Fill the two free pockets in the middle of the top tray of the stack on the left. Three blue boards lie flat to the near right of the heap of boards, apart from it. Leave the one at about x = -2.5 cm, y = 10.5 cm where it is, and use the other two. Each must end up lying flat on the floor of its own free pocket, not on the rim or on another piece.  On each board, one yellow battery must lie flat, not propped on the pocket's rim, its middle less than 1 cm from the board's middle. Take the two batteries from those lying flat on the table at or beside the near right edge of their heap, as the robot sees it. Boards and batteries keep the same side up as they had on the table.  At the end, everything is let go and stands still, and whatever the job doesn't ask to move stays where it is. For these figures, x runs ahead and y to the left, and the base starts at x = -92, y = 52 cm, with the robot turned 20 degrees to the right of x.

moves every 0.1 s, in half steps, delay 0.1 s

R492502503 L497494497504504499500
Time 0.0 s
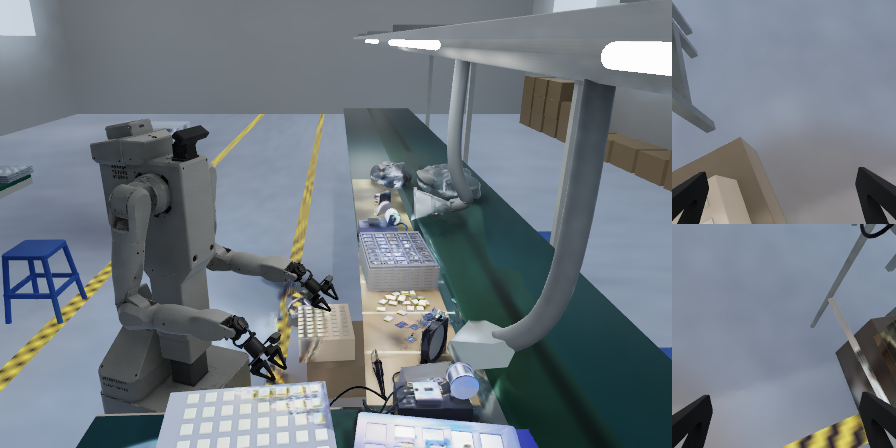C520 R450771619572560464466485407090e310743679 L497777751575563479463514408089e354743798 E500536

R478510504 L492490495507508495500
R469516507 L490482495511512494500
R461518510 L485484495511514494500
R455522512 L485480495509514497500
R455520512 L486478497510516498500
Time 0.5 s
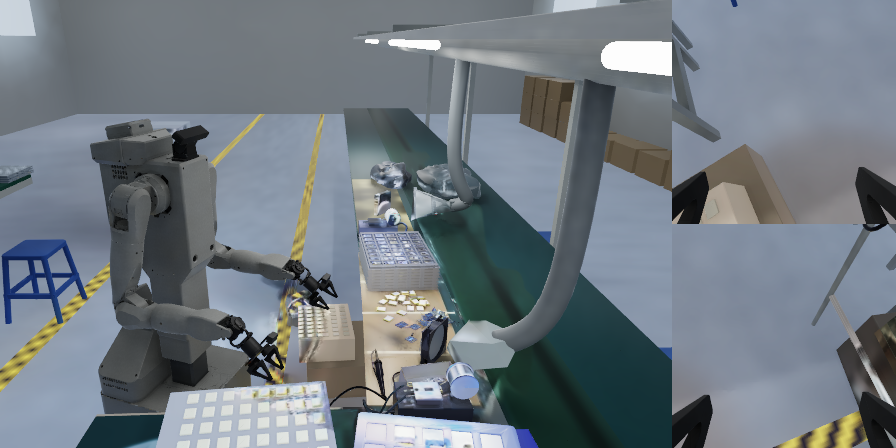C520 R447772621572560465467485407090e307743680 L495773749575561477457520412089e354742803 E500536

R453520511 L487474494513518500500
R449520512 L488470496513518500500
R445520514 L490468495513518500500
R443522514 L489464493513520501500
R442522515 L489462493514520503500
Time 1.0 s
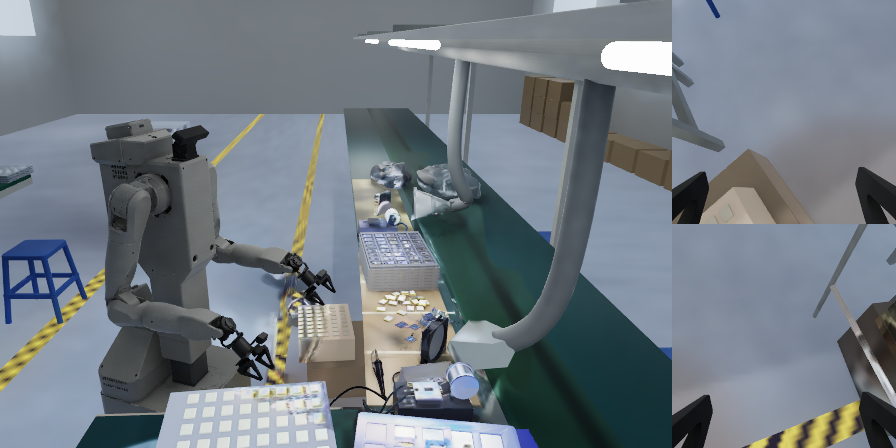C520 R437775625572560465467485407090e297742684 L491767747571564471444527422089e357740814 E500536

R440524516 L494456496513520501500
R438524516 L496452495513522501500
R436524517 L493454494513522501500
R434524518 L494452496513522501500e553472551
R434524518 L494450496516522503500
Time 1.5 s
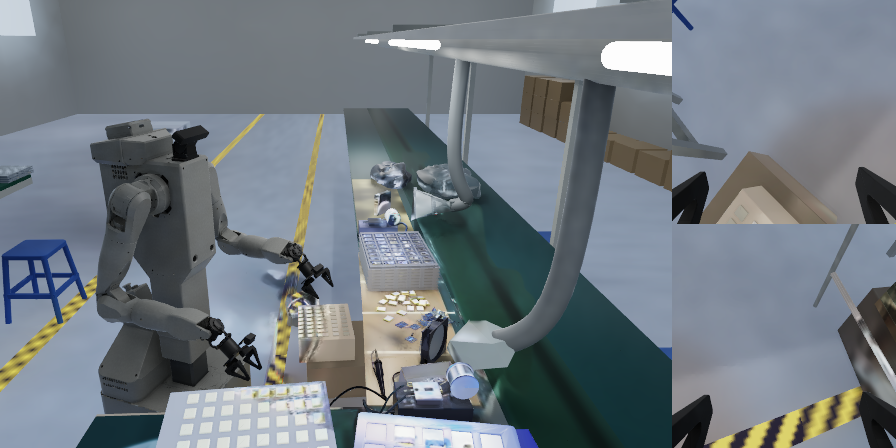C520 R425779630572560465467485407090e285740689 L488757745562570465429531436089e367735826 E500536

R432524519 L493450494517524505500
R432524519 L498446494514524503500
R432524519 L501444497514522503500
R432524519 L493448486513522506500
R434524518 L485448476511524507494e541496483
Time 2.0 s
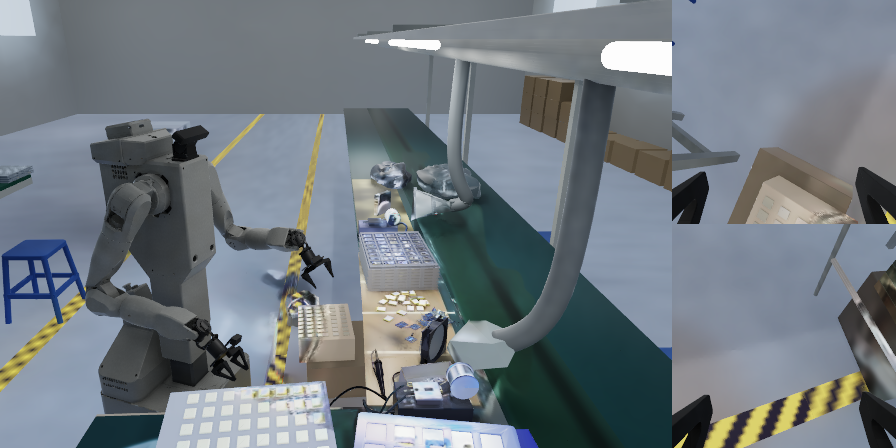C520 R412783635572560465467486407090e273735694 L486746744551577463417534457089e377732830 E500536

R434522518 L496442489514522503494e555482503
R434522518 L502442495514522503491
R436522517 L504440494516522503495
R438522516 L504442499517524505492
R440520516 L506442498516522503495
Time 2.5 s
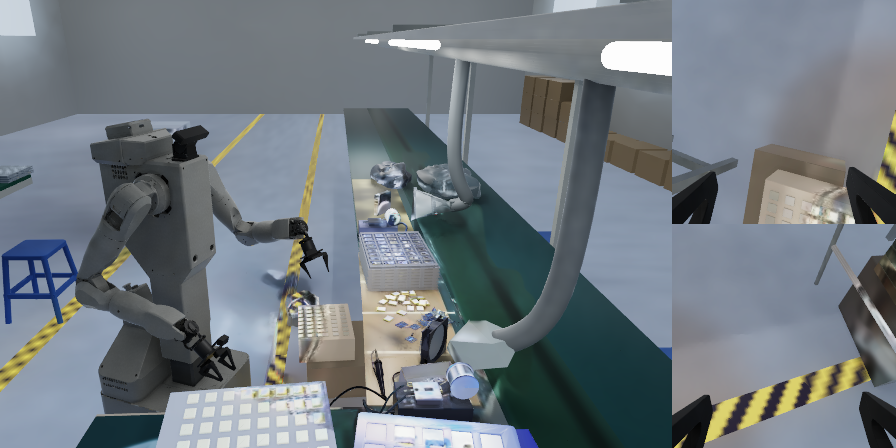C520 R399787640572560465467486407090e262730699 L482734740537585463407531479077e390726831 E500536

R442518515 L506442498517522505491e568460505
R443518514 L506442500518522502494e566462499
R445518514 L505444490516522503491
R447518513 L502446493515524505494
R451516512 L511446502517522505491
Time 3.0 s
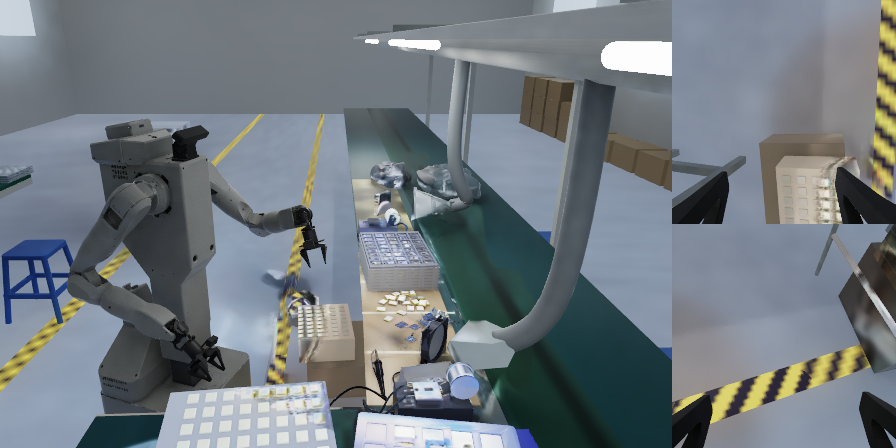C520 R388791645572560465466486407090e254724703 L479722737524592468404527503063e406716834 E500536

R455514510 L514444503516520503494
R460512508 L511448500518520502492e573422514
R462510507 L508450499517518505495e572416516
R470508505 L510450505519520506493e574402522
R475508503 L518442508518520504495e575390519
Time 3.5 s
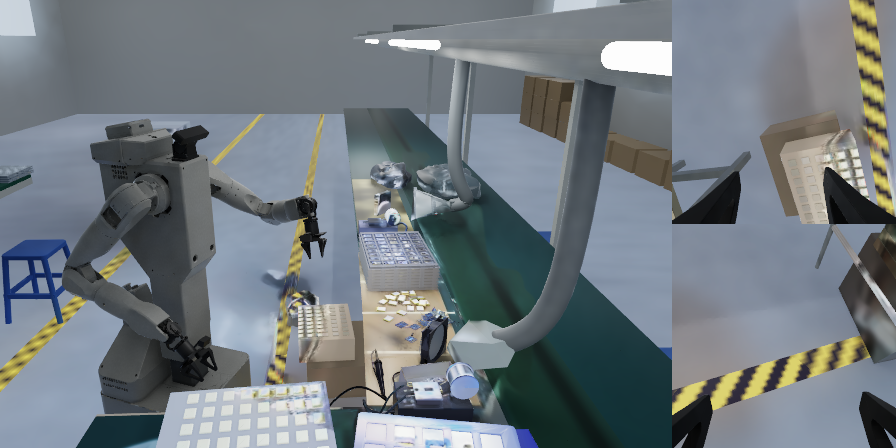C520 R381793648572560465466486407090e249720706 L478713736514596476405520523049e421702835 E500536

R484504497 L517440506520520503492e575380519
R488504496 L515442507521522505494e574370515
R490502495 L516442509522522507500e572364512
R490502497 L519442510522522507500e567362509
R490502497 L519446512519518506500e557374509
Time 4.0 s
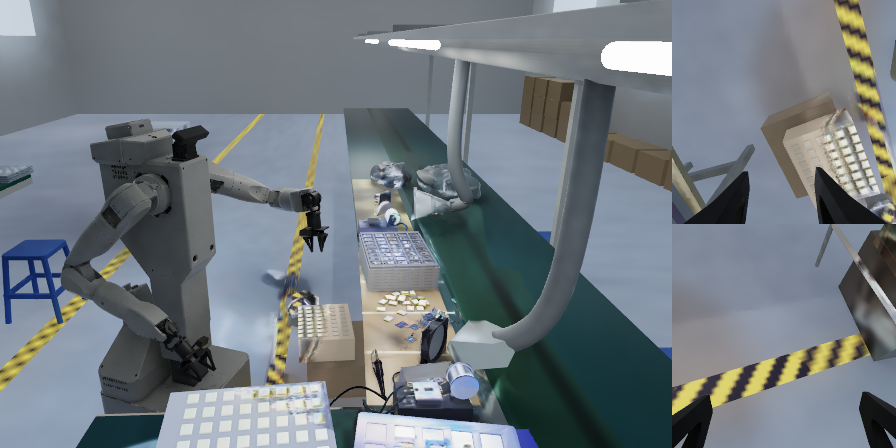C520 R379794648572560465466486407090e247719706 L479705735508599485408513538040e433684837 E500536

R490502497 L519450512519516506500e551382505
R492502496 L520452514517514505500e546390502
R497502497 L519454512517514505500e540396500
Re503502509 L519462512512510504500e530412502
Re503502509 L519464510511510502500e527422499
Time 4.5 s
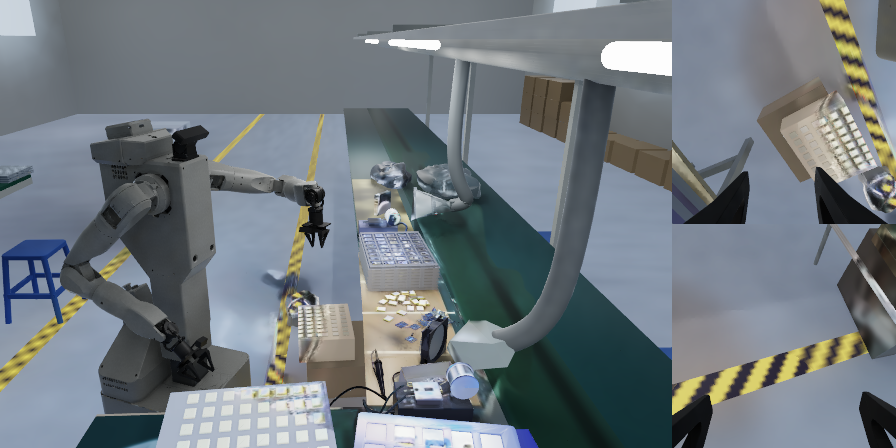C520 R378794648571560464466485407090e247718706 L480700735503600493411506546040e439670837 E500536

L518464508511508502500e523428494
R501502504 L517468506509506501500e519440493
L514476503
L510488503
L505502502
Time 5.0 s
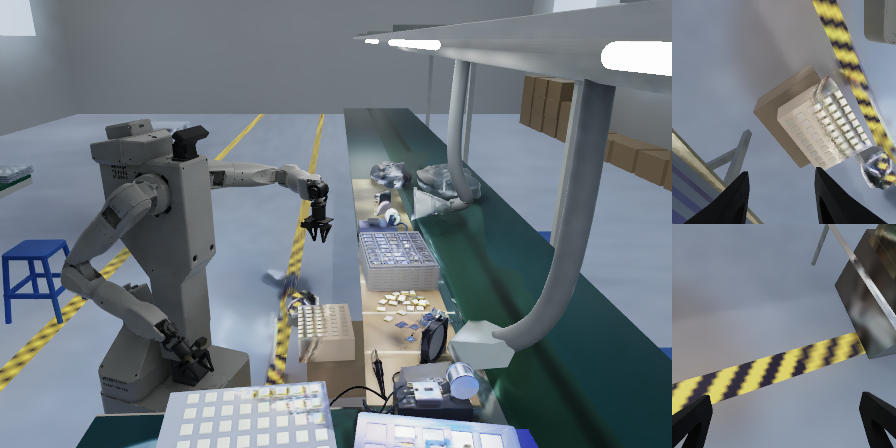C520 R378794647571560464466485407090e247718707 L481695736501600499414501551040e443658837 E500536

L503504503
L504504505
L503502503
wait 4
Le503476503
Le505450509
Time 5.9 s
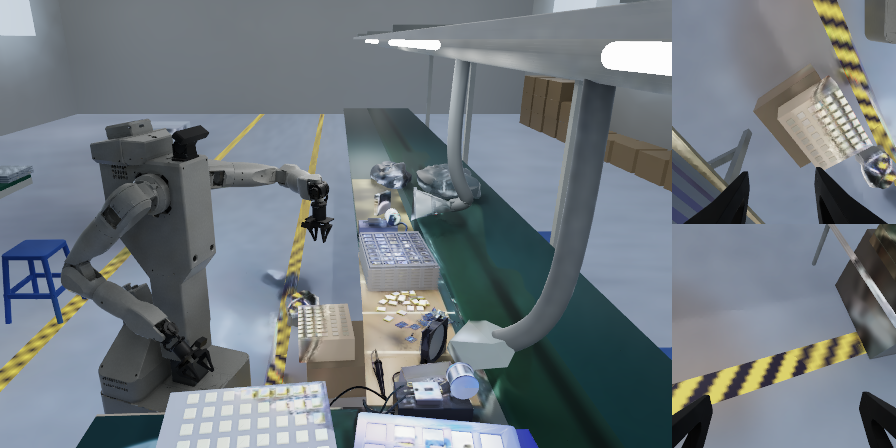C520 R378794647571560464466485407090e247718707 L481697736500600500414500551040e444655837 E500536

L503490501e505434509
L511480500e505430509
L506488500e505426507
L497504503e504424505
L497504503e503422503
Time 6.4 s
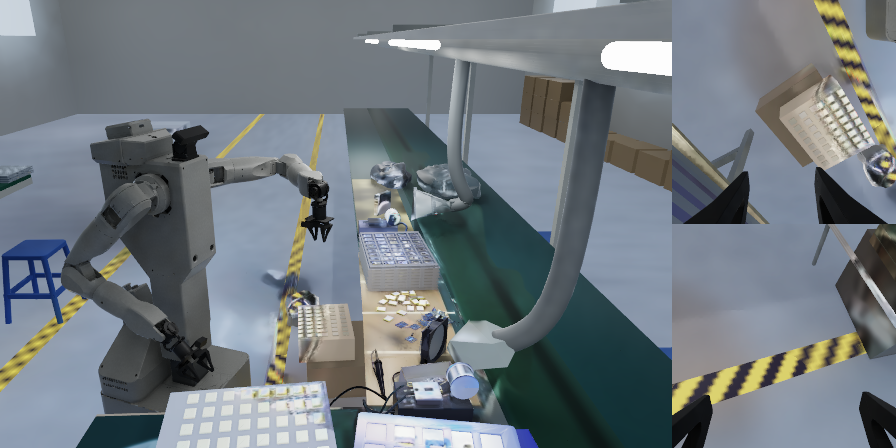C520 R378794647571560464466485407090e247718707 L482695736501600499415501552040e445645838 E500536

L501498504e502416499
L505494502e499412498
L504494500e499410492
Le499420492
L500502506e500436496
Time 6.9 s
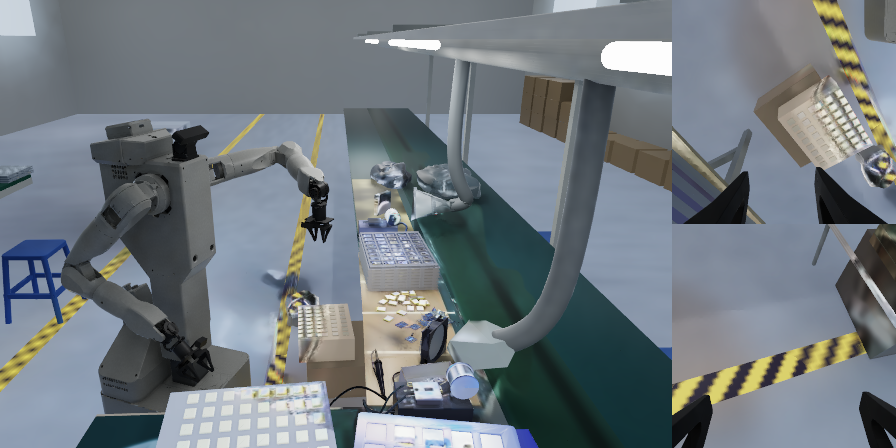C520 R378794647571560464466485407090e248718707 L482695736501600500414501551040e445631838 E500536

L499506509e501444497
R502490499 L495506510e503444497
R504488499 L496504506e504448494
R502494499 Le504454494
Le505458492
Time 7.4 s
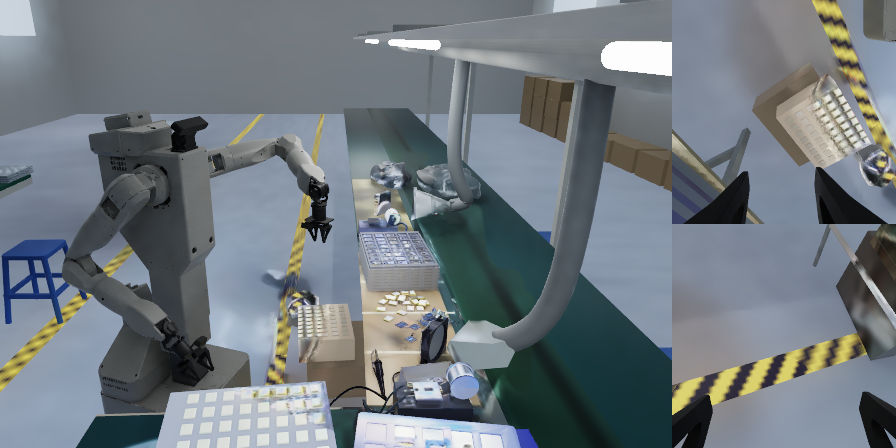C520 R378793648572560464466485407090e250711707 L482695737501600500414501551040e445622837 E500536

R498504501 L498506501e505464492
L497510503e504468492
L500510504e504468492
L501506502e504468492
R498506501 L500504500e505468490
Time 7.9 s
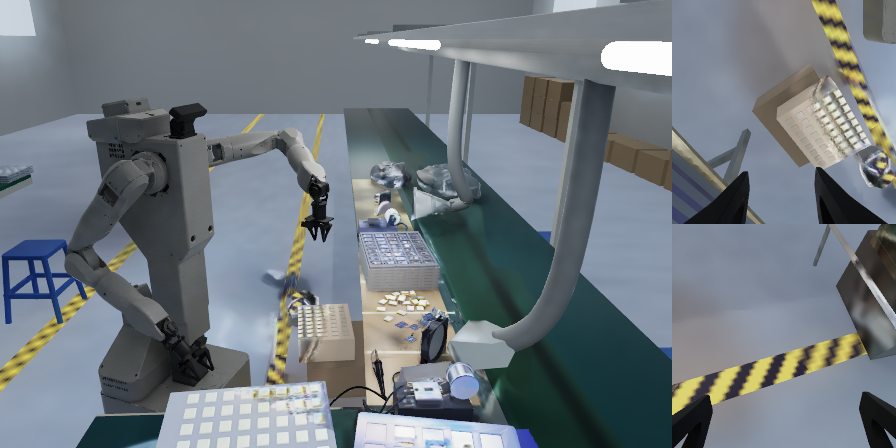C520 R378793648571560464466485407090e255702705 L482695737500600499414500551040e446615836 E500536

R498506501 L498506501e505468490
R500504500 L498506501e503468490
L500506500e502470489
R501504502 L500506500e502468489
R500506500 L500506500e502470489
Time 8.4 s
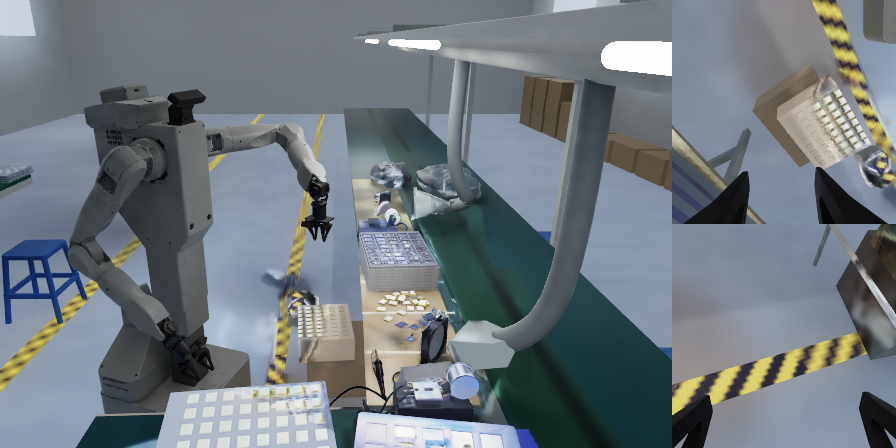C520 R378793648571560464466485407090e261694704 L482694737500600499414500551040e447609834 E500536

R498506501 L498506501e502470489
L498506501e501470487
L500506500e501470487
R500504500 L500506500e501470485
R500504500 L500506500e501470485
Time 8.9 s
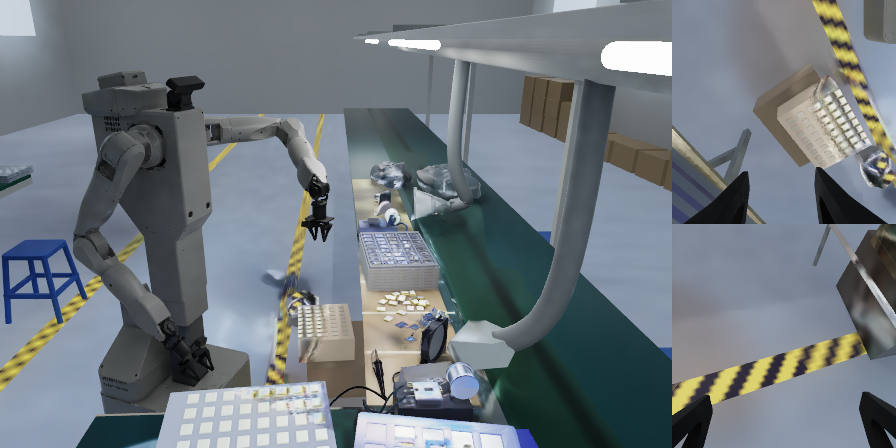C520 R378793648571560464466485407090e268685702 L482694737500600499414500551040e447603832 E500536

L498506501e501470485
R500504500 L498506501e501472485
R499504503 L498506501e499474485
R501504502 L500506500e499476485
R500504500 L500506500e499478485
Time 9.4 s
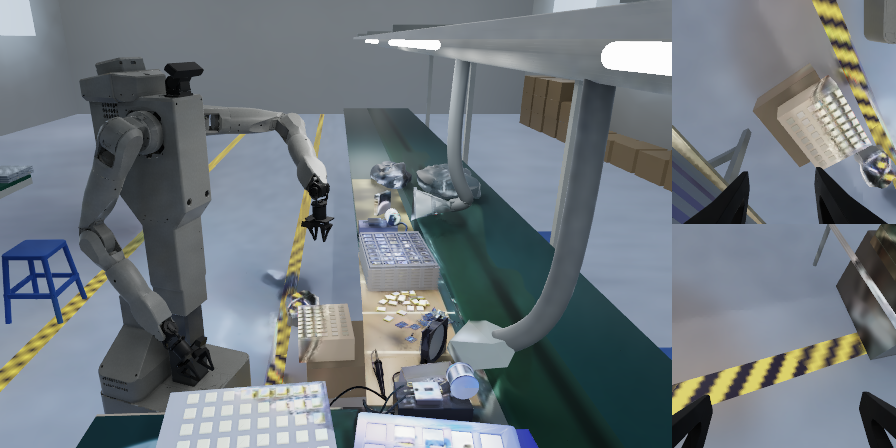C520 R378793648571561464466485407090e276677699 L482694737500600499414500551040e447597830 E500536

R498508501e549468484 L500508500e499480485
R496510500 L498508501e499480485
R504498499 L496502500e499480485
Re548470486 Le499482485
R498508501 L502504499e499482485
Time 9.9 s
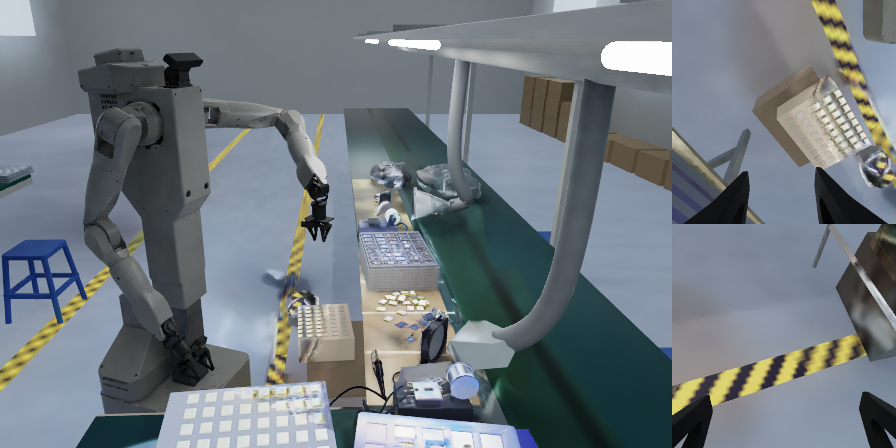C520 R378793648571560464466485407090e283672697 L482695737500600499414500551040e447593828 E500536

Le498484488
Re544474486 Le500484487
R494506502 L501504502e498484488
Re544476486 Le498486490
Le498486488
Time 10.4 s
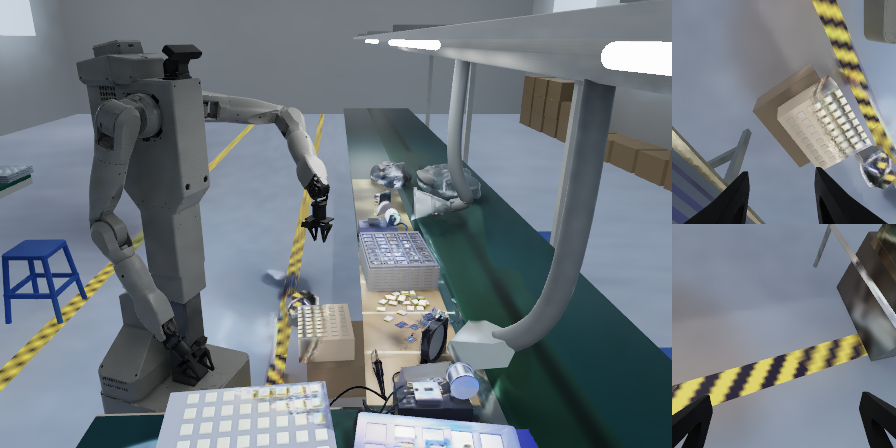C520 R378794648571561465466485407090e291667695 L482695737500600499414500551040e446590826 E500536

Re543478484 Le498486490
R498504501e553474481 L500506500e498486488
Le498484488
R506492498 Le498484490
Re546478485 Le498486490
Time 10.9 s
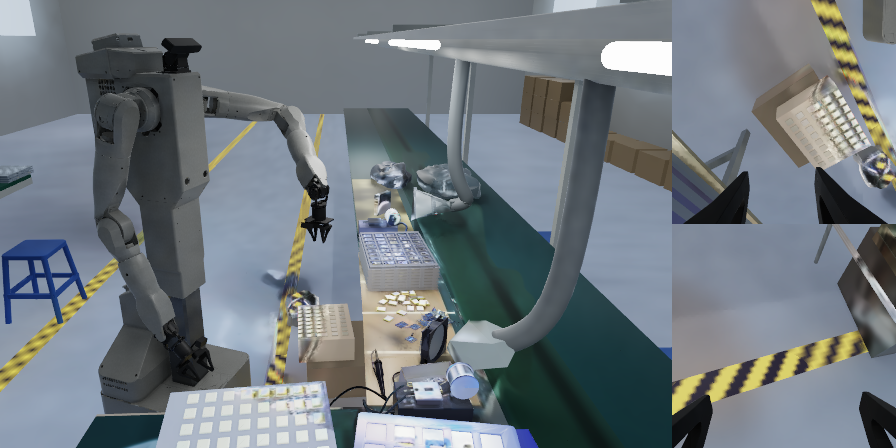C520 R379793648571560464466485407090e299663692 L481695737500600500414500551040e446588825 E500536

R494506500e559476480 Le498486488
R494504500 Le498486488
R511492500e553476483 Le498488490
R501502504e566476478 Le498488488
Le498488490
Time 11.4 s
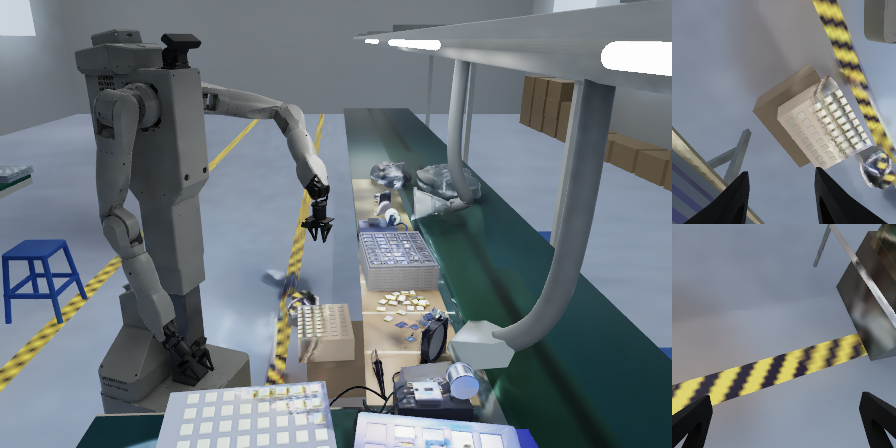C520 R377794648571561465467485407090e305660691 L482695737500600499414500551040e446586824 E500536

R505492496e554478480 Le499488492
R495502504e564478477 Le499490492
R488506502
R507494495e527490488
R500500504
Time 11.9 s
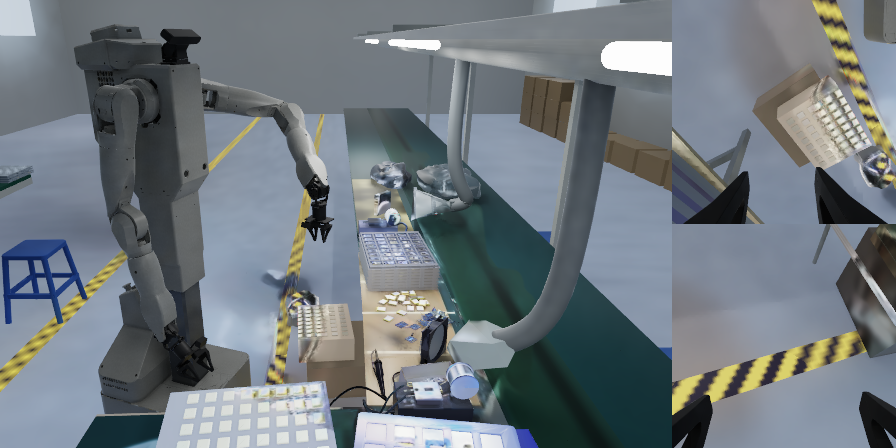C520 R378794648571561464466485407090e313657688 L482695737500600499414500551040e446585822 E500536

hold
Re517494489
Re514494491
Re512494491
Re510494492
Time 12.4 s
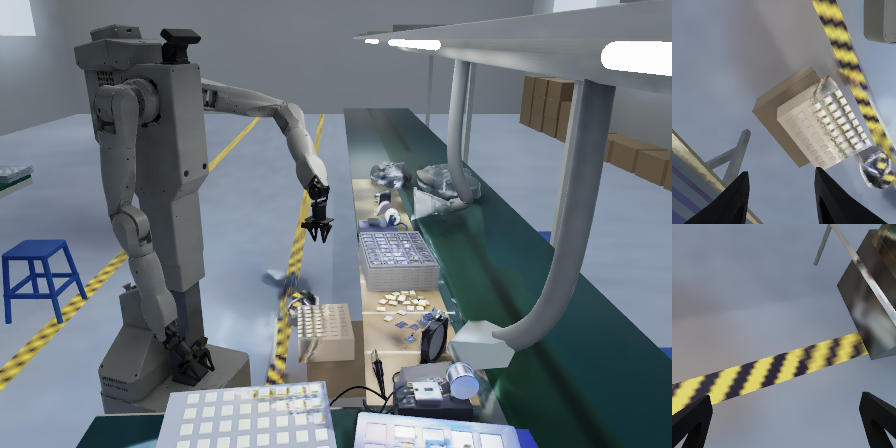C520 R378794648571560464466485407090e315657688 L482696737500600499414500551040e446585822 E500536

Re508494493
Re508494493
Re508494493
Re508494493
Re508494493
Re508494493
Re508494493
Re508494493
Re508494493
Re508494493
Re508494493
Re508494493
Re508494493
Re508494493
Re508494493
Re508494493
Re508494493
B505499499
B510498498
B515497496
B518497495
B519496495
L502496499 B520496494
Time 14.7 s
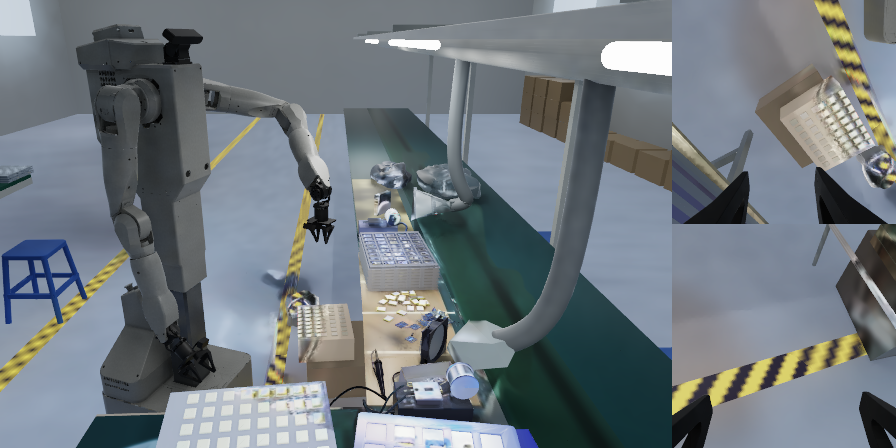C520 R380794646571560464466485407090e317657686 L485696734500600499414500551040e449585820 E500536

L502496499 B520495494
B520495494
B520495495
B520495495
B520495495
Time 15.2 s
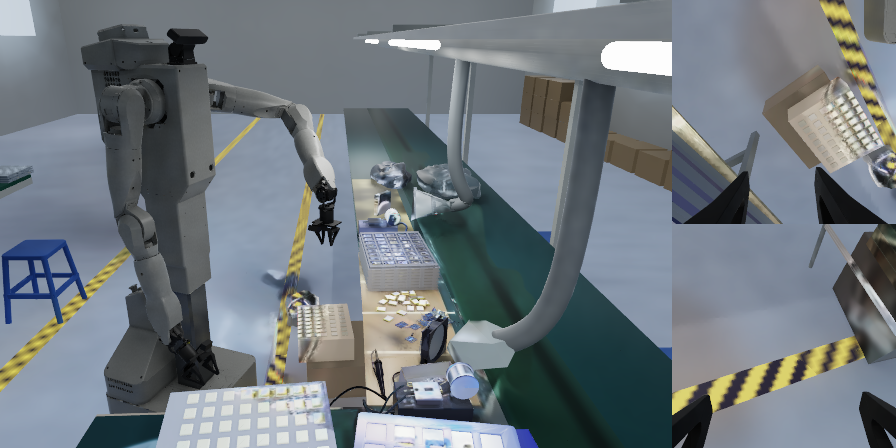C520 R384794642570560463464485408090e322657683 L490696728500600499415500553040e456585815 E500536

B520495495
B520495494
B520495494
B520495494
B520495495
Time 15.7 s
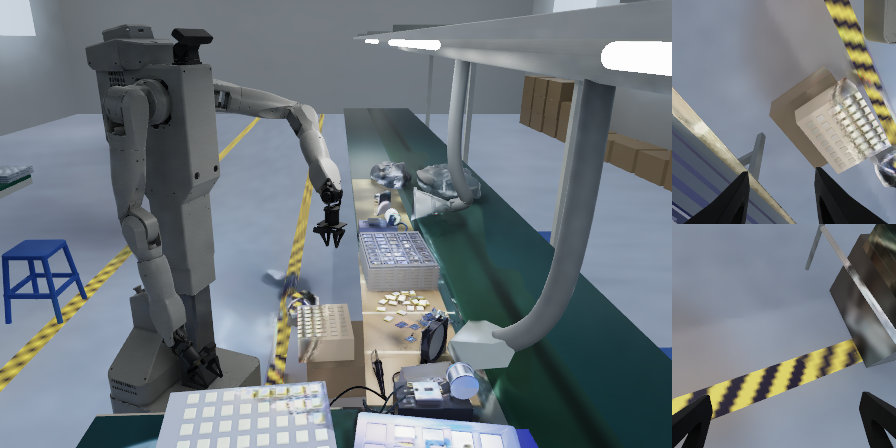C520 R388794638570560462463485408090e327657680 L495696723500600499416500554040e462585810 E500536

B520495495
B520495495
B520496495
B520496494
B520496494
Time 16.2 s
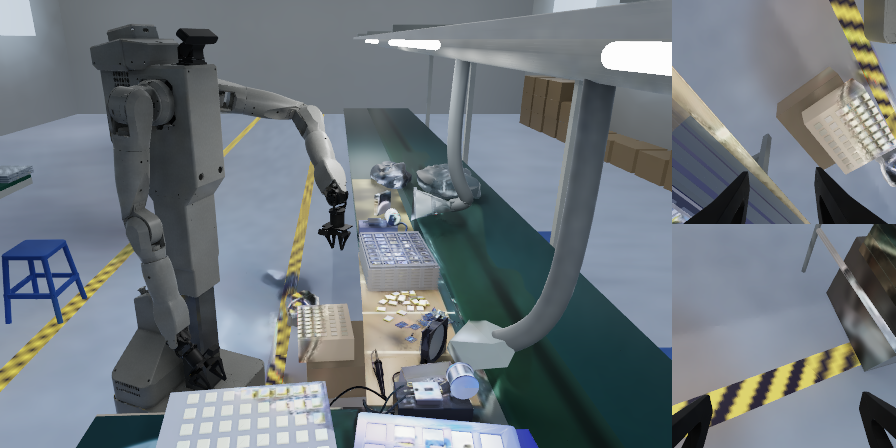C520 R392794634569560461462485409090e331657677 L500696717500600499417500555040e469585805 E500536

B520495494
B520495494
B520495495
B520495495
B520495495
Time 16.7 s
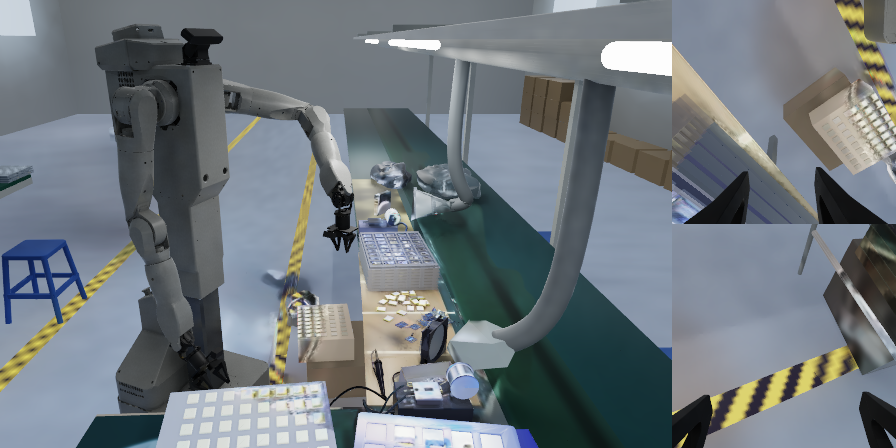C520 R396794630569560460460485409090e336657674 L506696711500600499417500556040e475585799 E500536

B520495495
B520495494
B520495494
B520495495
B520495495
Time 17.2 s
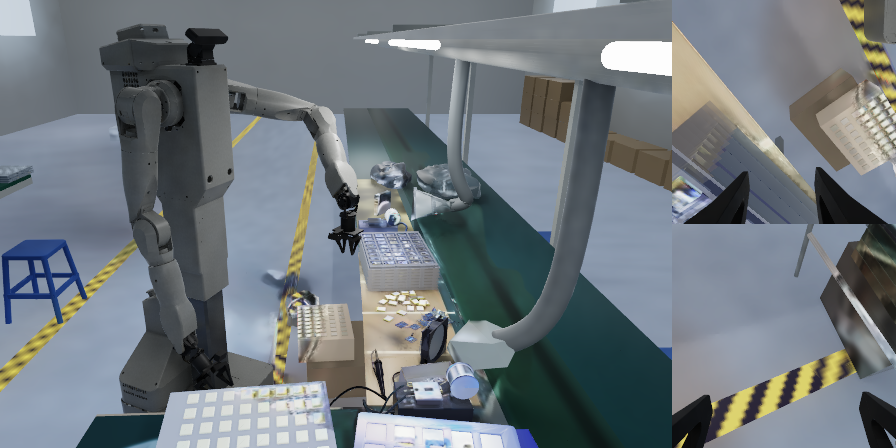C520 R400794625568560459459485410090e341657670 L511696705500600499418500558040e482585793 E500536

B520496495
B520496494
B520496494
B520495494
B521495494
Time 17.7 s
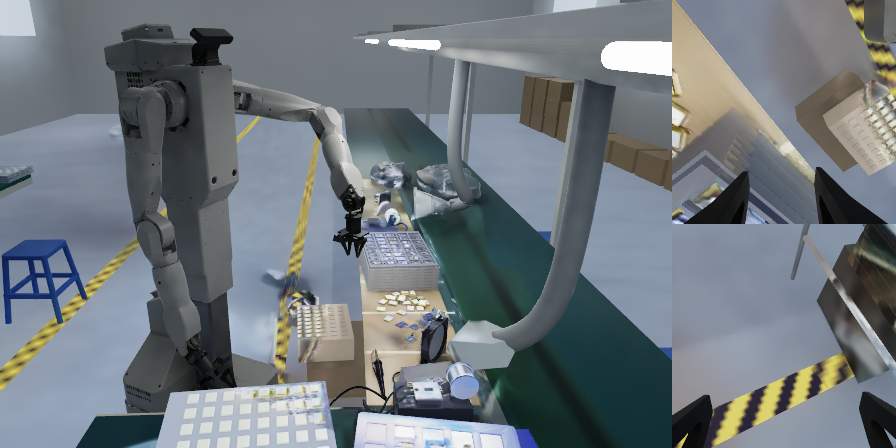C520 R404794622567560458458485411090e345657667 L516696700500600499419500559040e488585789 E500536

B521495495
B521495495
B520495495
B520495494
B520495494
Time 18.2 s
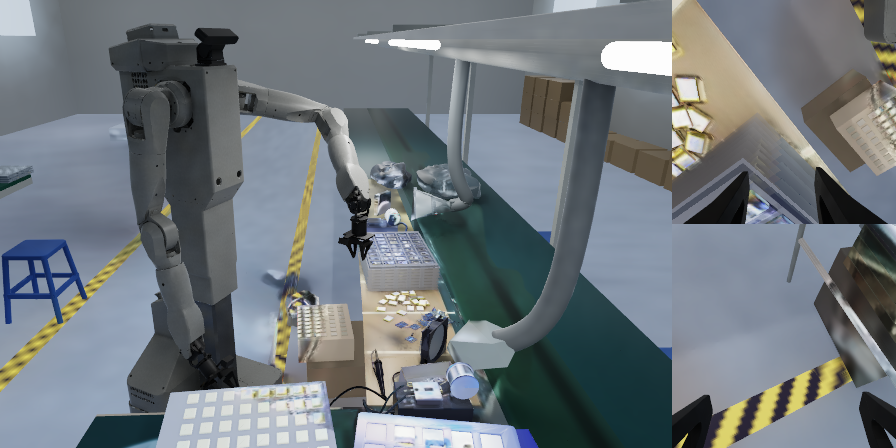C520 R407794617567560457456485411090e349657664 L521696694500600499420500560040e494585783 E500536

B520496495
B520496495
B520496495
B520495494
B520495494
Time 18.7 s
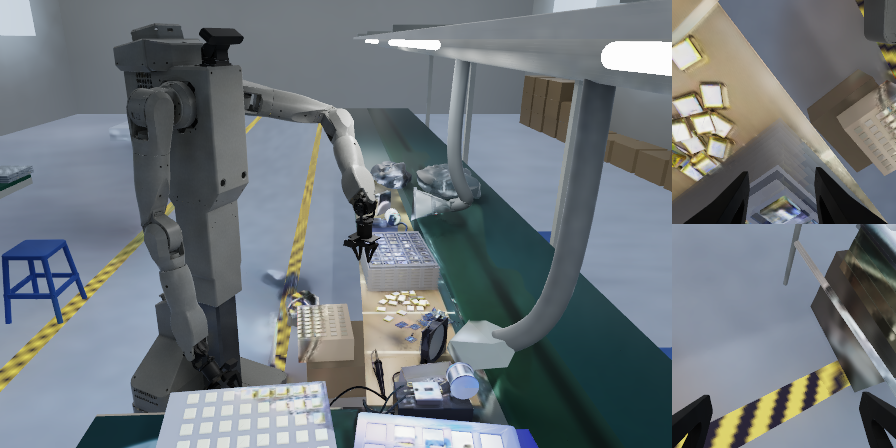C520 R411794613566560456455485412090e354657660 L525696688500600499421500561040e500585777 E500536

B520495494
B520495494
B520495495
B520495495
B520495495
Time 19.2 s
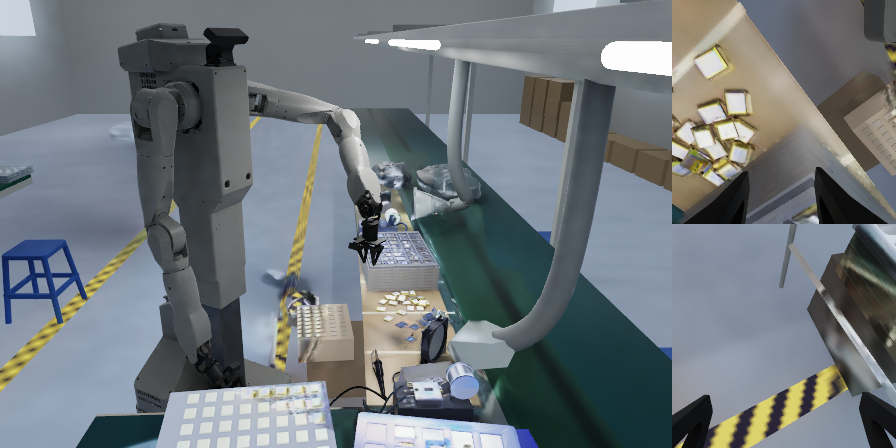C520 R415794608566560455454485413090e358657656 L530696681500600499422500562040e506585771 E500536

B520496494
B520496494
B520496494
B521495495
B521495495
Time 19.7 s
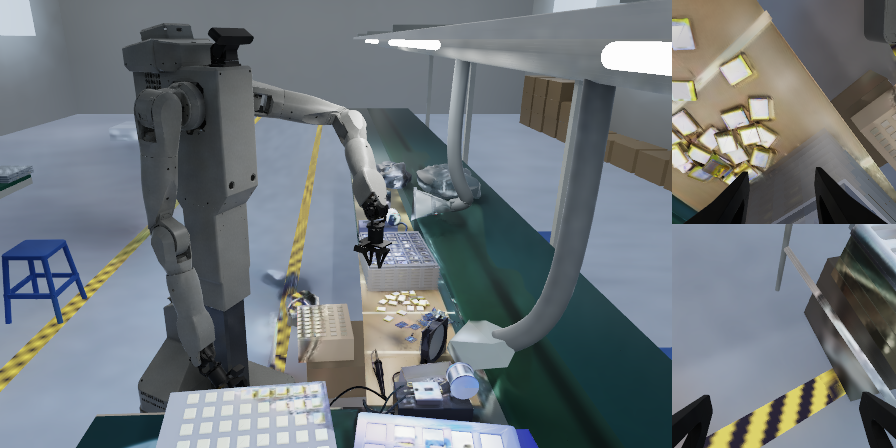C520 R418794604565560454452485413090e362657653 L535696675500600499423500563040e512585766 E500536

B521495495
B520495495
B520495494
B520496494
B520496494
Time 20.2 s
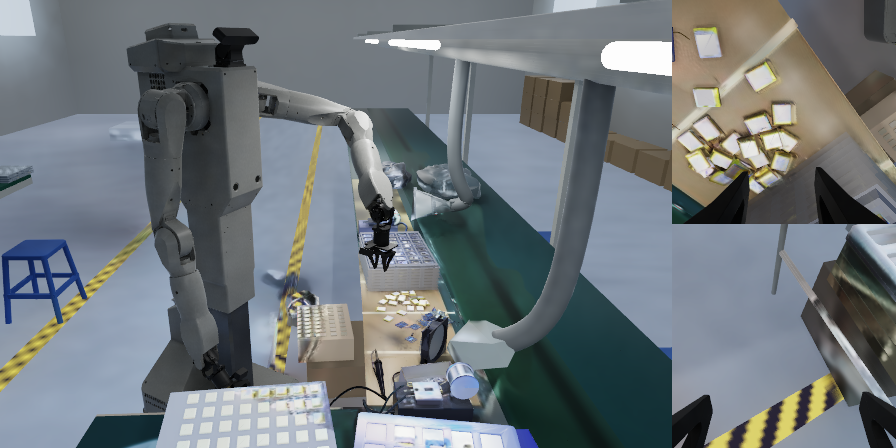C520 R422794599564560453451485414090e366657649 L539696669500600499424500565040e518585760 E500536

B520496494
B520495495
B520495495
B520495495
B520495494
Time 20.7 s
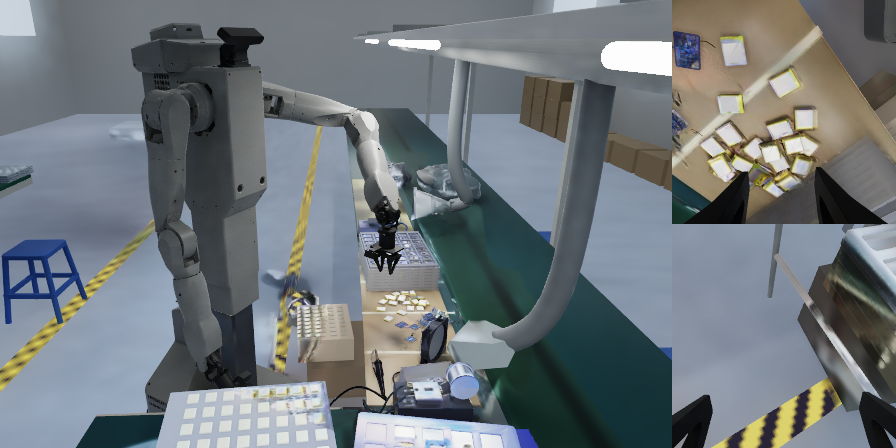C520 R425794595564560452450485415090e370657645 L544696663500600499425500566040e524585754 E500536

B520496494
B520496494
B521496495
B521495495
B521495495
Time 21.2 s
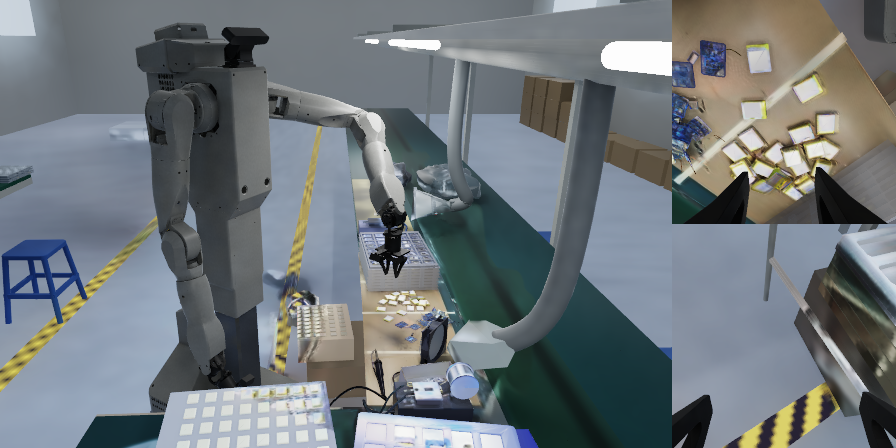C520 R428794590563560451449485416090e375657642 L548696656500600499426500567040e529585748 E500536

B520495495
B520495494
B520496494
B520496495
B520496494
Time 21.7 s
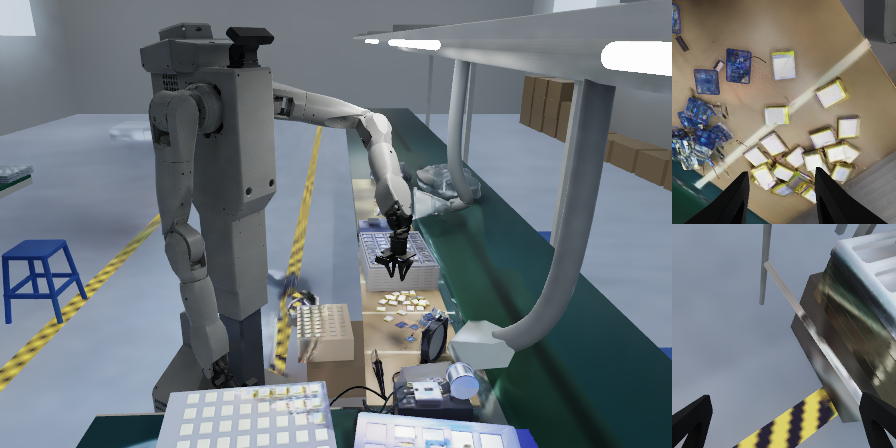C520 R432794585562560450447485416090e379657638 L552696650500600499427500568040e535585741 E500536

B520495495
B520495495
B520495494
B520495494
B521496494
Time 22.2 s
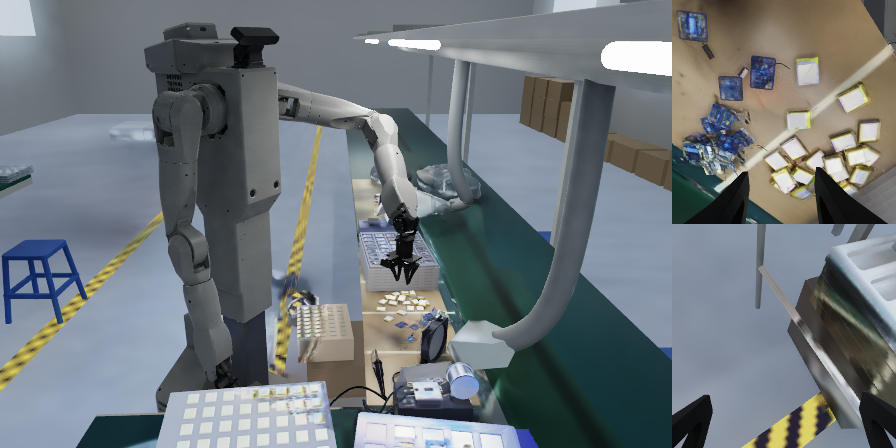C520 R435794581561560449446485417090e383657634 L556696643500600499428500569040e540585735 E500536

B521496495
B521496495
B520496495
B520495494
B520495494
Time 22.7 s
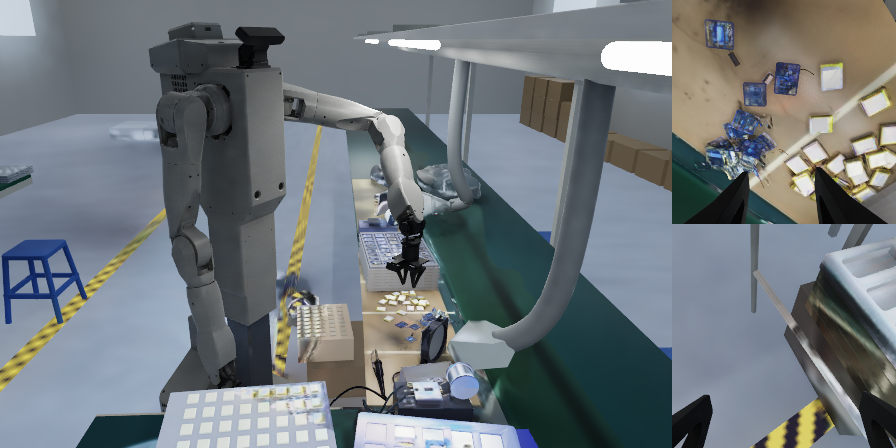C520 R438794576561560448445485418090e387657630 L561696637500600499429500570040e546585729 E500536

B520495495
B520496495
B516497496
B511498498
B506498499
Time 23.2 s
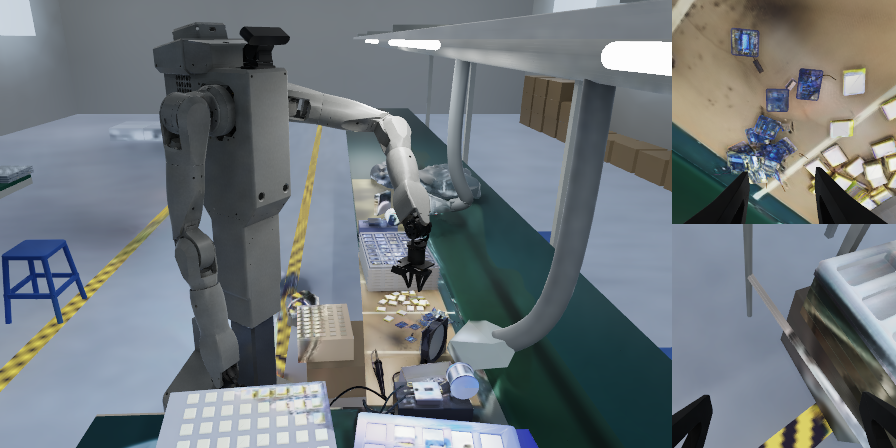C520 R441794571560560447444485419090e390657626 L564696631500600499430500571040e551585723 E500536

hold
hold
hold
hold
E621609
E621609
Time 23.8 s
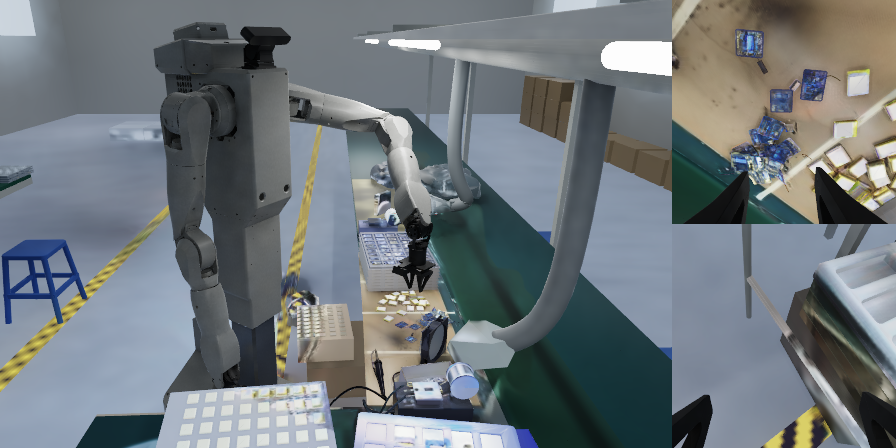C520 R442794571560560447444485419090e391657625 L565696630500600499430500571040e551585722 E502538

E589569
E527514
hold
hold
R500500500 L502516502
R500502500 L504536501
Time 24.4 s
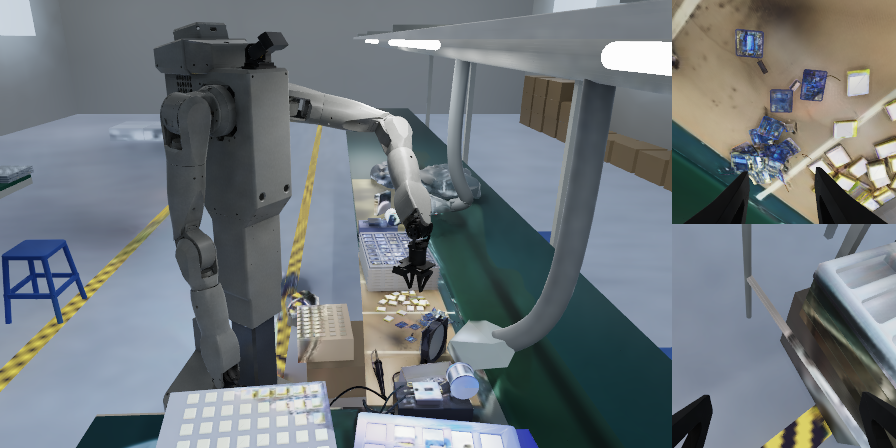C520 R442794571560560447444485419090e391657625 L565696630500600499430501571040e551586722 E524557

R500502498 L502556502
R506500497 L496564501e472566493
R504500497 L496566501502498502500e467576496
R502502498 L495572505e464574495
L490560512
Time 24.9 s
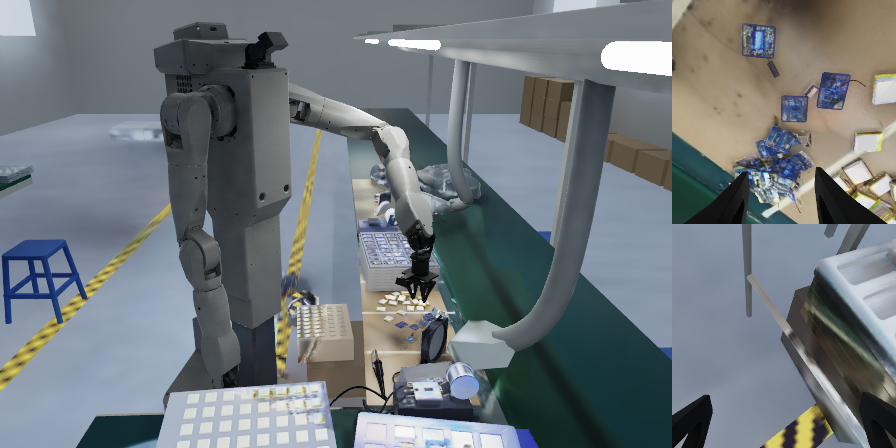C520 R441795571560560447444485419090e395657622 L568706628502600498429503570040e548595720 E524557

L484552511
R502498500 L492536500
L501530494e471546497
L499520494e471548506
L489528506e471544508
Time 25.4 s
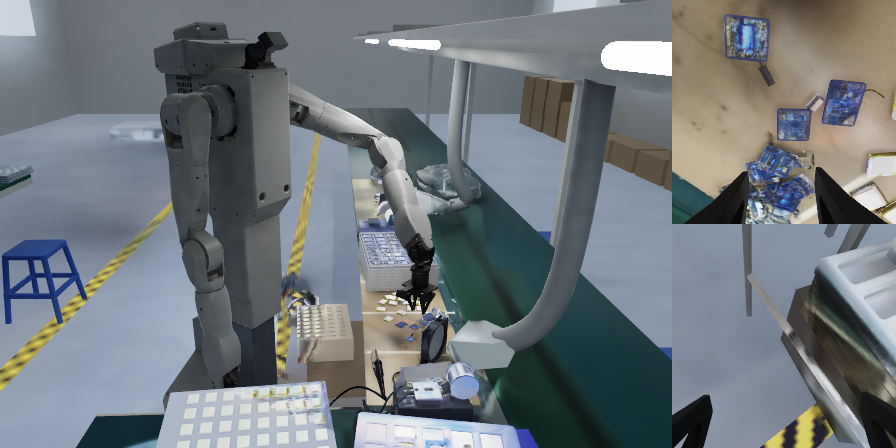C520 R442796571560561447444485419090e398656620 L569716628502600499429502570040e543604718 E524557

L481538518
R500500500e518496488 L484530511
Re521494484 L494516499
R503498493 L499506494e485518499
R500496488 L499508496e484520501
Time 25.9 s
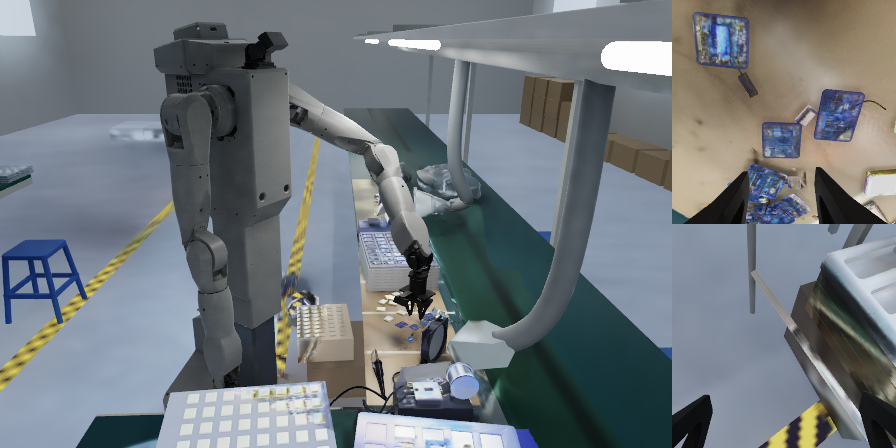C520 R442796573560561448444486418090e400656619 L567722630500600500429500570040e539611718 E524557

R491500494 L493518503
R494500501 L487522509
R497502505 L493510503
R499502506 L496502499
R499502504
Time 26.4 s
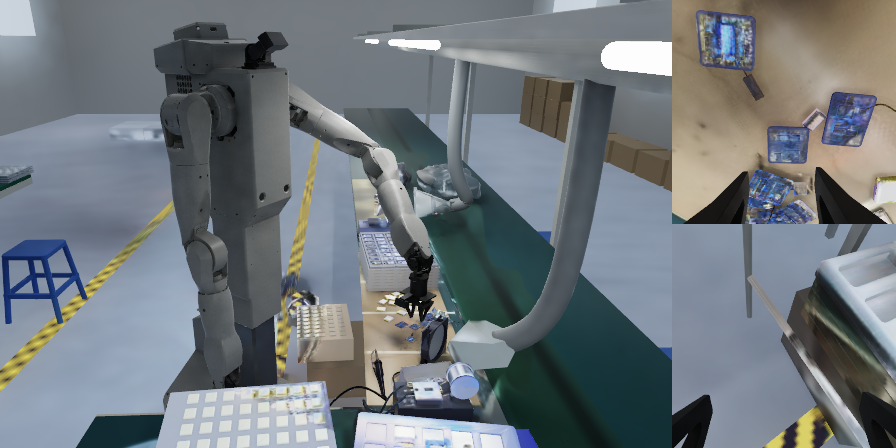C520 R442796571560560448444485419090e401656618 L567724630500600500429500570040e537613718 E524557

hold
hold
hold
hold
hold
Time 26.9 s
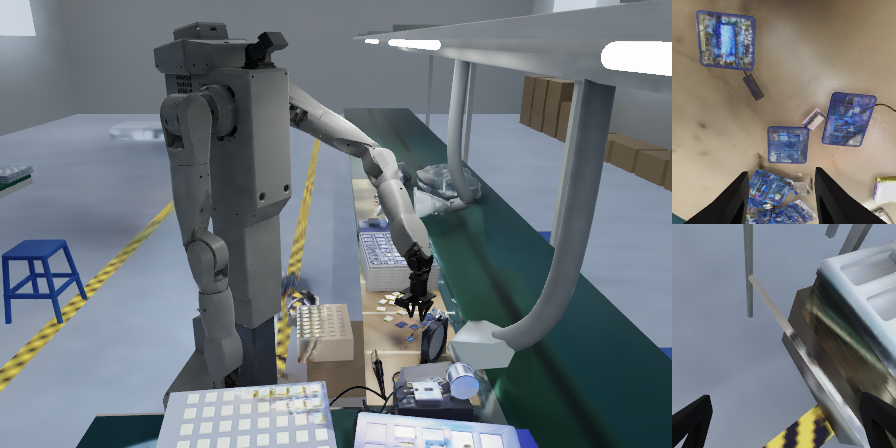C520 R442796571560560448444485419090e401656618 L567724630500600500429500570040e537614718 E524557

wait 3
L498516498
L498532498498502500500
L496538499
L494536501
L498526502
L500518500
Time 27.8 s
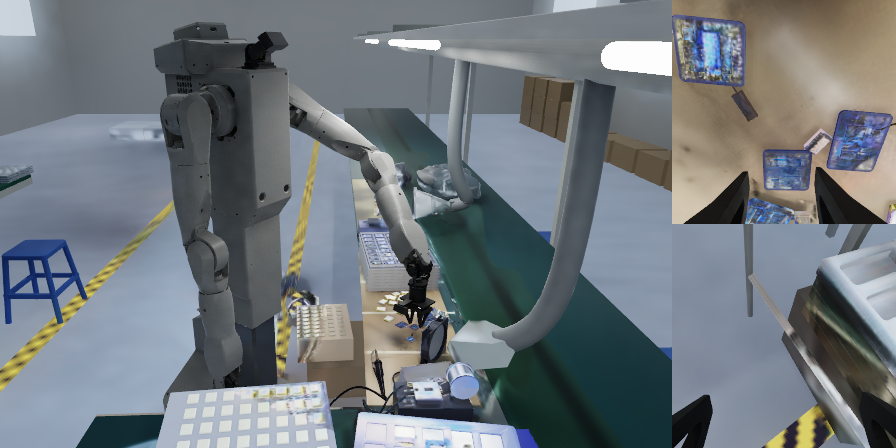C520 R442796571560561448444485419090e401656618 L567731630500600499429501571040e535616715 E524557

L500510500
L500506500
L500504500
L500504500e492510500
L500504500e490512500
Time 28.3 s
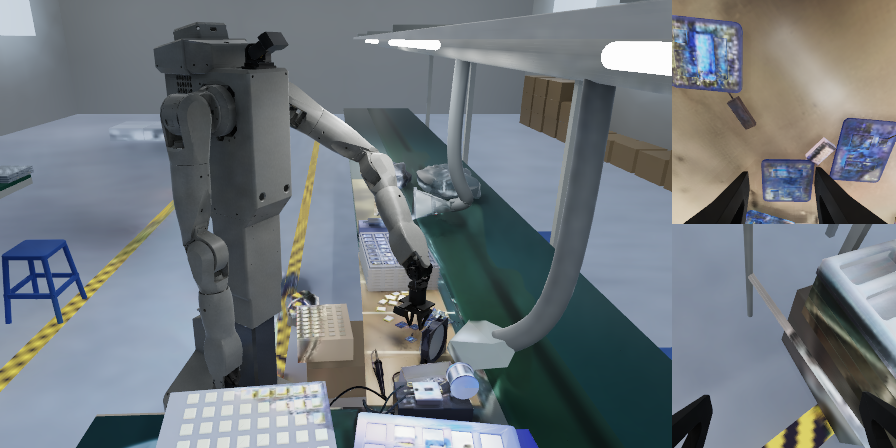C520 R442796571560561448444485419090e401656618 L567732630500600499429500571040e534617714 E524557

L496508503
L496504503502500502483
L496504503502500502483
L500504500500502500490
L498504502
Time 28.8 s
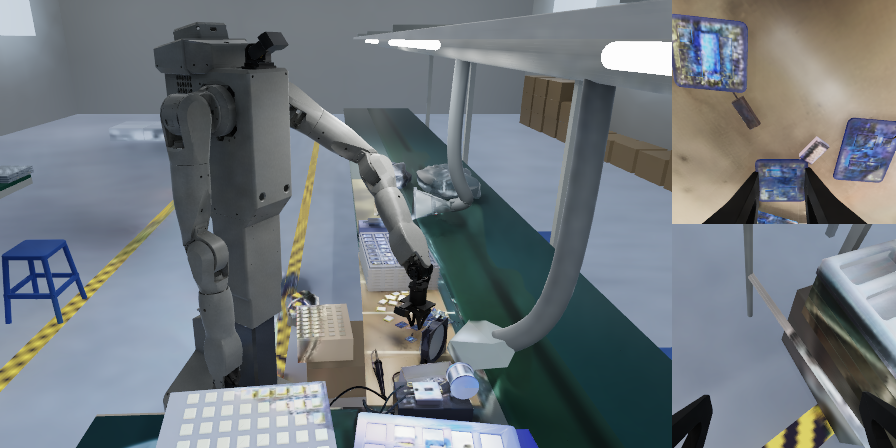C520 R442796571560561448444485419090e401656618 L567732629500600500429500570027e533618714 E524557

L498504502
L498504502
L498498502500500500506
L498492502
L498478502
L502464502
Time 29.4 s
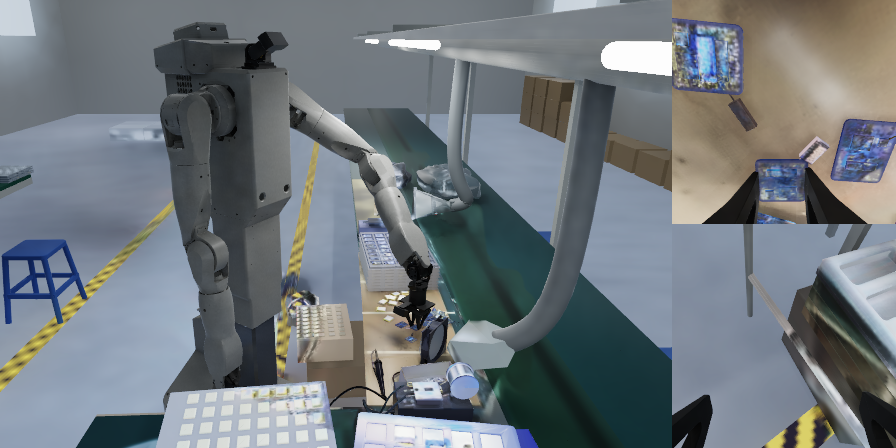C520 R442796571560561448444485419090e401656618 L566732629499600499430500571027e533618715 E524557

L509470502
L515480501
L512488498
L510492498
L510492498
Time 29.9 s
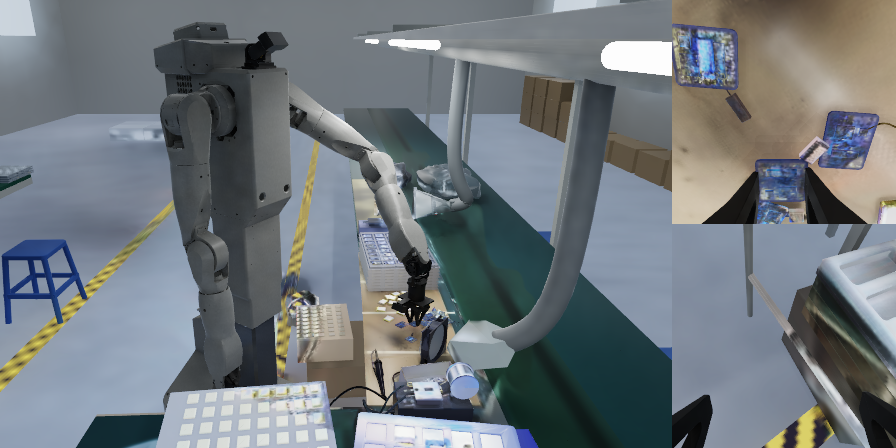C520 R442796571560561448444485419090e401656618 L565729630499600499430500571027e534617717 E524557

L509490496
L506492497
L506494499
L504498499
hold
hold
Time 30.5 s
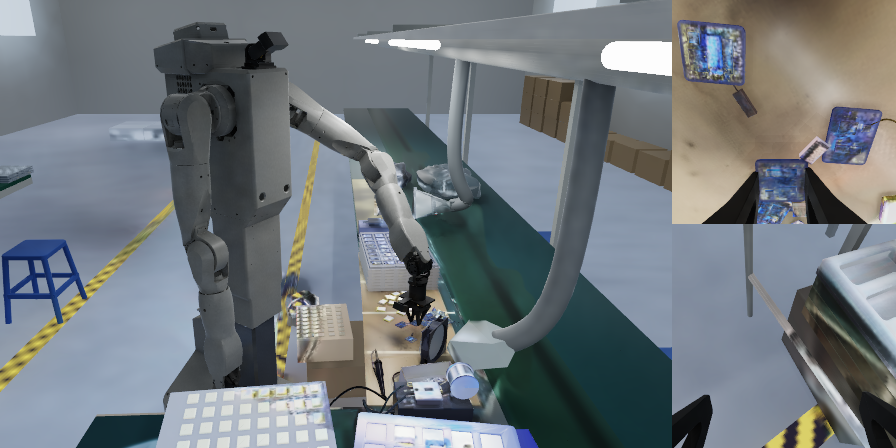C520 R442796571560561448444485419090e401656618 L566728630499600499430500571027e535616718 E524557

hold
L499478516
L498458535
L503428560500502500500
L511410577500504498500
L513400587500510498500
L509398588500514498500
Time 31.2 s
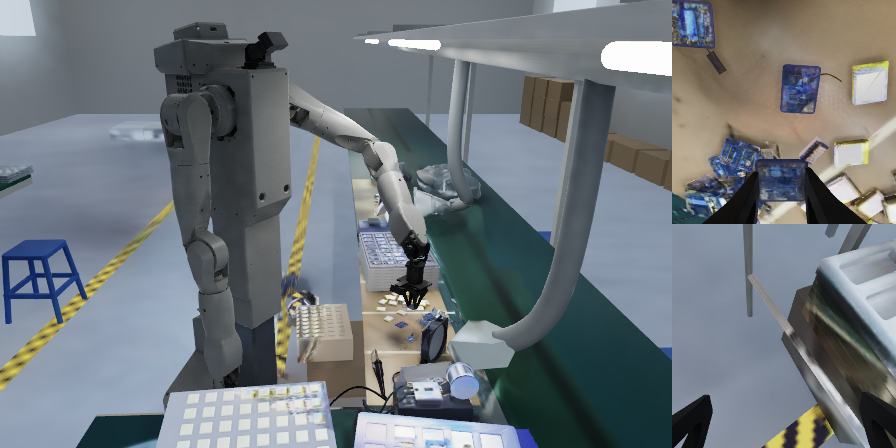C520 R442796571560561448444485419090e401656618 L565714640499600499432500573027e538608731 E524557

L505412580500516498500
L502430575500516498500
L500456573500516500500
L498472576500516500500
L494488576502516500500
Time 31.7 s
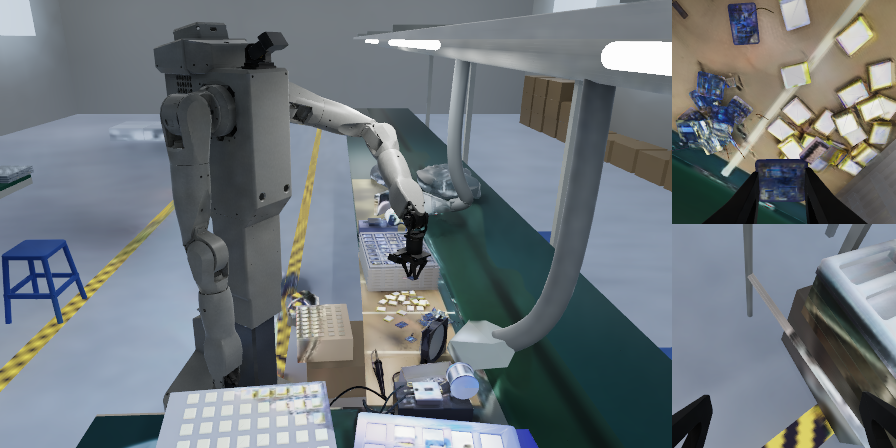C520 R442796571560561448444485419090e401656618 L566697657500600499442501581027e540595752 E524557

L495494580502516500500
L497500580500516500500
L499500580498516500500
L497502580500516500500
L493504583502516502500
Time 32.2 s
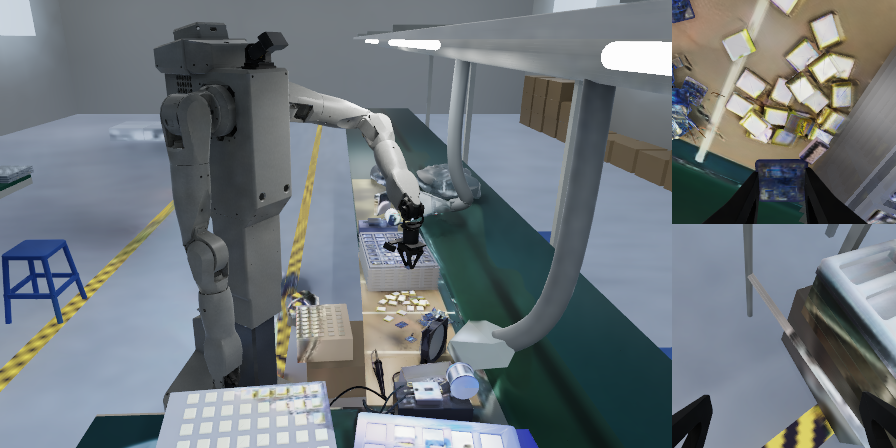C520 R442796571560561448444485419090e401656618 L566695675501600499455501589027e537588766 E524557

L491504581500516502500e470482557
L493502579500516500500e468482557
L488508586500516502500
L484510589503516504500
L490506585502516502500
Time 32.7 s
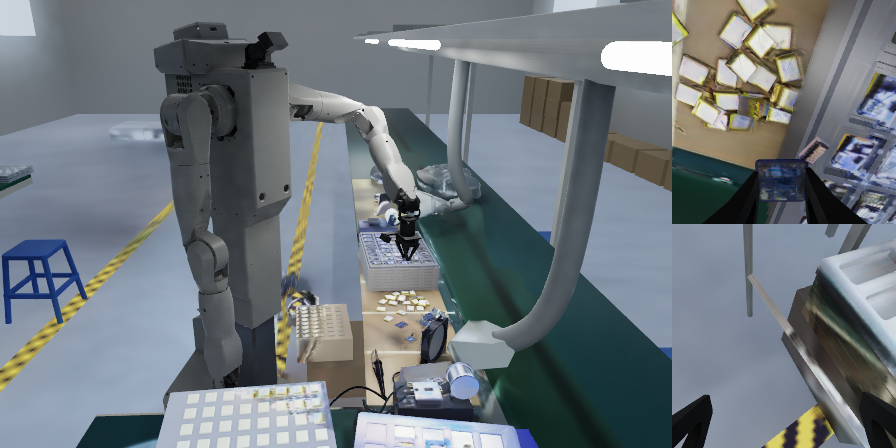C520 R442796571560561448444485419090e401656618 L565695693500600499468501595027e530582778 E524557

L495502578500516500500
L493502579500516500500
L491502581500514502500
L489504583500512502500
L491502583500512502500
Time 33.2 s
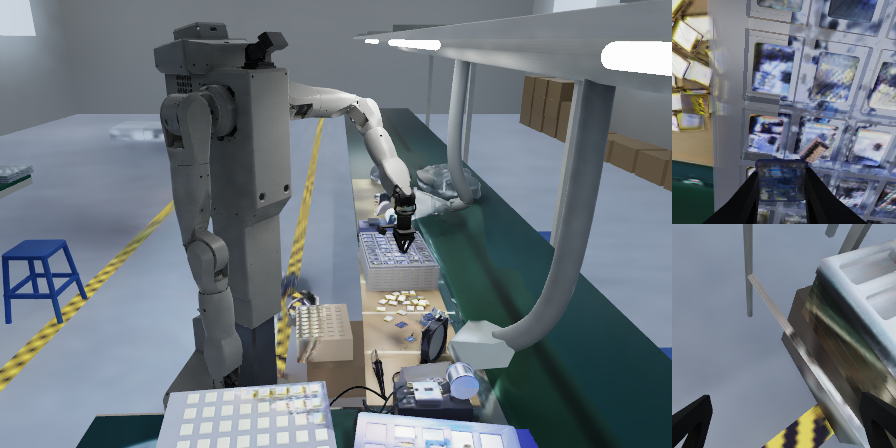C520 R442796571560561448444485419090e401656618 L564695711501600499482501598027e524574788 E524557

L489502583502512502500
L489502581500510502500
L491502579500510502500
L491502581500508502500
L492506577
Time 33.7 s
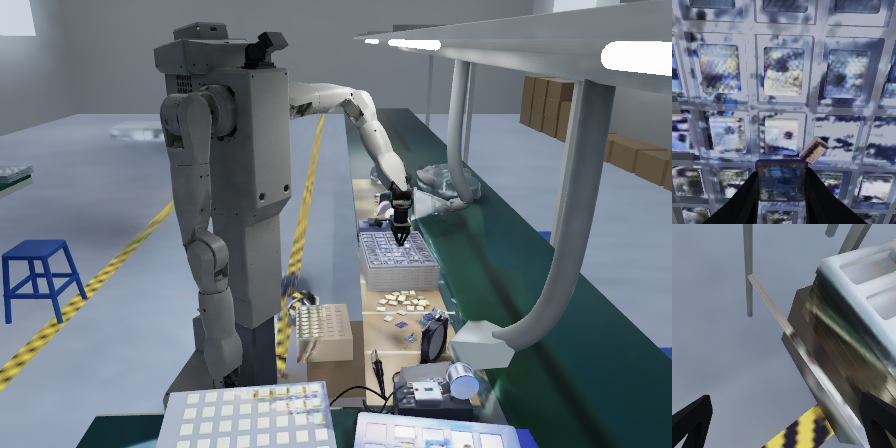C520 R442796571560561448444485419090e401656618 L563695729500600498492502600027e518567795 E524557

L493508569502502500500
L492508556
L491504530
L494510523
L496514521
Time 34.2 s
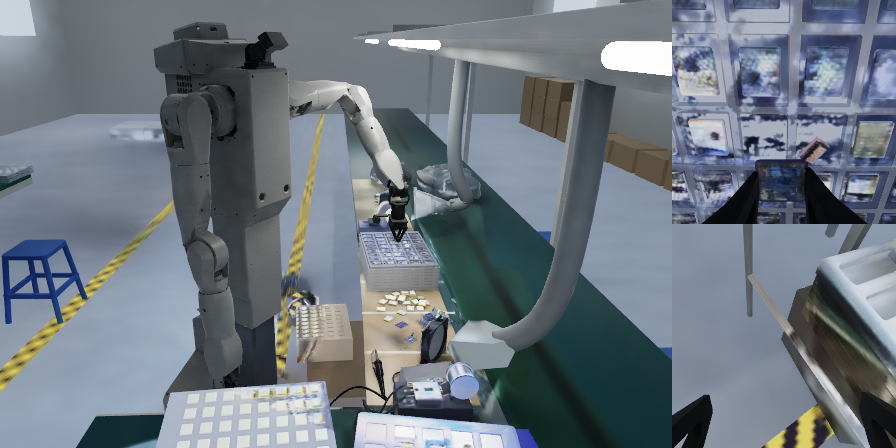C520 R442796571560561448444485419090e401656618 L563696741501600499494501600027e514563799 E524557

L494516523
L492514520
L493512518
L494508511
L494512509
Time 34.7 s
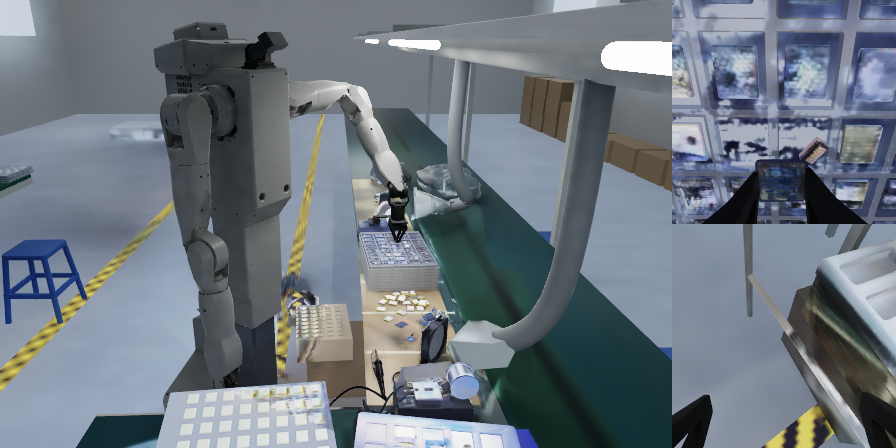C520 R442796571560561448444485419090e401656618 L563698745501600499494501600027e514563799 E524557

L493514507
L494518511
L493514505
L494508503
L496504499
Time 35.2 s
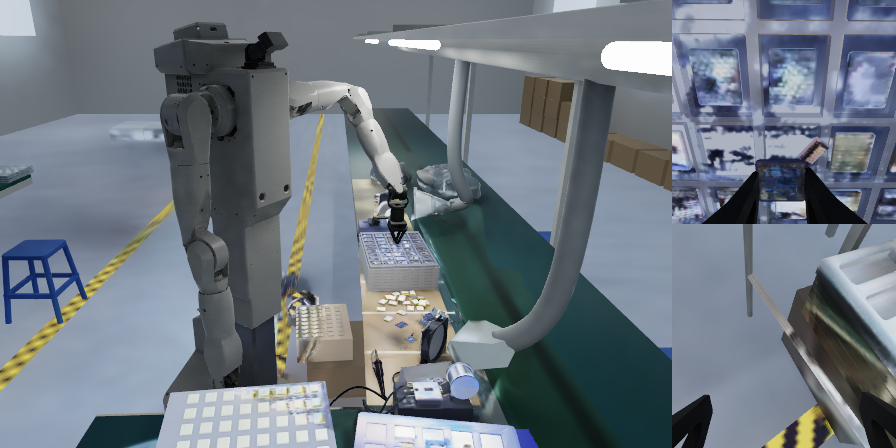C520 R442796571560561448444485419090e401656618 L562701747501600499494501600027e514563799 E524557

L496504501
L496504501
L496504501
L496504501
L496502501
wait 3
L498506502
L497510505
L495514507
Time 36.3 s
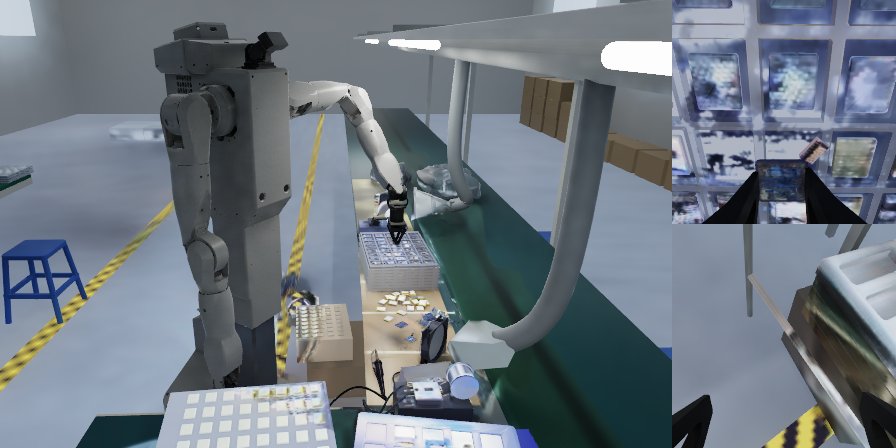C520 R442796571560561448444485419090e401656618 L562701747501600499494501600027e514564799 E524557

L497514507
L499512506
L501506504
hold
hold
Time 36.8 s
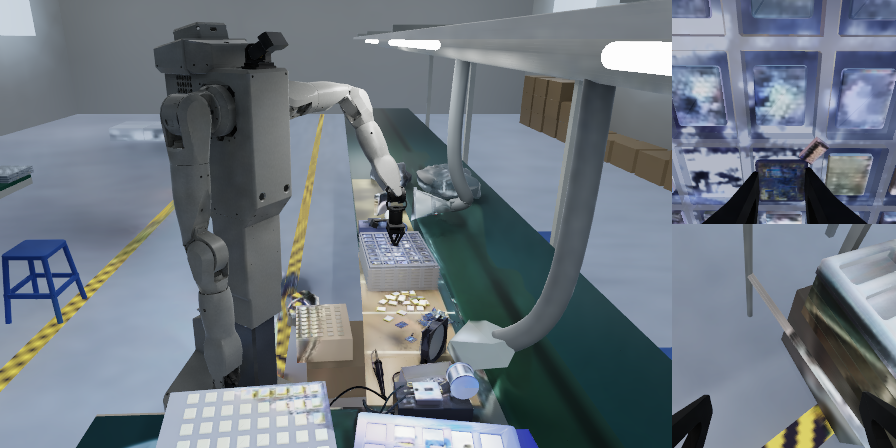C520 R442796571560561448444485419090e401656618 L561704748500600499494501600027e515565799 E524557

hold
L502500500500500500518
L502500500500500500518
L500500498500500500513
hold
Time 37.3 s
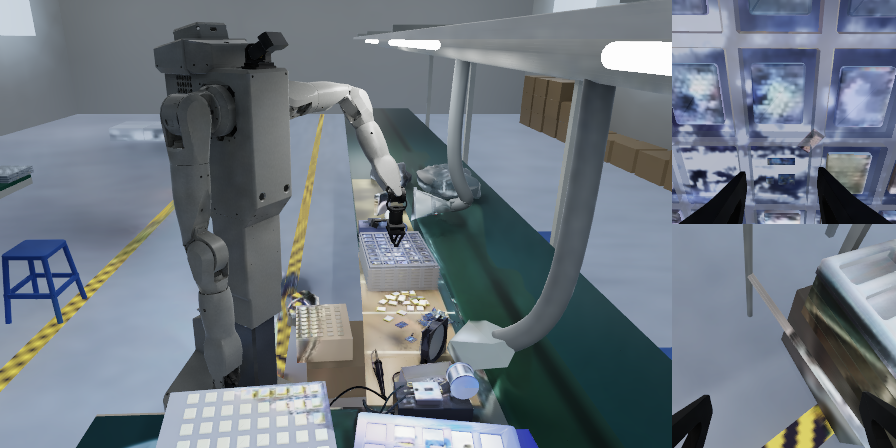C520 R442796571560561448444485419090e401656618 L561704748500600499494501600044e515565799 E524557

hold
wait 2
L501482484
L500464469
L500464445
L507470431498498498500
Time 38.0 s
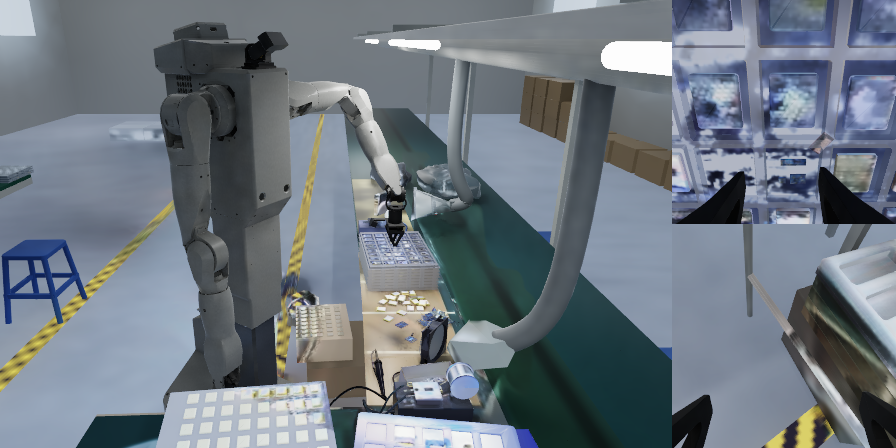C520 R442796571560561448444485419090e401656618 L560701745499600500494500600044e515565798 E524557

L504486424498494500500
L498496413498494500500
L500500413498494500500
L500500414498494500500
L500498416498492500500
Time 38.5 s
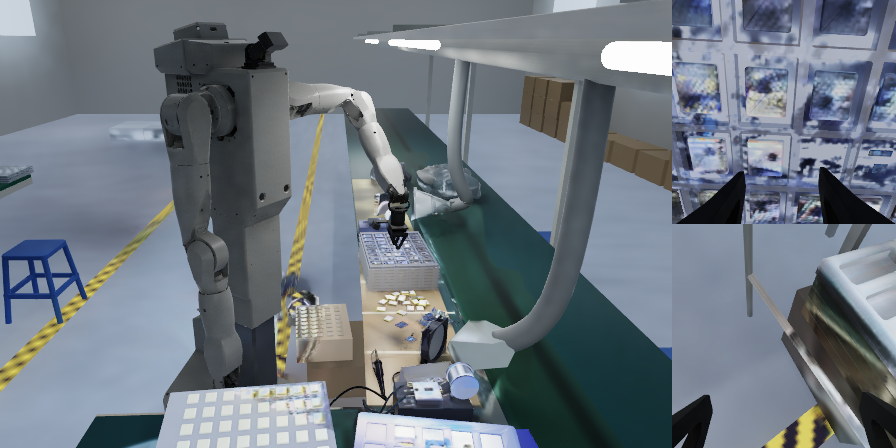C520 R442796571560561448444485419090e401656618 L561699728500600500489500599044e519569794 E524557

L503498418498492500500
L500498416498492500500
L500498416500492500500
L500498416500490500500e518542466
L500496414498490498500e518542464
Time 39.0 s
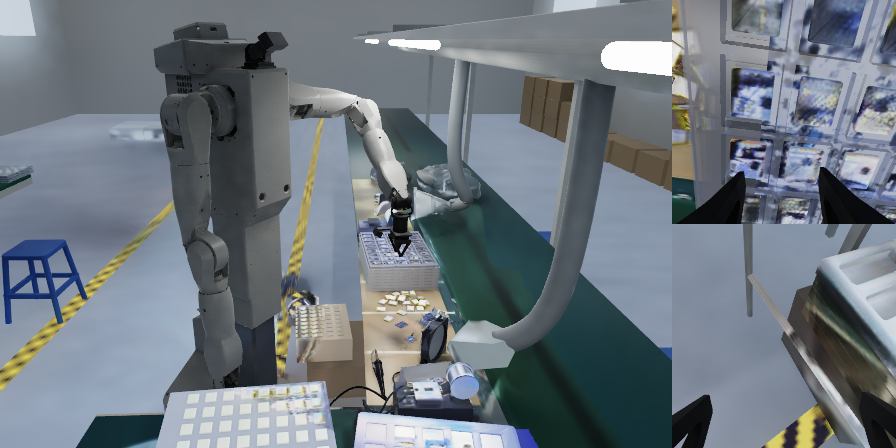C520 R442796571560561448444485419090e401656618 L561698710500600500480500598044e525577786 E524557

L493504420498486500500
L480514426501488504500
L487514423501490504500
L500510423500488500500
L505510418498486500500
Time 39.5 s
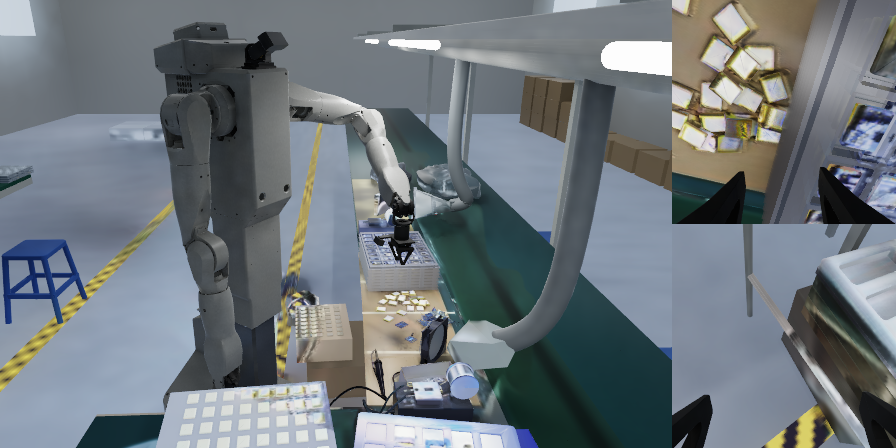C520 R442796571560561448444485419090e401656618 L560699691499600500470500595044e529586777 E524557

L503512418498488500500
L499516421500488500500
L499516421500488500500
L499516421500488500500
L501516420498488500500
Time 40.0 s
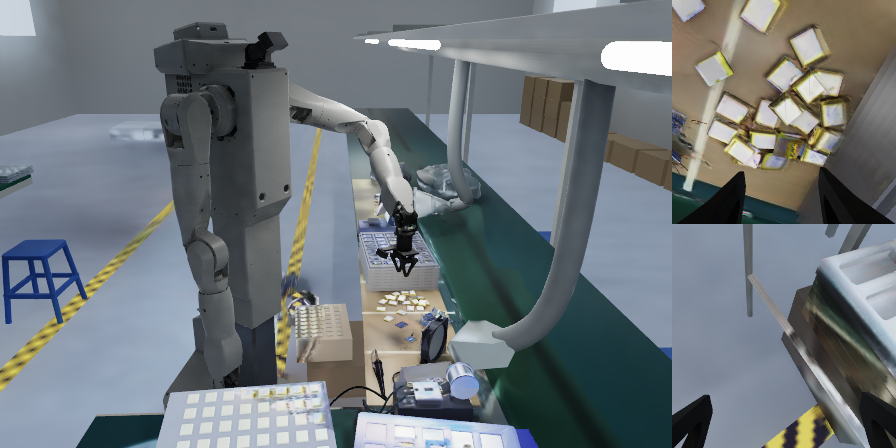C520 R442796571560561448444485419090e401656618 L560703673500600500459500591044e534596764 E524557

L501516420498488500500
L501516420500488500500
L499516421500488500500
L499516419498488500500
L499516421498490500500
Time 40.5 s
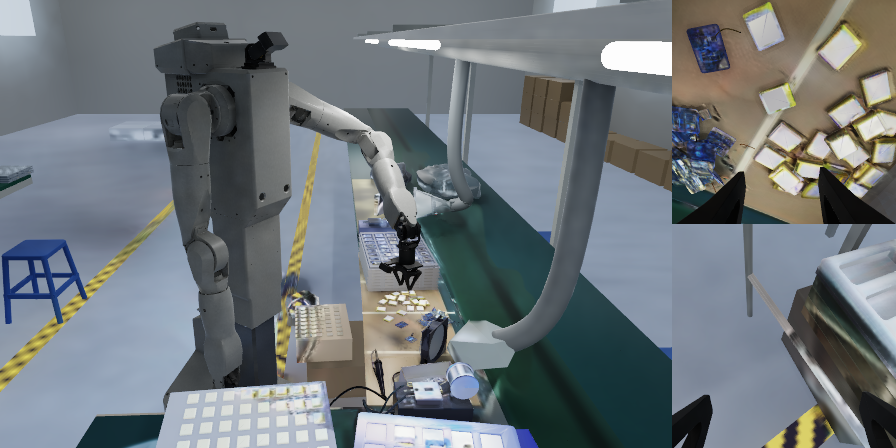C520 R442796571560561448444485419090e401656618 L560708655500600499449500586044e536604749 E524557

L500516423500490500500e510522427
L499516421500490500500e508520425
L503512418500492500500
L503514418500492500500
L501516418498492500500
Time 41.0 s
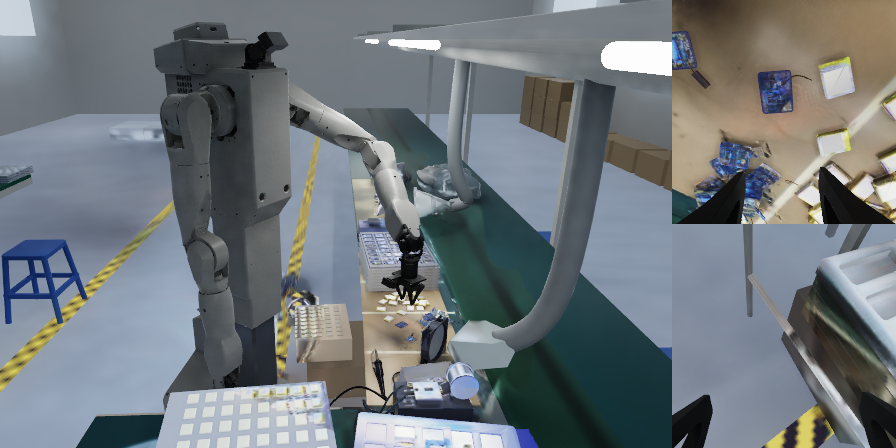C520 R442796571560561448444485419090e401656618 L560713637500600500442500581044e537611732 E524557

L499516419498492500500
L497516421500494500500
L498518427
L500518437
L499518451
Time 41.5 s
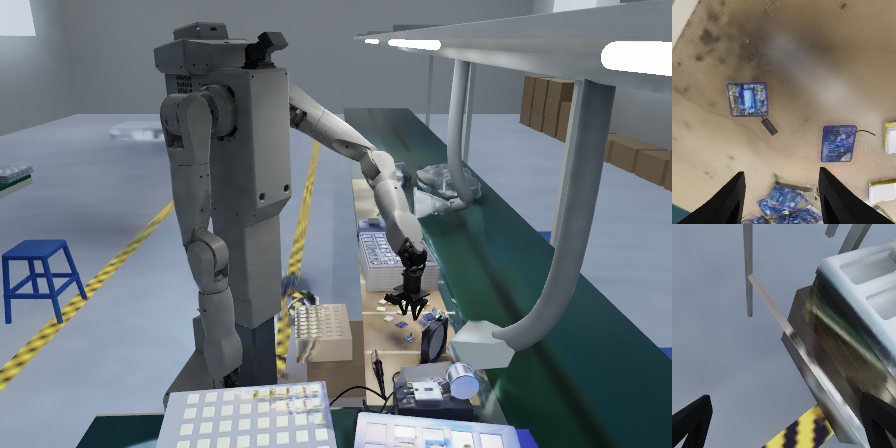C520 R442796571560561448444485419090e401656618 L560717620500600500437500578044e535616715 E524557

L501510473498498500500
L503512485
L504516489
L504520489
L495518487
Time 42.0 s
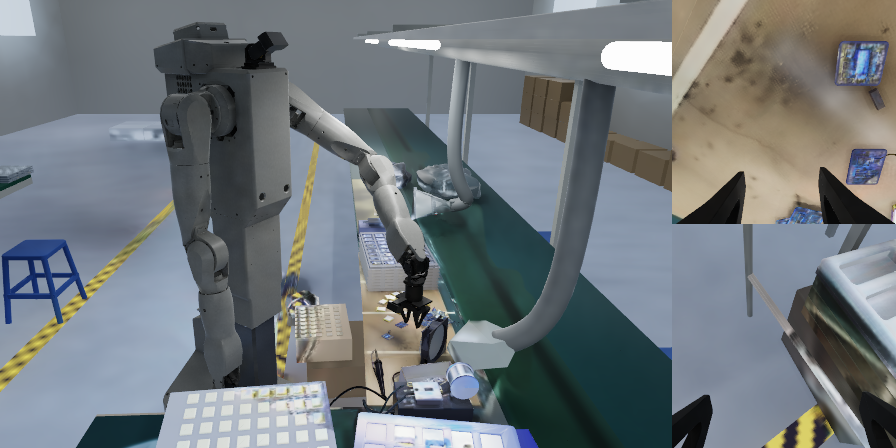C520 R442796571560561448444485419090e401656618 L561721614500600500436500577044e533619708 E524557

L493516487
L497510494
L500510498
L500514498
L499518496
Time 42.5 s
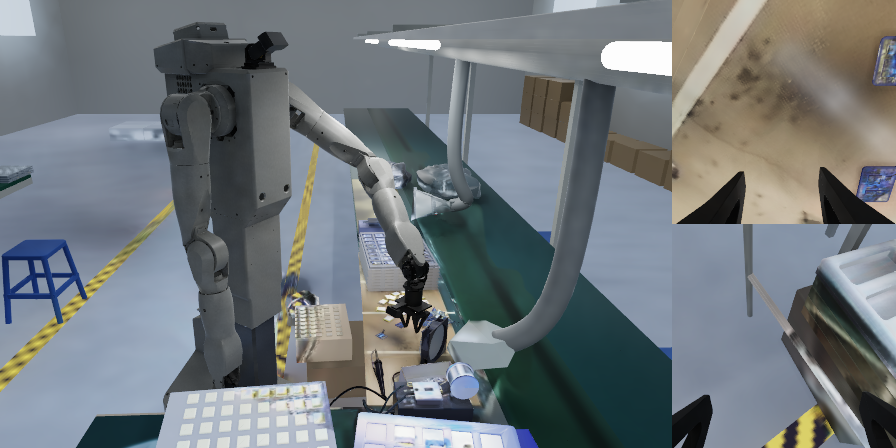C520 R442796571560561448444485419090e401656618 L560723612500600499436500577044e531620705 E524557

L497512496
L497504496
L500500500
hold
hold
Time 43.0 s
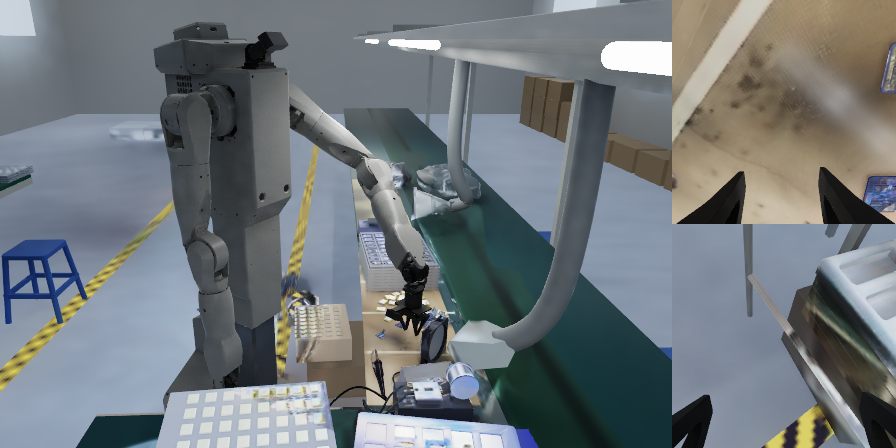C520 R442796571560561448444485419090e401656618 L560725611500600499436500577044e531620704 E524557

L493482503
L483464505
L463464511
L450474516
L438488516
L432498519
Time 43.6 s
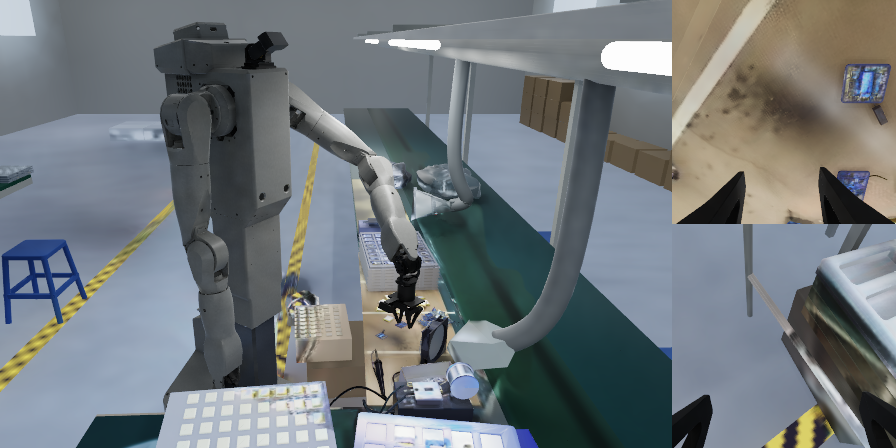C520 R442796571560561448444485419090e401656618 L553718612500600498436502577044e532619710 E524557

L452506517
L460508514
L466506513502498500500
L463506511
L473504507
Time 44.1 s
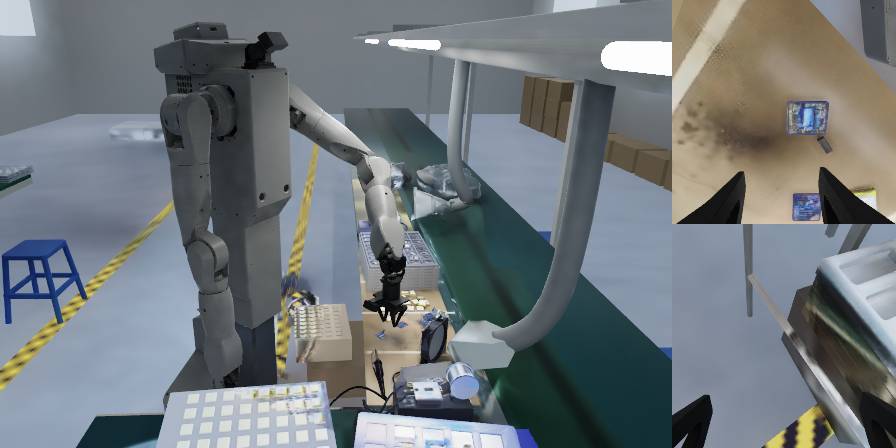C520 R442796571560561448444485419090e401656618 L542720615499600499436500577044e531621714 E524557

L483510505
L489514506
L489516506
L487516507
L491514504
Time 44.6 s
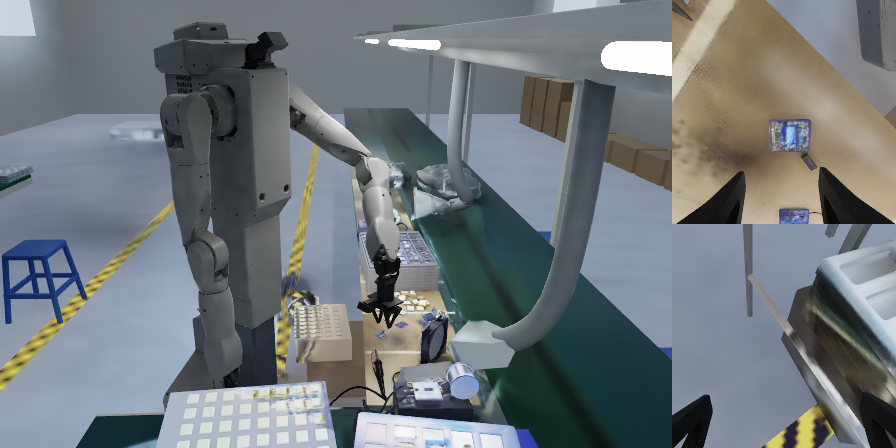C520 R442796571560561448444485419090e401656618 L538722616499600499436500577044e530622715 E524557

L494514501
L498514498
L498514498
L496510501
L496504501
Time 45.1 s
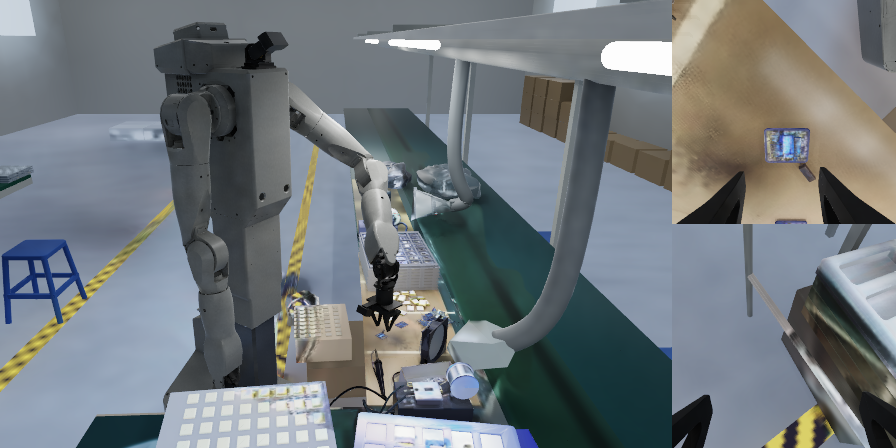C520 R442796571560561448444485419090e401656618 L537724616500600499436500577044e529623714 E524557

hold
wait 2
L496514501
L494526499
L492532500
L490532500
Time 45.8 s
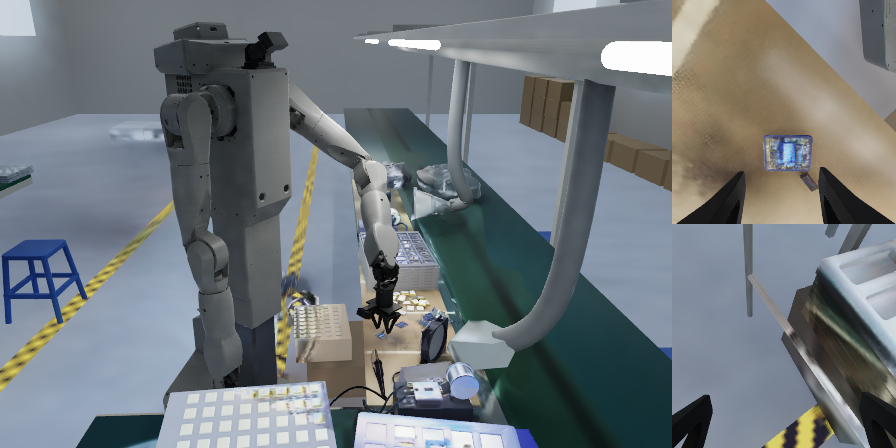C520 R442796571560561448444485419090e401656618 L537728617500600499436500577044e528625713 E524557

L494522499
L498516498
L498508500
L500506500
L498504500
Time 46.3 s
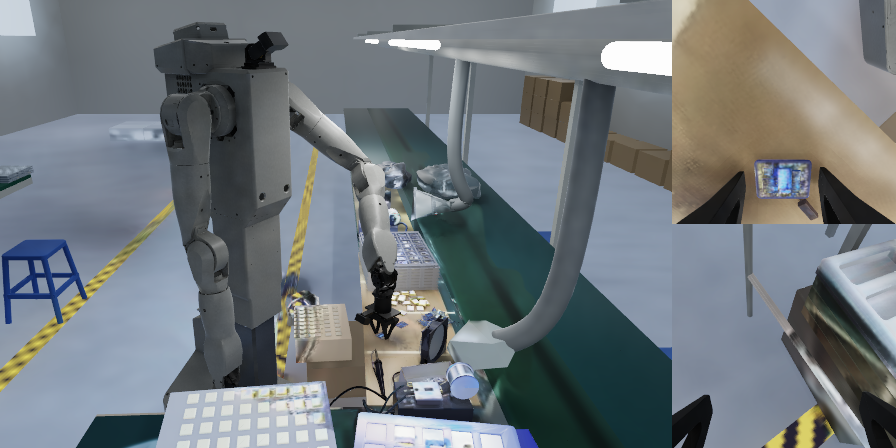C520 R442796571560561448444485419090e401656618 L536732616500600500436500577044e526626712 E524557

hold
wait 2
L500504500500500500483
L498502500500500500483
L498502500500500500490
L498502502
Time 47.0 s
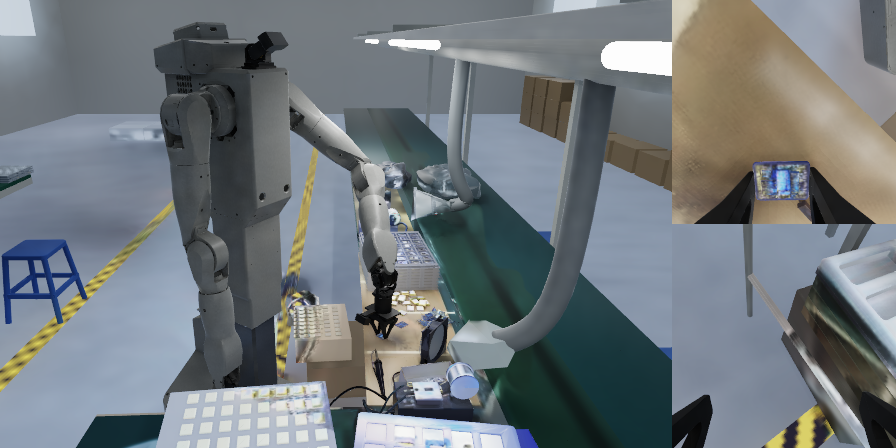C520 R442796571560561448444485419090e401656618 L536732616500600499436500577032e526626712 E524557

L498502502
hold
L498496500500500500506
L498490500
L498476502
L500462500
L508468499
L516480497
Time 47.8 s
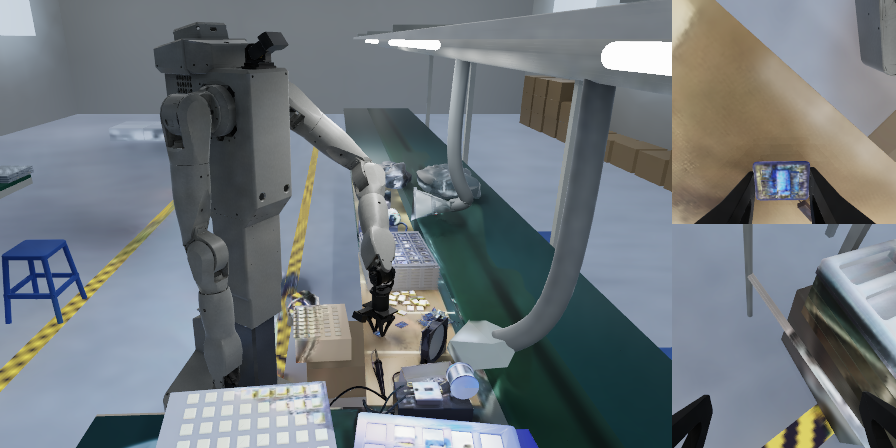C520 R442796571560561448444485419090e401656618 L534729617499600499437500577032e526626713 E524557

L511488496
L507490497
L509490496
L510492498
L508492499
L504496499
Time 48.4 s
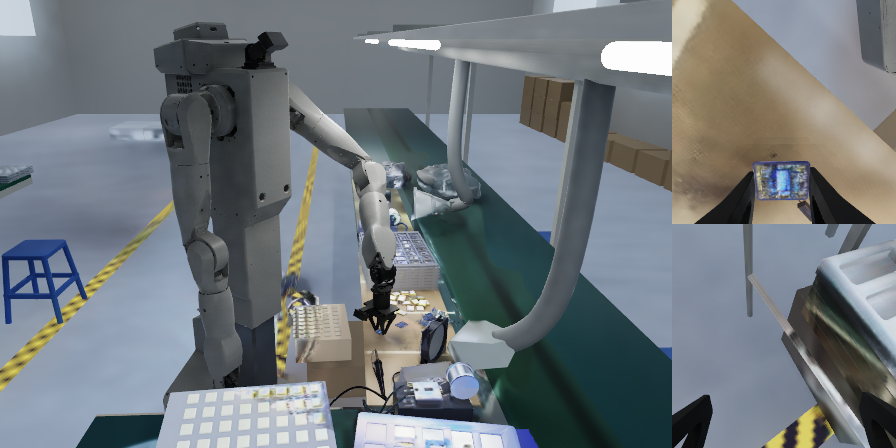C520 R442796571560561448444485419090e401656618 L535728617500600499437500577032e527625714 E524557

hold
hold
hold
L505478515
L508458531
L517432558500496500500
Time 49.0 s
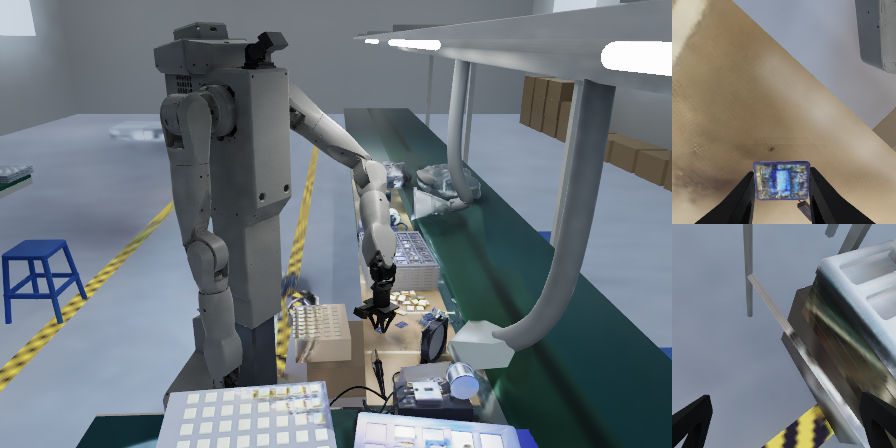C520 R442796571560561448444485419090e401656618 L535725618499600499437500578032e528623716 E524557

L529416576500492498500
L528408584500486498500
L529412586502482498500
L521430575502482500500
L517448568500484500500
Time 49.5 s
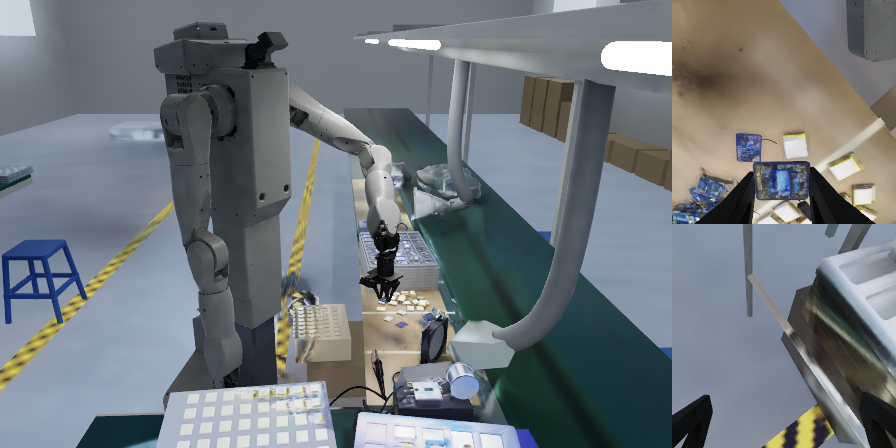C520 R442796571560561448444485419090e401656618 L540705635500600500429500571032e534613736 E524557

L513468567500484500500
L512478571500482500500
L513496581502480500500
L512504583502480502500
L510508584502480502500
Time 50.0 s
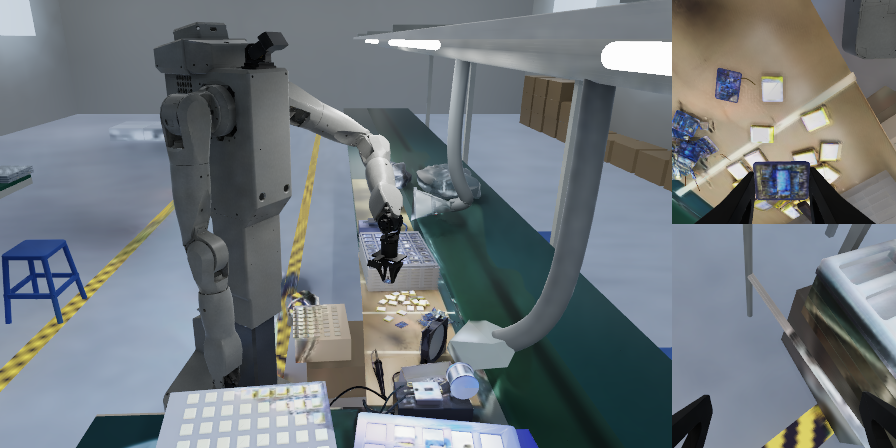C520 R442796571560561448444485419090e401656618 L544697650500600499419501559032e533606752 E524557

L511506581500480500500
L512506583500480500500
L510508586502478502500
L510508586504478501500
L511508581502478502500
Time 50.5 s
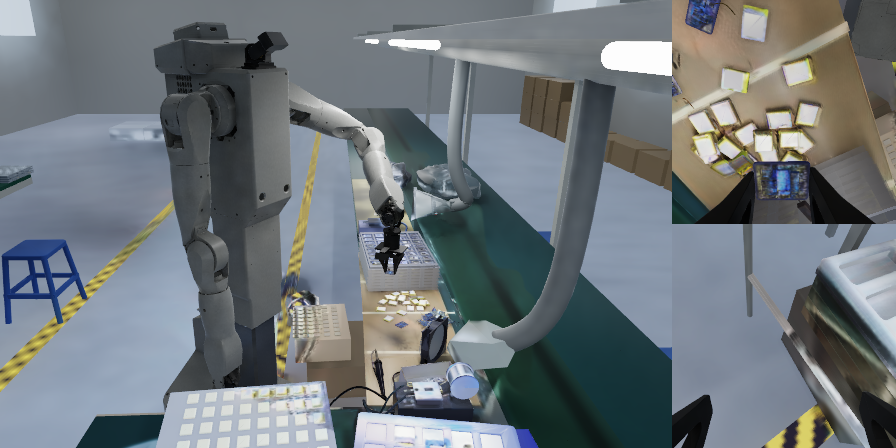C520 R442796571560561448444485419090e401656618 L548697670500600499409500542032e528601768 E524557

L511506581502480500500
L512508583502478500500
L508508584502478502500
L508508584502480502500
L510506584502482502500
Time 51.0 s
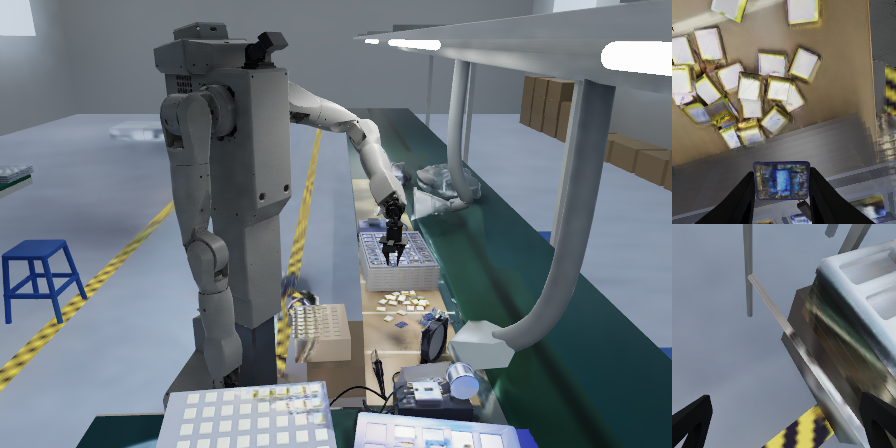C520 R442796571560561448444485419090e401656618 L552698685500600499403500526032e524595778 E524557

L512506583502482500500
L513504581502482500500
L510506584502482500500
L509506582502482502500
L512506583502484502500
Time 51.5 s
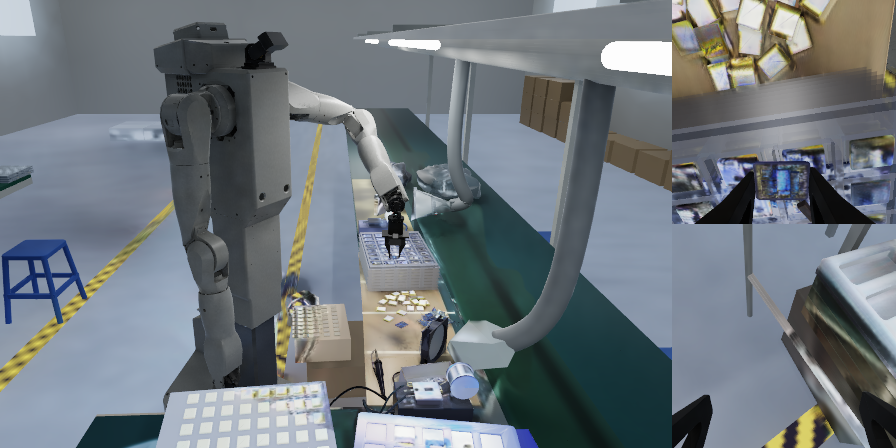C520 R442796571560561448444485419090e401656618 L555698703500600499400500510032e520586788 E524557

L515504581502486500500e493450526
L518502582502488498500e495448525
L523496579502488498500
L534492573499488496500
L518500552500494498500
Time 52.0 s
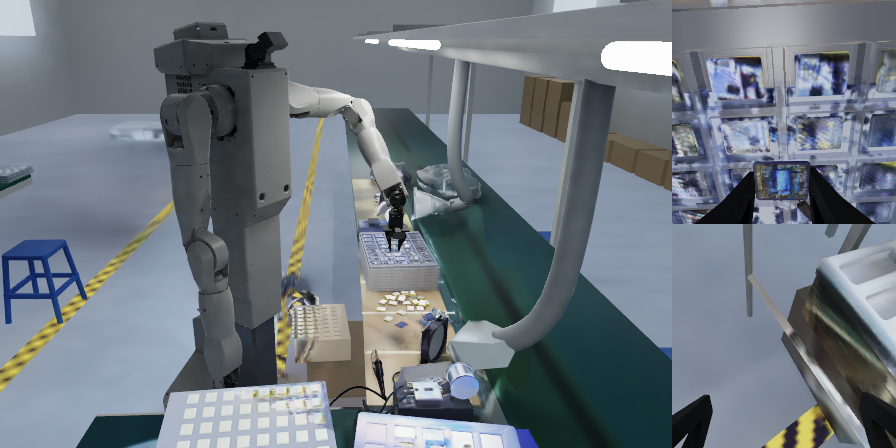C520 R442796571560561448444485419090e401656618 L558698720499600499400499498032e518575794 E524557

L507506549502496500500
L505510546
L503510546
L505506538
L504510530
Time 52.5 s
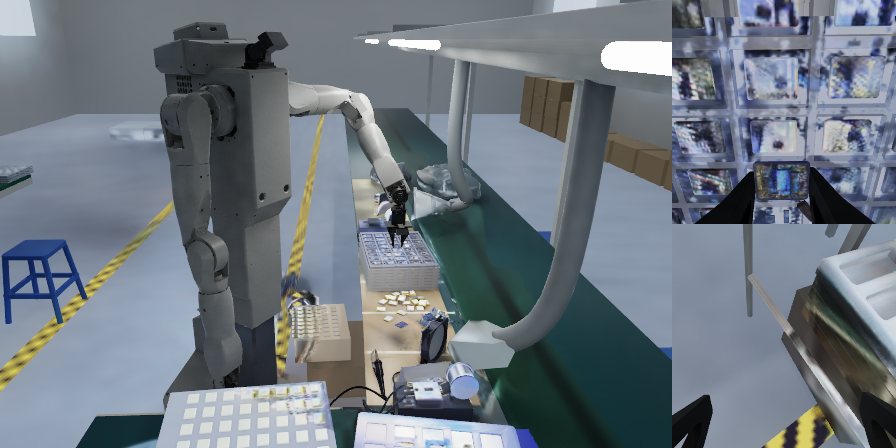C520 R442796571560561448444485419090e401656618 L562698731500600500400500495032e516570796 E524557

L502514522
L498518523
L498516521
L499514516
L498514513
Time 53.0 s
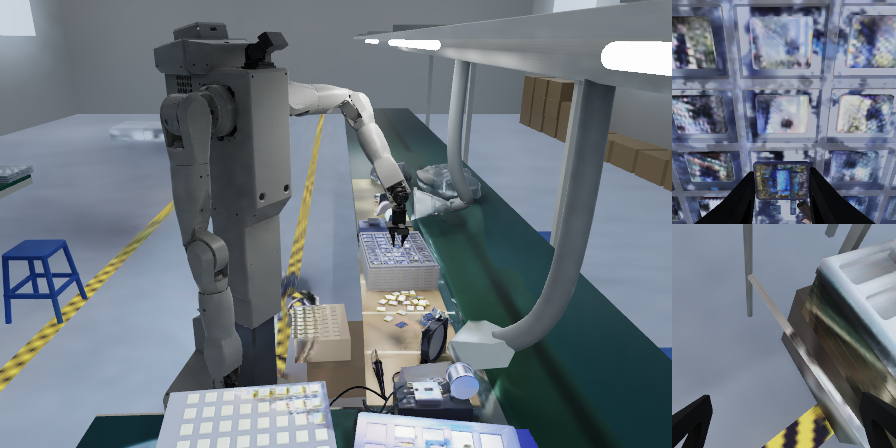C520 R442796571560561448444485419090e401656618 L563700735500600500400500495032e516570797 E524557

L496518511
L496520509
L495514507
L497508505
L498504502
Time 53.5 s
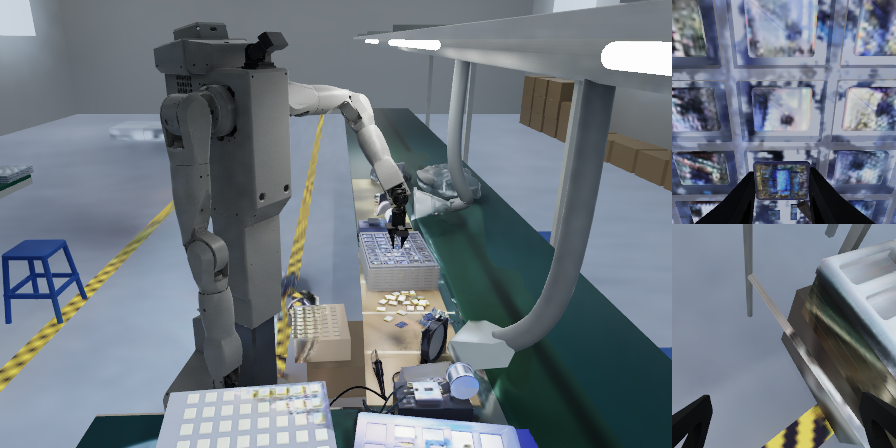C520 R442796571560561448444485419090e401656618 L562703737500600500400500495032e516571797 E524557

L498504502
L498504502
L498504502
hold
hold
hold
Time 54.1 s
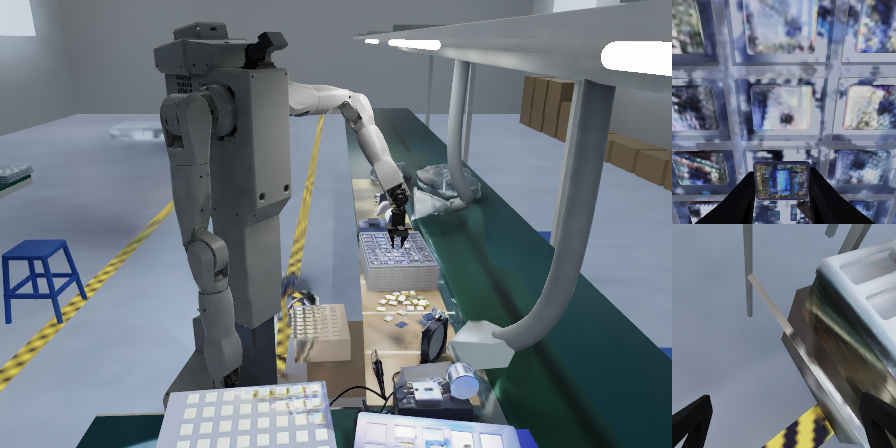C520 R442796571560561448444485419090e401656618 L562703737500600500400500495032e516571797 E524557

hold
L500500500500500500514
L500500500500500500513
L500500500500500500509
hold
hold
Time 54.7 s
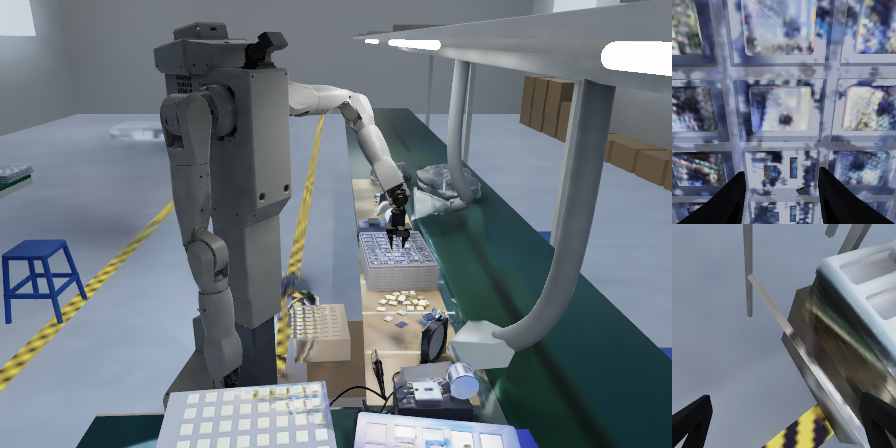C520 R442796571560561448444485419090e401656618 L562703737500600500400500495044e516571796 E524557

hold
L497484484
L496466468
L489466445500492500500
L495472430498486500500
L493486422498482500500
L484498416498484500500
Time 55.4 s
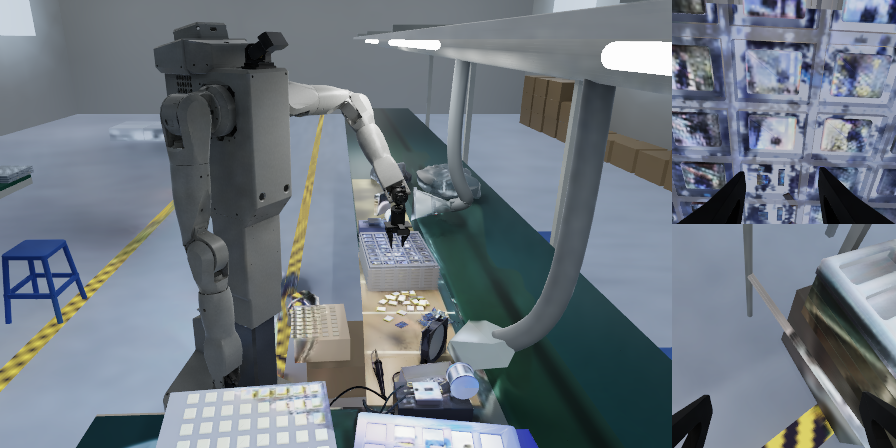C520 R442796571560561448444485419090e401656618 L561699729500600501401500488044e516572796 E524557

L482500414498484500500
L484498416498482500500
L486496417498482500500
L486496417498482500500
L480500418498482502500
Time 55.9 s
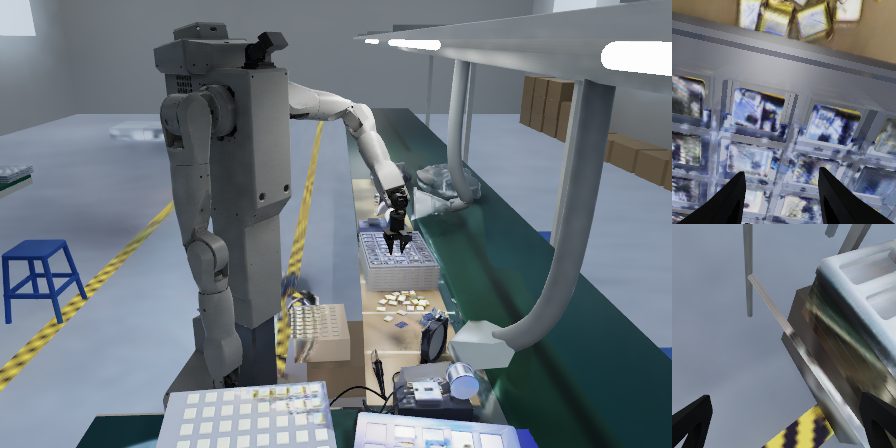C520 R442796571560561448444485419090e401656618 L558699710501600501404501472044e519581790 E524557

L486494415498480502500
L499488400498474498500e556506440
L500488384498470498500e556518432
L496494371498466498500e556534422
L488502362498466500500e553544413
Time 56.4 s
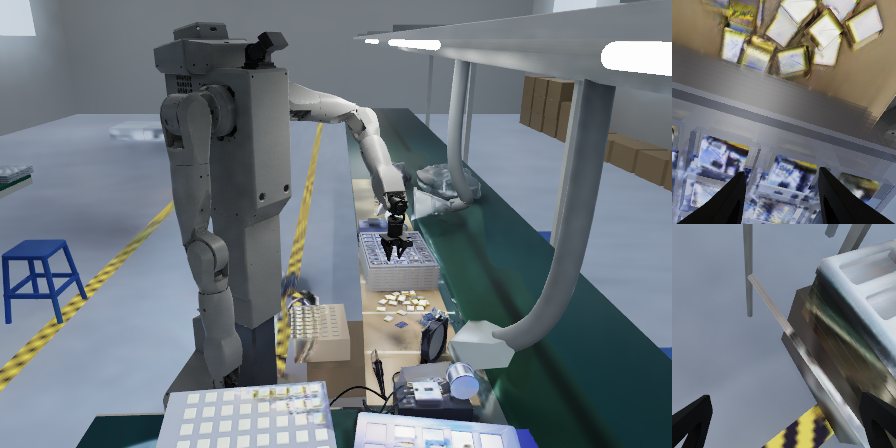C520 R442796571560561448444485419090e401656618 L554700700500600500408500460044e524585783 E524557

L486512364498468500500e548550409
L488516374498472498500e542550413
L491520390498478498500
L489522412498482500500
L490526429498482500500
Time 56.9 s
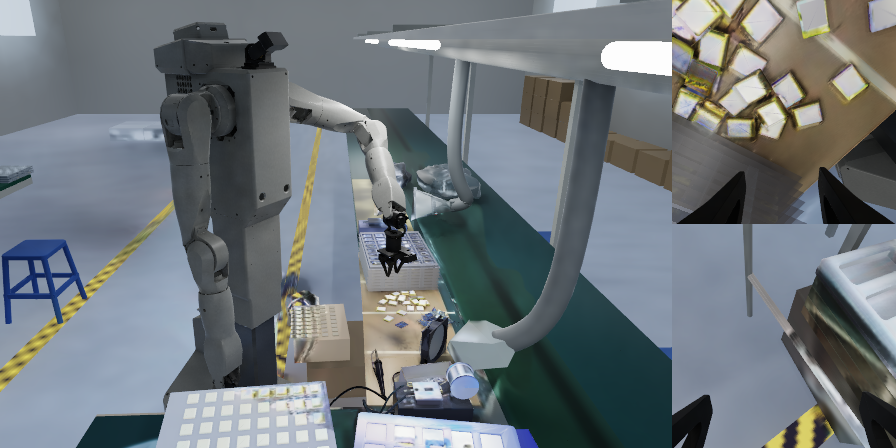C520 R442796571560561448444485419090e401656618 L550705675500600500420500440044e532595766 E524557

L486528429498480500500e522524437
L485530430498482502500e524520432
L489524421498482500500
L499516411497482496500
L492520416498484498500
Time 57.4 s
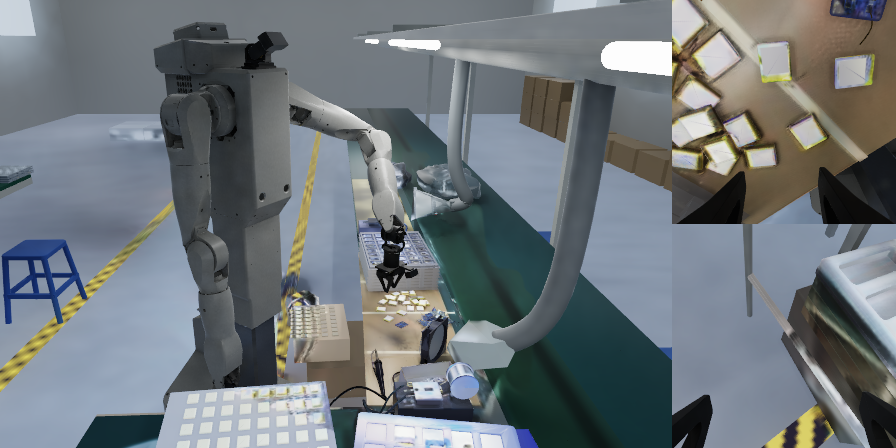C520 R442796571560561448444485419090e401656618 L548712660500600501432500427044e535603753 E524557

L488516449498490502500
L488520459498494502500e505514460
L494526469500492502500e503512463
L499524465500492500500
L498508466
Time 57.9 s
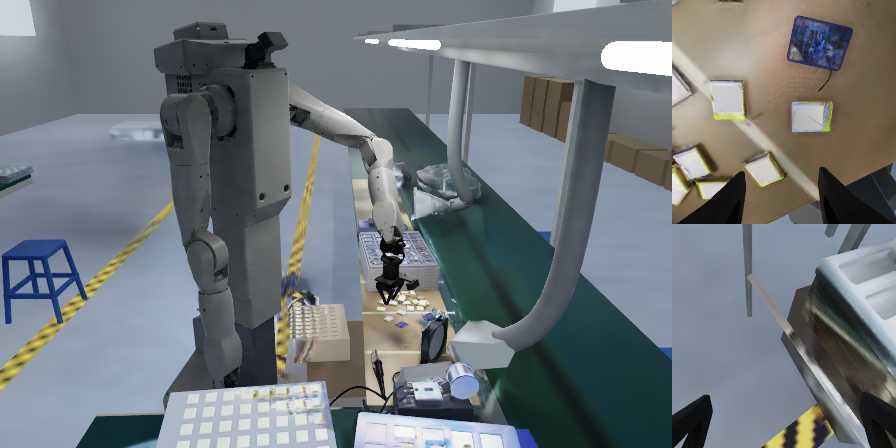C520 R442796571560561448444485419090e401656618 L546719649499600501438500421044e536609742 E524557

L495510476
L497516486
L500520490
L496516489
L493514487
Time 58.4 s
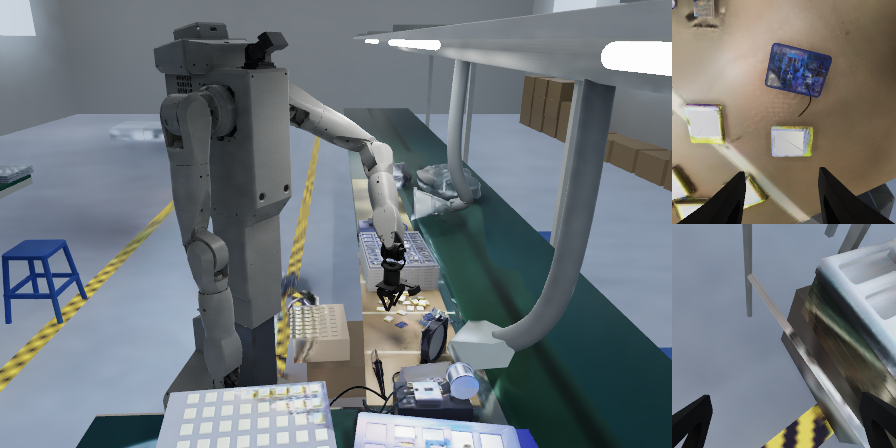C520 R442796571560561448444485419090e401656618 L546721644500600500439500420044e536611737 E524557

L496514491
L499516494
L497516496
L498510498
L496504499
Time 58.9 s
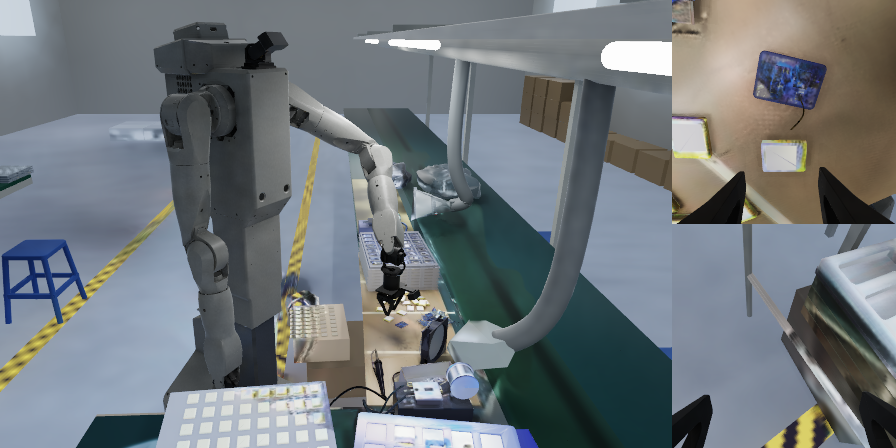C520 R442796571560561448444485419090e401656618 L546725643500600500439500421044e535613734 E524557

hold
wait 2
L496510501
L494524503
L493530505
L493528503
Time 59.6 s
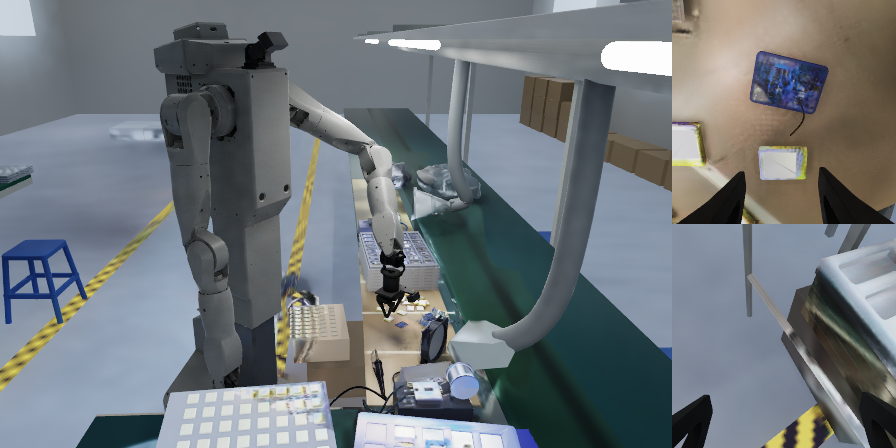C520 R442796571560561448444485419090e401656618 L545728643500600500439500420044e534614734 E524557

L496520499
L499512496
L500508498
L498504500
L500504500
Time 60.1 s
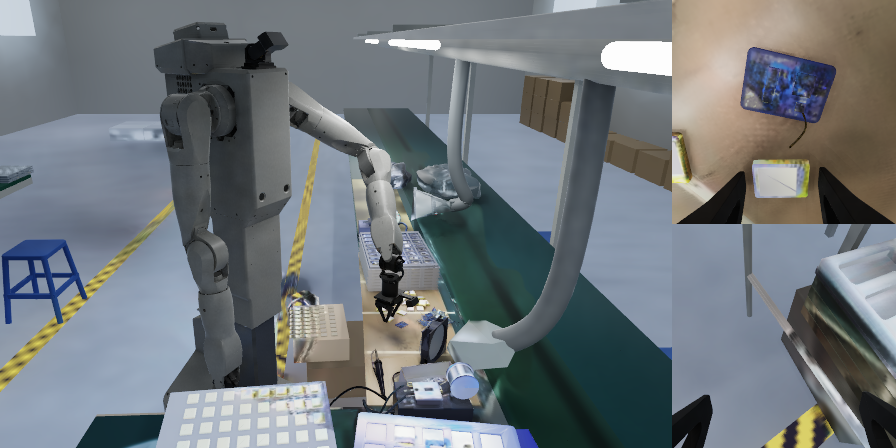C520 R442796571560561448444485419090e401656618 L545731643500600500439500421044e533616732 E524557

Le493508503
L500502500500500500483e493508503
L494502501500500500483
L496500501500500500490
hold
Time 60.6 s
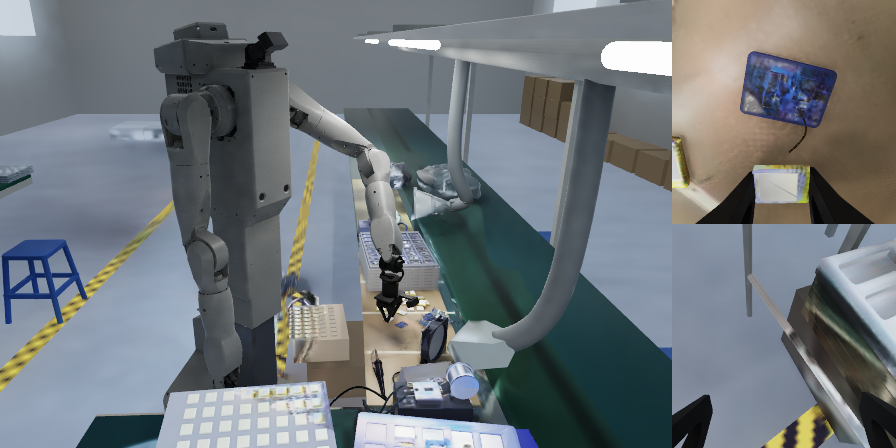C520 R442796571560561448444485419090e401656618 L545732643500600499440499420032e532617733 E524557

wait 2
L500494502500500500506
L500488502
L500476500
L504468499
L504476499
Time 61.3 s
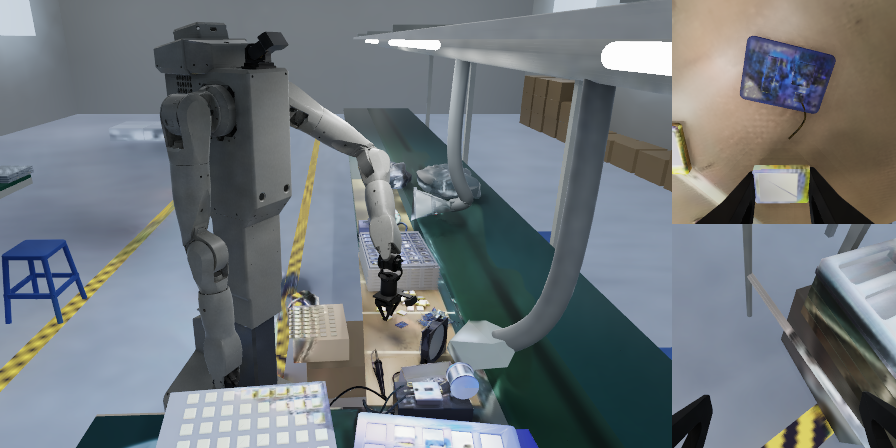C520 R442796571560561448444485419090e401656618 L543730644500600500439500420032e532617734 E524557

L509484494
L509492494
L505494495
L505494495
L503494495
L504496497
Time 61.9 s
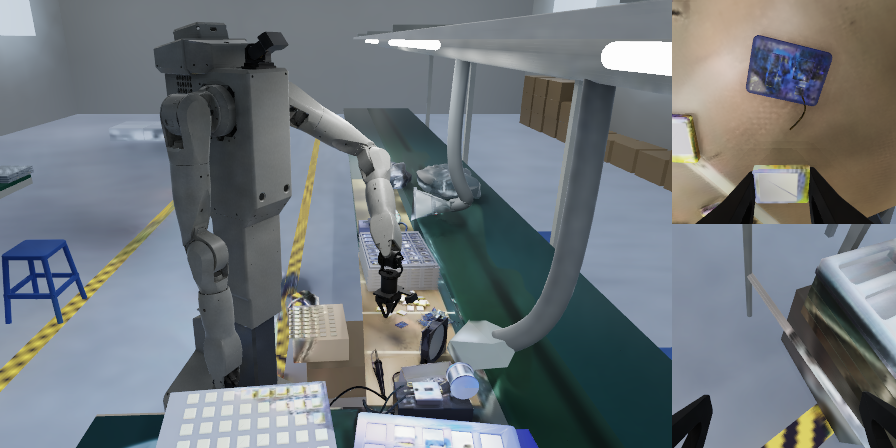C520 R442796571560561448444485419090e401656618 L544728644500600500440500420032e533615735 E524557

hold
hold
hold
L503480518
L506462533
L513434559502504500500
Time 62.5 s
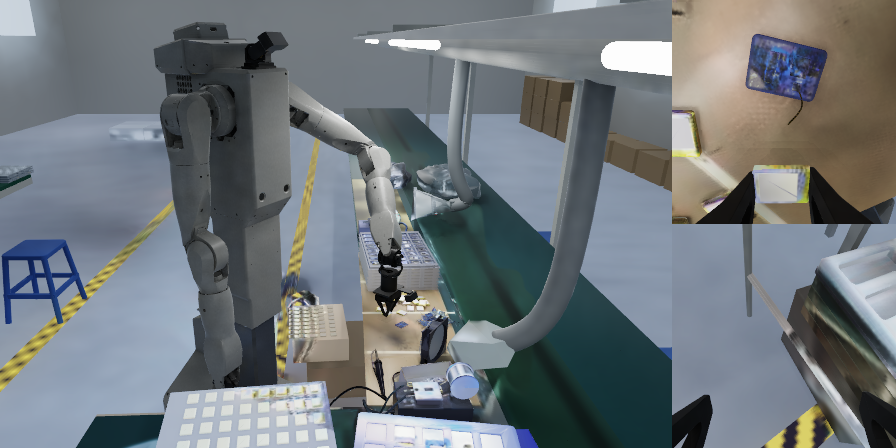C520 R442796571560561448444485419090e401656618 L543726644499600499439499421032e533614737 E524557

L521418575502508498500
L521408579500514498500
L522408581500518498500
L518426574500520500500
L514444562500518500500e505436558
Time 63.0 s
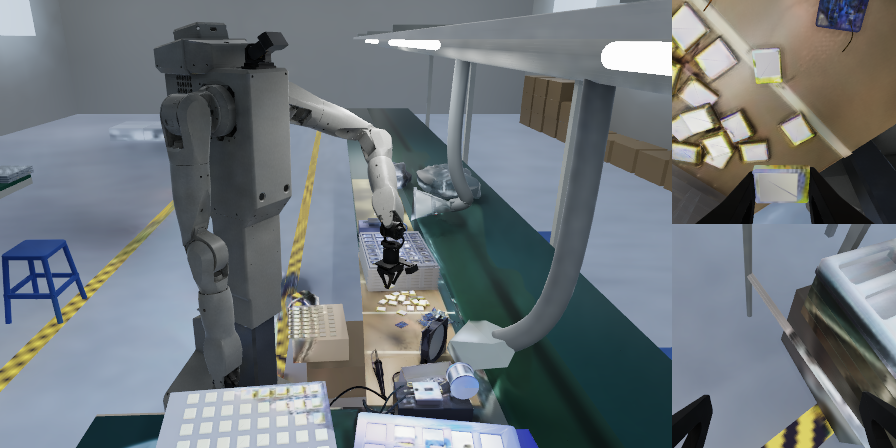C520 R442796571560561448444485419090e401656618 L547706661500600500431500428032e536600755 E524557

L512464561500518500500e499446549
L512470563500518498500
L517480568500518498500
L517492576502520500500
L511500579502520500500
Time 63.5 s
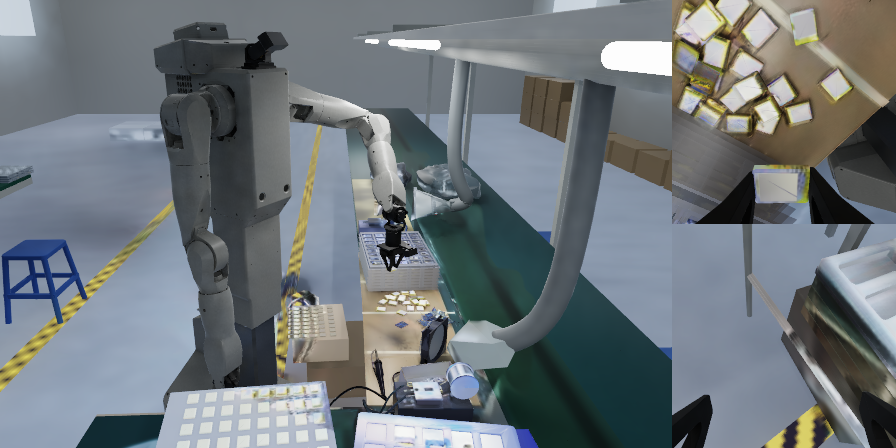C520 R442796571560561448444485419090e401656618 L550698676500600499419500441032e535588768 E524557

L508500576500520500500
L510498575500520500500
L515498577502520500500
L512498575502520500500
L512498573502520500500
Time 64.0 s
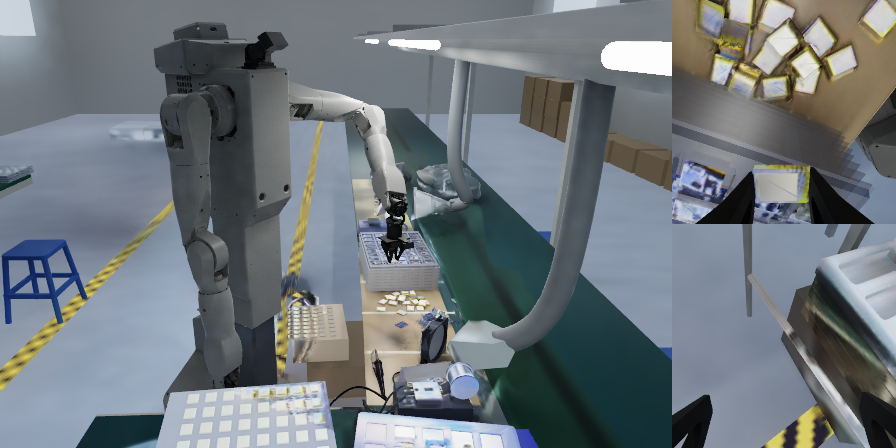C520 R442796571560561448444485419090e401656618 L553698694500600499409500458032e530580779 E524557

L512500573500520500500e469478543
L514500573500520500500e468480543
L510504582500520500500
L500512596502518502500
L501510591502516502500
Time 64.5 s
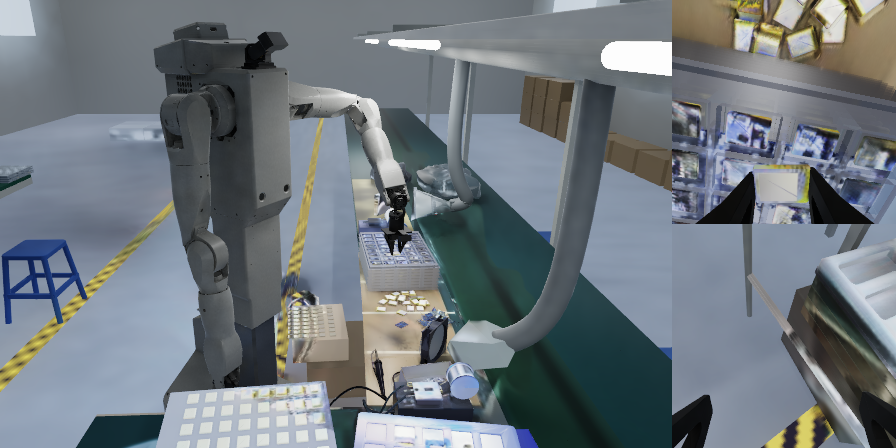C520 R442796571560561448444485419090e401656618 L556697710501600499403500476032e524574788 E524557

L513502577502516500500
L514498573500514500500
L514500573500514500500
L513502577500512500500
L513502579502510500500
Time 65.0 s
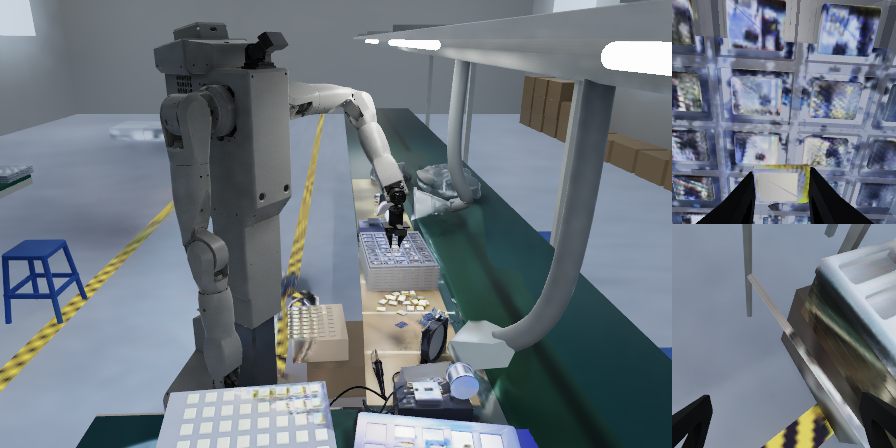C520 R442796571560561448444485419090e401656618 L559698728500600499401500489032e519568795 E524557

L507500549
L502506542
L499510539498504502500
L497510545
L499508539
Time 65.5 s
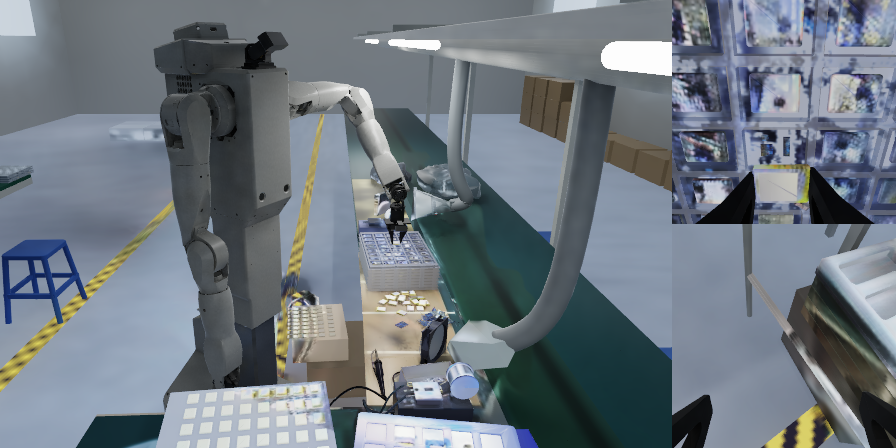C520 R442796571560561448444485419090e401656618 L561698739500600499400500494031e516565798 E524557

L500510531
L496516521
L495518517
L495518515
L496514513
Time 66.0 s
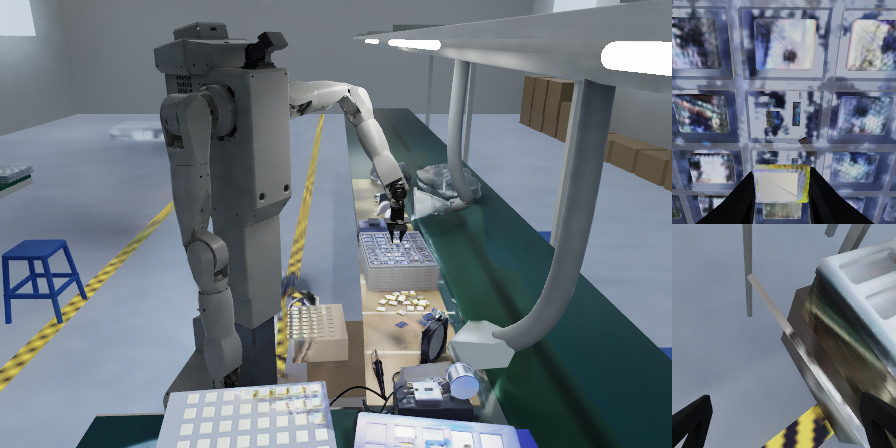C520 R442796571560561448444485419090e401656618 L562700745500600499400500494031e514564799 E524557

L496516509
L494518509
L491518508
L494512503
L496508503
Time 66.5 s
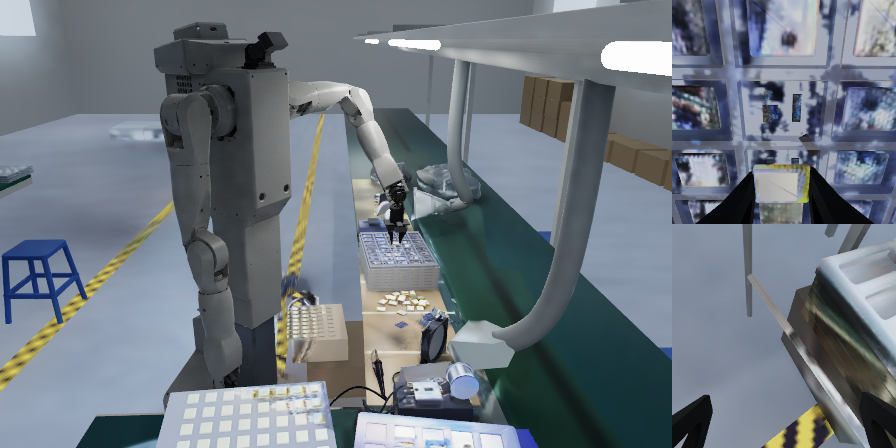C520 R442796571560561448444485419090e401656618 L562703748500600500400500494031e515564798 E524557

L496506501
L496504501
L496504501
L496504501
L496504501
L498504500
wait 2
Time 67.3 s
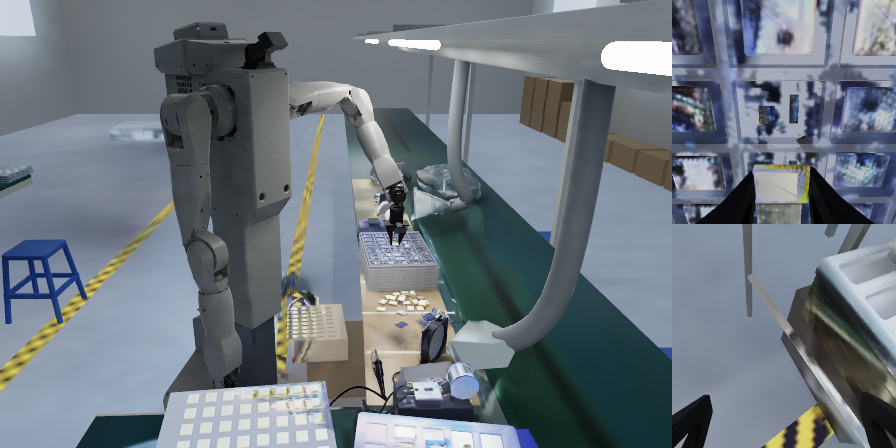C520 R442796571560561448444485419090e401656618 L561704748500600499400499494031e515565798 E524557

hold
hold
L498500502
L495500505
L497498505
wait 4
L500500500
L499500496
L499500496
hold
hold
hold
L499502496
L499502494
L499502494
L499500496
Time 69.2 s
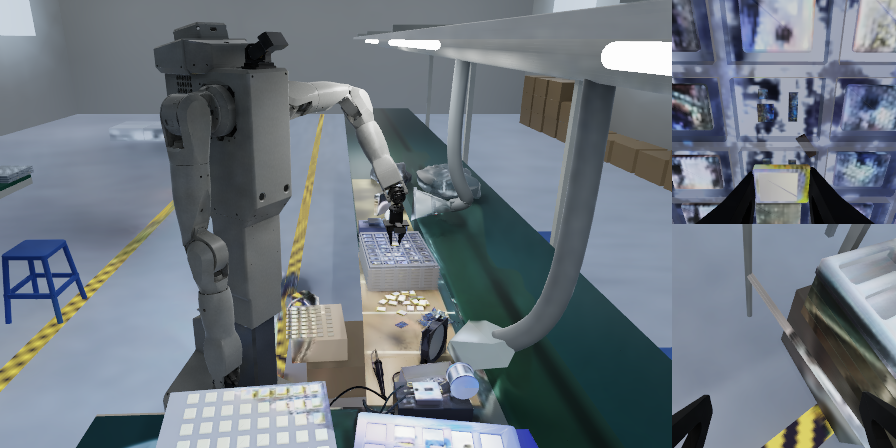C520 R442796571560561448444485419090e401656618 L561704748500600499400500494032e515565798 E524557

hold
hold
hold
L500500500502500500514
L500500500500500500514
L500500498500500500510
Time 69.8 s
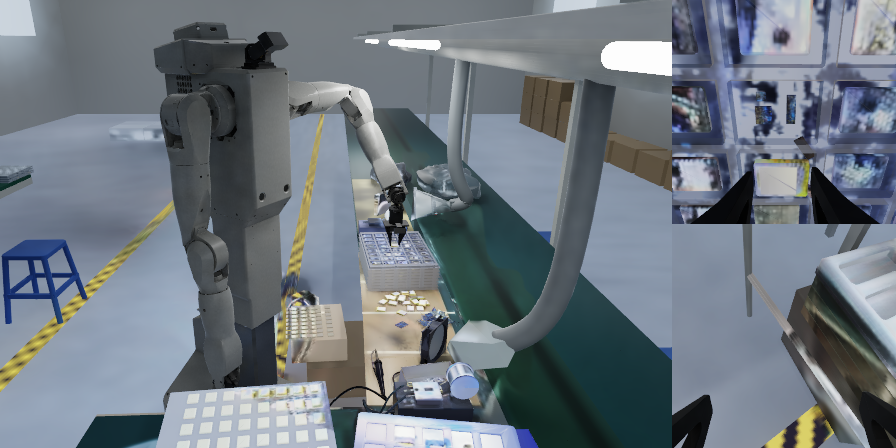C520 R442796571560561448444485419090e401656618 L561704748500600500400500494039e515565798 E524557

hold
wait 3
L499484484
L500466469
L500464447500506498500
L506470436500508498500
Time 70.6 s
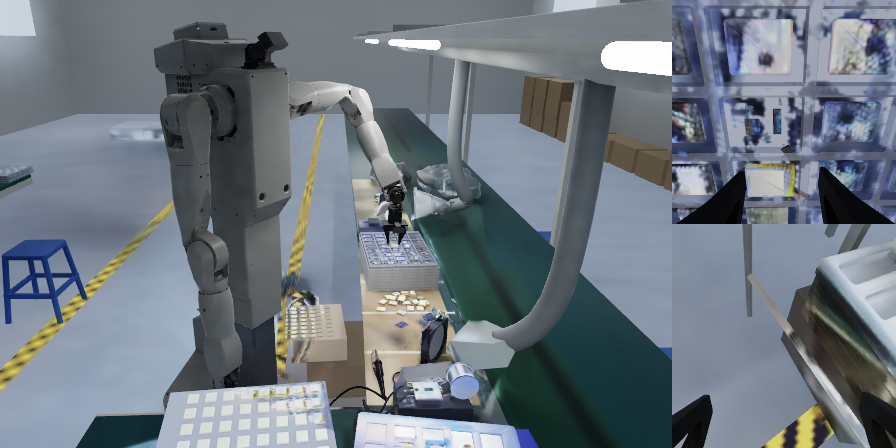C520 R442796571560561448444485419090e401656618 L560701744499600500400499495044e515565798 E524557

L501486431500510500500
L497498421498512500500
L499500419498516500500
L499498419498516500500
L501498420500516500500
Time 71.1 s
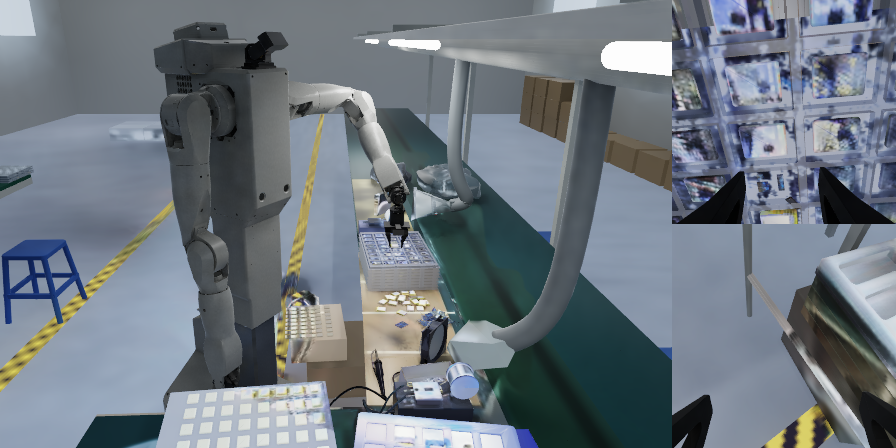C520 R442796571560561448444485419090e401656618 L560699727500600500400500505044e519569794 E524557

L501498420500518500500e519540472
L499498421500520500500e517542472
L493504422500522500500e518544468
L478516427503524504500
L475516421501522506500
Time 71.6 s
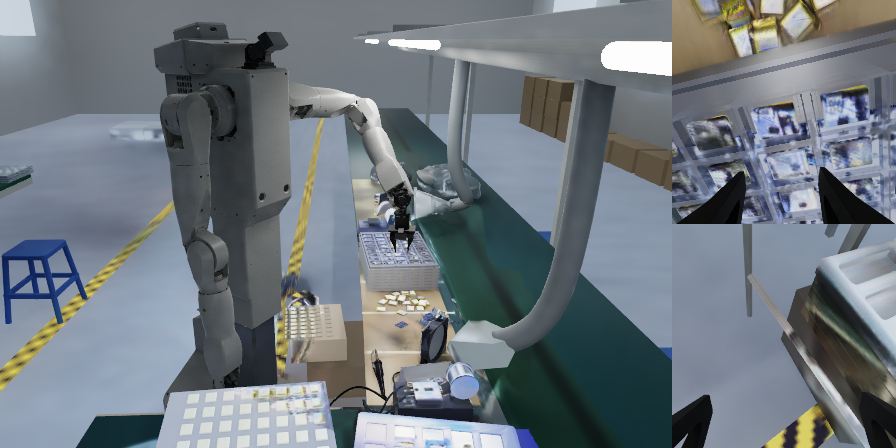C520 R442796571560561448444485419090e401656618 L562697709502600499402502520044e524576787 E524557

L493506420500520502500
L503500422500520498500
L506506426500520498500
L504512424500520500500
L498524427500520500500
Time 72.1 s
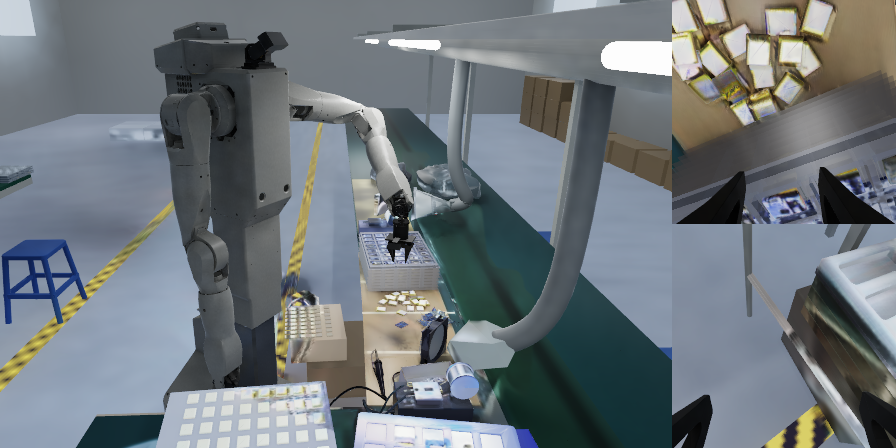C520 R442796571560561448444485419090e401656618 L559699691501600500407501538044e530585776 E524557

L500528425498520500500
L499532429500520500500
L501536433500518500500
L501536431500516500500e509548441
L499536431500516500500e507548442
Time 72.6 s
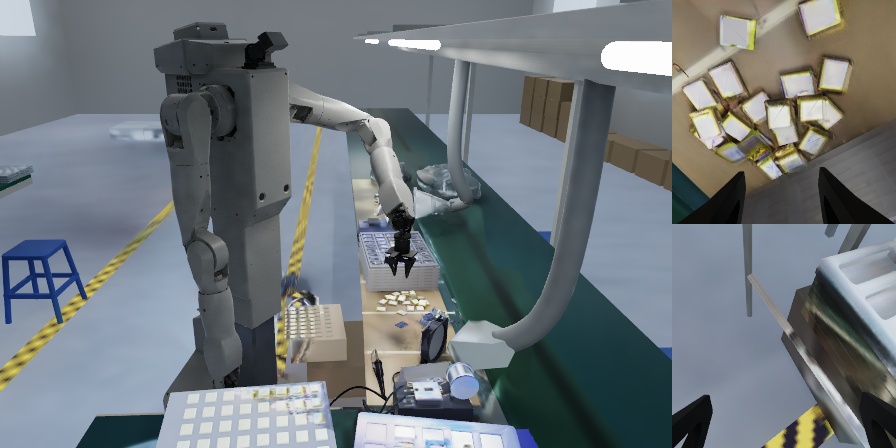C520 R442796571560561448444485419090e401656618 L559706674501600500415501552044e535593763 E524557

L495540434500514502500
L488544437501512504500
L496526460500508500500
L499522464
L505526473500504500500
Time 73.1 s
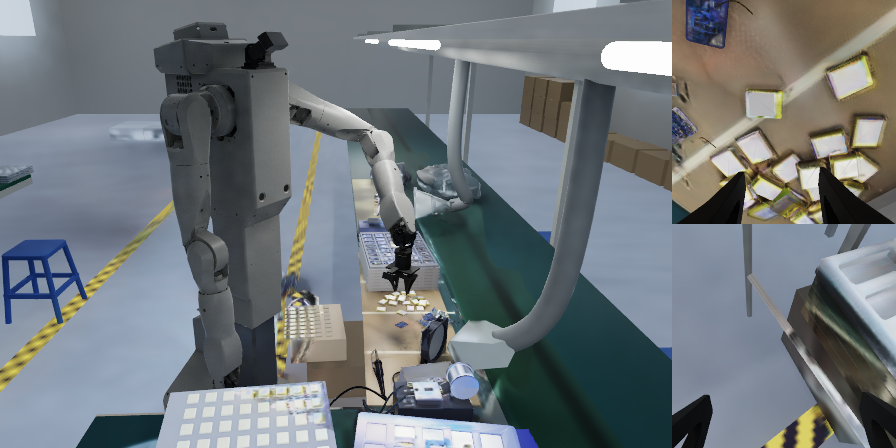C520 R442796571560561448444485419090e401656618 L557714660500600499420500560044e537603750 E524557

L506530470
L497518476e492526477
L497518484e489526486
L495526497
L496530503
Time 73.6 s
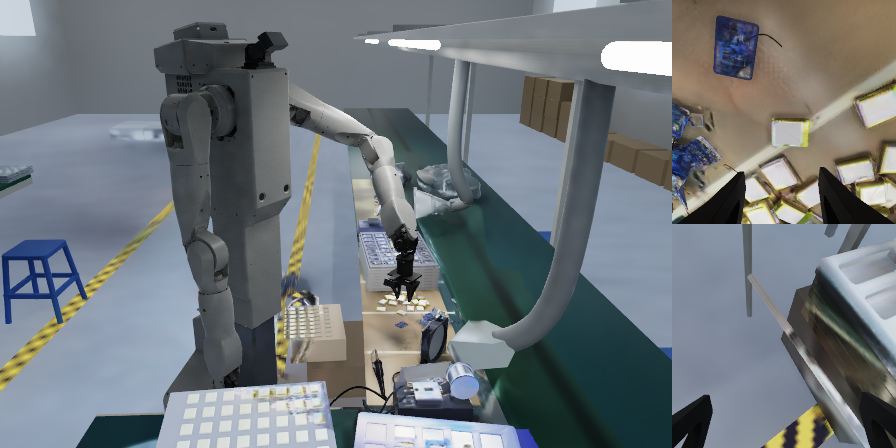C520 R442796571560561448444485419090e401656618 L559718653501600498421502562044e536607744 E524557

L496524499
L497518494
L499516496
L500518502
L500520502
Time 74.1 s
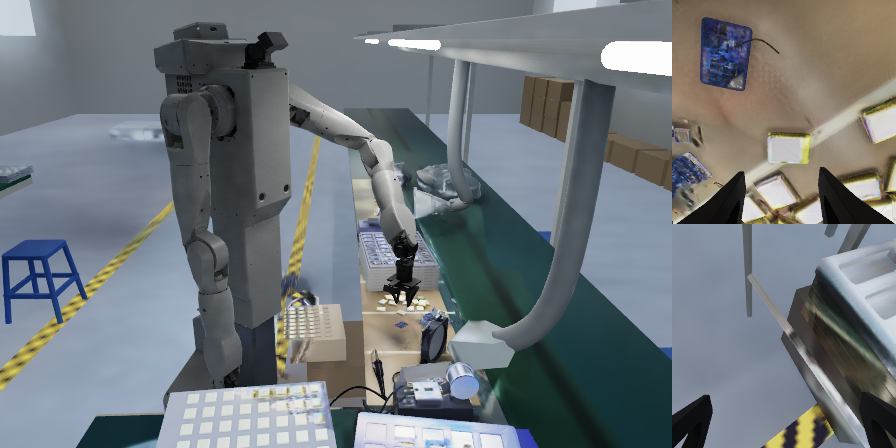C520 R442796571560561448444485419090e401656618 L558723652500600499421501562044e535610742 E524557

L501514504
L498508502
L498504502
L501502504
L501502504
L501502504
L499502504
L501502504
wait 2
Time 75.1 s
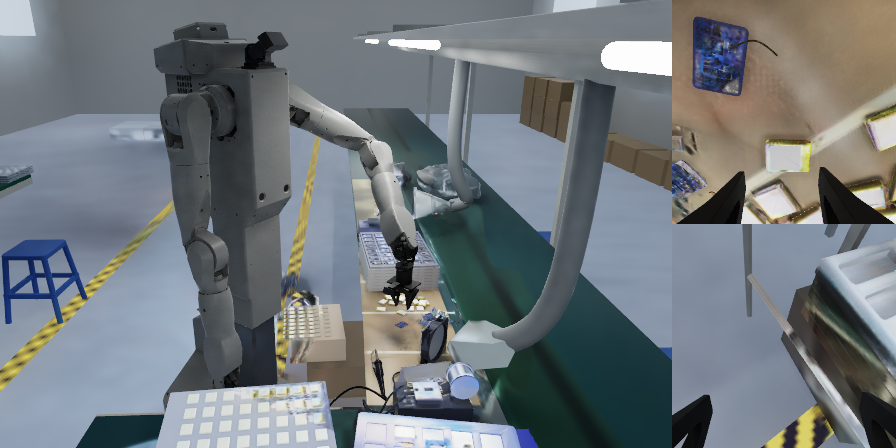C520 R442796571560561448444485419090e401656618 L558725653500600499421500562044e535611741 E524557

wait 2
L498512502502504500500
L497524507
L497530505
L494526501498502500500
L496520499
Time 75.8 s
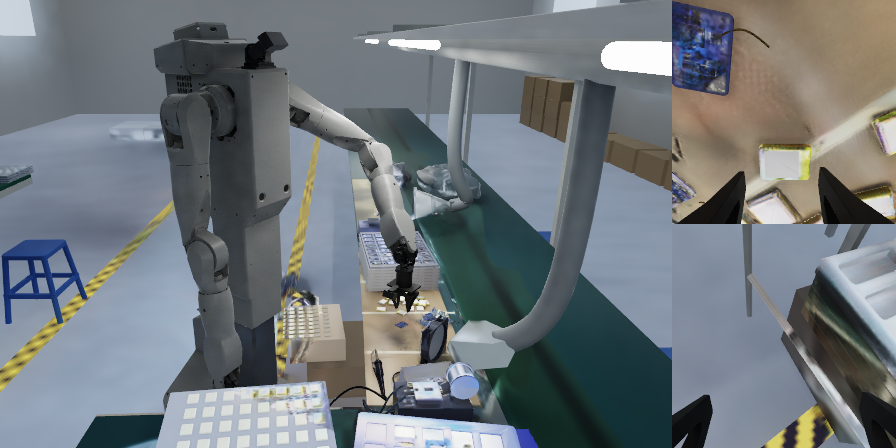C520 R442796571560561448444485419090e401656618 L558729654500600500423500563044e534612740 E524557

L496514501
L500510498
L499506496
L497502496
hold
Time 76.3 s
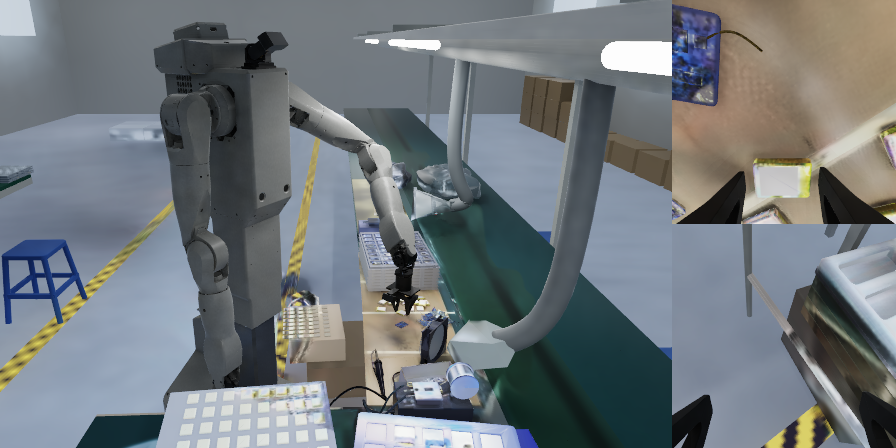C520 R442796571560561448444485419090e401656618 L558732654500600499423501564044e533613739 E524557

L500500498500500500482
L500500498500500500482
L500500498500500500490
hold
hold
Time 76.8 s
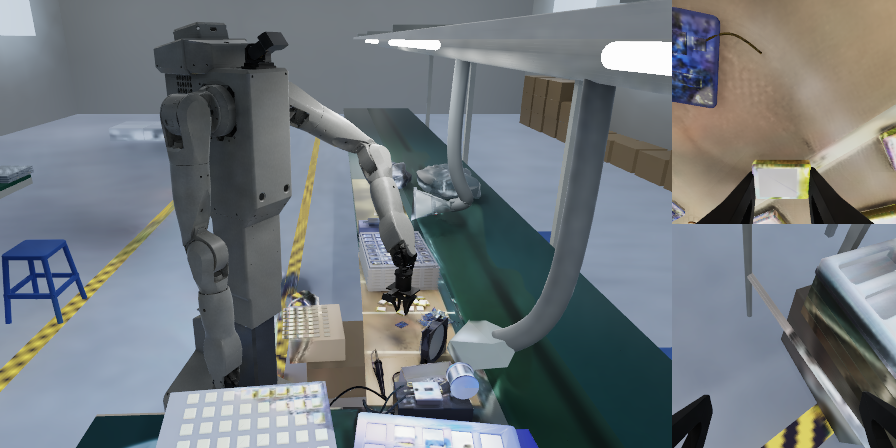C520 R442796571560561448444485419090e401656618 L558732654500600499423501564031e533613739 E524557

hold
L500494500500500500506
L500488500
L500478502
L502466502
L509474502
L511486502
L507496503
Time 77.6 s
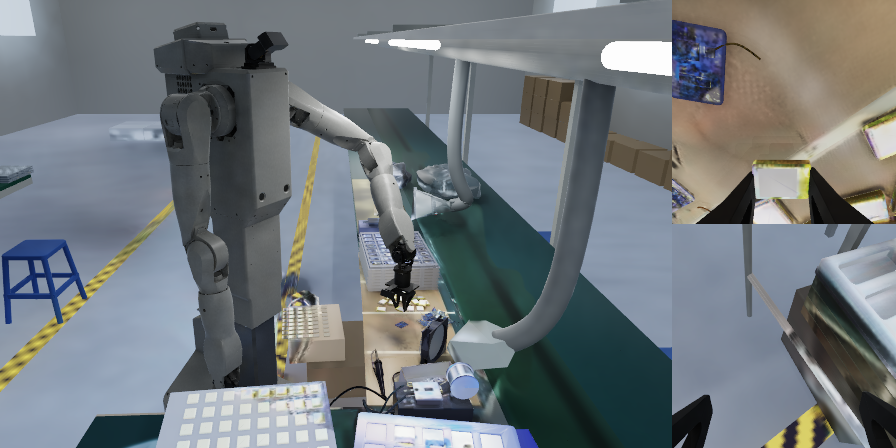C520 R442796571560561448444485419090e401656618 L557728653500600499423501564031e534611741 E524557

L504496501
L502496502
L502498502
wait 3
L503480516
L503460534
L507432560500494500500
L513416577502486500500
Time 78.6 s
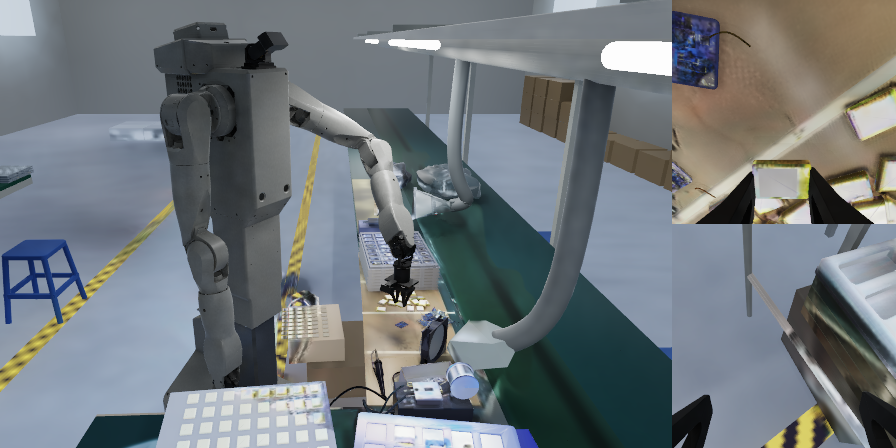C520 R442796571560561448444485419090e401656618 L557723657500600499423500564031e535608746 E524557

L512408583502478500500
L512408581500474498500
L506428572500476498500
L503448567500478500500
L499470567500480500500
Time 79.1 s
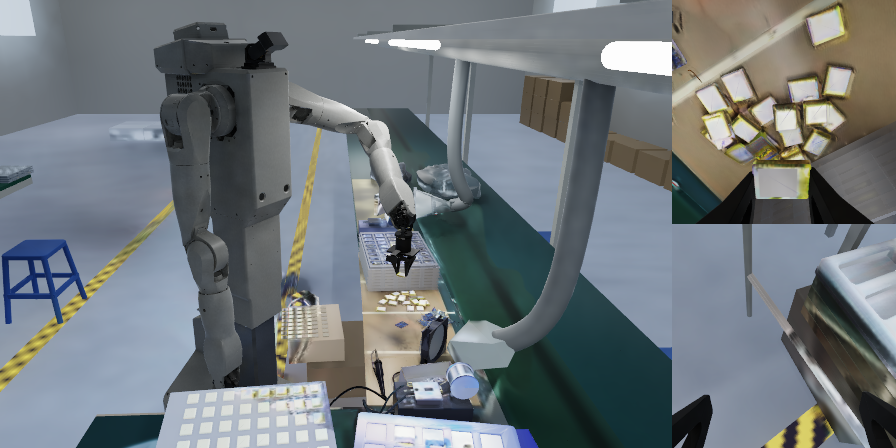C520 R442796571560561448444485419090e401656618 L560702674501600499413501549031e534594765 E524557

L495478570500478502500
L497490578502478502500
L499498582502476500500
L501502579500476500500
L495504580500478502500
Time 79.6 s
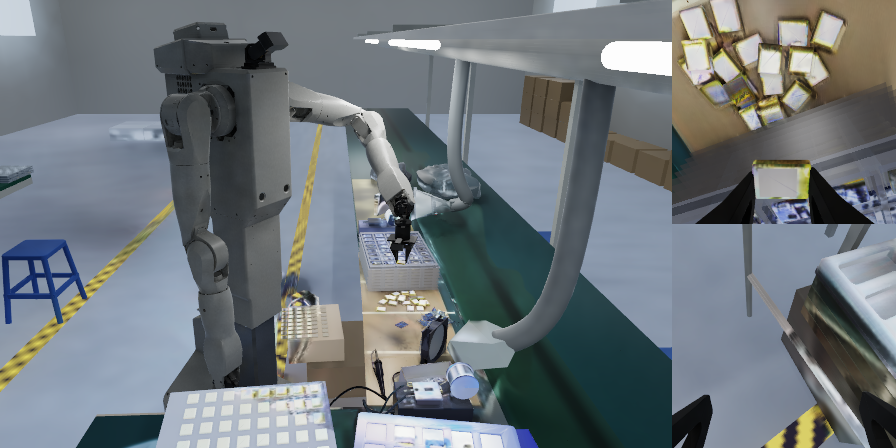C520 R442796571560561448444485419090e401656618 L560698690501600499405501531032e529586778 E524557

L497506582502478502500
L499504578502478500500
L500502575502478500500
L499502578500480500500
L499502580500482500500
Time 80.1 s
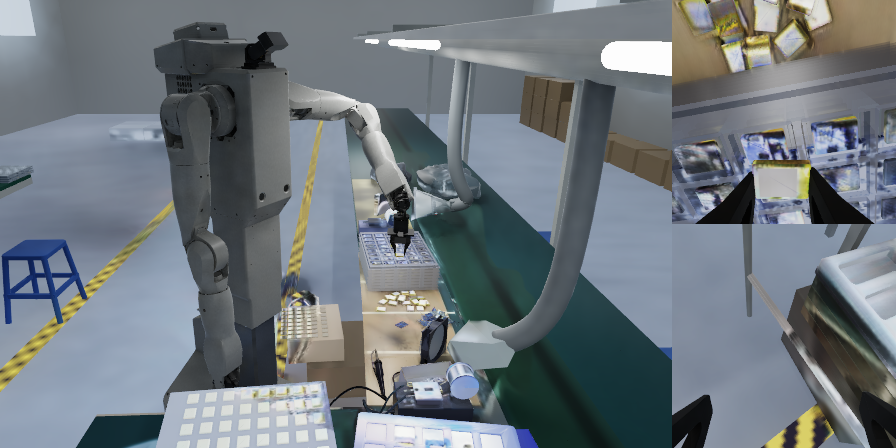C520 R442796571560561448444485419090e401656618 L561698708500600500401500512032e523579787 E524557

L501502579502482500500
L501502577502484502500
L502502573500486500500
L503502548500492500500
L503504548502494500500
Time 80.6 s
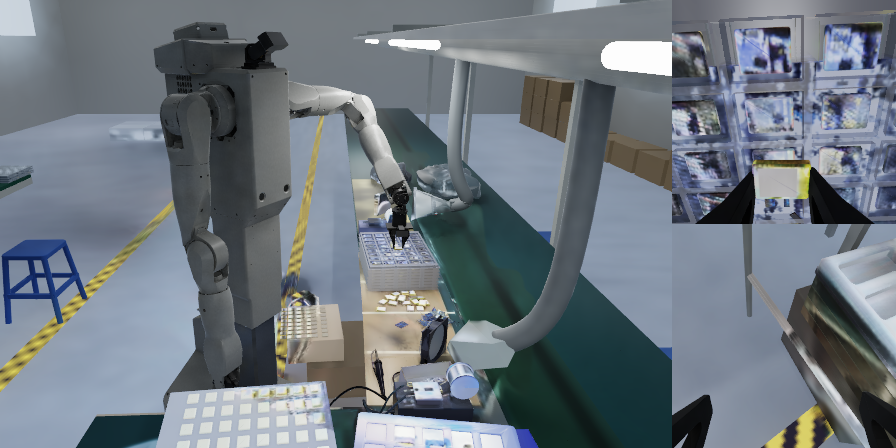C520 R442796571560561448444485419090e401656618 L562697725500600500400500498032e519572794 E524557

L500508543500496500500
L496510544500494500500
L499508535
L501510524
L499514516
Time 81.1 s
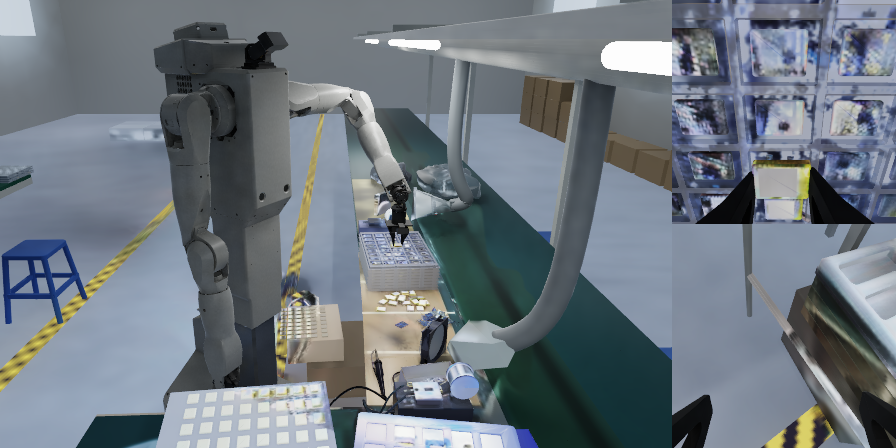C520 R442796571560561448444485419090e401656618 L562699734501600500400501494032e517568796 E524557

L497516517
L495516517
L497514515
L500514510
L498516509
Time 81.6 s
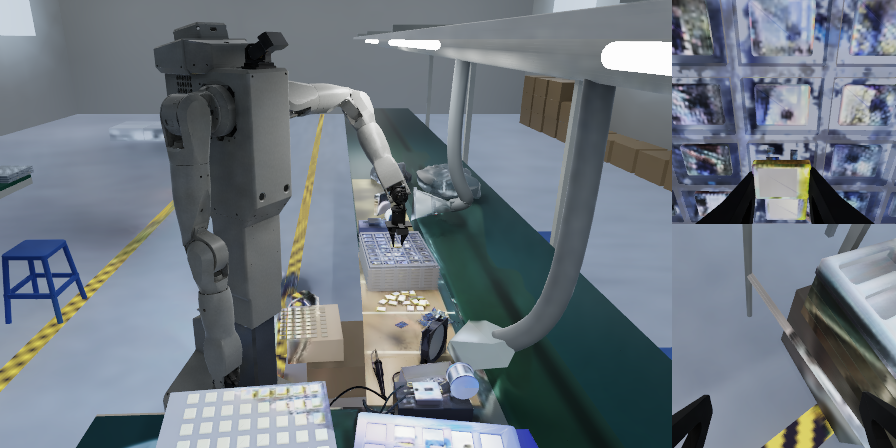C520 R442796571560561448444485419090e401656618 L562701737501600500400501494032e516568796 E524557

L497518507
L494514503
L496510501
L498504498
L498504498
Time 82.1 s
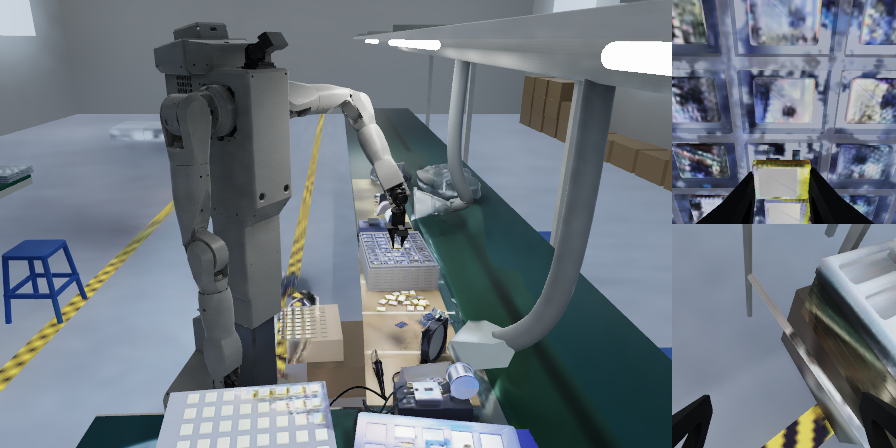C520 R442796571560561448444485419090e401656618 L562703738501600500400501494032e517569796 E524557

L498504498
L498504498
L498504500
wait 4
L498500500498500500514
L500500500500500500511
L500500500500500500507
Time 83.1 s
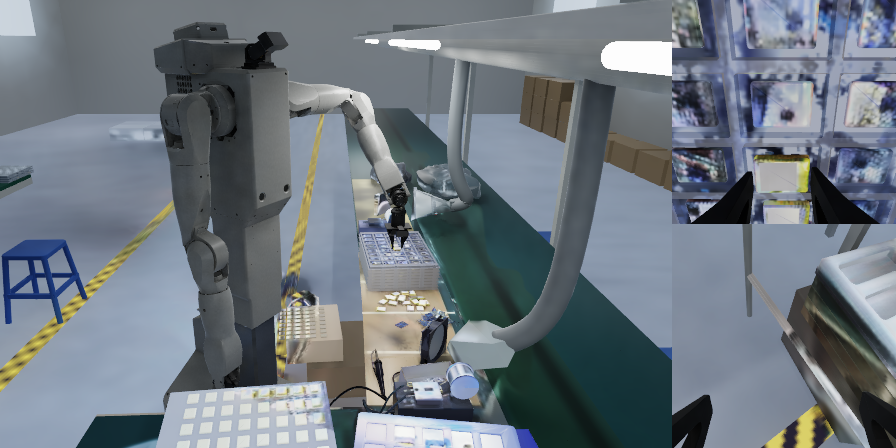C520 R442796571560561448444485419090e401656618 L562703738501600500400501495039e517569796 E524557

hold
hold
hold
L498478500
L497456496
L492426491500500500512
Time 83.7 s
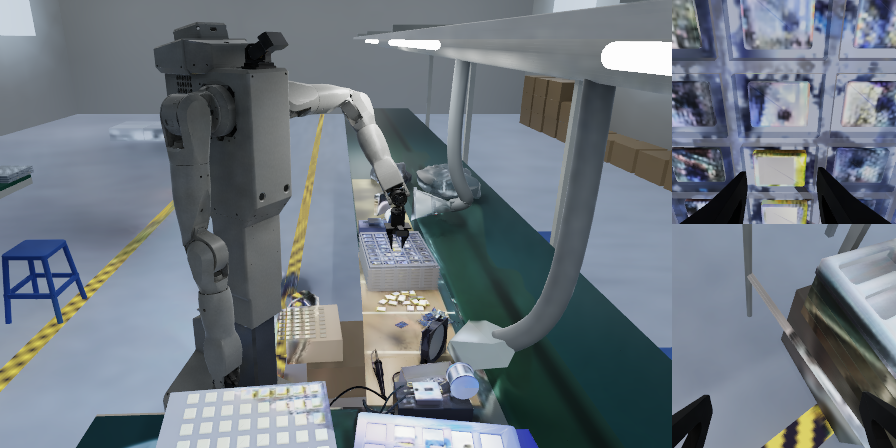C520 R442796571560561448444485419090e401656618 L561702738500600500400500495042e516568797 E524557

L493408485500500500512
L492418479500500498514
L491438483500500498507
L492468489
L495488493
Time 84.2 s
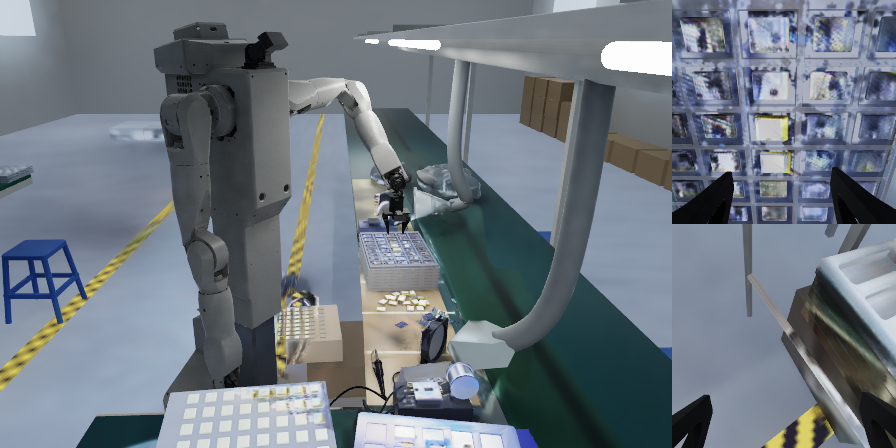C520 R442796571560561448444485419090e401656618 L559686735501600500400501495059e513558801 E524557

L501496496
L502496498
L501498496
L501498496
hold
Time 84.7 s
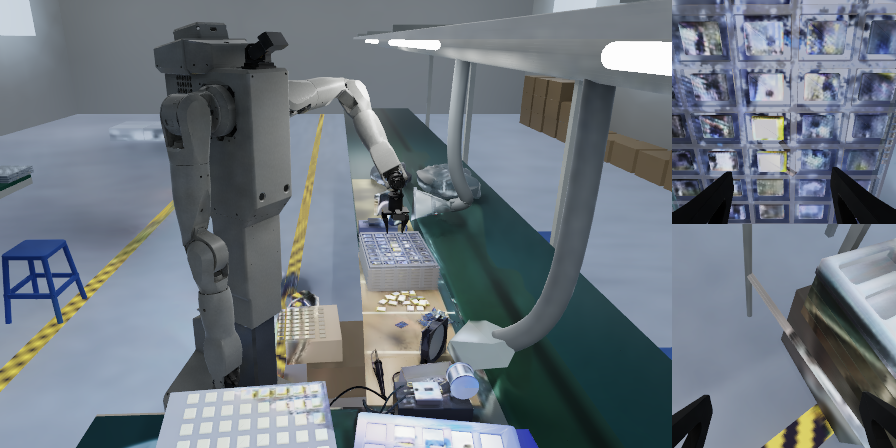C520 R442796571560561448444485419090e401656618 L559685734501600500400501495059e513558801 E524557

hold
hold
hold
hold
hold
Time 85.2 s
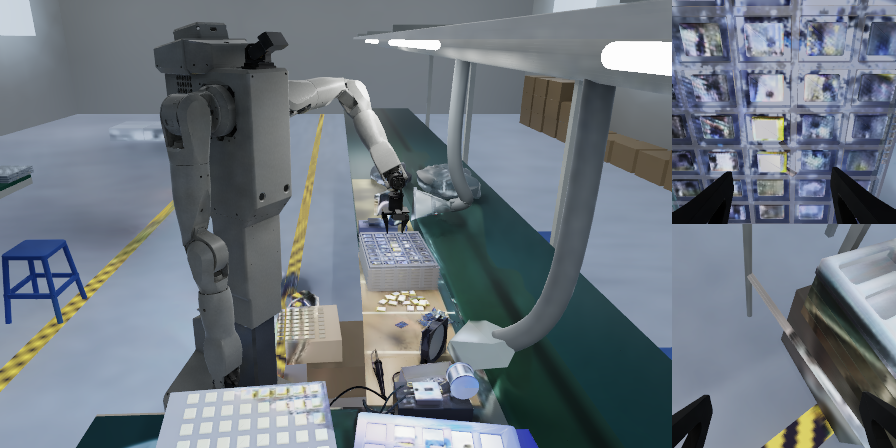C520 R442796571560561448444485419090e401656618 L559685734501600500400501495059e513558801 E524557

hold
hold
hold
hold
hold
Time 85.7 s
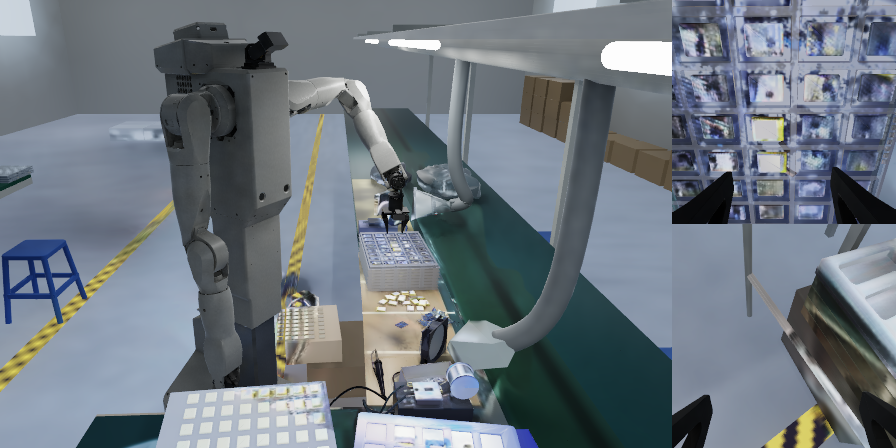C520 R442796571560561448444485419090e401656618 L559685734501600500400501495059e513558801 E524557

done
